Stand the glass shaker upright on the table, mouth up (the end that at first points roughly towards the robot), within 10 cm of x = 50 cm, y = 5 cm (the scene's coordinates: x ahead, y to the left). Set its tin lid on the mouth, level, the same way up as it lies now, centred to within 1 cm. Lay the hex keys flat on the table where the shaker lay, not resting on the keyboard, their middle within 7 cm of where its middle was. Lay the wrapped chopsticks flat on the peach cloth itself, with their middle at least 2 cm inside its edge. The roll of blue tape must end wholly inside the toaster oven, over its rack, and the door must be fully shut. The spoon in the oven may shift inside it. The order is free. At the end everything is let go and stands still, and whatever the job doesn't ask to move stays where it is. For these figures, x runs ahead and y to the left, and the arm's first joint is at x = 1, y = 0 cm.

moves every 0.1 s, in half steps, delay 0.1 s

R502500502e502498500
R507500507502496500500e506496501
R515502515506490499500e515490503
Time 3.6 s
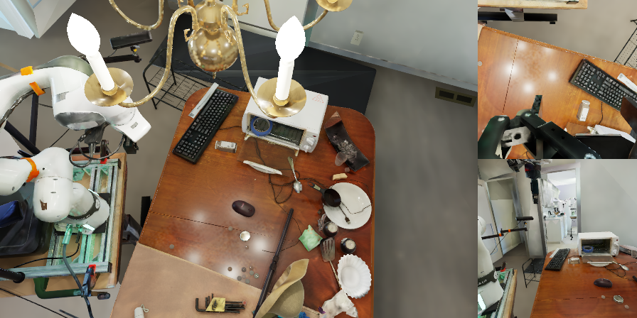C563 R419735390493598519495481598088e308683349

R526502528510484498500e527484505
R540502539516478499500e542476508
R551502553520474498500e557470512
R563502561524470497500e570464513
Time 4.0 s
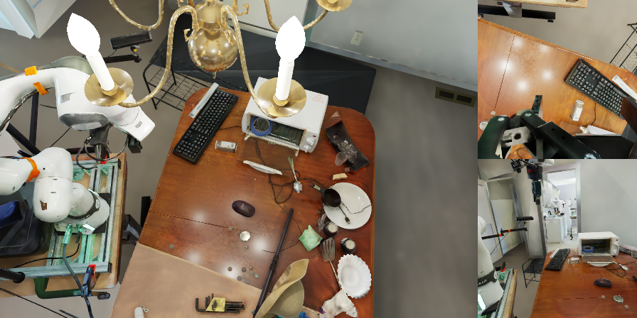C563 R422736393493597522488478597088e311681350

R574502569528466497500e583460517
R583502574529462494500e593460519
R594506578533462492500e604460521
R603510580535460489500e612462521
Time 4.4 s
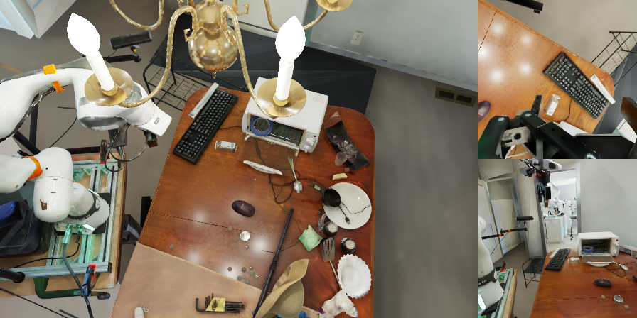C563 R431738402491594532470467589088e320677351

R611514581536460487500e621466524
R617520580538460485500e629472524
R625526578537462483500e635478525
R630534575537464479500e639484526
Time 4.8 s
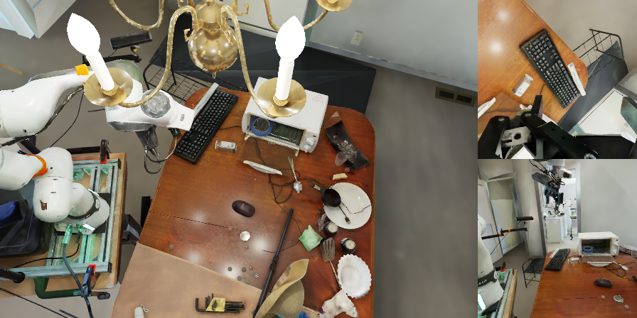C563 R445742413490588546450455574088e336672354

R636542572538468476500e643494526
R641552567538470473500e645502525
R642562561535472471500e645512525
R645572554533476469500e647520525
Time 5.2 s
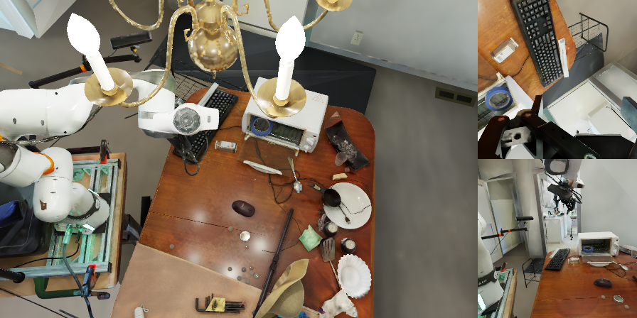C563 R464750422492580560432451555088e355671358

R644580548531480468500e645530523
R642590540528484464500e641538522
R638600531526486465500e636546521
R633608524522488463500e632554520
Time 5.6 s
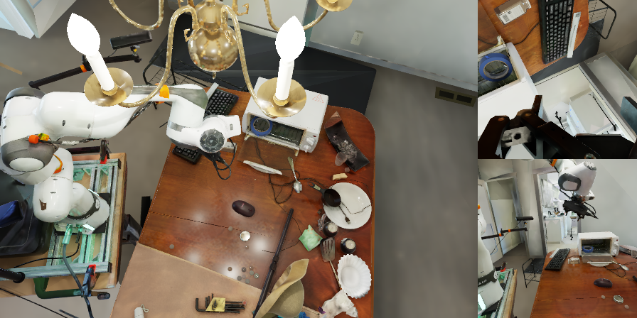C563 R483764428497571570419457540088e375675361

R626614519518492464500e626560519
R618620512514494465500e619566518
R609626506510496466500e611570516
R600628499506498466500e603574515
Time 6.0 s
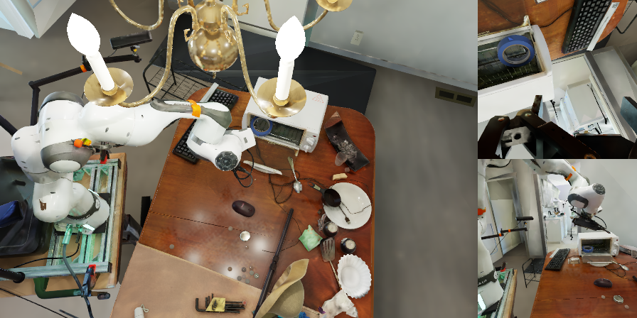C563 R499784429506566575411470533088e392683364

R590628493504500469500e594574513
R579624489503500471500e583574511
R569620487499500474500e575572510
R560612484497502474500e567570508
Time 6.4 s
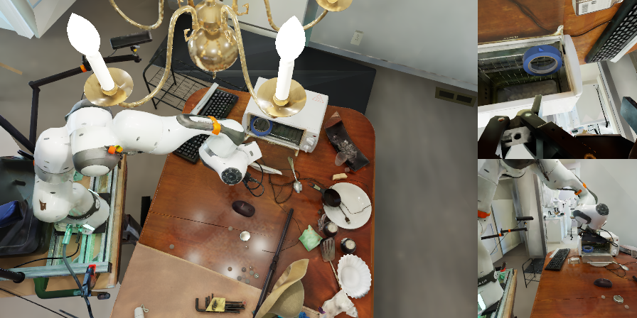C563 R509805427514564576407483532088e406693365

R552604484496502476500e556564508
R544592486496502480500e548558505
R536578487497502482500e540552505
R533562490497502484500e531544504
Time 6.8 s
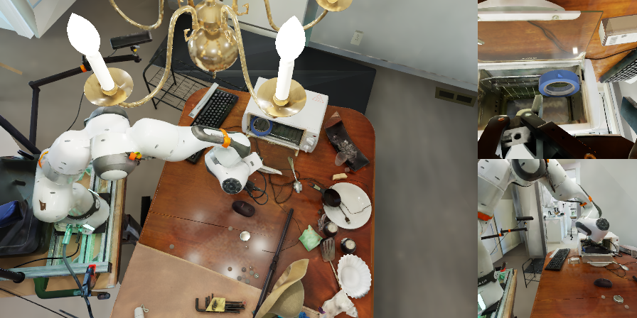C563 R514823424520565573405493531088e414702367

R527546493498502488500e523534502
R524526496500502490500e516524501
R522508500500504492500e508514500
R519498503501504494500
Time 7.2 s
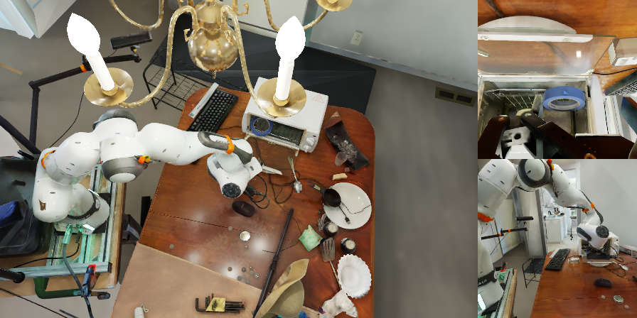C563 R515831422522566572405498531088e418707367

R517492503501504496500
R515492503503504495500
R513494504
R513494504
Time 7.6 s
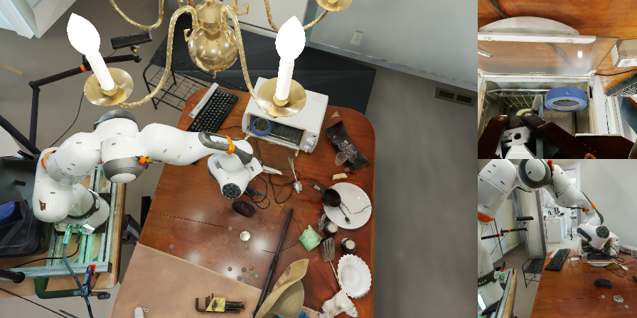C563 R516831422523565572405499531088e418708367

R511496504
R507496503
R505500503
hold
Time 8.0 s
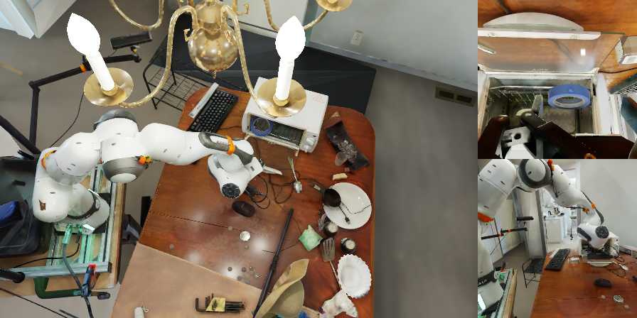C563 R518830422525564572405500532088e418708367

hold
hold
hold
hold
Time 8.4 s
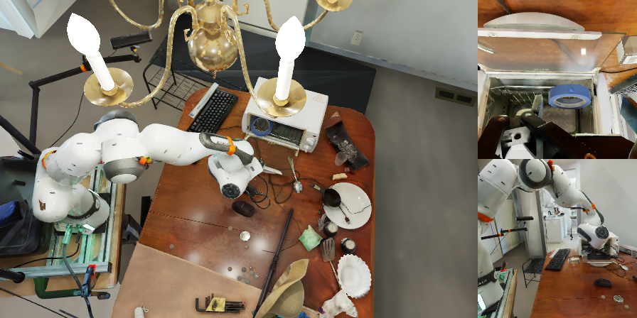C563 R518831422525564573405500533088e418708367

hold
hold
R504512524500500500478
R511524547500500500478
R515538566498500500460
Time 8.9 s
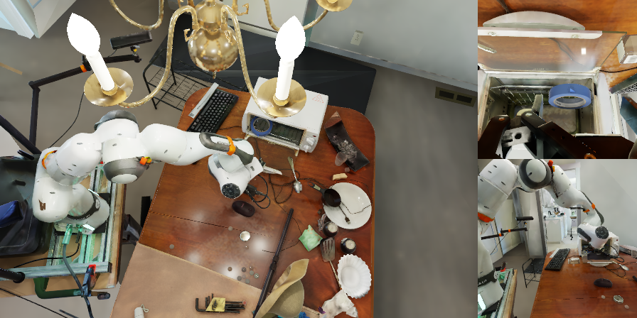C563 R518831423525564573406500533079e419709367

R519548578498500500474
R522552583498502500460
R524552583498502500472
R527550580498502502461
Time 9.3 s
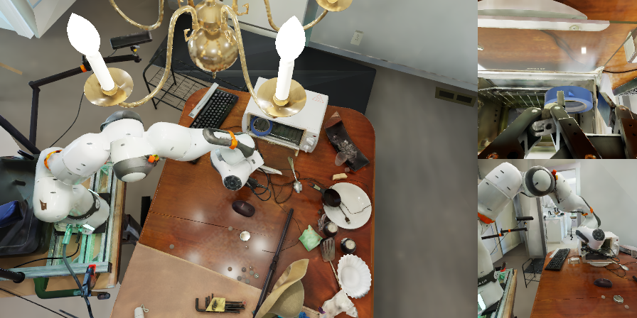C563 R520837434525564573405501532035e421715371

R529546578498504502477
R531544580498504502480
R534542581498504502495
R533532575
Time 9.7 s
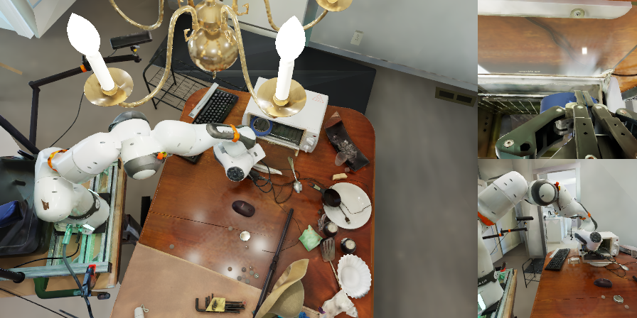C563 R523843446526564573406501533002e424724377

R531524567
R527512556
R525504548
R523500545
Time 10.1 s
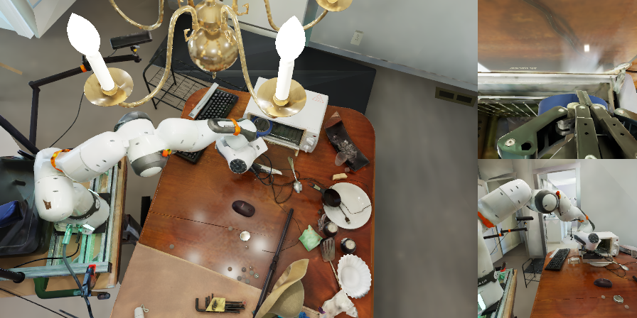C563 R526846456527563573406500535001e425732382

R520498543494498501500
R519500545494496501500
R517502548492496501500
R518502552492496501500
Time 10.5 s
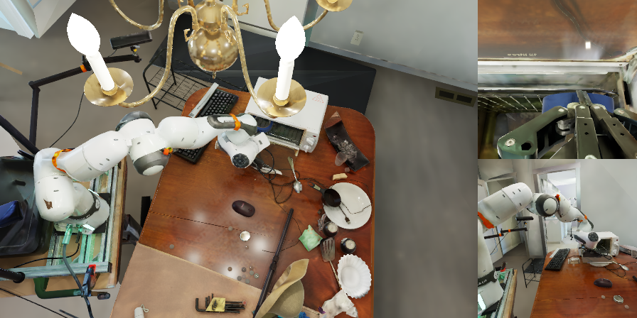C563 R529845462527562574406500535001e425736385

R518502554492496501500
R512504541492496501500
R509508525492498501500
R496500491492498501500
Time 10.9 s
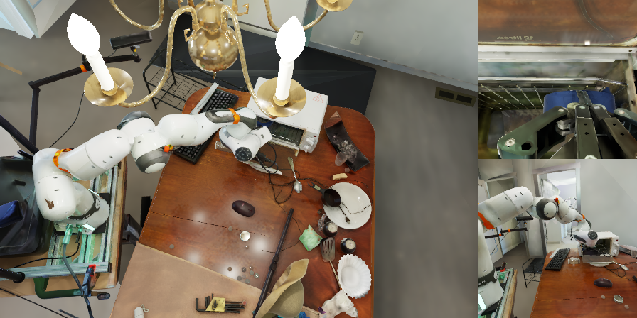C563 R532844469527562574406500535001e424740388

R487490462492498501500
R480482447492496501500
R472476440494496503500
R467470443494496503500
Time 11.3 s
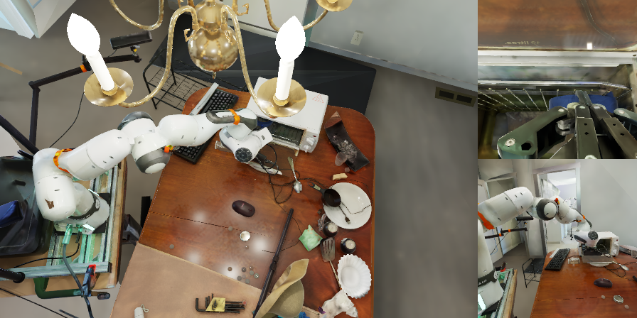C563 R533845465528563572407501536001e425739388

R464470462496494503500
R462472473499494504500
R460474481499494504500
R462476483501494504500
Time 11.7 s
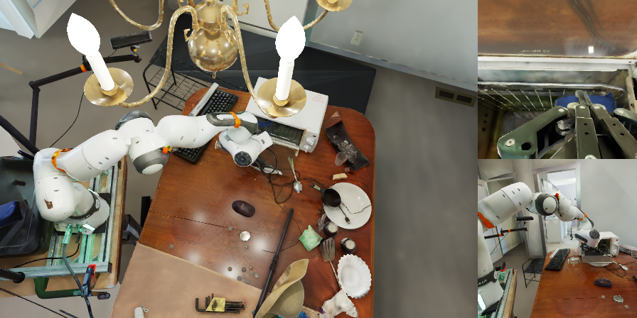C563 R532843459529564571407501536001e425734385

R464476482501494504500
R466476482501494504500
R466476482501494504500
R466474482503494504500
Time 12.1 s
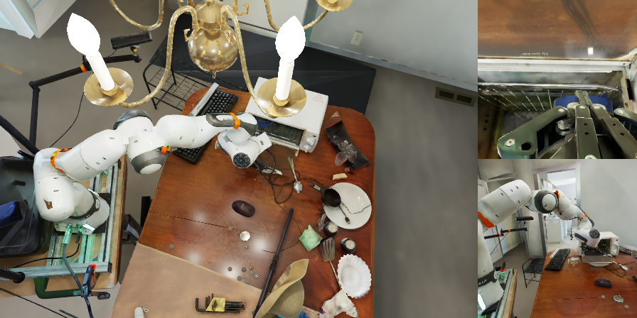C563 R531842456528565571407501536001e424731384

R469476488503494504500
R470478491503494504500
R473480497502494502500
R473482499500494502500
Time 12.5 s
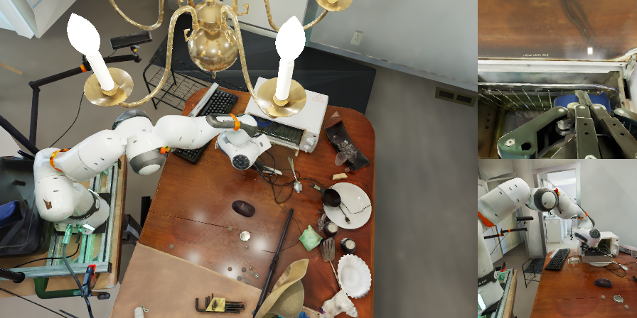C563 R530841454528565571407501536001e424729383

R474484501500494502500
R476484501501494504500
R478484500
R483488497
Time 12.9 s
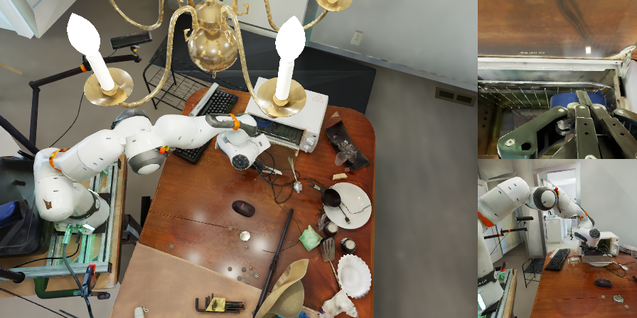C563 R528840455527564572406501535001e424728382

R491496494
R495502495
R499506496
R504508497
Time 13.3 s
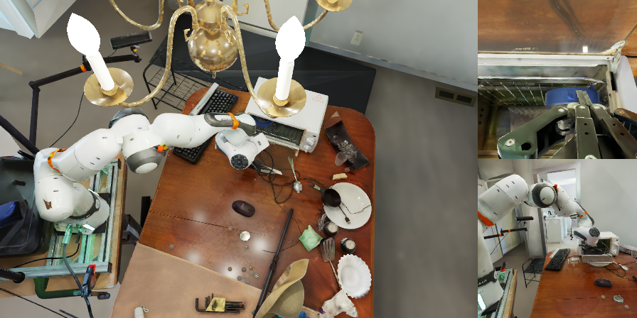C563 R526838455526564572406499534001e423725382

R504506499
R504504501
R505504503
R503504504
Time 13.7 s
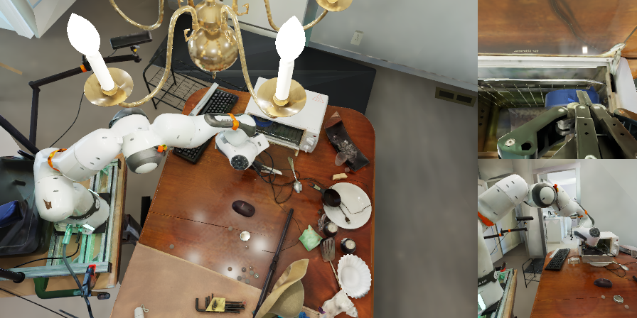C563 R526838454525564572406499534001e423725382

R503504504
R503504504
R503504504
R490510478
R475516454496502501500
R462520430494502501500
R451516414
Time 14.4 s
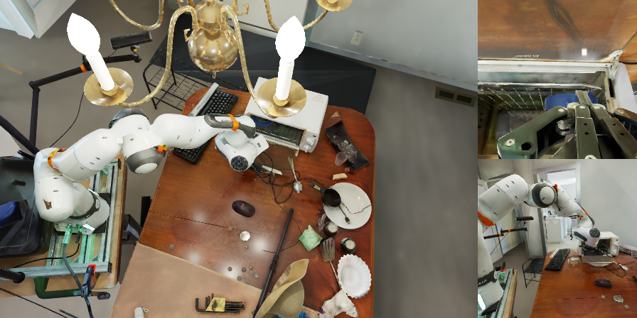C563 R525841451525566571405500533001e423725381

R446506408496502501500
R442498407496504503500
R436494412
R433492417498504502500
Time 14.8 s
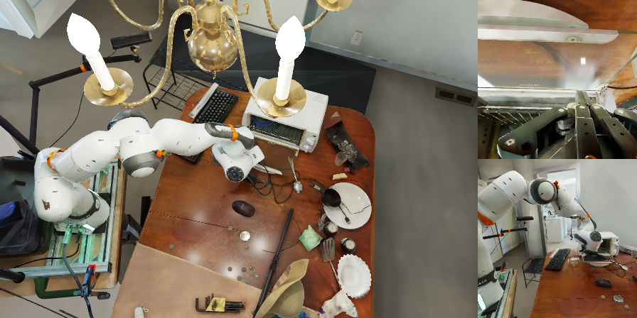C563 R519846438524569568405501532001e423721377

R434498419498504502500
R434502421498502502500
R439520434
R445538447
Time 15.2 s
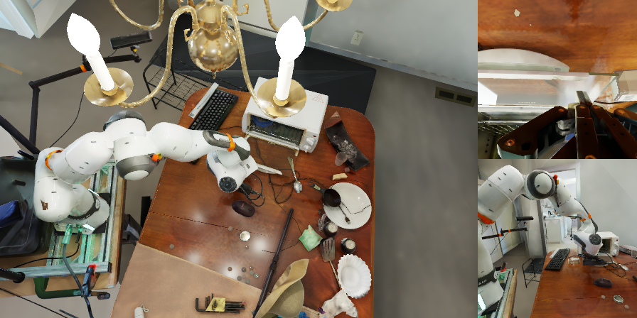C563 R512849426523572566405500532001e422716372

R457550467
R471558485
R489554506
R503550524504504497500
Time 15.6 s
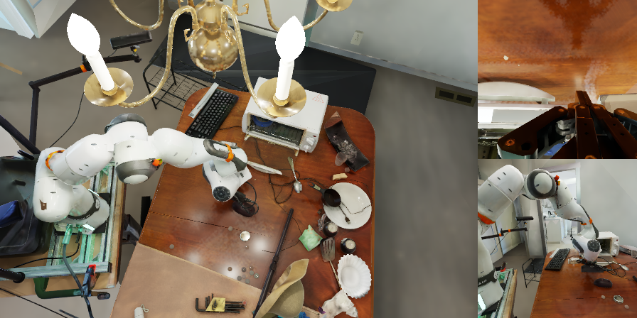C563 R505857420521572566405499532001e423717370

R518530539504506497500
R526514552503506495500
R526480550503506495500
R524452540502508498500
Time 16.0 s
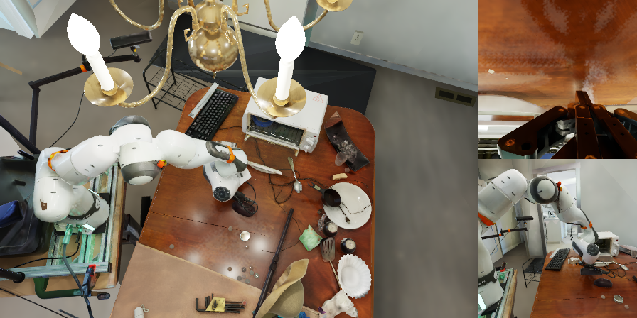C563 R505861424521571567405499530001e425721372

R520430531500510498500
R517410523500510500500
R515388534502506500500
R516370544
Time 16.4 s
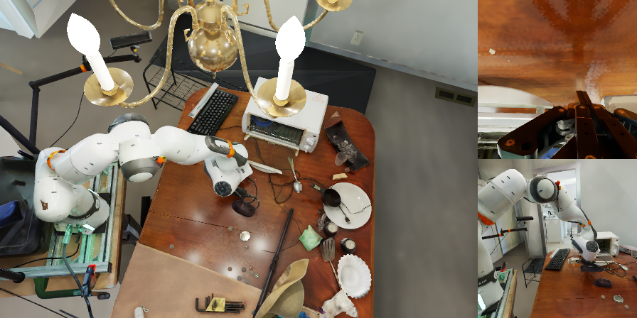C563 R507857427522572566405500532001e423720373

R517366556
R516370564
R514384573
R513398577
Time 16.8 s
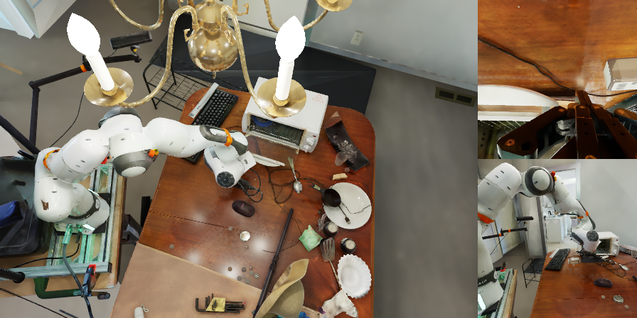C563 R511843432523571566405500532001e419712374

R516416583
R519430590
R527442597
R531452600
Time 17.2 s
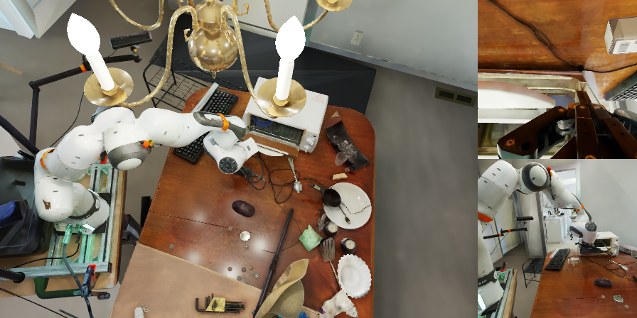C563 R513832442522571566405500532001e416709378

R533462600
R534474595
R530486574
R528496564
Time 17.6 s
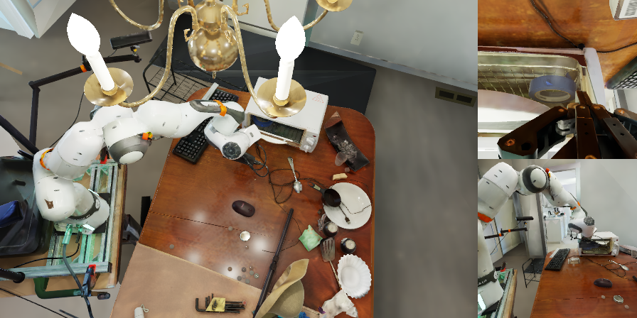C563 R516826453522572566405500532001e415710382

R527500556
R528500552
R525500546
R524500542
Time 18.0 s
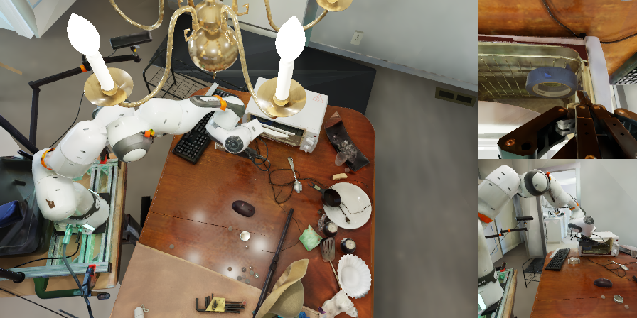C563 R518826459522571567405500531001e416713385

R524500538
R521500535
R520502533500506498500
R520502533500506498500
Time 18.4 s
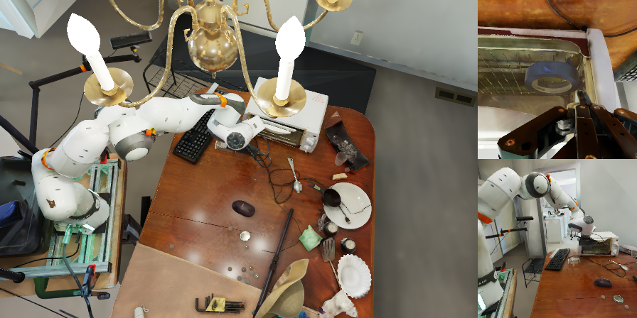C563 R519826463522571567405500531001e416714387

R520502531
R517504527
R516504521
R514504518
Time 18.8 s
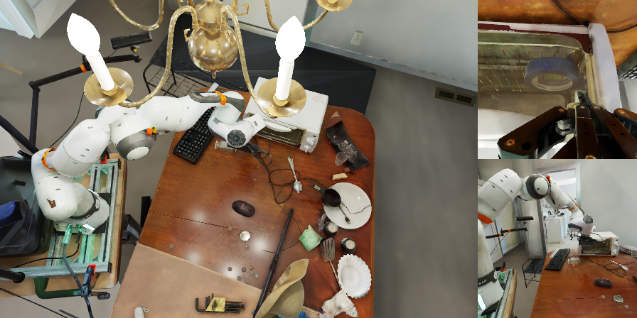C563 R520825465522571567405500532001e416716388

R513504514
R513504514
R512504512
R510502508
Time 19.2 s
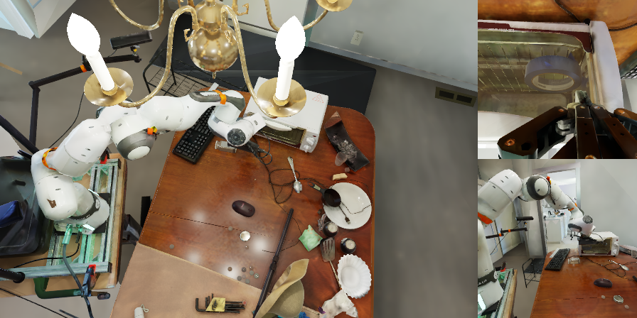C563 R521826466523571566405500533001e416716389

R507500507
R505498507
R506496509
R504496509
R504496509
R504496509
R504496509
R504496509
R504496509
R504496509
R495496483
R486496456
R471498434502504500500
R457500413502510500500
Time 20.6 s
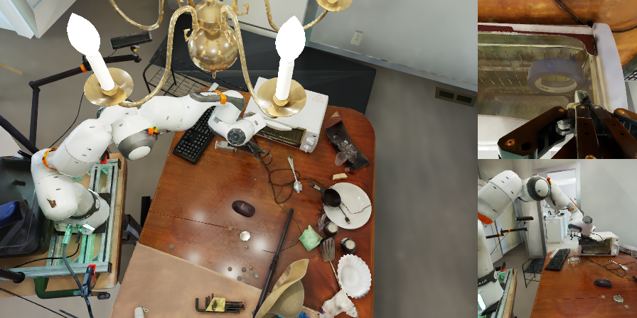C563 R522827465524572565406501534000e416717389

R438502418502524502514
R420498434502534502508
R406498455500542502513
R400498466498544502500
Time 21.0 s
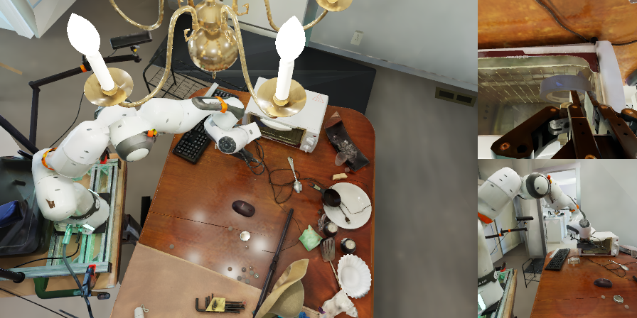C563 R519830457534571562412500548011e416714387

R401502470499544504512
R409504469497544505506
R414504465496546503512
R422504464494546501507
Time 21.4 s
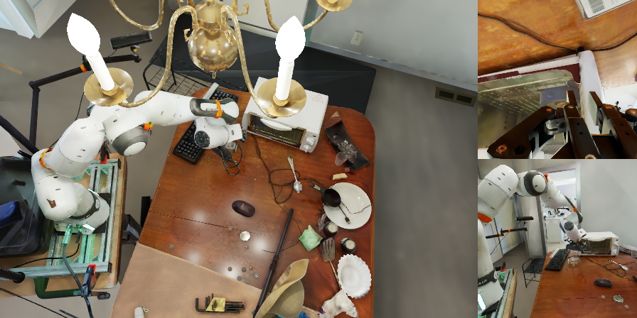C563 R508833457547571553427498568021e411710391

R424502464494548501512
R422500464494548501506e375474613
R422500464496548501512e343498638
R424502464498552500506e321528650
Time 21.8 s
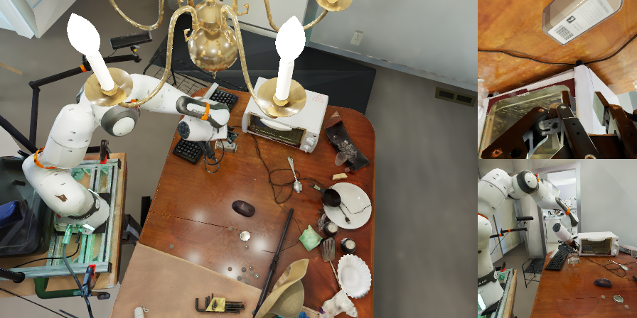C563 R499836456558572538446499584033e399710405

R424510466498556500512e319556642
R428520463498558500506e336578623
R437530457496558499512
R449536445496558499507
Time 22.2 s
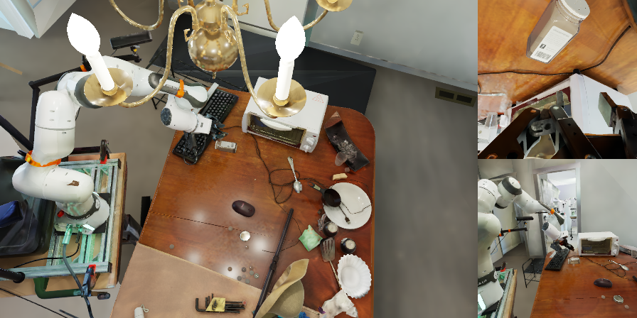C563 R486835458564573523468498595045e375716424

R468532437496556499512
R482524436498550498507
R490516439500544500506
R499508443500532500500
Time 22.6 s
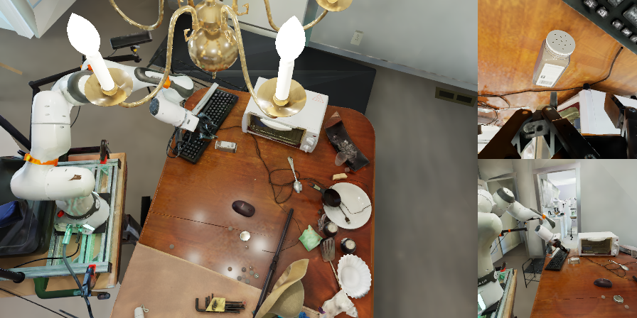C563 R478840457568573506491500600058e363728433

R496506446500528502506
R490506447498528502506
R486508448498528502506
R482514450499526504500
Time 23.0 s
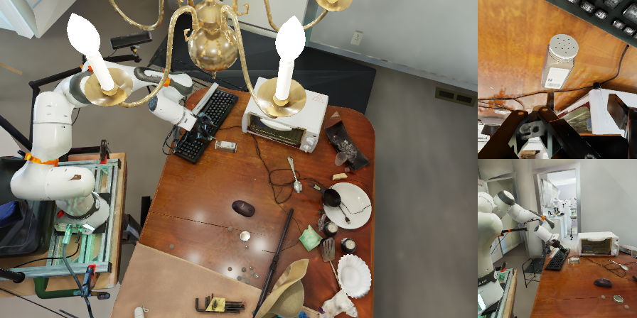C563 R477840456569572499502500600064e362731434

R481518453499526504500
R480520451499526504500
R487518452499522504500e522496496
R493514452499516504500e521490494
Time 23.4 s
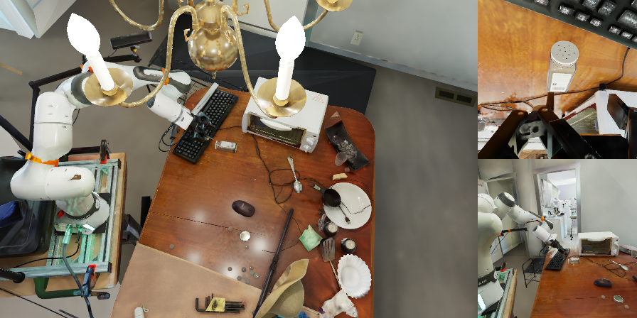C563 R474841456569572493511499599064e362734435

R497512454499512506500
R501508451497508507500
R505502450497508507500
R505500450497508507500
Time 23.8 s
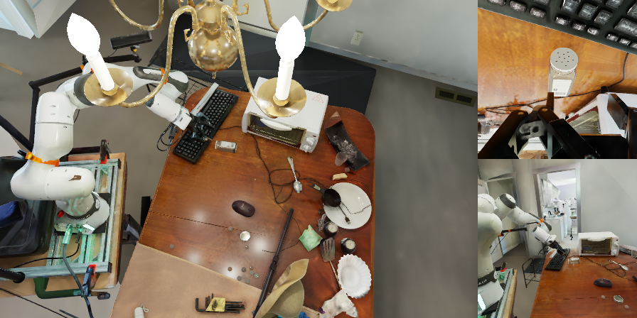C563 R473843455569572492514499599064e363735435

R502500457497506507500
R494500471499504506500
R489496484
R485494497
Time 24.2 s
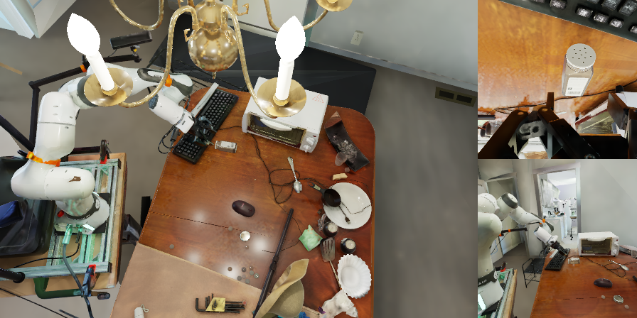C563 R475843450568572488518500598064e366734434

R488494502
R493496503
hold
hold
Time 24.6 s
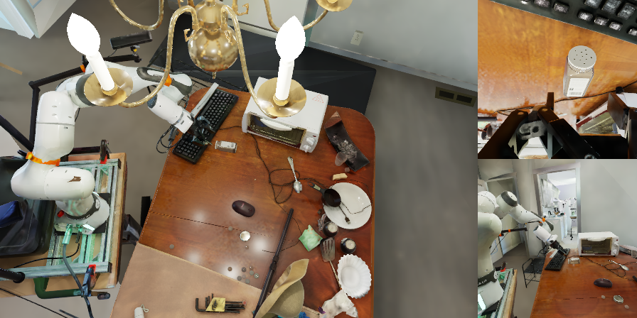C563 R473842450566574488517500598064e366731433

R502504502
R504504501
R506504501
R506504501
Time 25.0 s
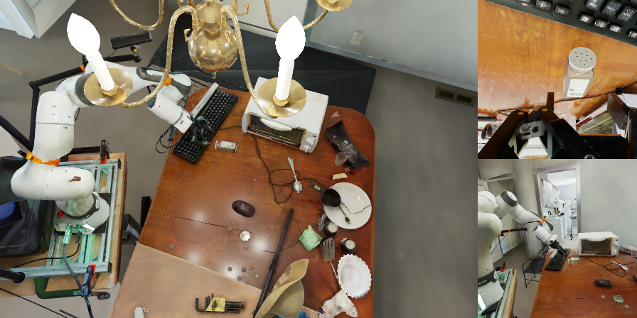C563 R473842450566574488517500599064e365731433

R506504501
R506502501
R506502499
R506502499
R506502499
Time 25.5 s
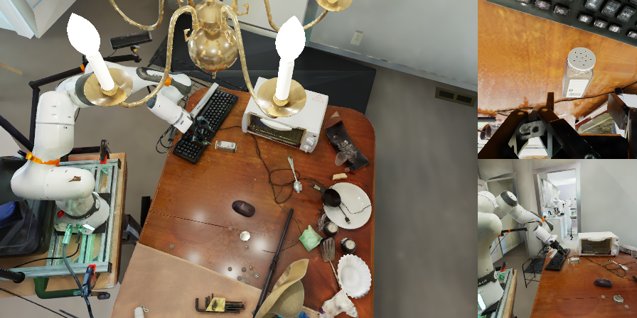C563 R473842450566574489517500599064e365731433

hold
hold
hold
R501498504
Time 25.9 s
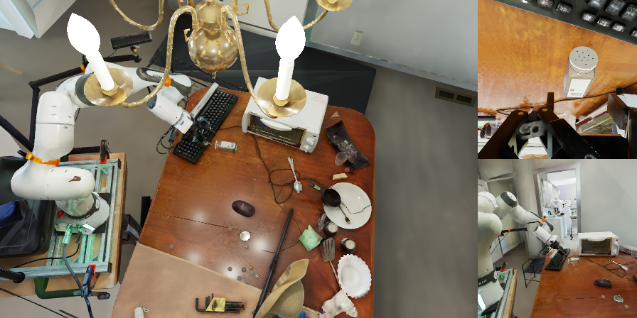C563 R473843449567573488516501599064e365732434

R501498504
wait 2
R519518504
R540536505500504500500
R556554504500506500500
R561568499498508500500
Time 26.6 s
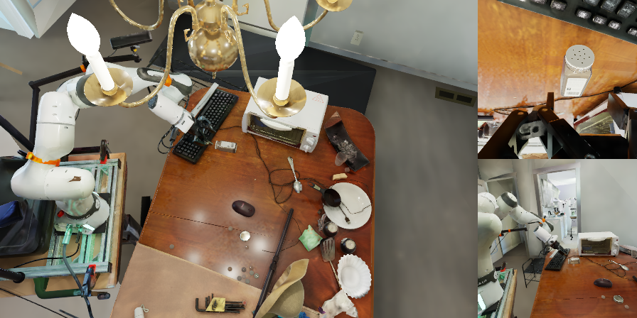C563 R475844451568573489516500599064e367734434

R546558495498508502500
R535554493496508503500e561550490
R526546495498506502500
R518538499
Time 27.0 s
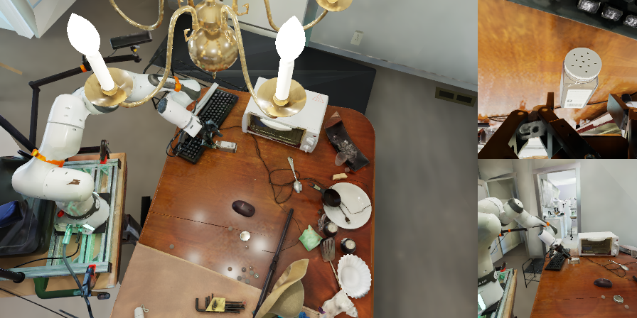C563 R483852450567573488518500598064e374743433

R516532497
R515526495
R513524495
R511520494
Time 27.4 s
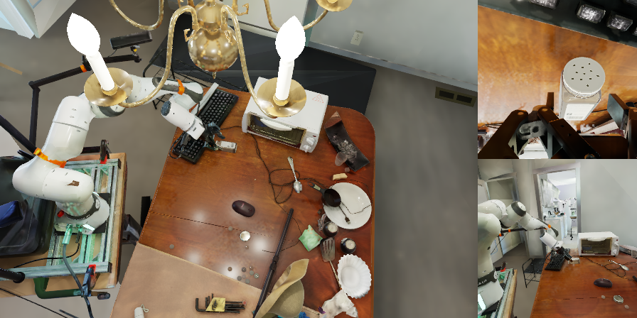C563 R485857450567573488518499598064e377747433

R511518494
R511516492
R511518492
R509514492
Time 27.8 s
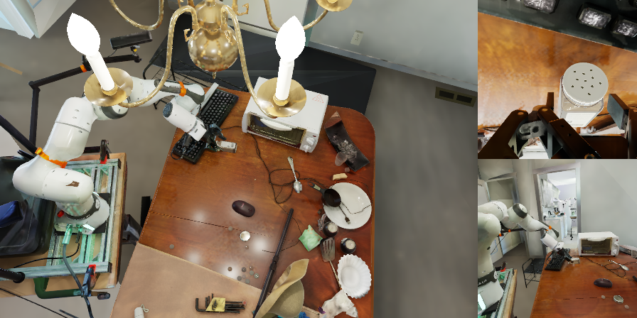C563 R487860450567573488518499598064e379750432

R505510493
R503506493
R501502494
R501500494
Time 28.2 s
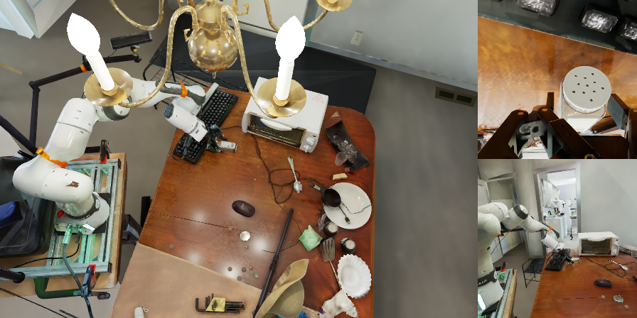C563 R488861450567573488518499598064e380752432

R500500492
R501502494
R501500496
hold
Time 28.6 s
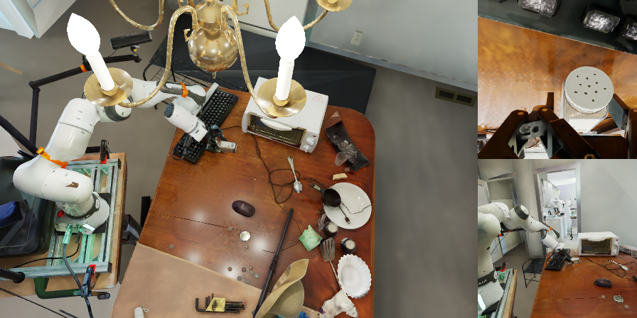C563 R488861449567573487519500598064e381752432

R498498500500500500460
R496498503498498500460
R496498503498498500460
R496498501498498500460
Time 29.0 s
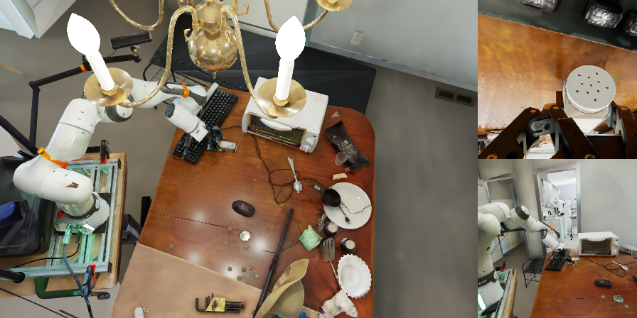C563 R488862449567573486520500598044e382752431

R498498500500500500460
R498498500500500500460
R498498500500500500460
hold
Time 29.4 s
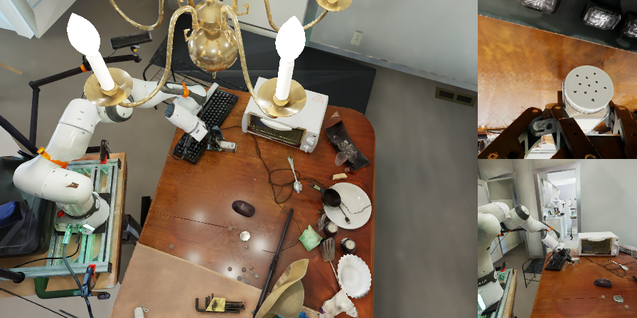C563 R488862449567573486520500598043e382752431

R497470494500498510490
R494442489500496520490
R492416479500494533490
R494396471502492540490
R495402454503492548490
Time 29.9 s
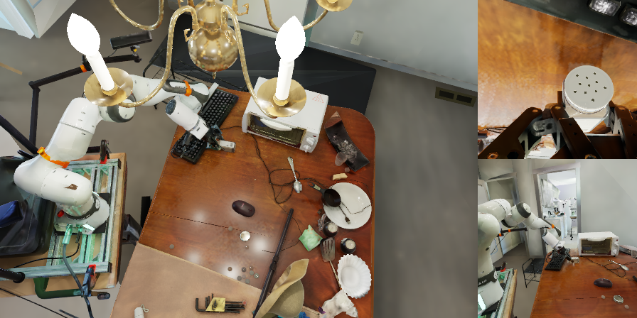C563 R486857448561578485518505598042e387745428

R495418440504490554490
R486448427510486551490
R483478444509490537490e554440431
R480496469508494521490e525468463
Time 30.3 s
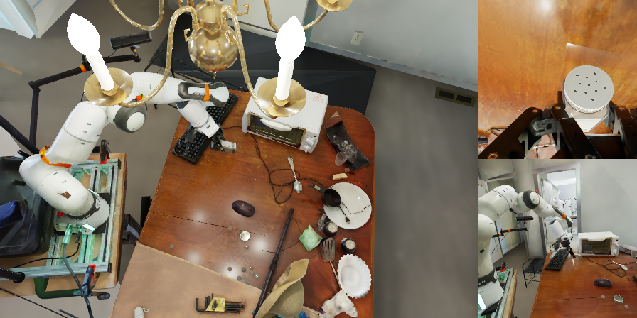C563 R487845440542590488511508599042e402729415

R477504494504498509490
R474506513
R475504519
R484500513
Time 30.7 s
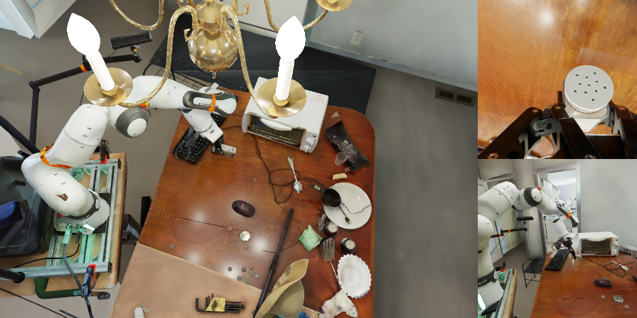C563 R486845436536593490509507599042e405726410

R496498501
R507496493
R511496492
R507496497
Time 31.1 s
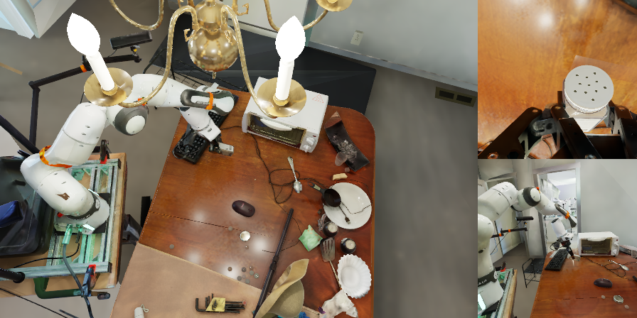C563 R484846437536593490509507599042e404726412

hold
R497500507
R495500505
R495500505
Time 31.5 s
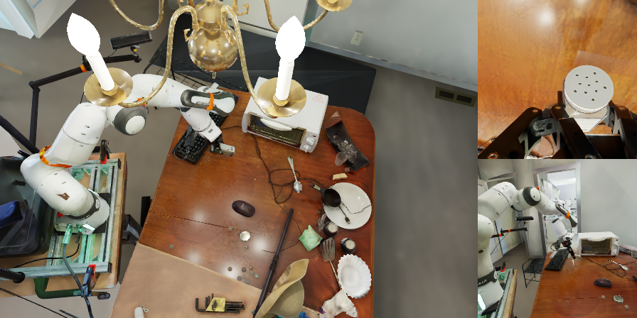C563 R485845437536593490509507599042e404726412

R495502505
R495502505
R495504505
R494504503
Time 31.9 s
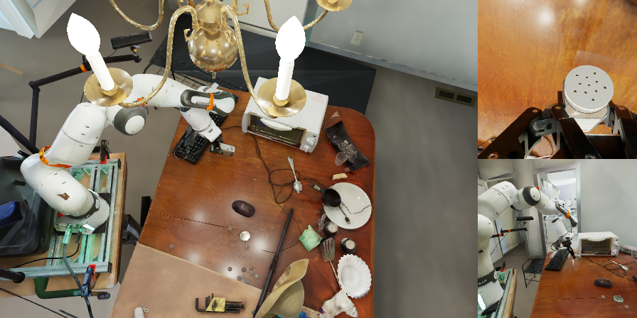C563 R485845437536593491509506599042e404725411

R496502503
R496502503
hold
hold
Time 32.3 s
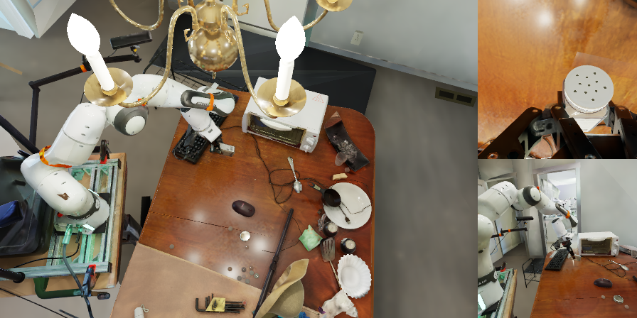C563 R485845437536593491509506599042e404725411

hold
R505498495e504498497
R523496479501500496490e506490491
R546490455504502489490e510478480
R573482425505500483490e512462467
R596472392506498477490e513448453
R608460370507494472490e513434441
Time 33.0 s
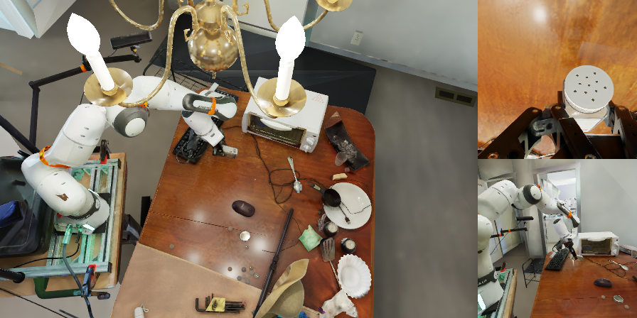C563 R491845432539592495511501599042e406722408

R602456362511490473490e507422431
R579456369516484477490e500414425
R547460383522478486490e493408420
R515464397525474493490e484406417
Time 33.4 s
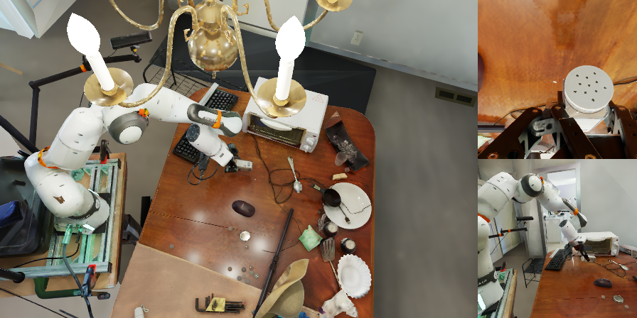C563 R507841412552586503508492599042e409713398

R478472415529472503490e476408415
R439480438532468510490e470410416
R406486457536468518490e464416417
R381488472537468523490e459422422
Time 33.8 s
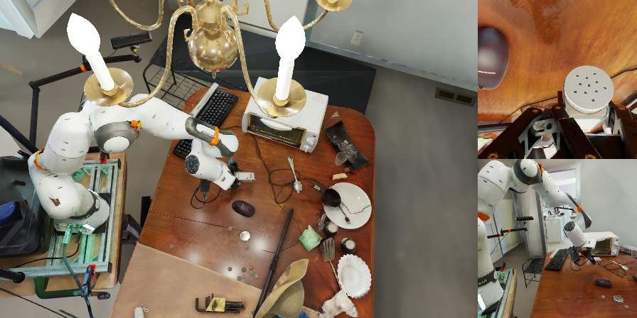C563 R506839398551583523498474597042e407702385

R365488485536470530490e458430429
R360488494532472531490e457440437
R368486501526476530490e460450449
R389488503519480525490e466462462
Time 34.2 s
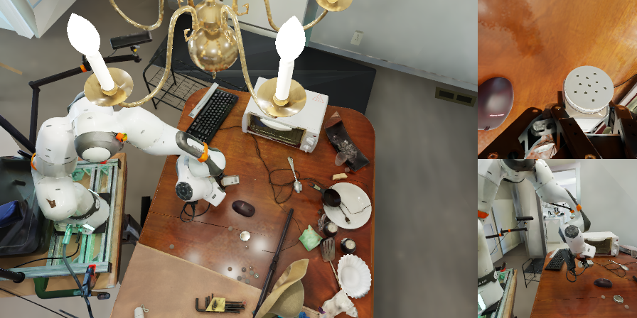C563 R487839394536581546491454588042e403692375

R422488505510484520490e475474474
R456490504503486514490e485484487
R482494503498488509490
R496496503497490505490
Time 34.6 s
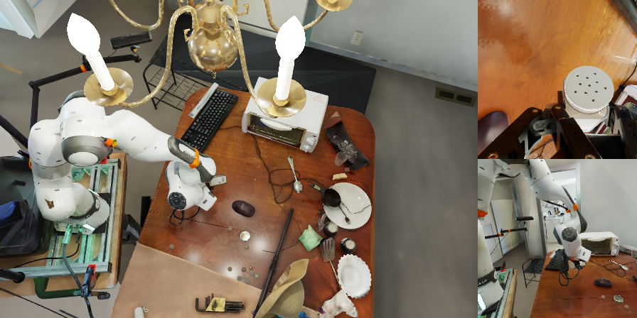C563 R475838395528579554492446584042e399688370

R500498500495490505490
R502500498495492505490
R501500496495492505490
R503500495494492503490
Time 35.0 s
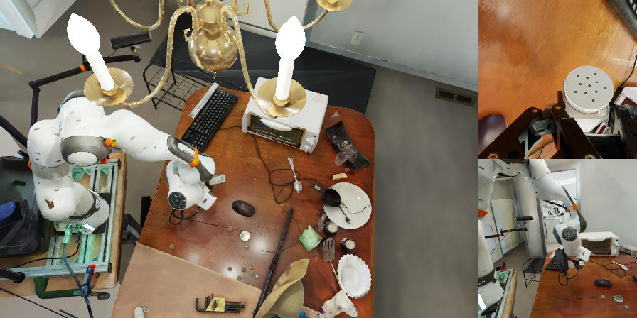C563 R475838395526579555492445583042e399688370

R506500497494492501490
R506500497496494499490
R506502497
R504504497
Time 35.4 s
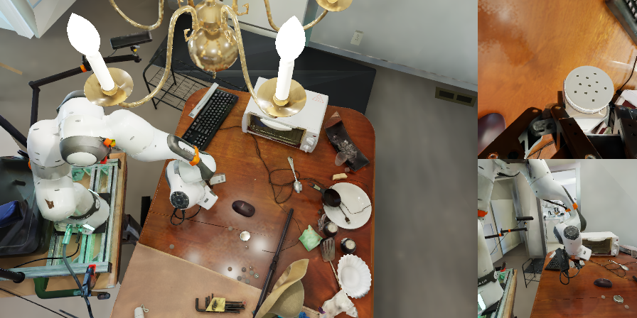C563 R475837395524580555490446584042e399688370

R501504496
R501504496
R502504498
hold
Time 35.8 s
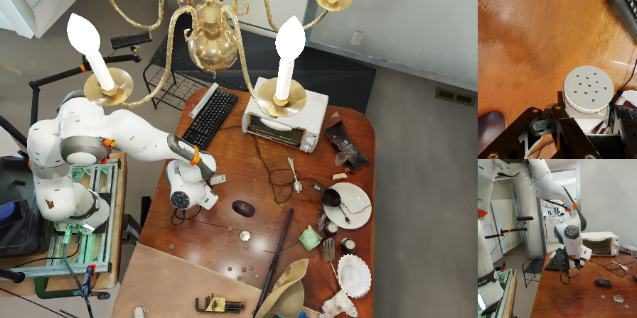C563 R475837395524580554489447584042e399688370

hold
hold
R499506496490494514490
R498508490483490526490
R502506489476488535490
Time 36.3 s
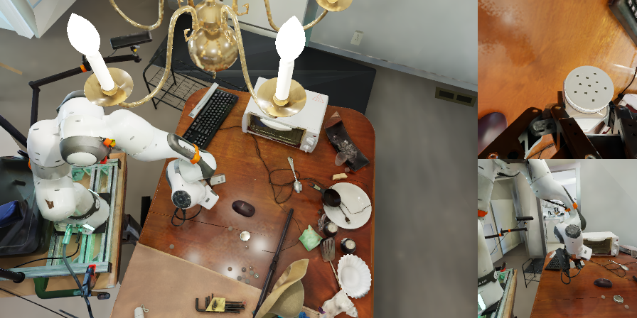C563 R474837394520583553489449585042e398688370

R504508491472488536490
R502512489471488538490
R498518490471488540490
R495522487471488542490
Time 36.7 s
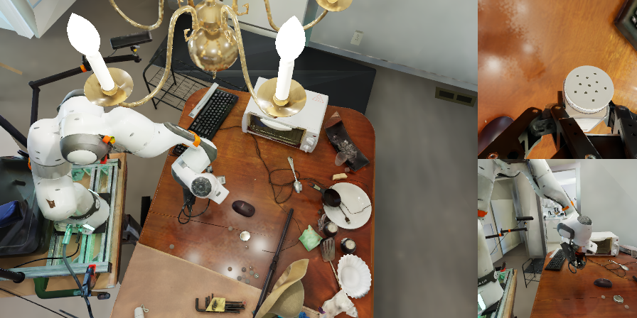C563 R475836392500591540490460591042e399688372

R497522484471486542490
R498522480470486544490
R498522480470486544490
R500522480468486545490
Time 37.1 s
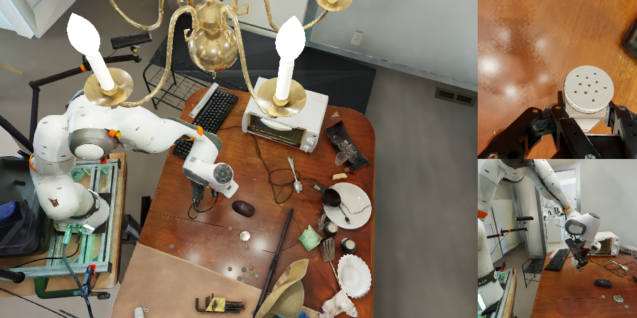C563 R473837391478594526490471595042e402692377

R500520480468484545490
R502520479466484545490
R502518479466484545490
R502516479464484544490
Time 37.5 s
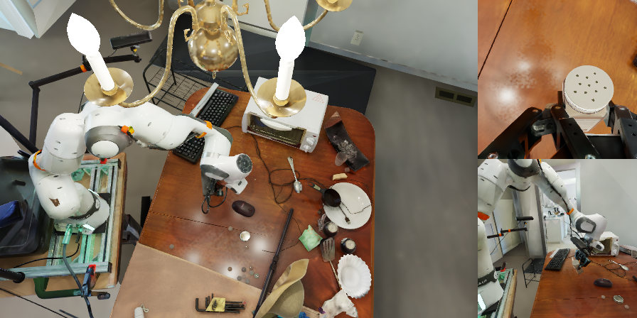C563 R473838389457590511487482598042e409701382

R502516477464484544490
R501526475464482544490
R503538473465482543490
R503548473472486536490
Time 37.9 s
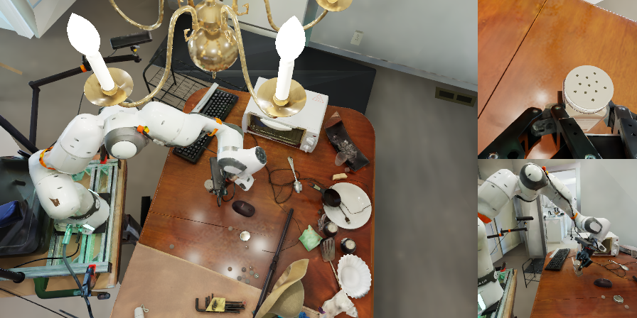C563 R472839386440579493481494598042e416714386

R505550475479490526490
R504544477485494519490
R501530482488496514490
R498516488492498512490
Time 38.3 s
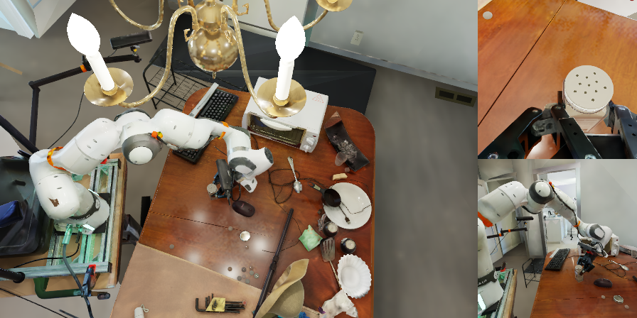C563 R473847383432571483477501597042e422729388

R495508493494498509490
R493506495494498509490
R489508496493500507490
R489512496495500507490
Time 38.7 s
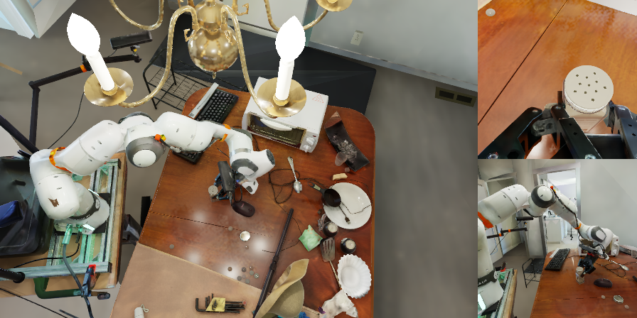C563 R474850383431570482476502597042e423733388

R489514496495500507490
R489510496495500507490
R489508498495500507490
R490504500497500507490
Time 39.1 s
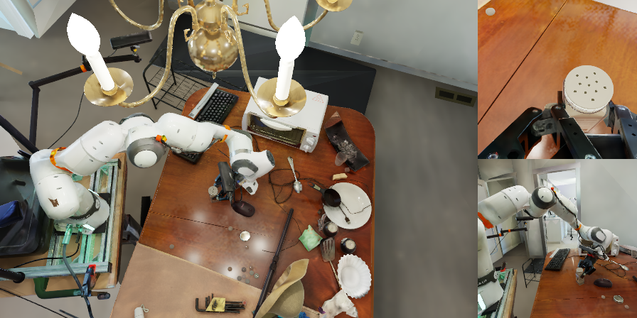C563 R474851382431570481476503597042e424735388

R490502500497500507490
R490502500497500507490
R489502498497500507490
R489502498497500507490
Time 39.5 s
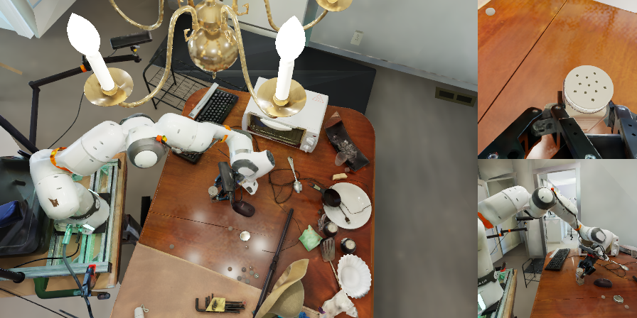C563 R474851382430569481476503597042e424735388

R494502499
hold
hold
hold
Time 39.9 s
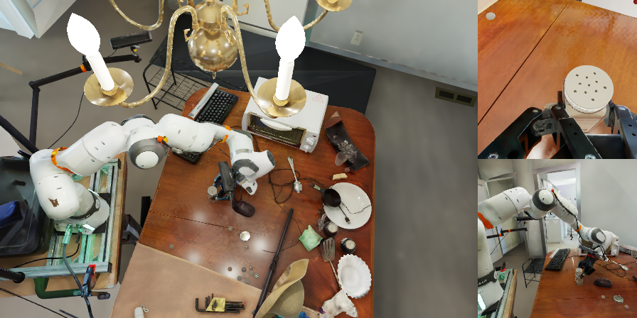C563 R473851382429567480476503597042e424737388

hold
hold
hold
hold
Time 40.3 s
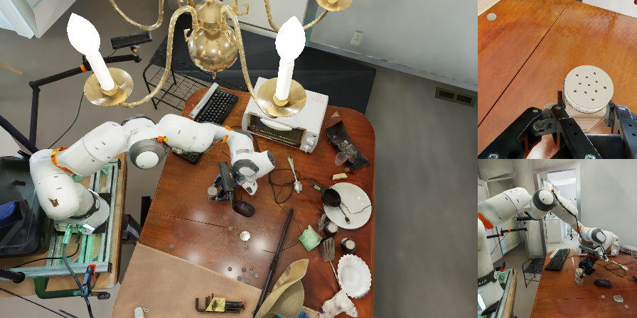C563 R473851382428567480476503597042e424737388

hold
R500502502500500498526
R500502502500500498526
R500500502500500498526
R500500502502500500519
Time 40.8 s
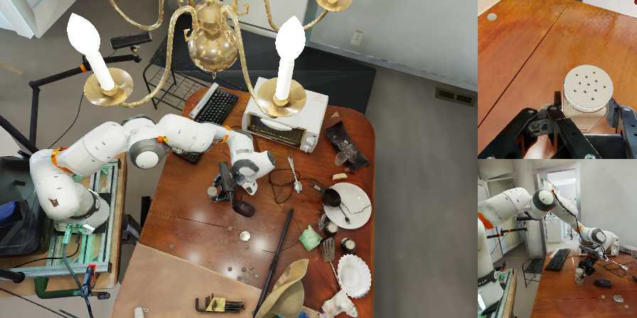C563 R473851382428567480476504597056e424737388

R522482510502504489505
R542462516504506481500
R560442515505510471500
R566424516507514464500
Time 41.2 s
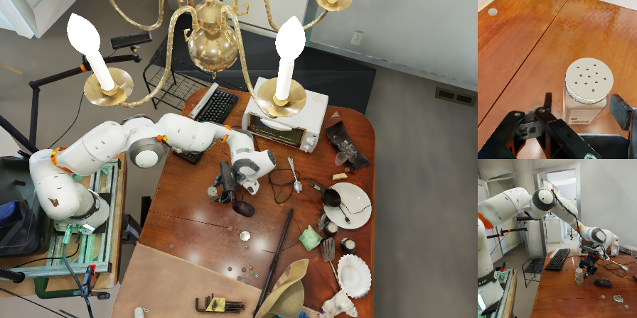C563 R477851382432571480477505597068e424736388

R557422497508516458500
R539426478510518455500
R522442455511520453500
R512456443512520455500
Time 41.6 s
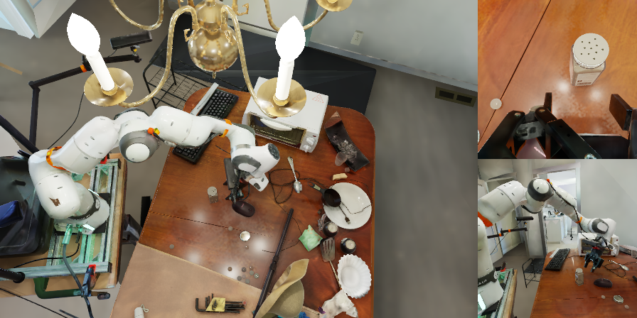C563 R490842381449585485484508598068e420725388

R506476434511518461500
R507492431512514465500
R512506433511510471500
R518516433510506476500
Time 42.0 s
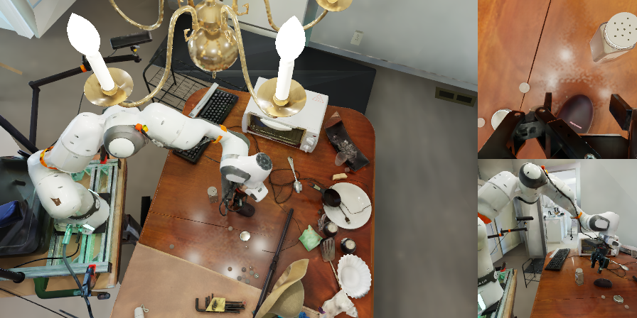C563 R496839369468594491496508600068e416713385

R522522435510504478500
R528522434510504478500
R534524430510504478500
R536526430508504478500
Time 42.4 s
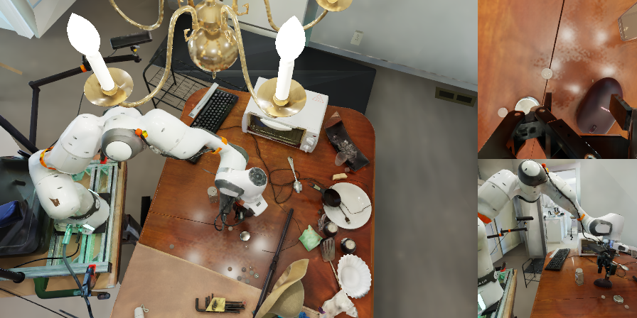C563 R501842357480598494502506600068e417712382

R524520457507502484500
R522522463508500486500
R523524471508500486500
R523524473508500486500
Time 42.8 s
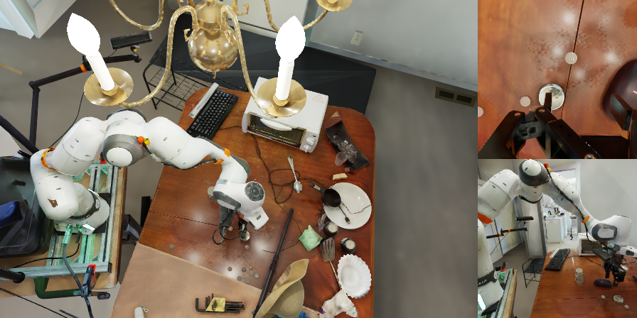C563 R506845347488599496506504600068e419713378

R517520483506498489500
R515518485506498491500
R514514489506496491500
R515514491507496493500
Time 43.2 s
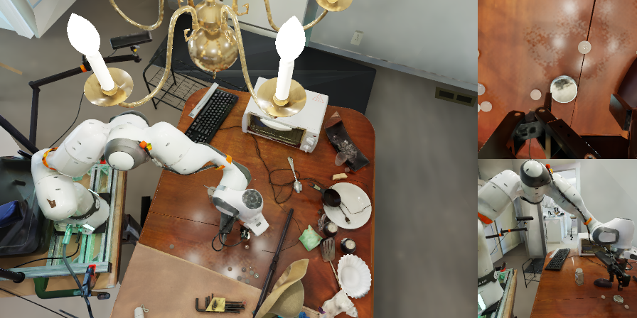C563 R509847342494600497508504600068e420715376

R513512491507496493500
R513512493505498493500
R515512495505498493500
R513512495505496493500
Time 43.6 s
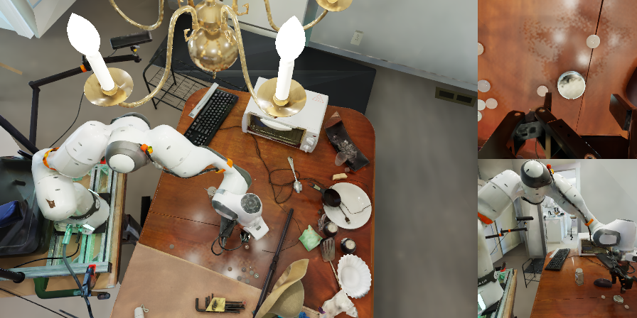C563 R510848339496600497509503600068e421715375

R516512497507496493500
R512512500507496495500
R511508504506496497500
R510506508506496497500
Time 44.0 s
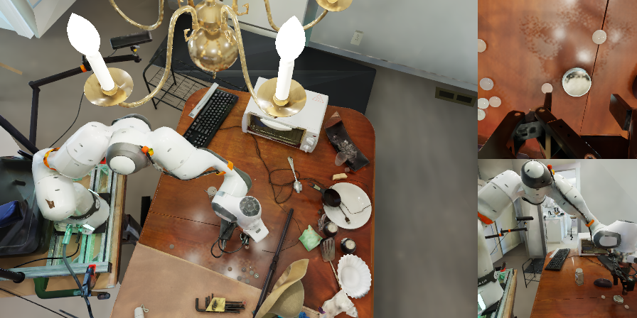C563 R511849337498600497510503600068e421716374

R510506510506494497500
R509506513506494497500
R508506511506494497500
R508504509504496497500
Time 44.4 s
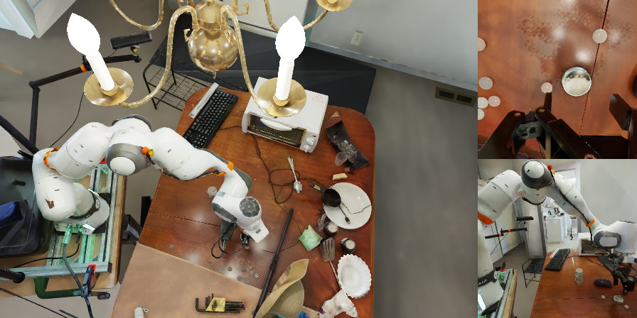C563 R512849338499600498509502600068e422716373

R505502503
hold
hold
hold
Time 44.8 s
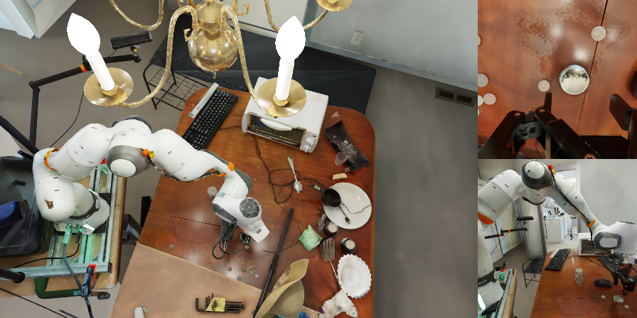C563 R512850338500600499507501600068e422716372

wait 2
R496510501500516500500
R496520501500530500500
R494530499500544502495
R491538496498550502495
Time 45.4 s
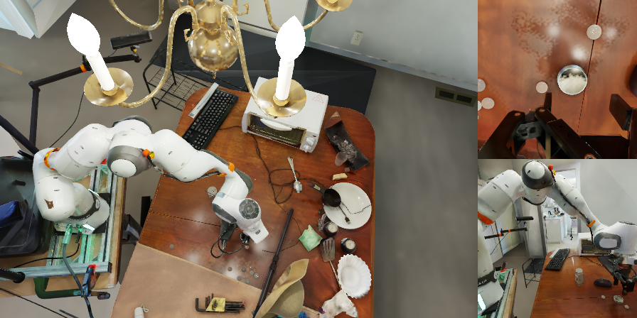C563 R512851339500600501515499599068e422717372

R493540495496552503493
R495540493494552501500
R497538494494550501495
R497534494494546501500
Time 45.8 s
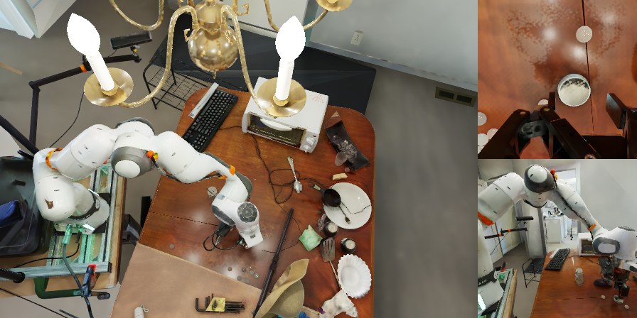C563 R511857339500600503539498592061e424720373

R499524494494536501500
R500520492492524501500
R500516492492514501500
R500514492494508501500
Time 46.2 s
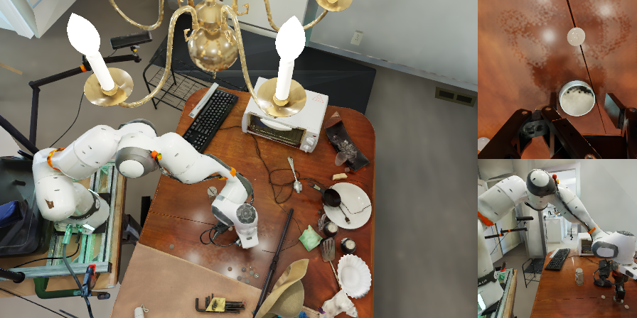C563 R510861339500600503553498585058e425723374

R501514494494506501500
R501516494494506501500
R503516493494506501500
R503512493494504501500
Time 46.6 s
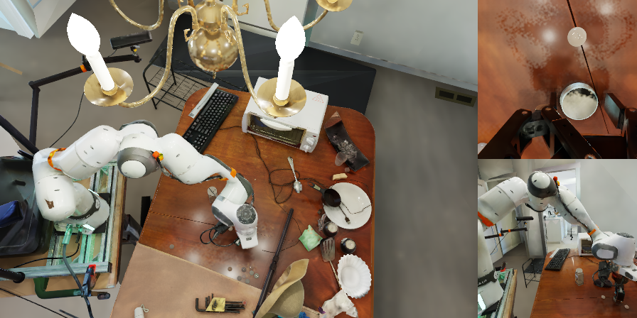C563 R510863339500600502555498584058e425725375

R501508494494504501500
R501504496496504501500
R501500496496504501500
R501500496496504501500
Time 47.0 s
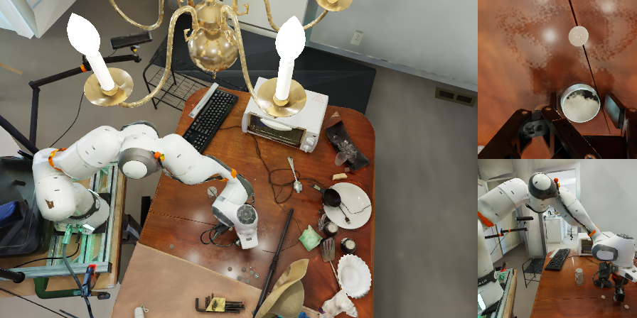C563 R511865338500600502555499584058e426726375

R501500496496504501500
R499500494
R499500496
hold
hold
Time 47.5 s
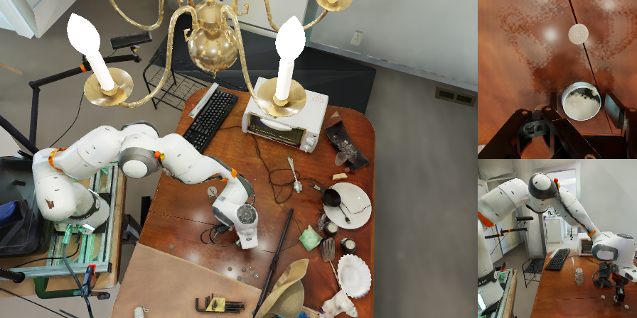C563 R511865338500600501556500583058e426727375

R498500500498500500460
R498500498500500500460
R498500498500500500460
R498500498500500500460
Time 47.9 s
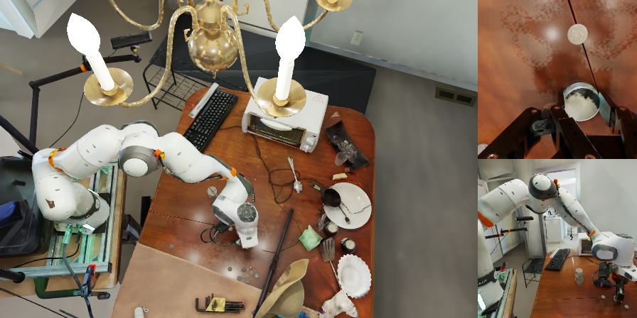C563 R511865338500600499556501583044e426727376

R498500498500500500460
R498500500500500500460
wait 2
R496472503
R493444505
R483422519
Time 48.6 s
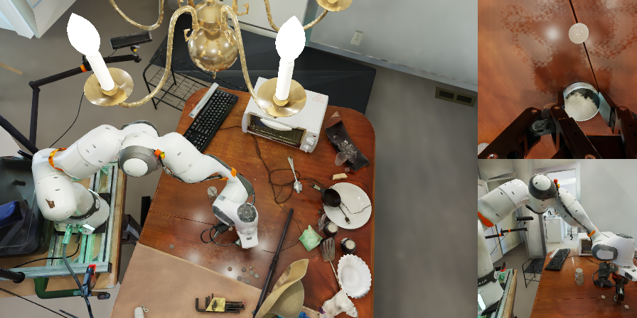C563 R511864337500600499556501583044e425726377

R470406536
R449404554505500503490
R435408563505500505490
R427414565505500507490
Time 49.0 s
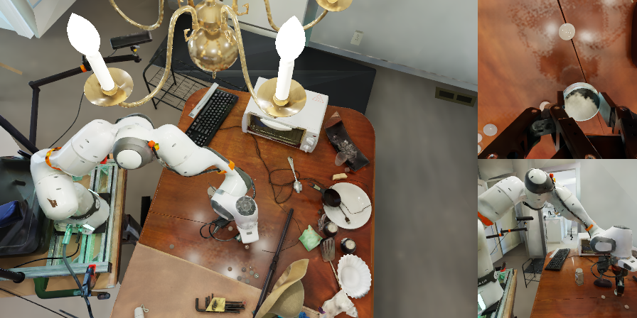C563 R512854341503600498556500583044e421720380

R423418564503500507490
R422420560503498507490
R423420557503498507490
R422424560503498507490
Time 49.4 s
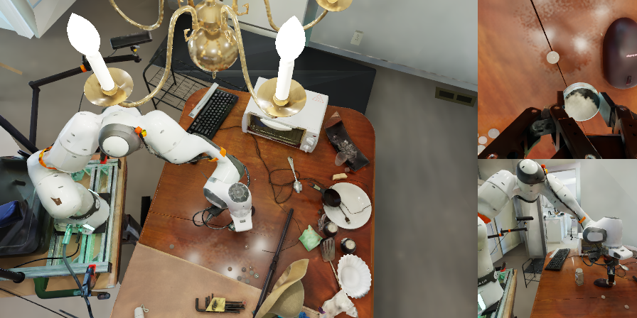C563 R505844350503600499557500582044e414710385

R421428564503498507490
R417440569503498507490
R416450573501496506490
R414464573501496506490
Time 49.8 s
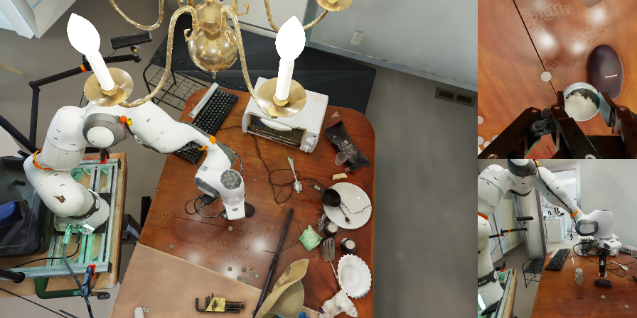C563 R498835359502600499557500582044e405701388

R414474573
R421484568
R430488558
R440490546
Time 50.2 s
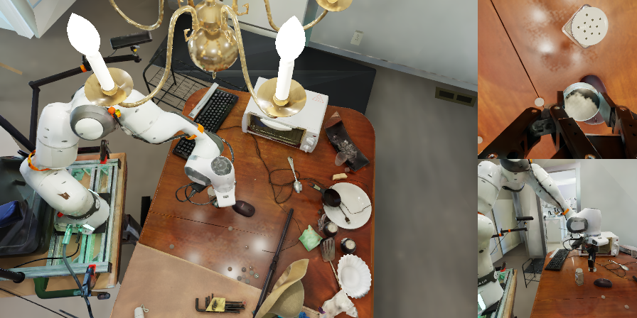C563 R489834370500600500557500582044e398696391

R457486529
R464486523
R467484520
R469484520
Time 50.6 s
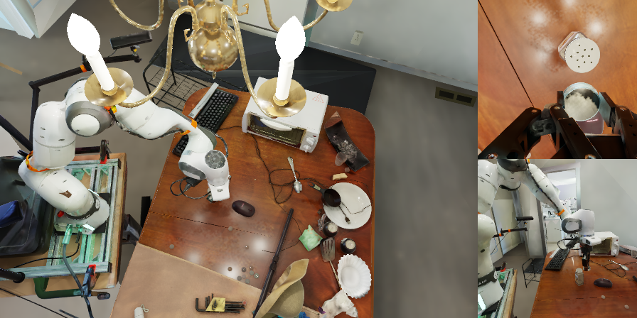C563 R484835375500600499557501582044e395694393

R469484520
R471484520
R471484520
R471484520
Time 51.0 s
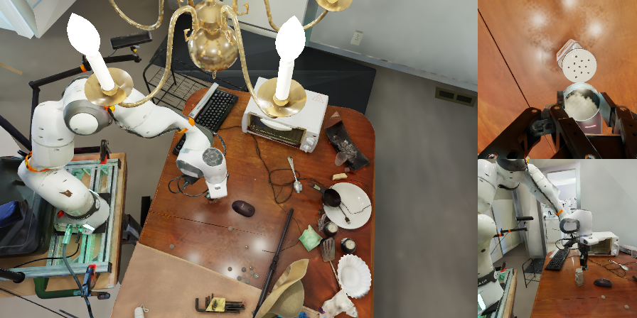C563 R482835378500600499558501582044e393693393

R473484519
R476484515
R481484510
R483482505
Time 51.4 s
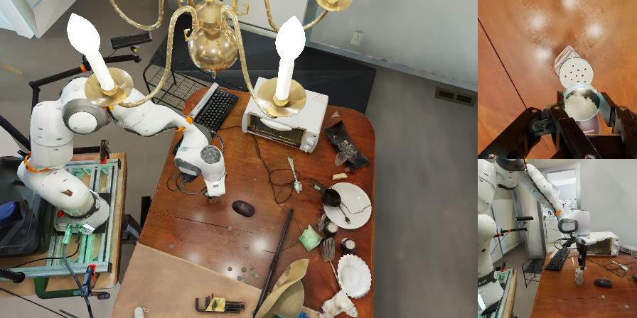C563 R480835380500600499558501582044e392693394

R485482505
R485482505
R485482505
R487484507
R489488506
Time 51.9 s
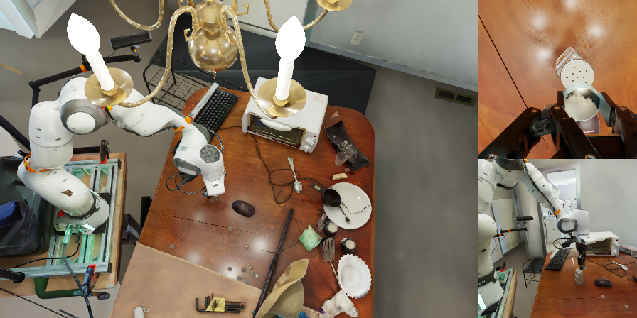C563 R479834380500600499557501582044e391692393

R494494503
hold
R502502498
R504504497
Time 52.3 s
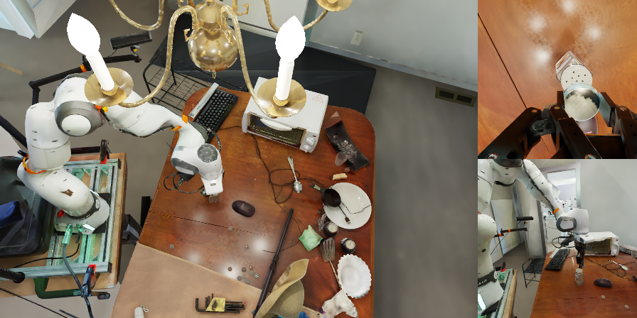C563 R477832381500600500556500583044e390690391

R506504497
R506504499
R504504499
R504504499
R504504499
R504504499
R504504499
R496512503
R487522509
R482528512
R476532515
R480530512
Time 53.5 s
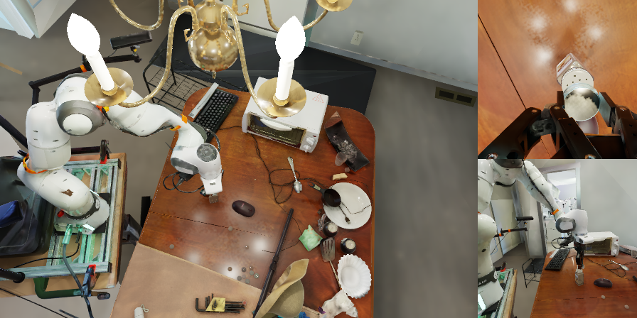C563 R476834381500600499555501583044e390690392

R485526509
R493522505
R497520505504504499490
R497522505506504499490
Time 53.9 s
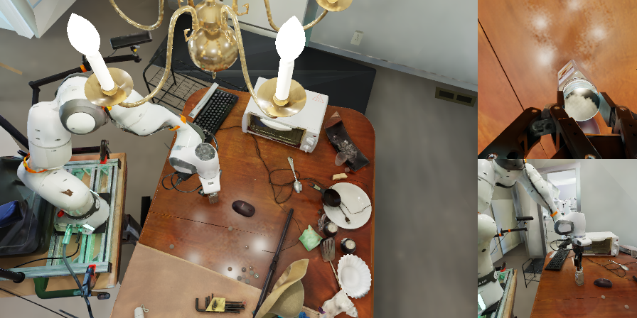C563 R474837382499600497555503584044e390692393

R499522504506504499490
R499520504
R500514502
R500510502
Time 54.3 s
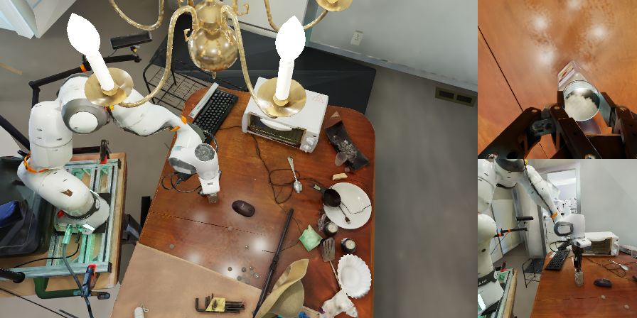C563 R474839382499600497556503583044e391692394

R503508504
R503506504506500499490
R503506504506500499490
R503506504504500499532
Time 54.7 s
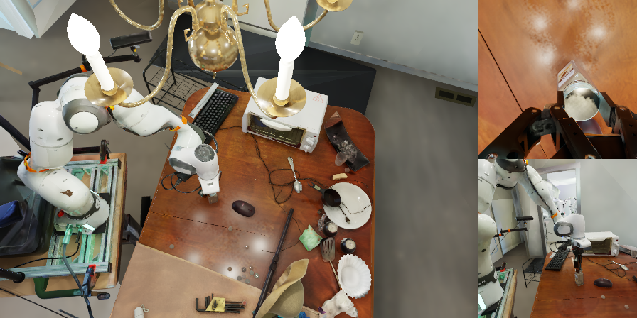C563 R474840382500600498556502583044e391693394

R501506504504500499532
R501506504502500500532
R500504502500498500523
R502474500500498500511
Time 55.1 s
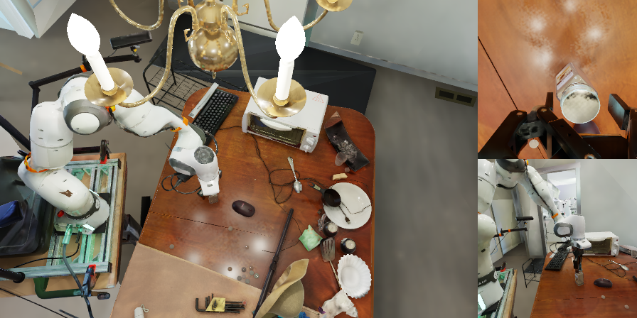C563 R474841383500600500556500583071e392693394

R504446499
R502422500
R494404503
R483420509
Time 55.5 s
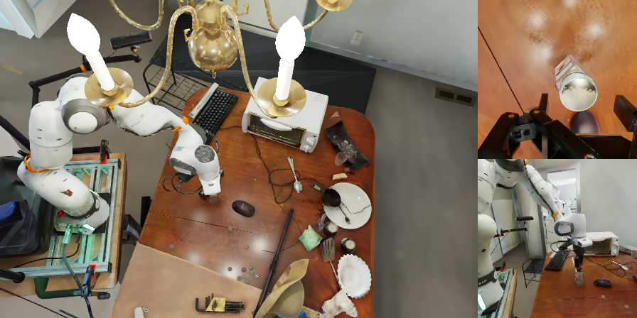C563 R477837381502600498555500583076e391692393

R476442511503502506500
R470466504503502506500
R467480498499502506500
R469486496499502506500
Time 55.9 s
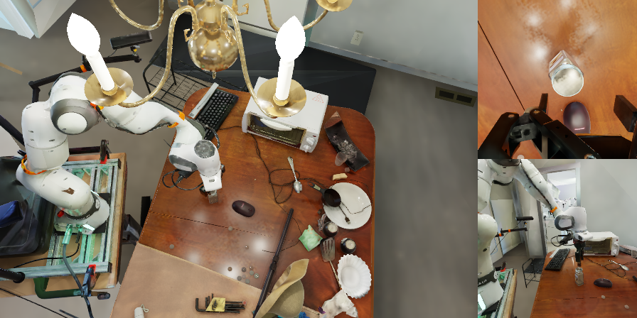C563 R478830383503600500555498583076e387688391

R473484497499502506500
R478484500
R484486503
R491490504
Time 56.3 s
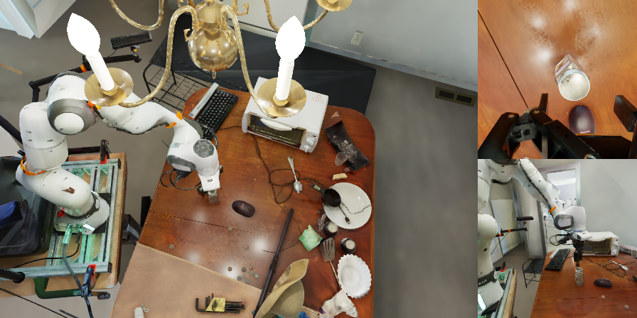C563 R475829382500600499556501583076e386687390

R496494501
hold
R504502499
R504504499
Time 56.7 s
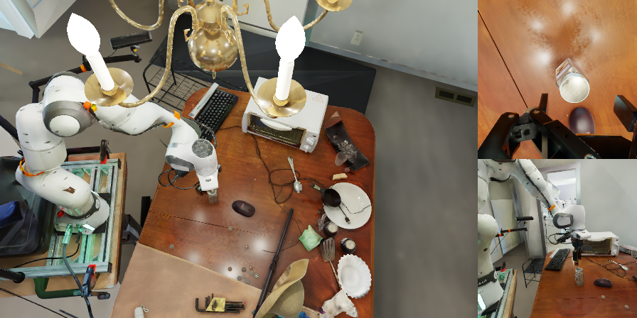C563 R474827383500600500556500583076e385685388

R504504499
R504504499
R504504499
R504504499
R504504499
R504504499
R506504489e506504501
R507500460498496500500e512500488
R508498415498492502500e518494466
R506492362500486502500e525486438
R498486317502480502500e526478410
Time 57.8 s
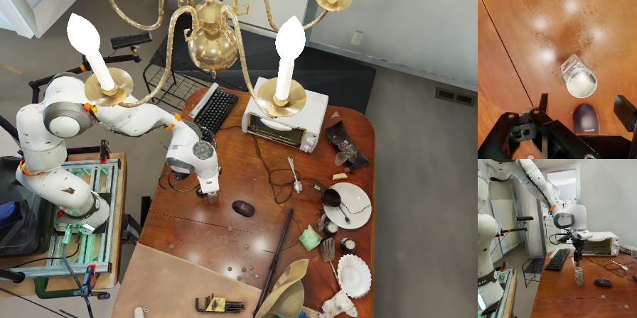C563 R474827377499600498555502584076e386685386

R482478288505476503500e517470385
R462468279508472500500e499460364
R444462283512470500500e478454353
R426458294516468497500e455452352
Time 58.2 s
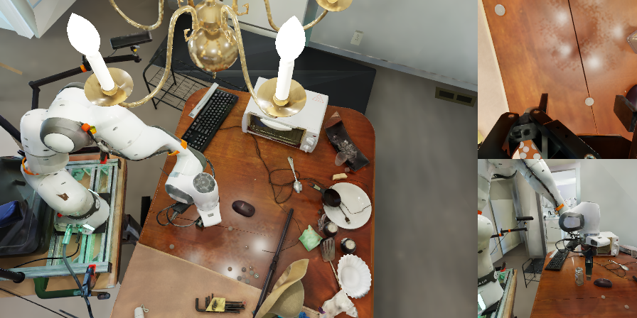C563 R472827341496600494545507589076e390684374

R415456309515466493500e439454361
R408456328513468491500e426458378
R409458354510470490500e420464399
R417464385508472490500e422470421
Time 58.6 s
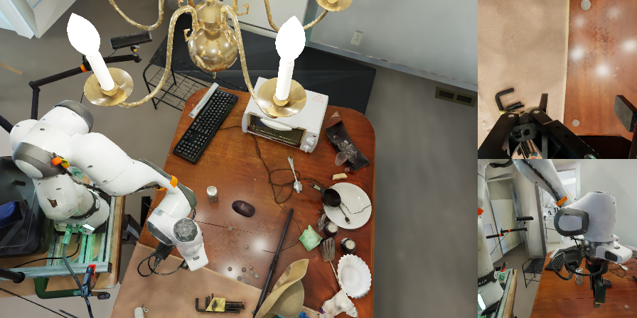C563 R459822307495600497531504595076e387679356

R434470419506476491500e430476442
R457478455504482491500e444482462
R481484485502488491500e459488479
R499488504502492491500
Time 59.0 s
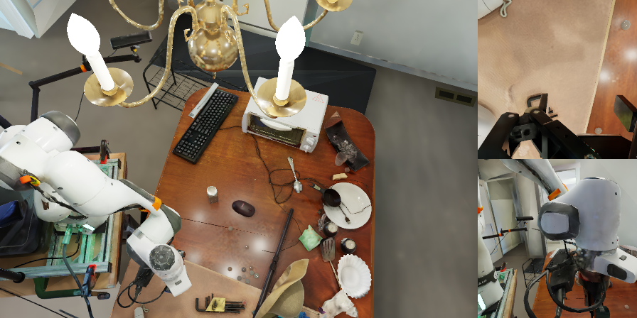C563 R447819292496600499523502597076e380676347

R506490511500492492500
R508492509501494494500
R508492509501494494500
R505492507501496494500
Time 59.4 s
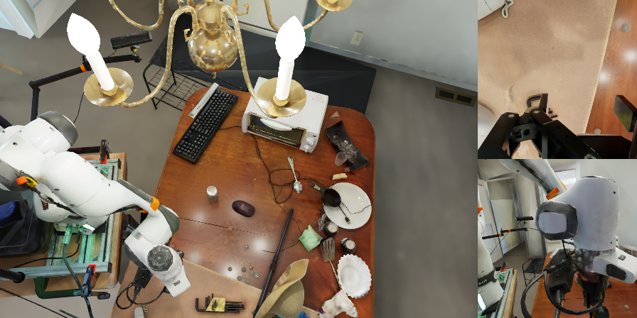C563 R447818292497600499521502598076e378676347

R505492505501496494500
R501492504501498494500
R498494502
hold
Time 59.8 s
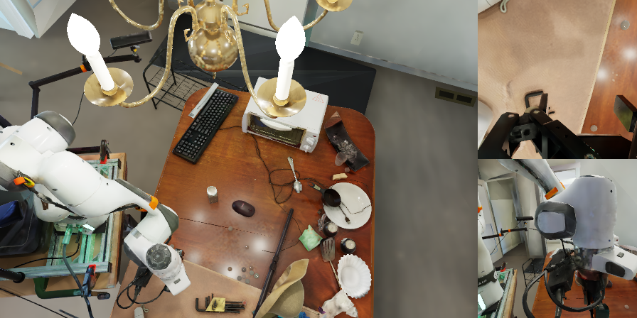C563 R448818293499600499520501598076e377676346

hold
hold
R502502498
R502504498
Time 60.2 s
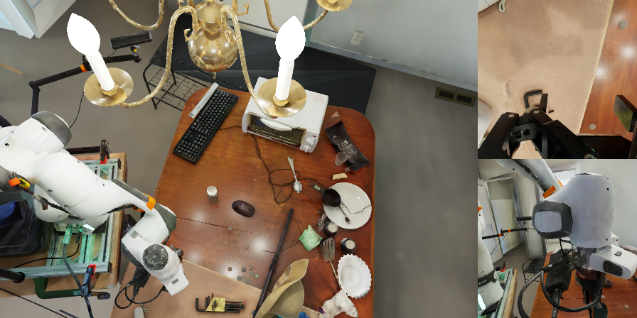C563 R447817293501600500520500598076e375675346

R502504498
R501504496
R501504496
R501504496
R510502486e519506503
R535504457493498503500e548516505
R569510422489496504500e590536503
R605528390485492505500e638564496
R634566379487490509500e677596480
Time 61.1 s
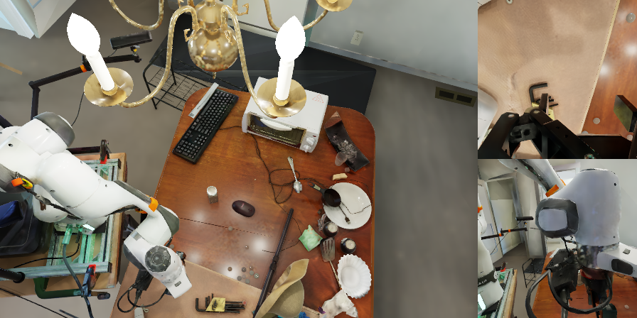C563 R452816288502600497518503598076e380677345

R648610388494488509500e696628461
R646652411504488509500e692654439
R632676436514490508500e667664423
R610666459517494505500e628654423
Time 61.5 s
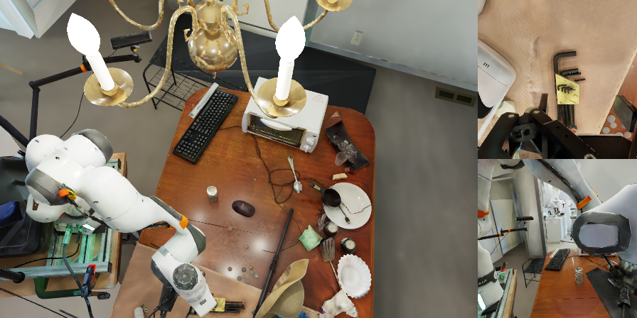C563 R470827272501600492511508599076e400690340

R581626474517496503500e584620439
R553572490514498499500e548574464
R533528502512500500500
R522500510510500498500
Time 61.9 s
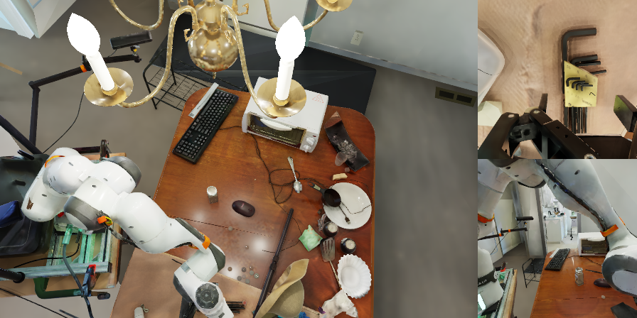C563 R480846266499600496509504600076e413706331

R515494515508502499500
R511496516508502500500
R505500517508502500500
R505500513506500501500
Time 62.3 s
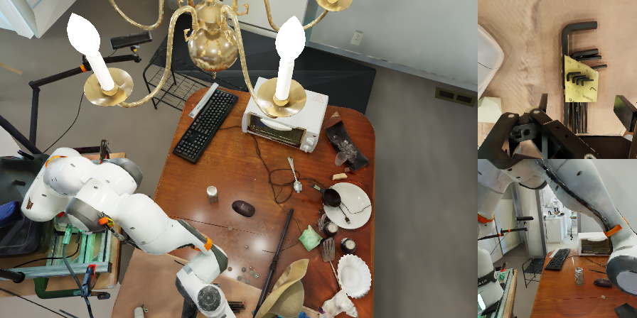C563 R482846267500600498509502600076e414707331

R503500507
R503502504
hold
hold
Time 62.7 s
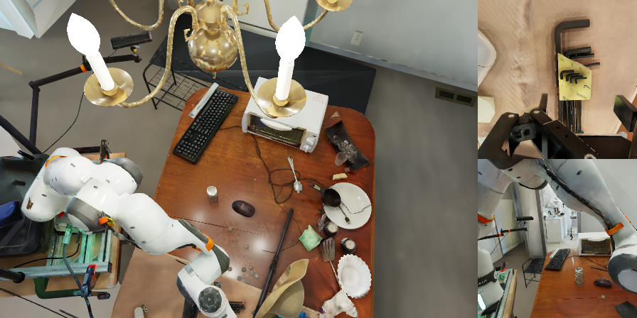C563 R483845268500600500509500600076e414707331

R497502496
R497502494
R497504496
R498504498
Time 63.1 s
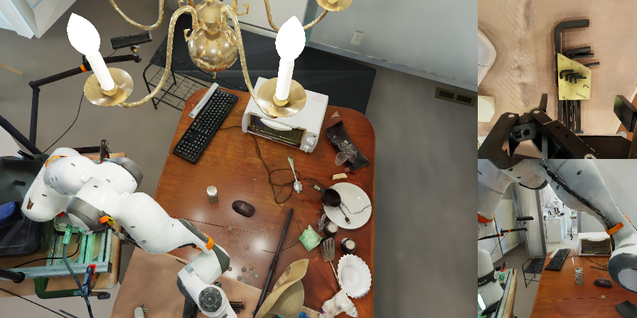C563 R483845268500600500509500600076e414707331

R500504498
hold
hold
hold
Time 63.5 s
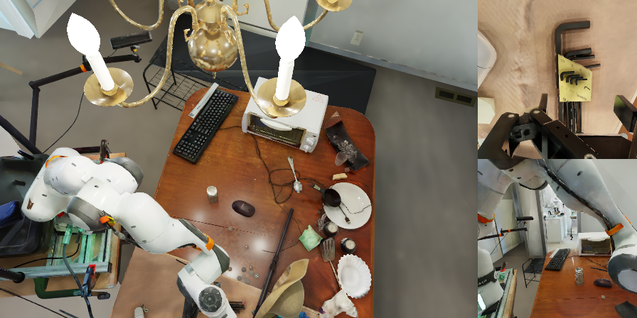C563 R482846268499600500509500600076e415708331

hold
R504526499500498500500
R506554499500496500500
R506572497500494500500
R509582496500494498500
R513574495499496496500
R513562495
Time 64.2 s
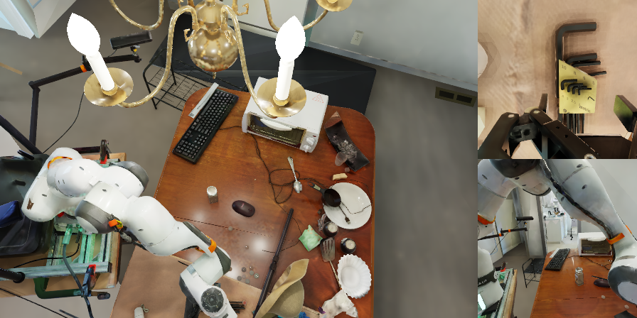C563 R482855269498600500506500600076e418713330

R513550493
R511542494
R511526496501500494500
R512514498501500494500
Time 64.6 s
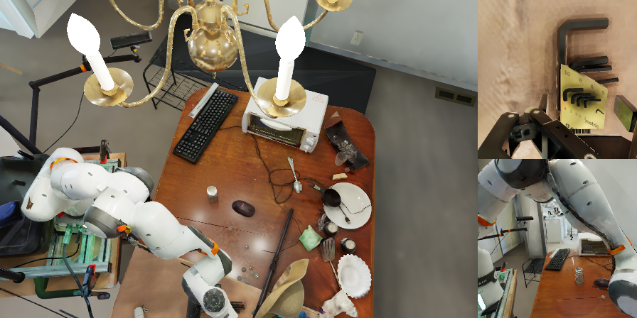C563 R482863268497600500506501600076e420719329

R512504498
R510500500501500494500
R508500500
R504500501
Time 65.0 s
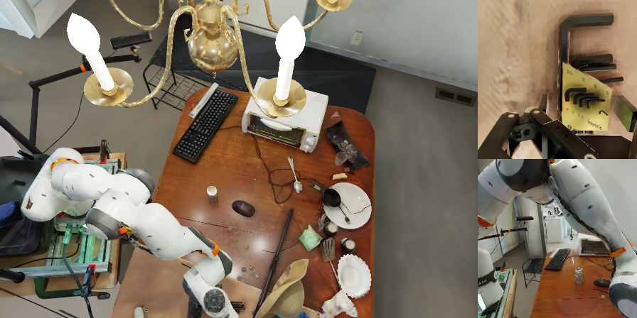C563 R483864268498600499506501600076e421721328

hold
hold
R498496502500500500460
R499496504500498500460
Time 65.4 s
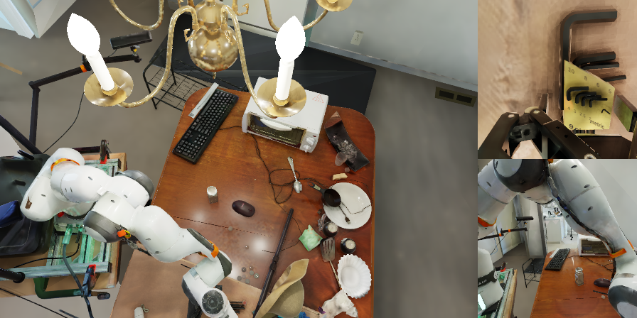C563 R483865267500600500506500600076e420721327

R499496504500498500460
R498494502500500500460
R494492503500500502460
R494492501500500502460
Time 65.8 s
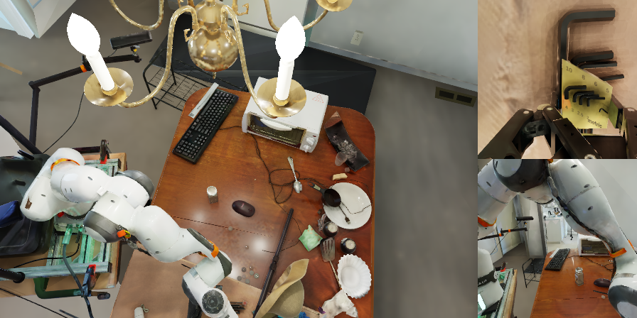C563 R484864268500600500506500600056e420721327

R494470501500500502460
R494450501
R494430501
R490414502
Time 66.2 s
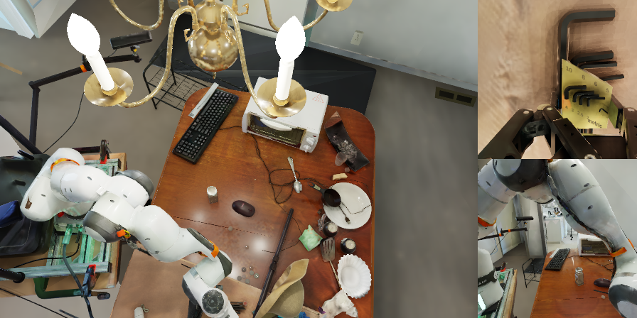C563 R485863267501600500506500600056e420720327

R483406505
R477404506499498506490
R475428509499498506490
R473452509498498509490
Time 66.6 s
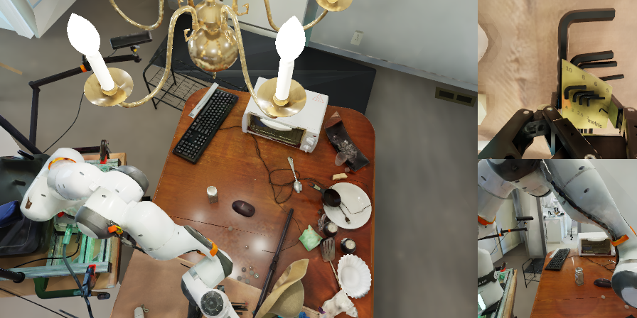C563 R487853267504600500506499600056e417714328

R471472508498498509490
R472484505498498511490
R474486503498498511490
R478482500498498509490
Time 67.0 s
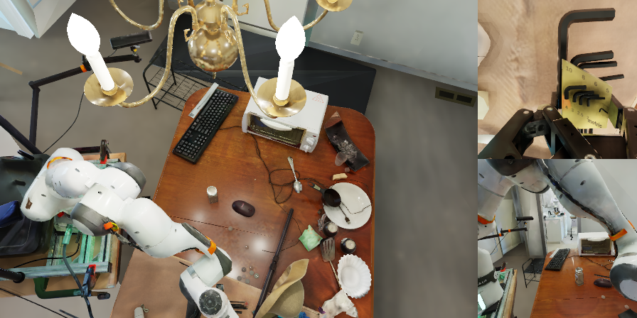C563 R486850268503600501506499600056e416711329

R484482501497500507490
R489484504
R493488505
R496494503
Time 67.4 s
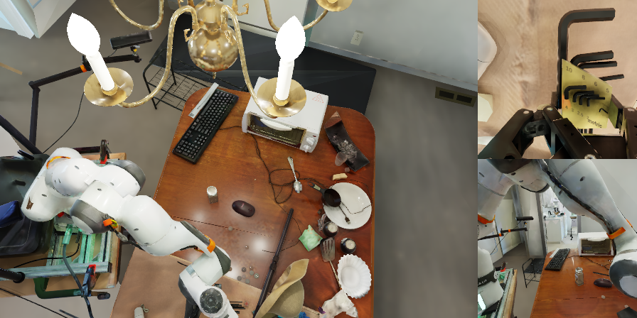C563 R483848268500600500505500600056e416710330

hold
R500504498
R502504498
R504504497
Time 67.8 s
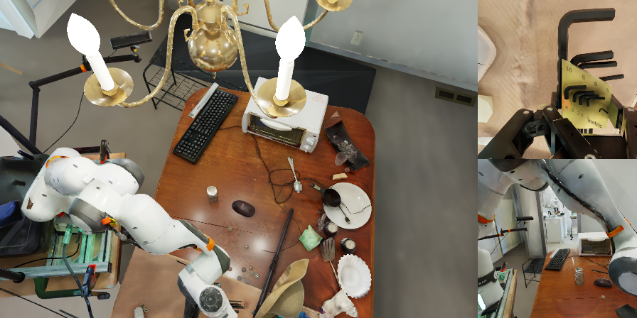C563 R483847268500600500506500600056e415709331

R504504497
R504504497
R504504497
R504504497
R504504497
R504468522500496500490
R505432546
R505408580500490500490
R501396610502488500490
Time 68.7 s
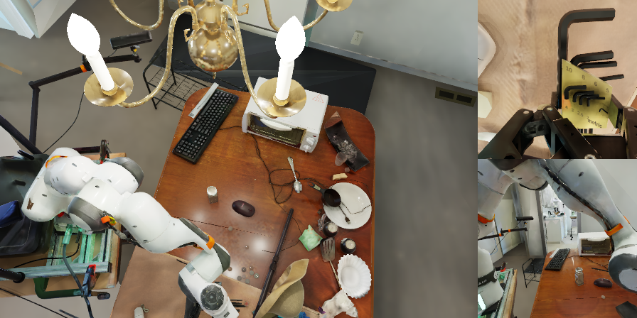C563 R484844270499600499504501600056e414707333

R493416623502486500490
R485444623502486500490
R480470610502486500490
R480486599500486500490
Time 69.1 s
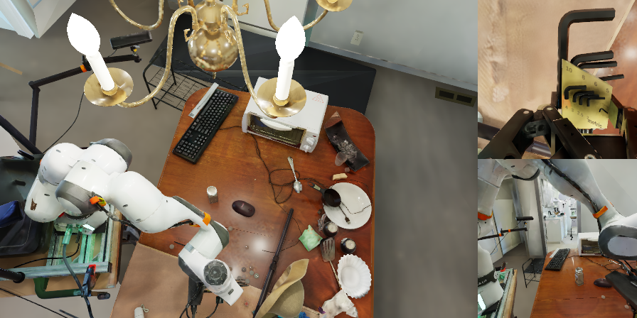C563 R486833287500600500497500600056e409697341

R487492592500484498490
R495490591497484496490
R500488594499484496490
R501486600499484496490
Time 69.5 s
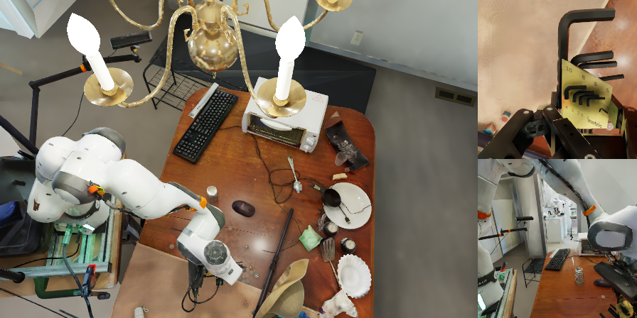C563 R485833301498600500489500599056e406693346

R500484598499486496490
R500484598499486494490
R501484600499484494490
R500484598499484494490
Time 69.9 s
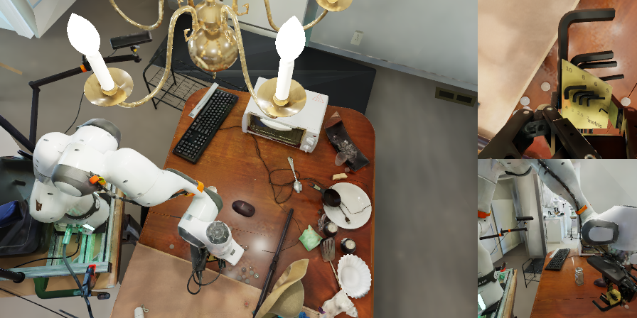C563 R485833315497600500481500598056e404691351

R500484598501484494490
R500484598501486494490
R502484595501486496490
R502484595499486496490
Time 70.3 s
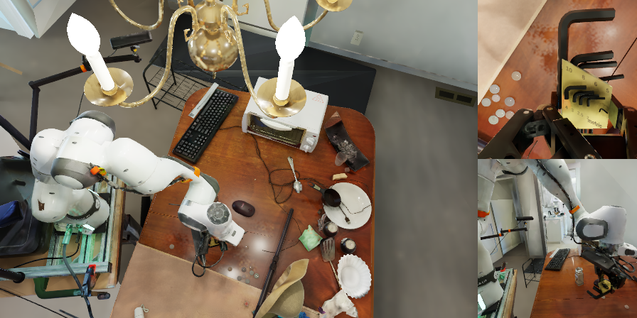C563 R485832330498600500473500596056e402689355

R502484597499484496490
R502484597501484494490
R502484597501484494490
R502484597501484494490
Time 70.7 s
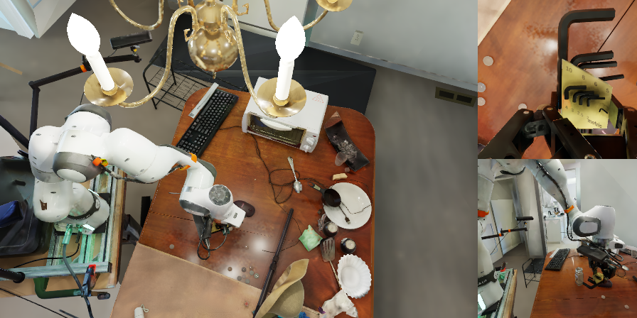C563 R486832345498600499465500594056e401688360

R502484595501486496490
R502484597501486496490
R502484597501484496490
R502484595501484496490
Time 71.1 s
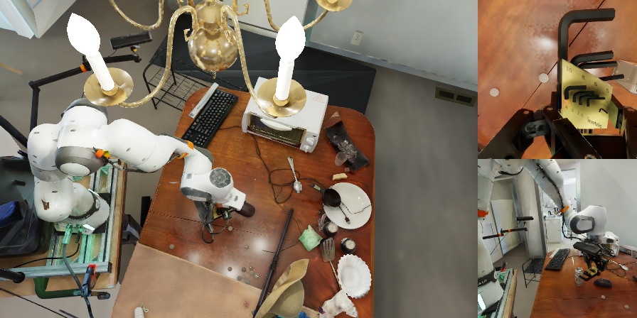C563 R486831359498600499458500591056e400688364

R504484597501484496490
R506484597501484496490
R508484596501486496490
R510484598501486496490
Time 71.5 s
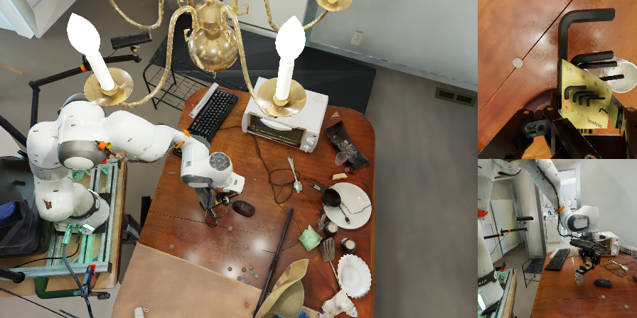C563 R486831373498600499451500587056e399687368

R513484599501484496490
R512486597502484498490
R513492599502484498490
R513500599502484500490
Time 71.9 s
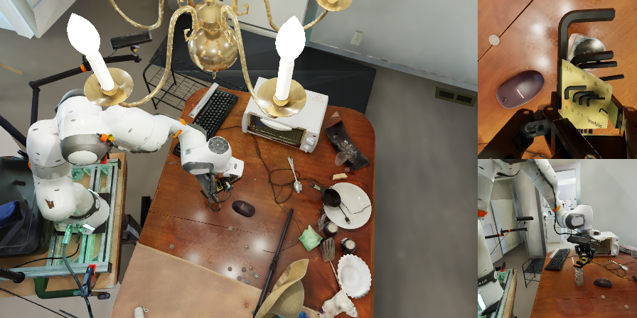C563 R486829388500600499444501583056e398688371

R514506597500484500490
R514518597500484502490
R517528599500484502490
R516534597500482502490
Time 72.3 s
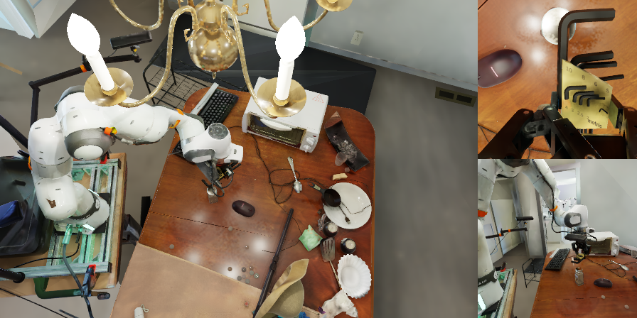C563 R486829401500600500437500578056e398689375

R518544594500482500490
R518550594500482500490
R520552592500482500490
R520556592500482500490
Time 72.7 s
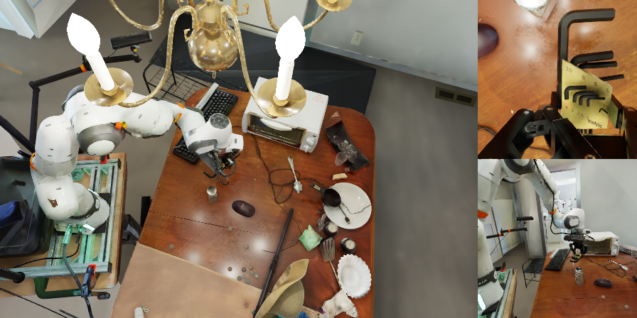C563 R486834414500600499430500571056e402694381

R522560592502482500490
R521562588502482500490
R521564590502480500490
R521566590502478498490
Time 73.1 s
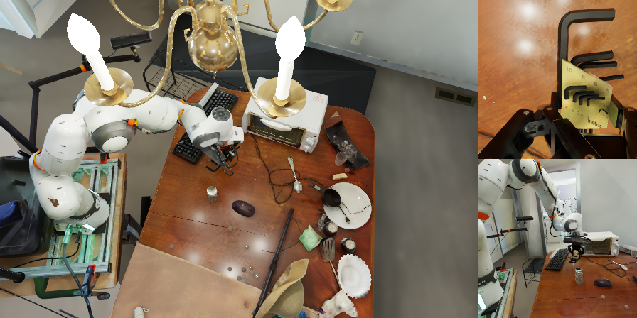C563 R486842426499600499424500565056e406701386

R519564590502478498490
R519564590502478498490
R518560584504480499490
R518554574504482499490
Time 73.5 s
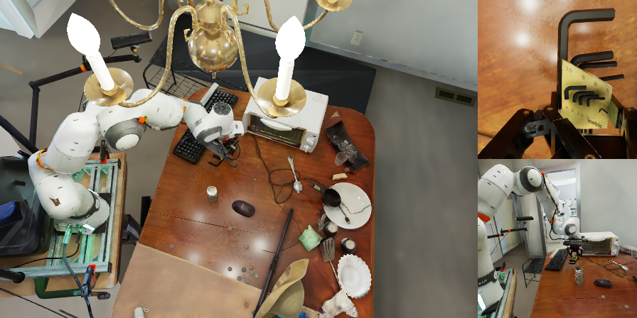C563 R487850438500600498418501558056e409709392

R517552556504486499490
R516548542504490499490
R514542532502492500490
R513534526504494499490
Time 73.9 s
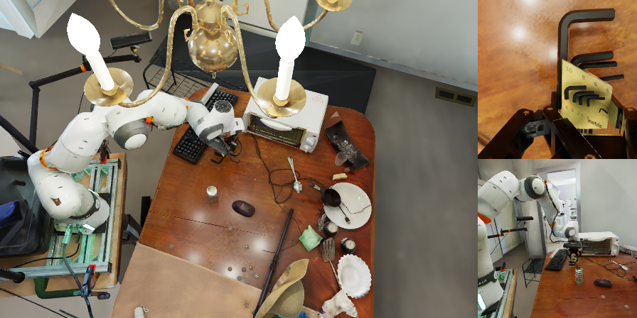C563 R487857444500600498416501554056e412716396

R510528522504494499490
R510526520504496499490
R508524521504496499490
R508526519504496499490
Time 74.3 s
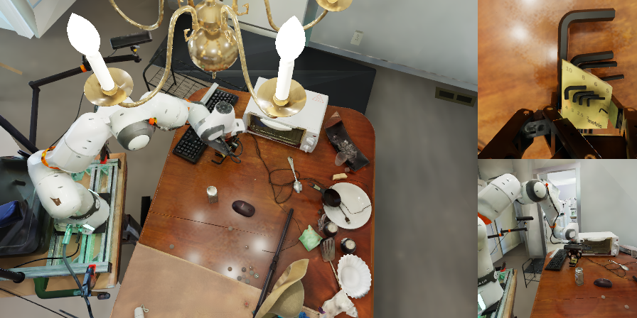C563 R488861445500600498415501553056e413719397

R508528519504496499490
R508524519504496499490
R508520519504496499490
R508514519506496497490
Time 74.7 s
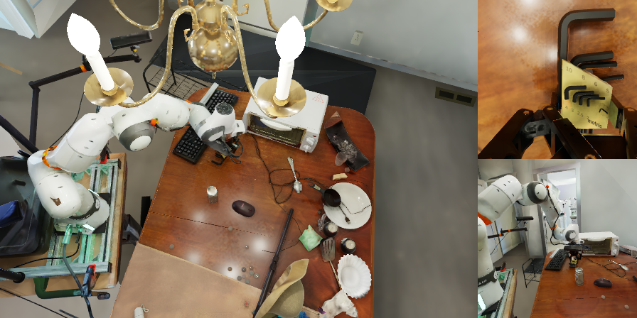C563 R488863445499600498415501553056e414721398

R508510519506496497490
R507508517506496497490
R505508517504496499490
R505508515
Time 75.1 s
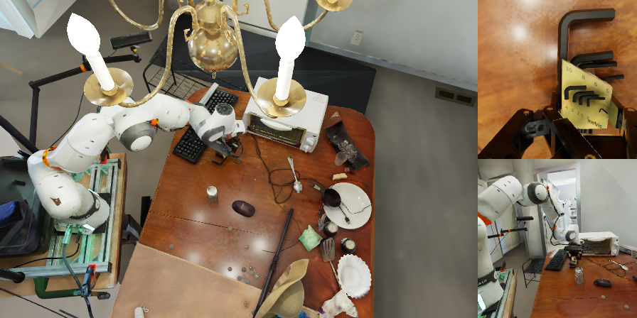C563 R488864446500600498415501553056e414722398

R504508511
R503506506
hold
hold
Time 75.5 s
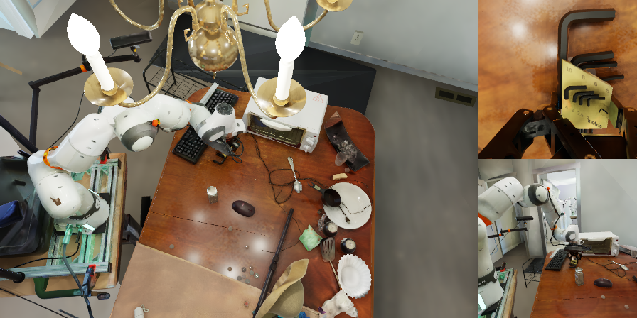C563 R489865447500600499414501552056e414723398

hold
R500496500
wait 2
R498498498
R496498499
R496498501
R496498501
R496498501
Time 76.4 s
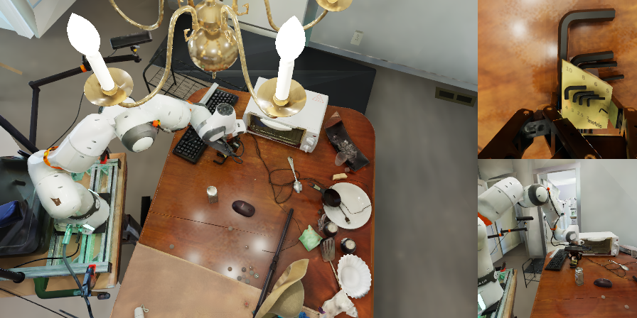C563 R489865447500600499414501552056e414724398

R496498501
R496498499
R498498498
R498498498
R498498498
R498496498500500500520
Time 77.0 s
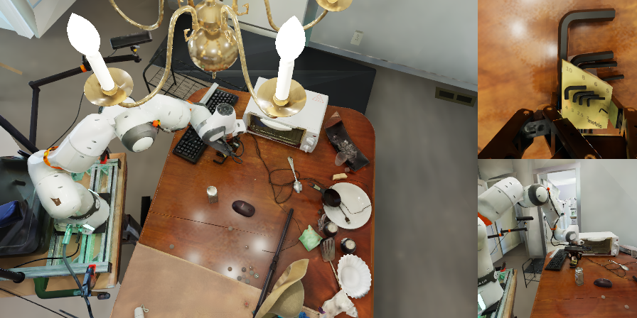C563 R489865448500600500415500552056e414724398

R498496498500500500520
R498496498500500500520
R497496496500500500514
R495472495
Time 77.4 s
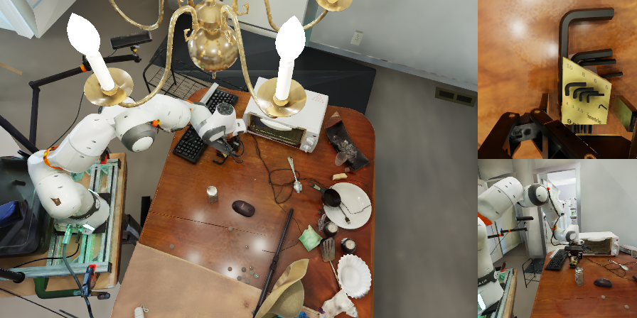C563 R490864448500600500415500552076e414723398

R493448495
R489426498
R484410501
R469418518
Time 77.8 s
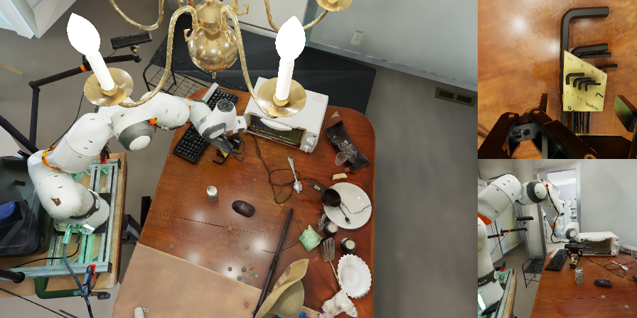C563 R490857449501600501415501552076e413719397

R455432533
R445454551
R440472560
R439484567
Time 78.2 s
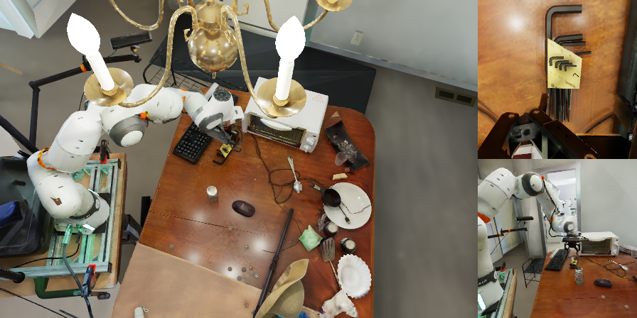C563 R486846454500600502414500550076e408711397

R442490568498504500500
R444496568500506498492
R448500567500506498492
R450502567502506498487
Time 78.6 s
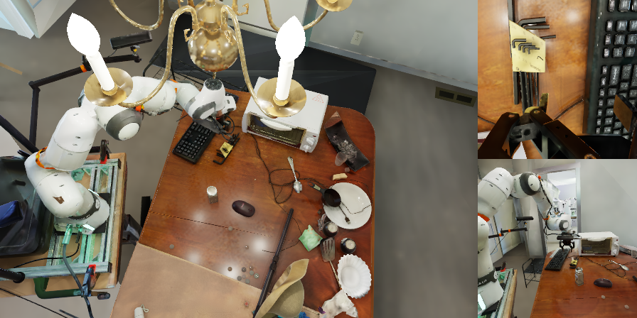C563 R477843466500600502413499550072e404710401

R450506569503506495495
R453506572503506495490
R455508574505508495495
R455512576505508495490
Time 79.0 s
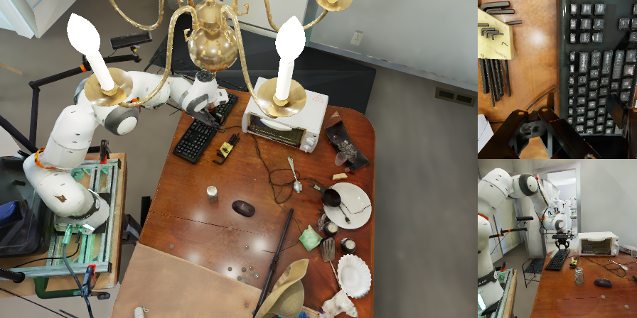C563 R469843476500600504414498550061e401710404

R458514579505508495495
R458516579505506493489
R461518583507506493494
R463526584507506493491
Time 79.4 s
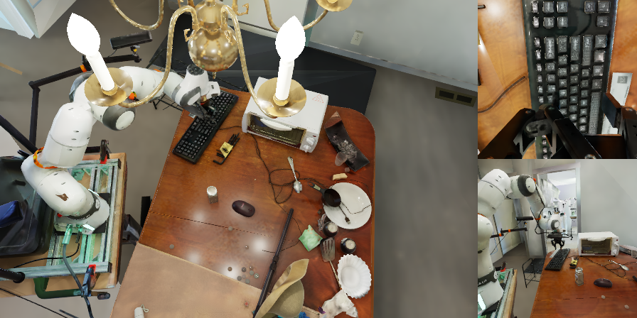C563 R460842487501600506414498551050e397710408

R464534586505506495500
R471544581503506495495
R480550575503506495500
R488552565503506495500
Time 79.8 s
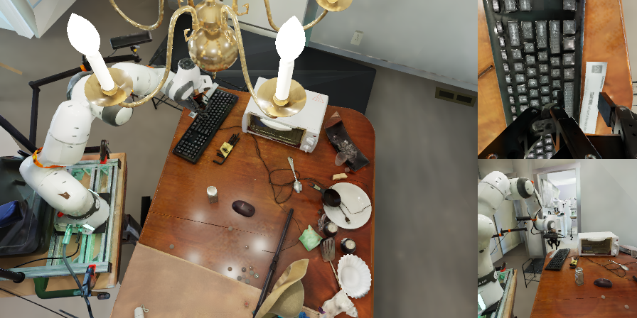C563 R452844497502600508414498551043e394712412

R501544549503506495500
R504542540501506496500
R505538538501506496500
R503536536501506496500
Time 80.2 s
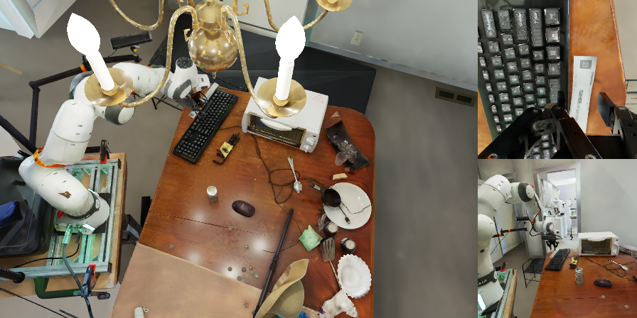C563 R449848502502600509414497552042e393716415

R503534536501504496500
R502534534501504496500
R502534532501504496500
R502534530501506496500
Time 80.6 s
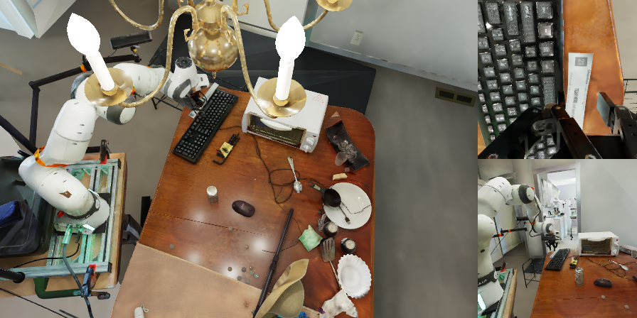C563 R448850504502600509414497552042e393718417

R502532530501506496500
R505528528501506496500
R508524523501504494500
R510522520501504494500
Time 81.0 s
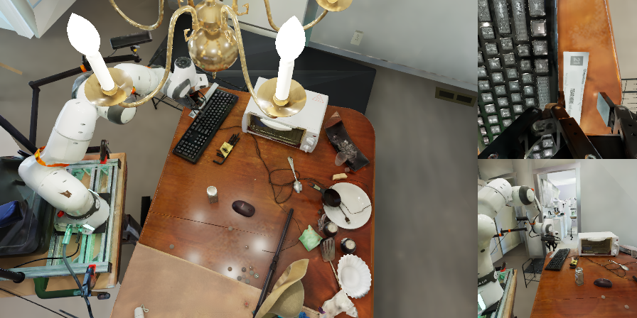C563 R447851506502600509415497552042e393720418

R512520518501504494500
R511520516499504496500
R511520516499504496500
R511520514499504496500
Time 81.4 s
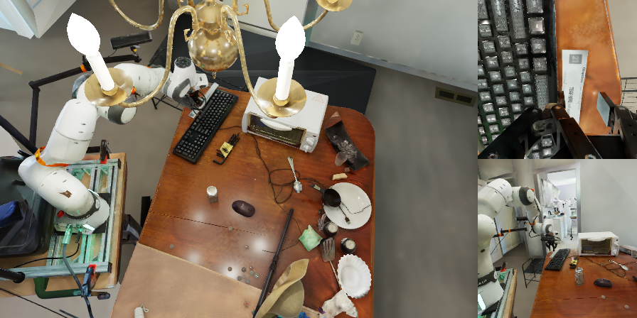C563 R447852507502600510415497552042e393721418

R510516508
R507510505
R506502501
R504496497
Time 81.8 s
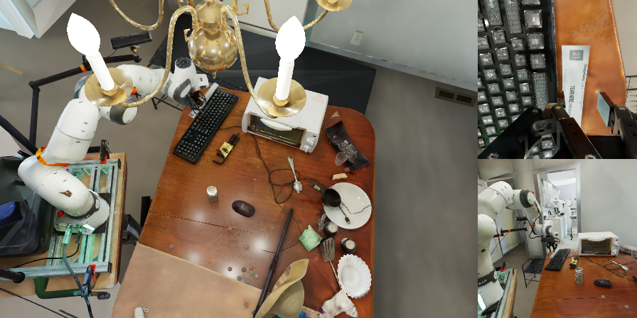C563 R448855509504599509416498554042e393724420

R503494495
R501494496
R499496494
R497496494
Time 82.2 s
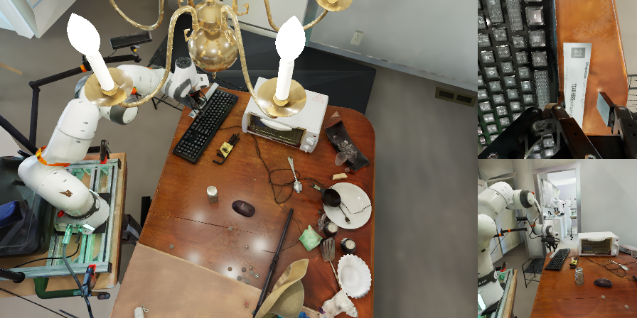C563 R448855509504599509416499554042e393725420

R497496494
R497496494
R497496494
R497496494
R502514500489500504460
R505534505480502510460
R506540509480502510460
R512546518487500505476
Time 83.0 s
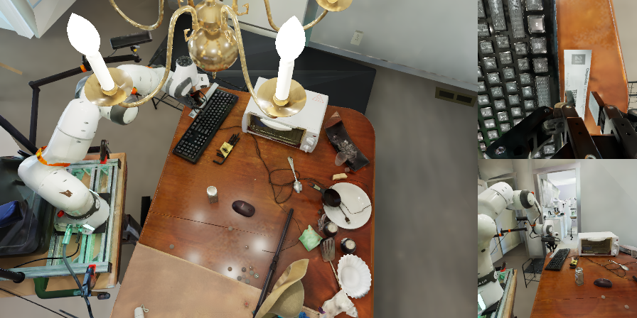C563 R448855507501600504416499554016e393726420

R512550518494500501492
R509548515
R506538511
R506526509
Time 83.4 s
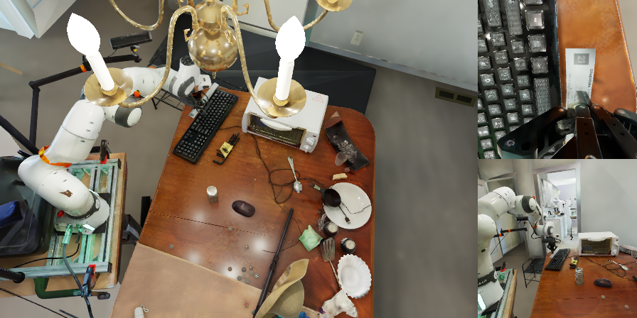C563 R449860509500600501416500554001e394732422

R504520509
R504518509
R504518509
R503520507
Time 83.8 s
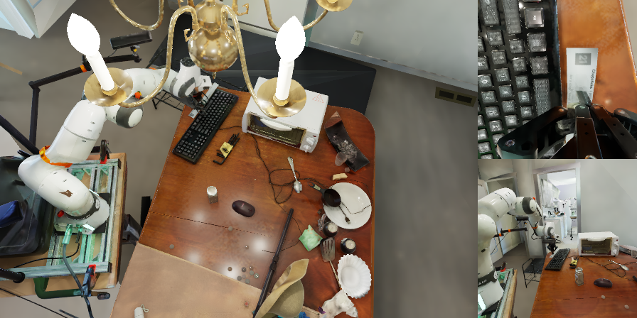C563 R449862509500600501416500554001e394734422

R501520508
R501518508
R498516511
R496514513
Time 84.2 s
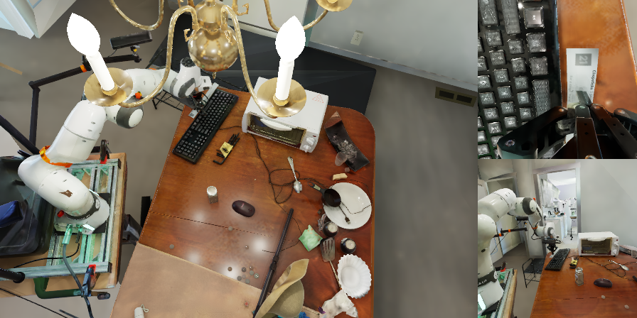C563 R449862509500600501416500554001e394734423

R493514516
R491514516
R489514516
R490514514
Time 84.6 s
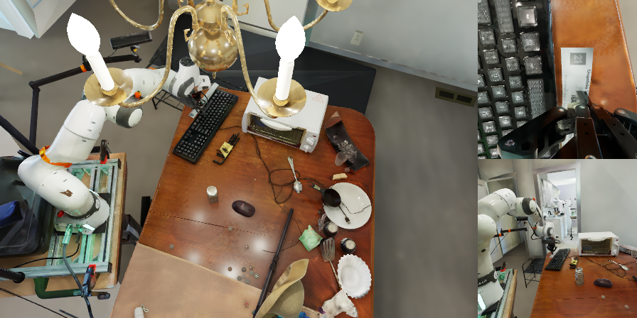C563 R447862510500600501416500554001e394735423

R490514514
R490514514
R494514511
R498516509
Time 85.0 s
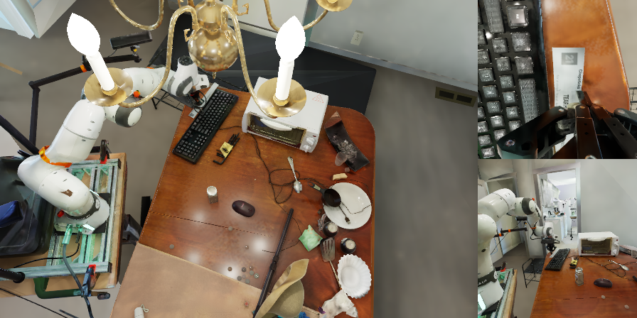C563 R445862511500600501416500554001e393735423

R503508506
R505500503
R506492501500500498514
R506482499504500497510
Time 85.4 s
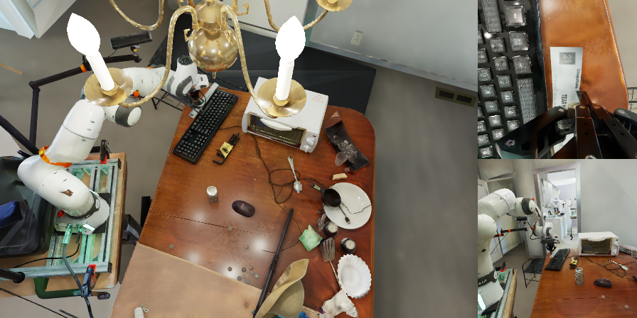C563 R445862511500600501416500554001e393734424

R509464494511498494540
R510448488519498490529
R503458481515498493530
R496470476508498499516
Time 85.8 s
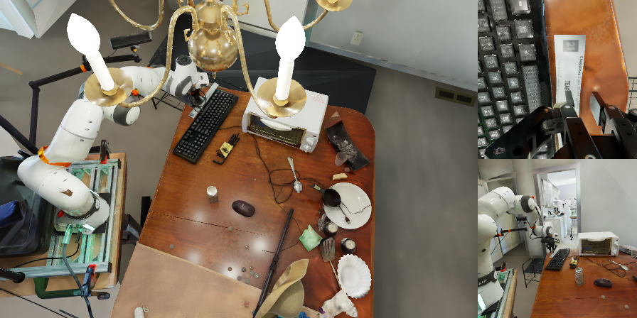C563 R448858513505600507416500555033e392731423

R492484479
R493496487
R494502491
R495504495
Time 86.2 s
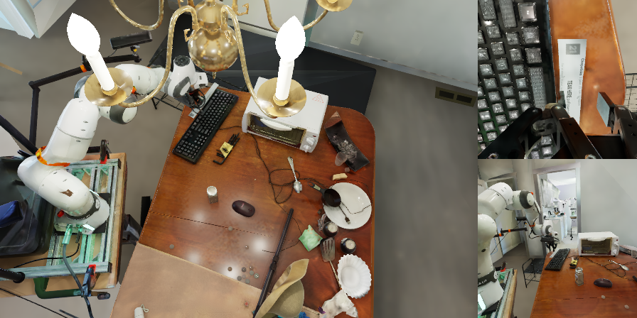C563 R448855511506599509417500555042e392725421

R495502497
hold
R496496501
R496496503
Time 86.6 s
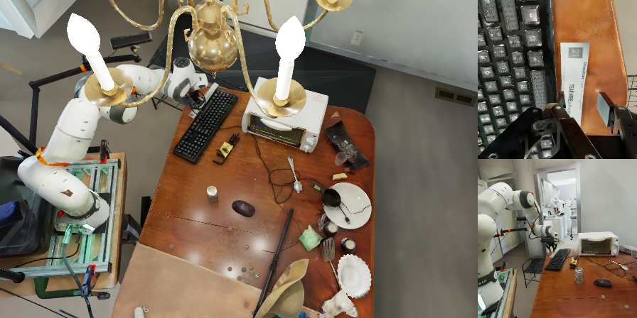C563 R448856510506599509416500554042e392725421

R494498503
R494500503
R496500503
hold
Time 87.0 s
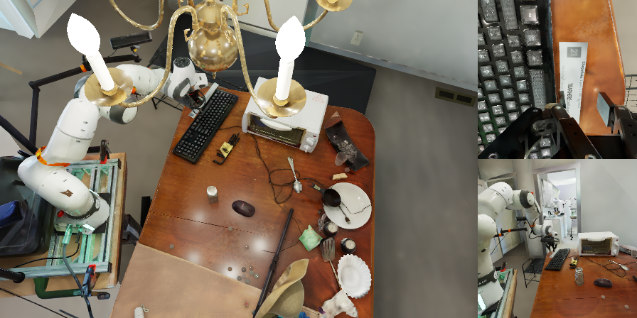C563 R447855510505599509416499554042e392725420

hold
hold
R500514500
R498528500
R500528502
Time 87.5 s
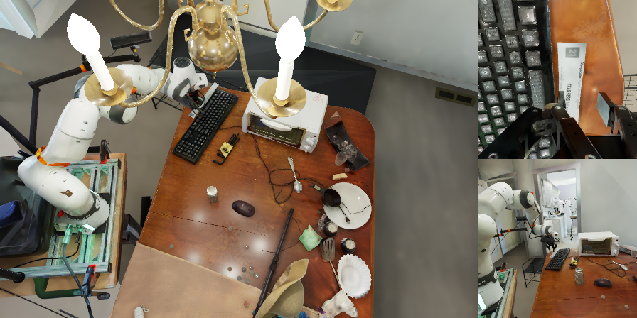C563 R447855510504599509416499554042e392725421

R501536504
R501538508
R504540509
R504536511
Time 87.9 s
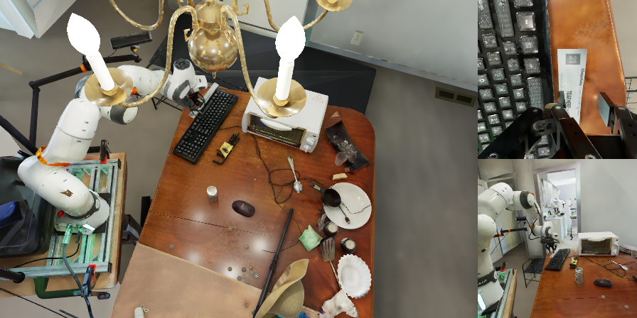C563 R446858509504600509416499554042e392726421

R507532513
R507528515
R507524517
R509522517
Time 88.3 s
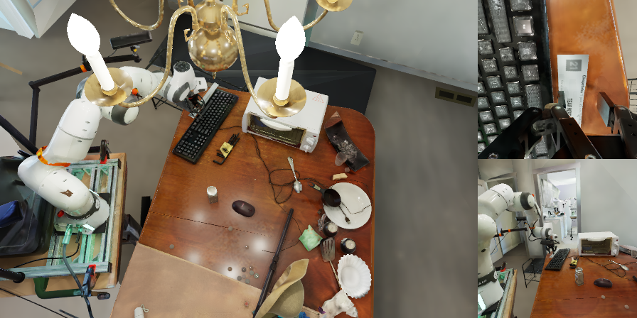C563 R445861508504600509416499554042e393727421

R510522519
R510522519
R510522519
R510524519
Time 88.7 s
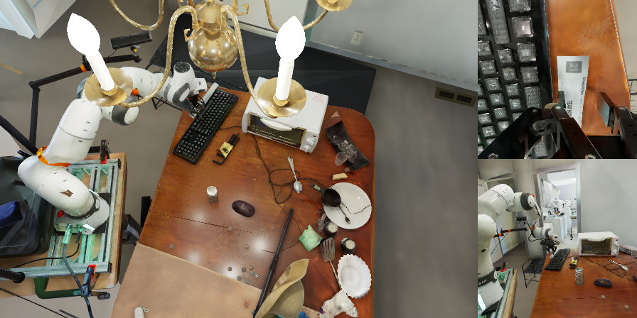C563 R445862508504600509416498554042e393728421

R510524519
R510524519
R510520519
R510518519
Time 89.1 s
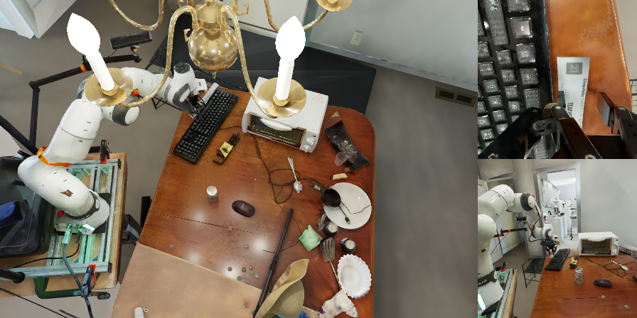C563 R445863508504600509416498554042e393729422

R510516519
R510516519
R509516517
R507512513
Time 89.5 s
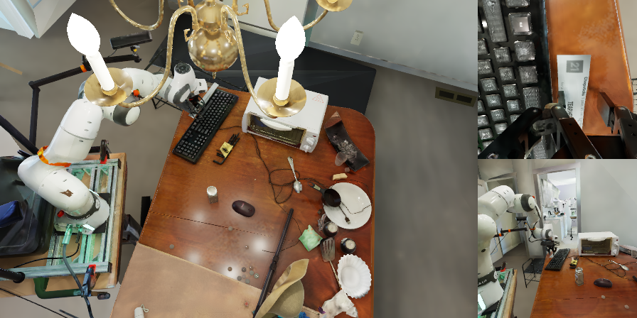C563 R446864509504600509416498554042e393730422

R504506509
R500504502
R498504498
R497504496
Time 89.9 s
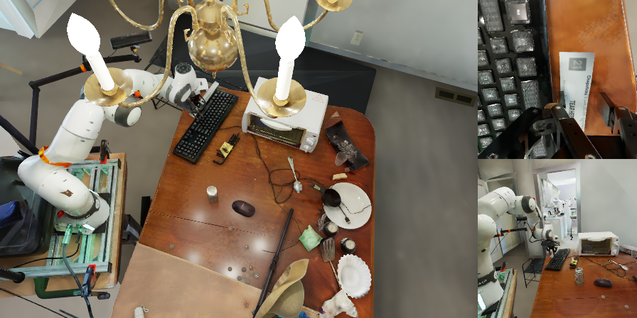C563 R447865511505599510416498554042e393732423

R497504494
R497502494
R497502494
R497502494
R497502496
R497502496
R497502496
R493502497
R490502500
R486502503
R484502503
R483502505
R481502506
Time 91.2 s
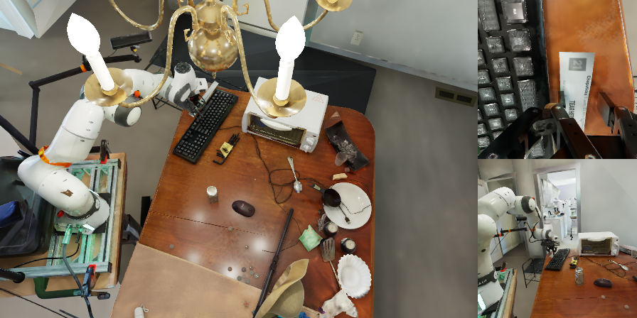C563 R446865512505599510415498553042e393732423

R484502503
R488502500
R493496497
R497488494
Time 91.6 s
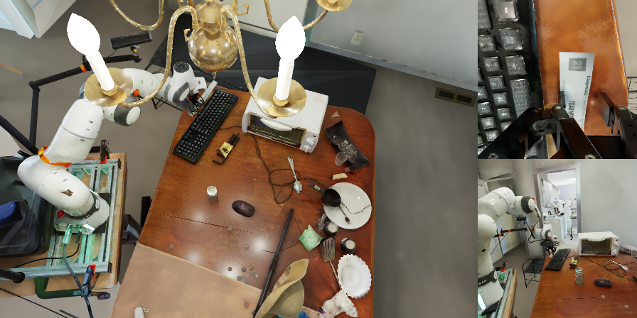C563 R445865513505599510415498553042e392732423

R502484491
R506482489
R508482488
R508482488
R508482488
R508482488
R508482488
R506480489
R502480491
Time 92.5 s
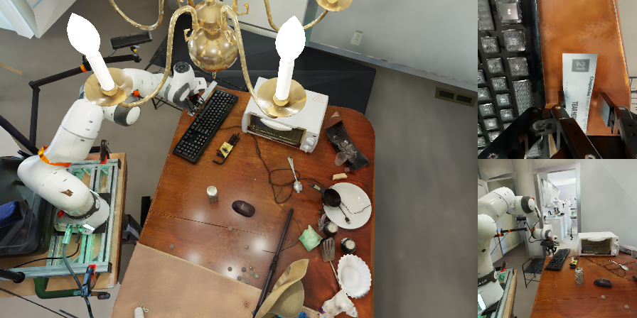C563 R445865512505599510415499553042e392732423

R501482494
R499486496
R498492498
hold
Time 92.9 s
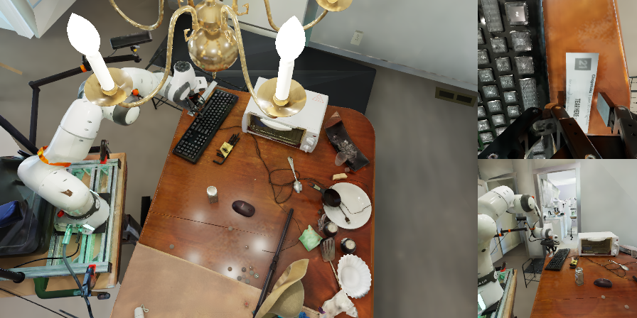C563 R446862511505599509416499554042e392730422

hold
R498504502
R499504504
R501502504
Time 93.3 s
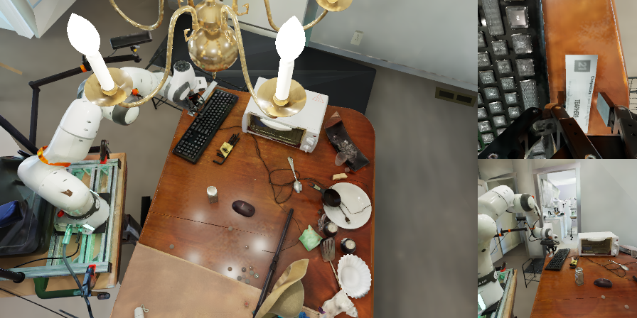C563 R446862511504599509416499554042e392730422

R501502504
R501502504
R501502504
R501502504
R501502504
R504506509
R507508513
R507510515
R509512515
R509514515
R507516513
R506516511
R506516511
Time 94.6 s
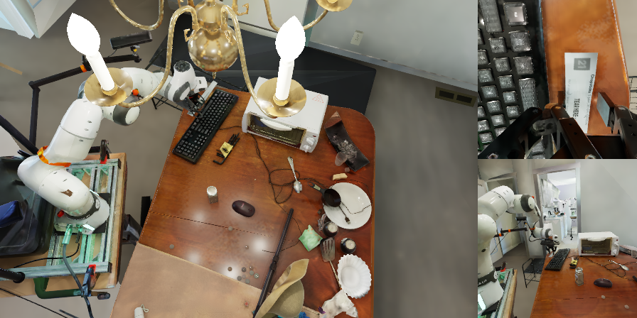C563 R446863511504599509416499554042e392731423

R506516511
R506512511
R506510511
R506508511
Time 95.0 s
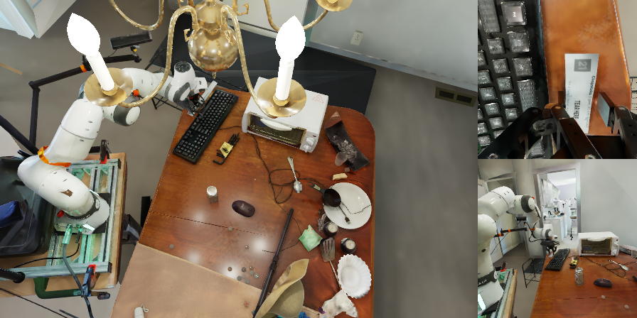C563 R446864511504599509416499554042e393731423

R506508509
R506508509
R505508507
R503508506
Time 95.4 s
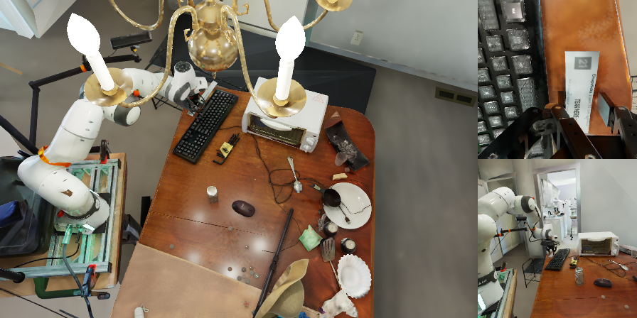C563 R446864512505599510416499554042e393732423

R503504504
hold
hold
hold
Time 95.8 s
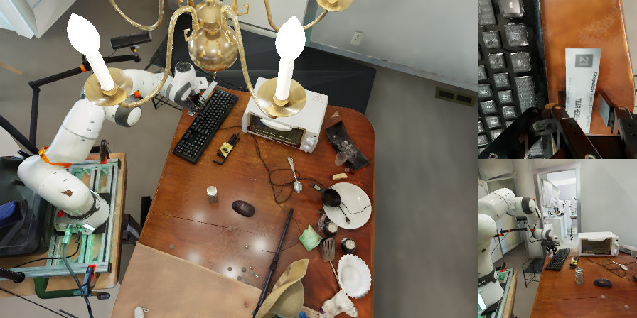C563 R447865513504599510416499554042e393734423

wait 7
R499500496
hold
hold
hold
R499500496500500500460
R499500496500500500460
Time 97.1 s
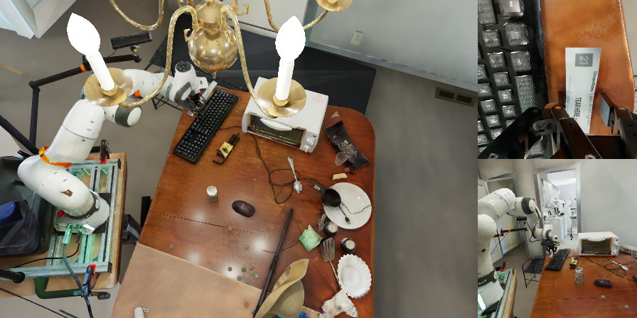C563 R447865513504599510416499554042e393734423

R499500496500500500460
R499500496500500500467
R499500496500500500467
R499500496500500500467
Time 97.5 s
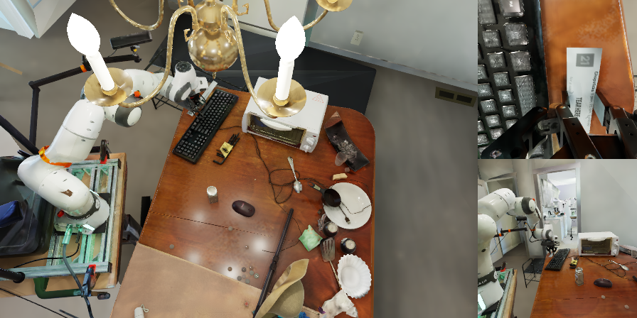C563 R447865513504599510416499554034e393734423

hold
hold
hold
hold
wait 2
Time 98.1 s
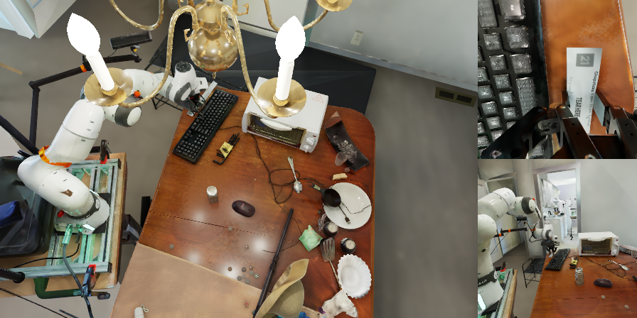C563 R446865512504599509416499554034e393733423

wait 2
R501490504
R501482504
R501466504
R501454504
R500436502
R498424500
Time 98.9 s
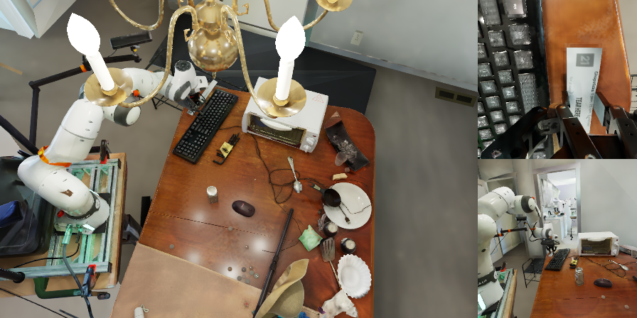C563 R447862513505599510416499554034e392731423

R497418496
R495416495
R493438493
R493464493
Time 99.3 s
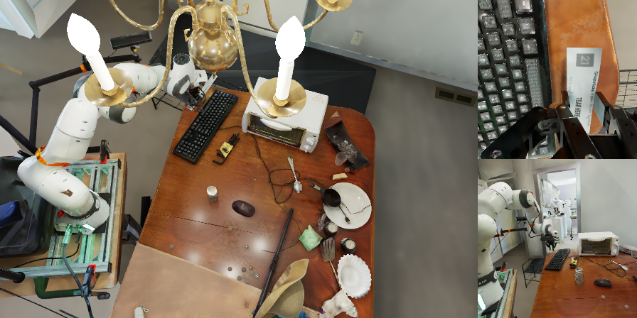C563 R447851513505599511416498554034e391724421

R493484495
R495498497
hold
hold
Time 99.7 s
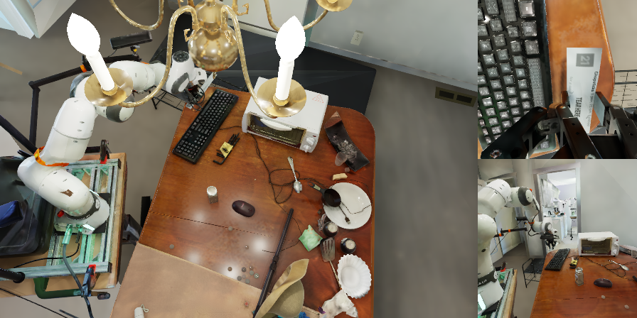C563 R447848512505599510416498554034e391721420

R499496504
R501496504
R501494506
R501494506
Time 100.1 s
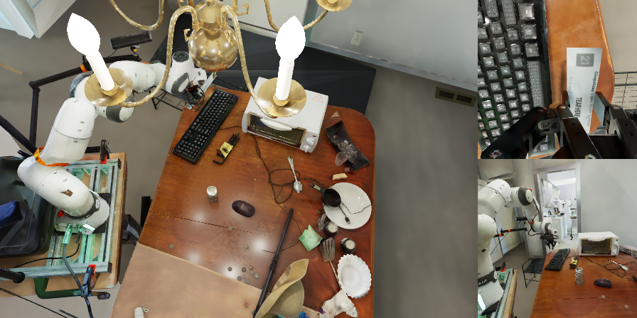C563 R446848512504599510416498554034e391721420

R501496506
R501500504
hold
hold
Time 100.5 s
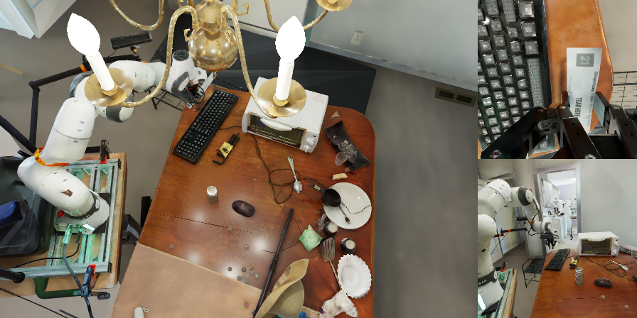C563 R446847512504599510416498554034e391720419

hold
R499468476500504500490
R499432451500506500490
R496412415498512500490
R492404381498516500490
R484426365498518500490
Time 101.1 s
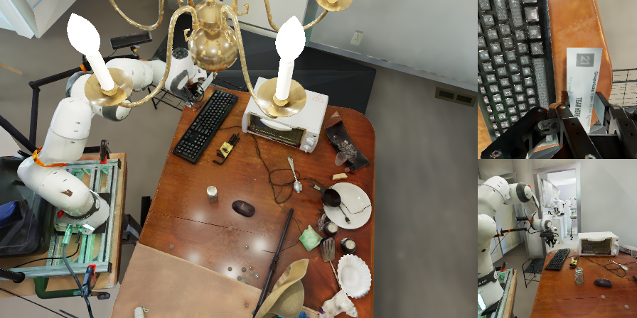C563 R447840509505599510418499557034e389715417

R480452361500518500490
R478476374502516500490
R480492382504516499490
R483496387504518499490
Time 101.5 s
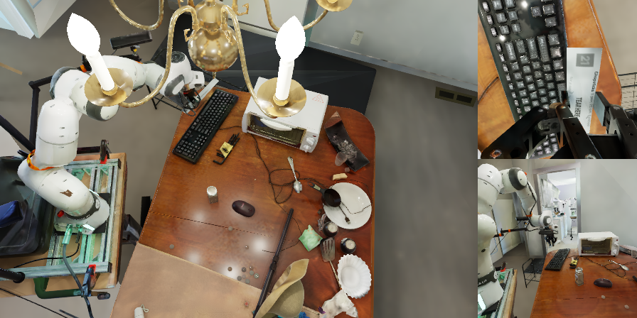C563 R446833492506600507422500563034e386701408

R486494393506518499490
R488490392506518499490
R488486392506520499490
R486484395506520501490
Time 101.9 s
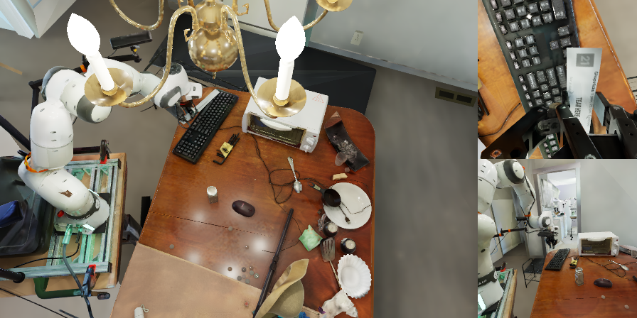C563 R445833477507600505427501569034e385694402

R484484395508520500490
R484484395508520500490
R484484397508520499490
R486484397508520499490
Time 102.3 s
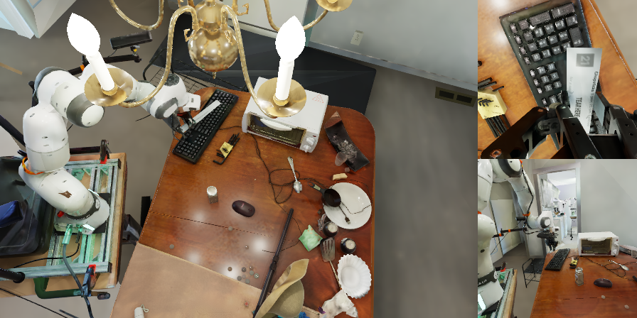C563 R444833462507600505433501575034e383689396

R484484397508520499490
R485484399508520499490
R486484397508520499490
R486484397508520499490
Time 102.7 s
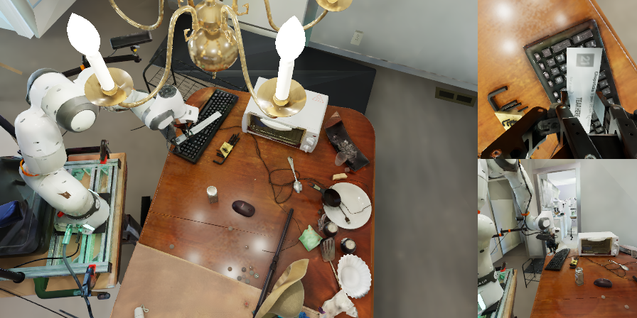C563 R443833448507600505440501580034e381684390

R487482399507520497490
R487482399507520497490
R487482399507520497490
R485482401507520497490
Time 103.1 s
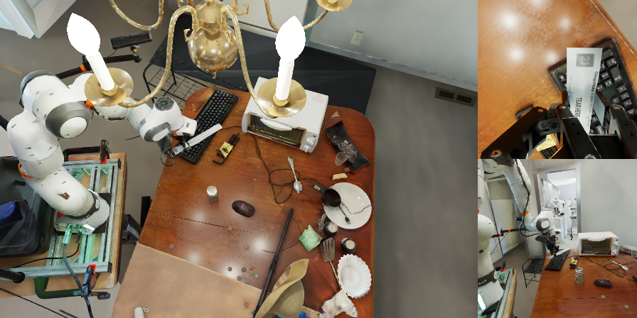C563 R442832433508600504447501585034e379681384

R487482401507520497490
R487480399507520497490
R488480403507520497490
R487480401507518497490
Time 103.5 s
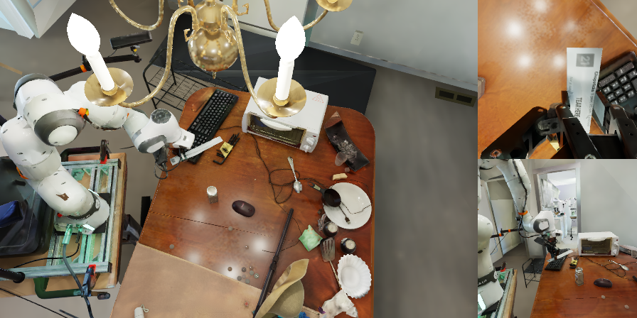C563 R441832419508600503455501589034e377678377

R489480400507518495490
R490482402507516495490
R489482400507516495490
R489480398505514495490
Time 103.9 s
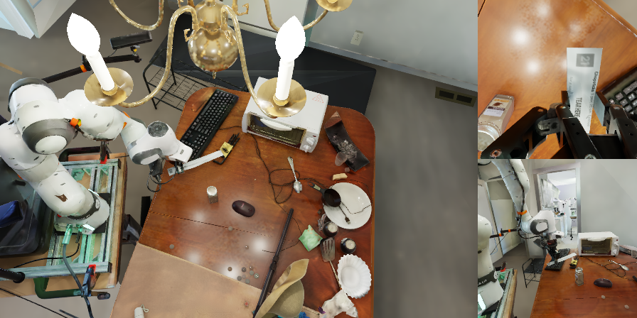C563 R440831405508600503464500593034e375676371

R490480402505514495490
R489480400505512493490
R490480402507514493490
R488482405507514493490
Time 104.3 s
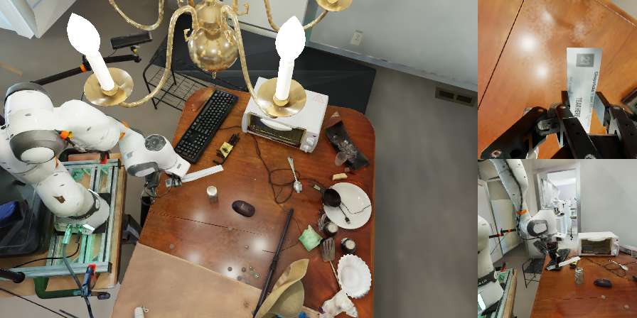C563 R439831390508600502473500596034e373674365

R488486405505514493490
R490490404505514493490
R490492406505514493490
R490498406505514493490
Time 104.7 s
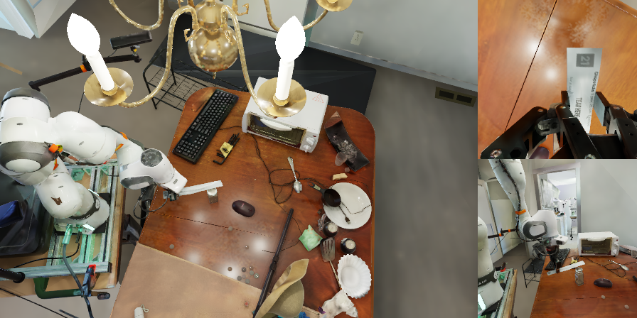C563 R438831376508600502482500598034e371673359

R491502408504516491490
R491506410504516491490
R491514410505518493490
R491522410503518493490
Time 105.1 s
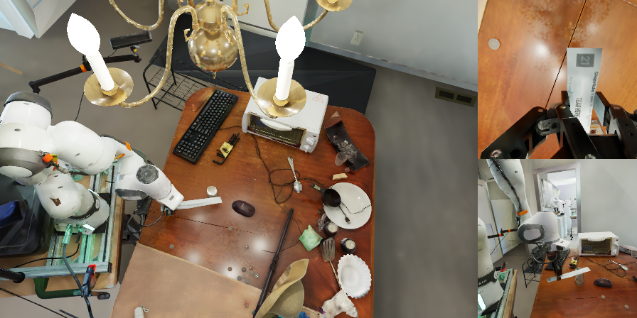C563 R437832361509600502490499600034e371673357

R493528412501518494490
R496538403497518494490e574526547
R499548388493520495490e593534541
R499552378491522498490e601540530
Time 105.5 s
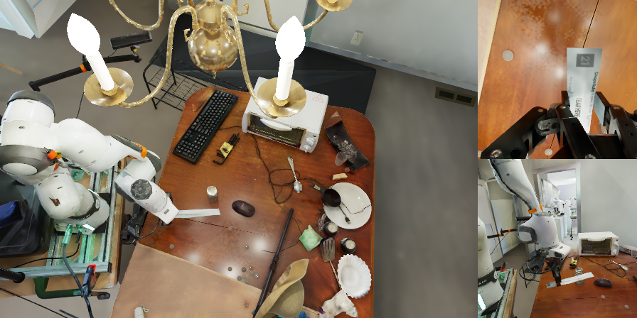C563 R435834353511599506499494600034e374674358

R498556374490524500490e605544517
R497558376492524501490
R496554391494522503490
R495552397494520501490
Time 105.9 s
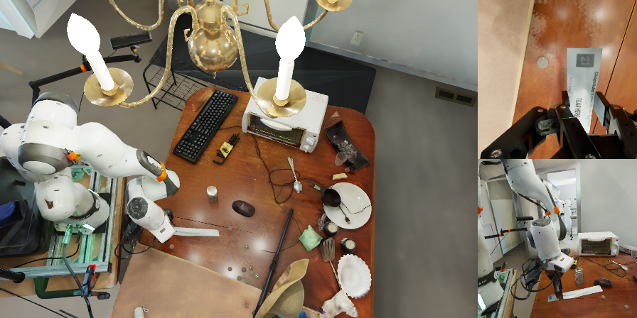C563 R435840336513599503510496599034e385678360

R493548401494520501490
R492546404496520501490
R489546398496520503490
R486546395496522503490
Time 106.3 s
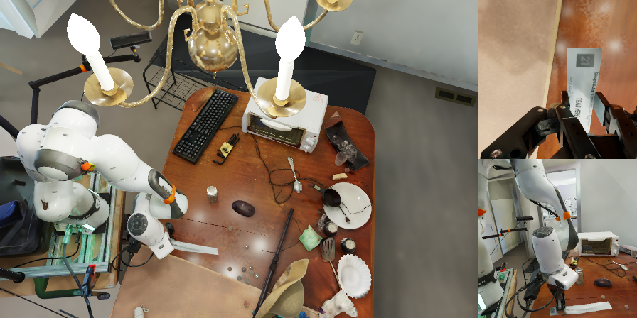C563 R435846324513599502520495598034e395684358

R484546395494522501490
R484548403494518501490
R484546416494514501490
R485542430494512503490
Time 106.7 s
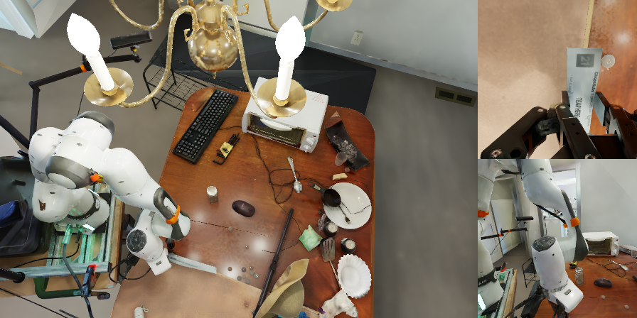C563 R434851312513599501530495595034e402689354

R486542448494508503490
R487540462494506501490
R486538470494502501490
R485534472
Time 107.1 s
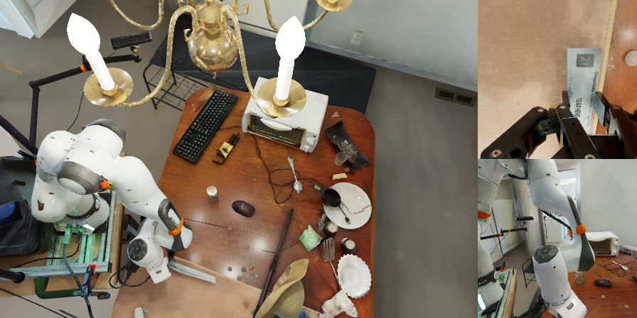C563 R434856306513599501534495594034e407694352

R485530474
R485528476
R486526478
R484526479
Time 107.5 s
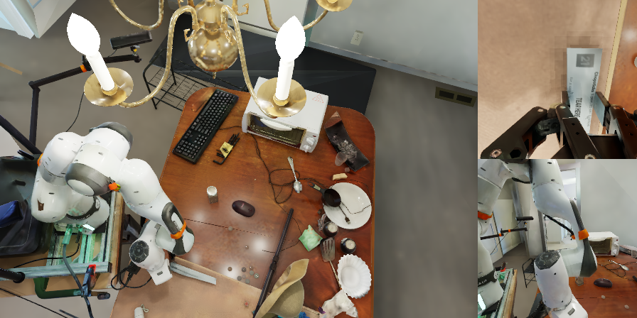C563 R434860305513599500533495594034e411697352

R482520481
R482516481
R482510481
R484508483
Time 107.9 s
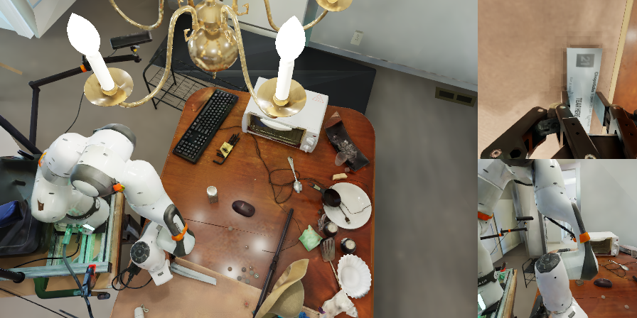C563 R434862305513599500533496594034e413699352

R484506483
R483506483
R483506485
R487504486
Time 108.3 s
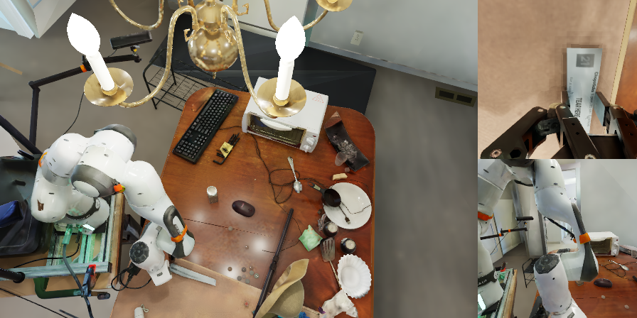C563 R433862304513599500534496594034e413700352

R494502491
R499498494
R500498498
hold
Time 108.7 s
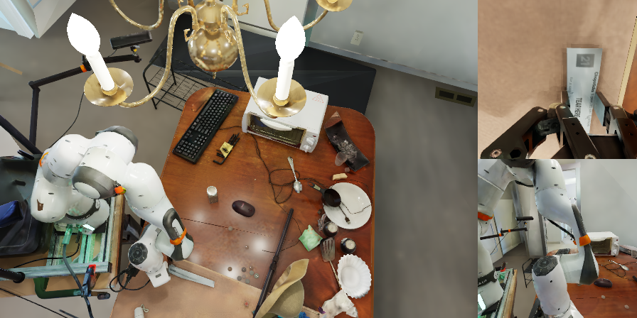C563 R432863303513599499534497594034e413700351

hold
hold
hold
hold
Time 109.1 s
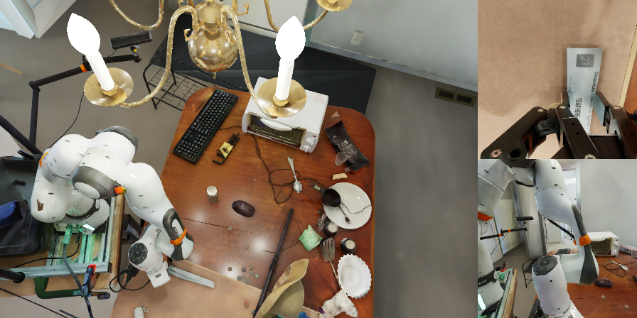C563 R432863303512599498534497594034e414700351

R500498502500500500528
R500498502500500500528
R500498502500500500528
R498498500500502500520
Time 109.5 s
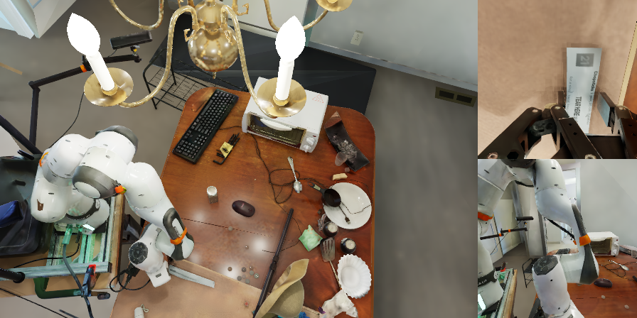C563 R432863303512599498534498594049e413700352

R498472500500502500513
R498444500500502500507
R501420504502500500512
R500398510504500497507
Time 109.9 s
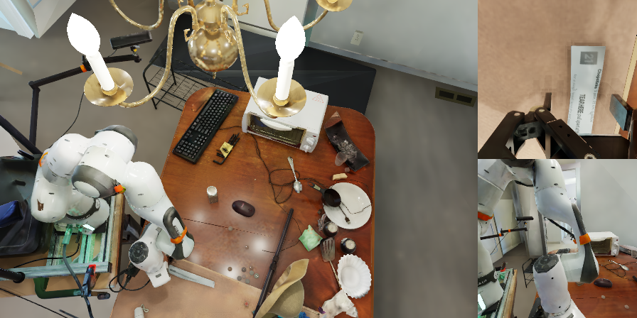C563 R432861301511599496534500594069e412699352

R497388519506500497513
R494384522507500495507
R491386526507500497513
R489388527507500497506
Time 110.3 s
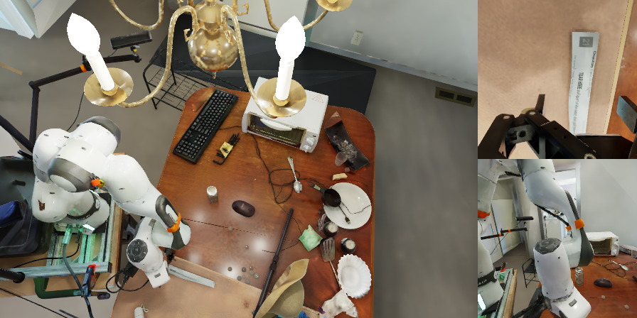C563 R434848300511599495534501594082e402689352

R489418527506500497507
R490448530507500495500
R489474527505500495500
R489488516
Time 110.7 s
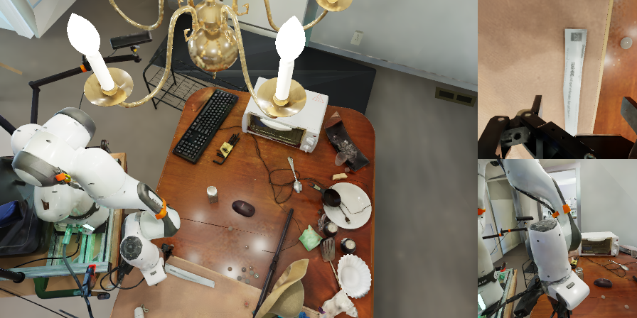C563 R433837301512599497535498594088e389680352

R491492508
R495492507
R499492506
R501492506
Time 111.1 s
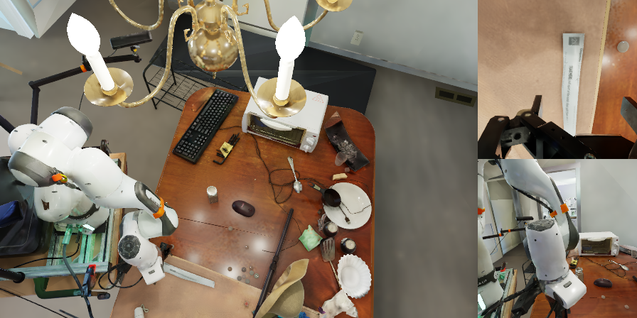C563 R432837302512599497535498594088e387679352

R501492506
R501494504
hold
hold
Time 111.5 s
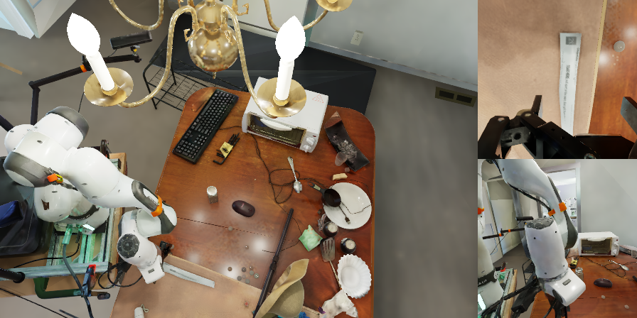C563 R432836303513599498534498594088e385678351

R499502496
R499504496
R502504498
R502504500
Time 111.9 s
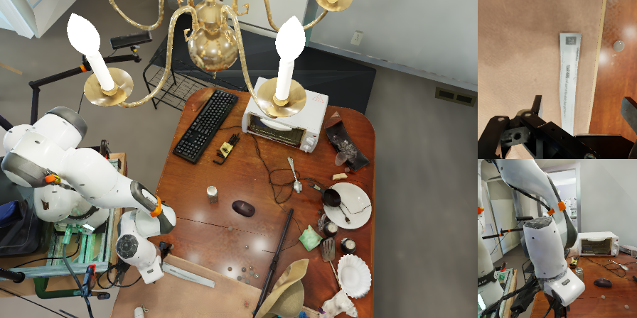C563 R432835303513599498535497594088e385678351

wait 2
R502504498
R501502496
R501502496
R501502496
R501502496
R501502496
R501502496
R501502496
R499502496
R499504496
R497504496
hold
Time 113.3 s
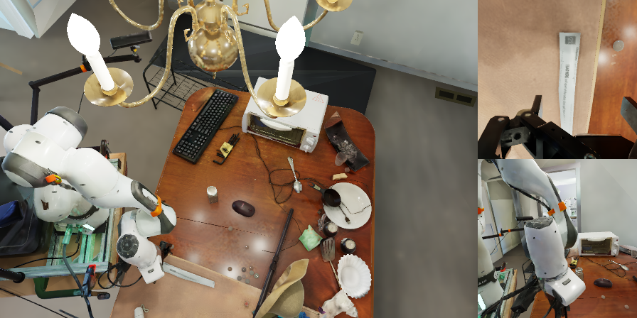C563 R432836303513599498534497594088e385678351

hold
hold
hold
hold
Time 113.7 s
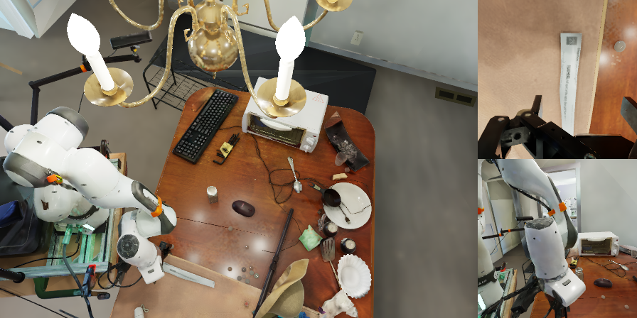C563 R432836303513599498534498594088e385678351

done
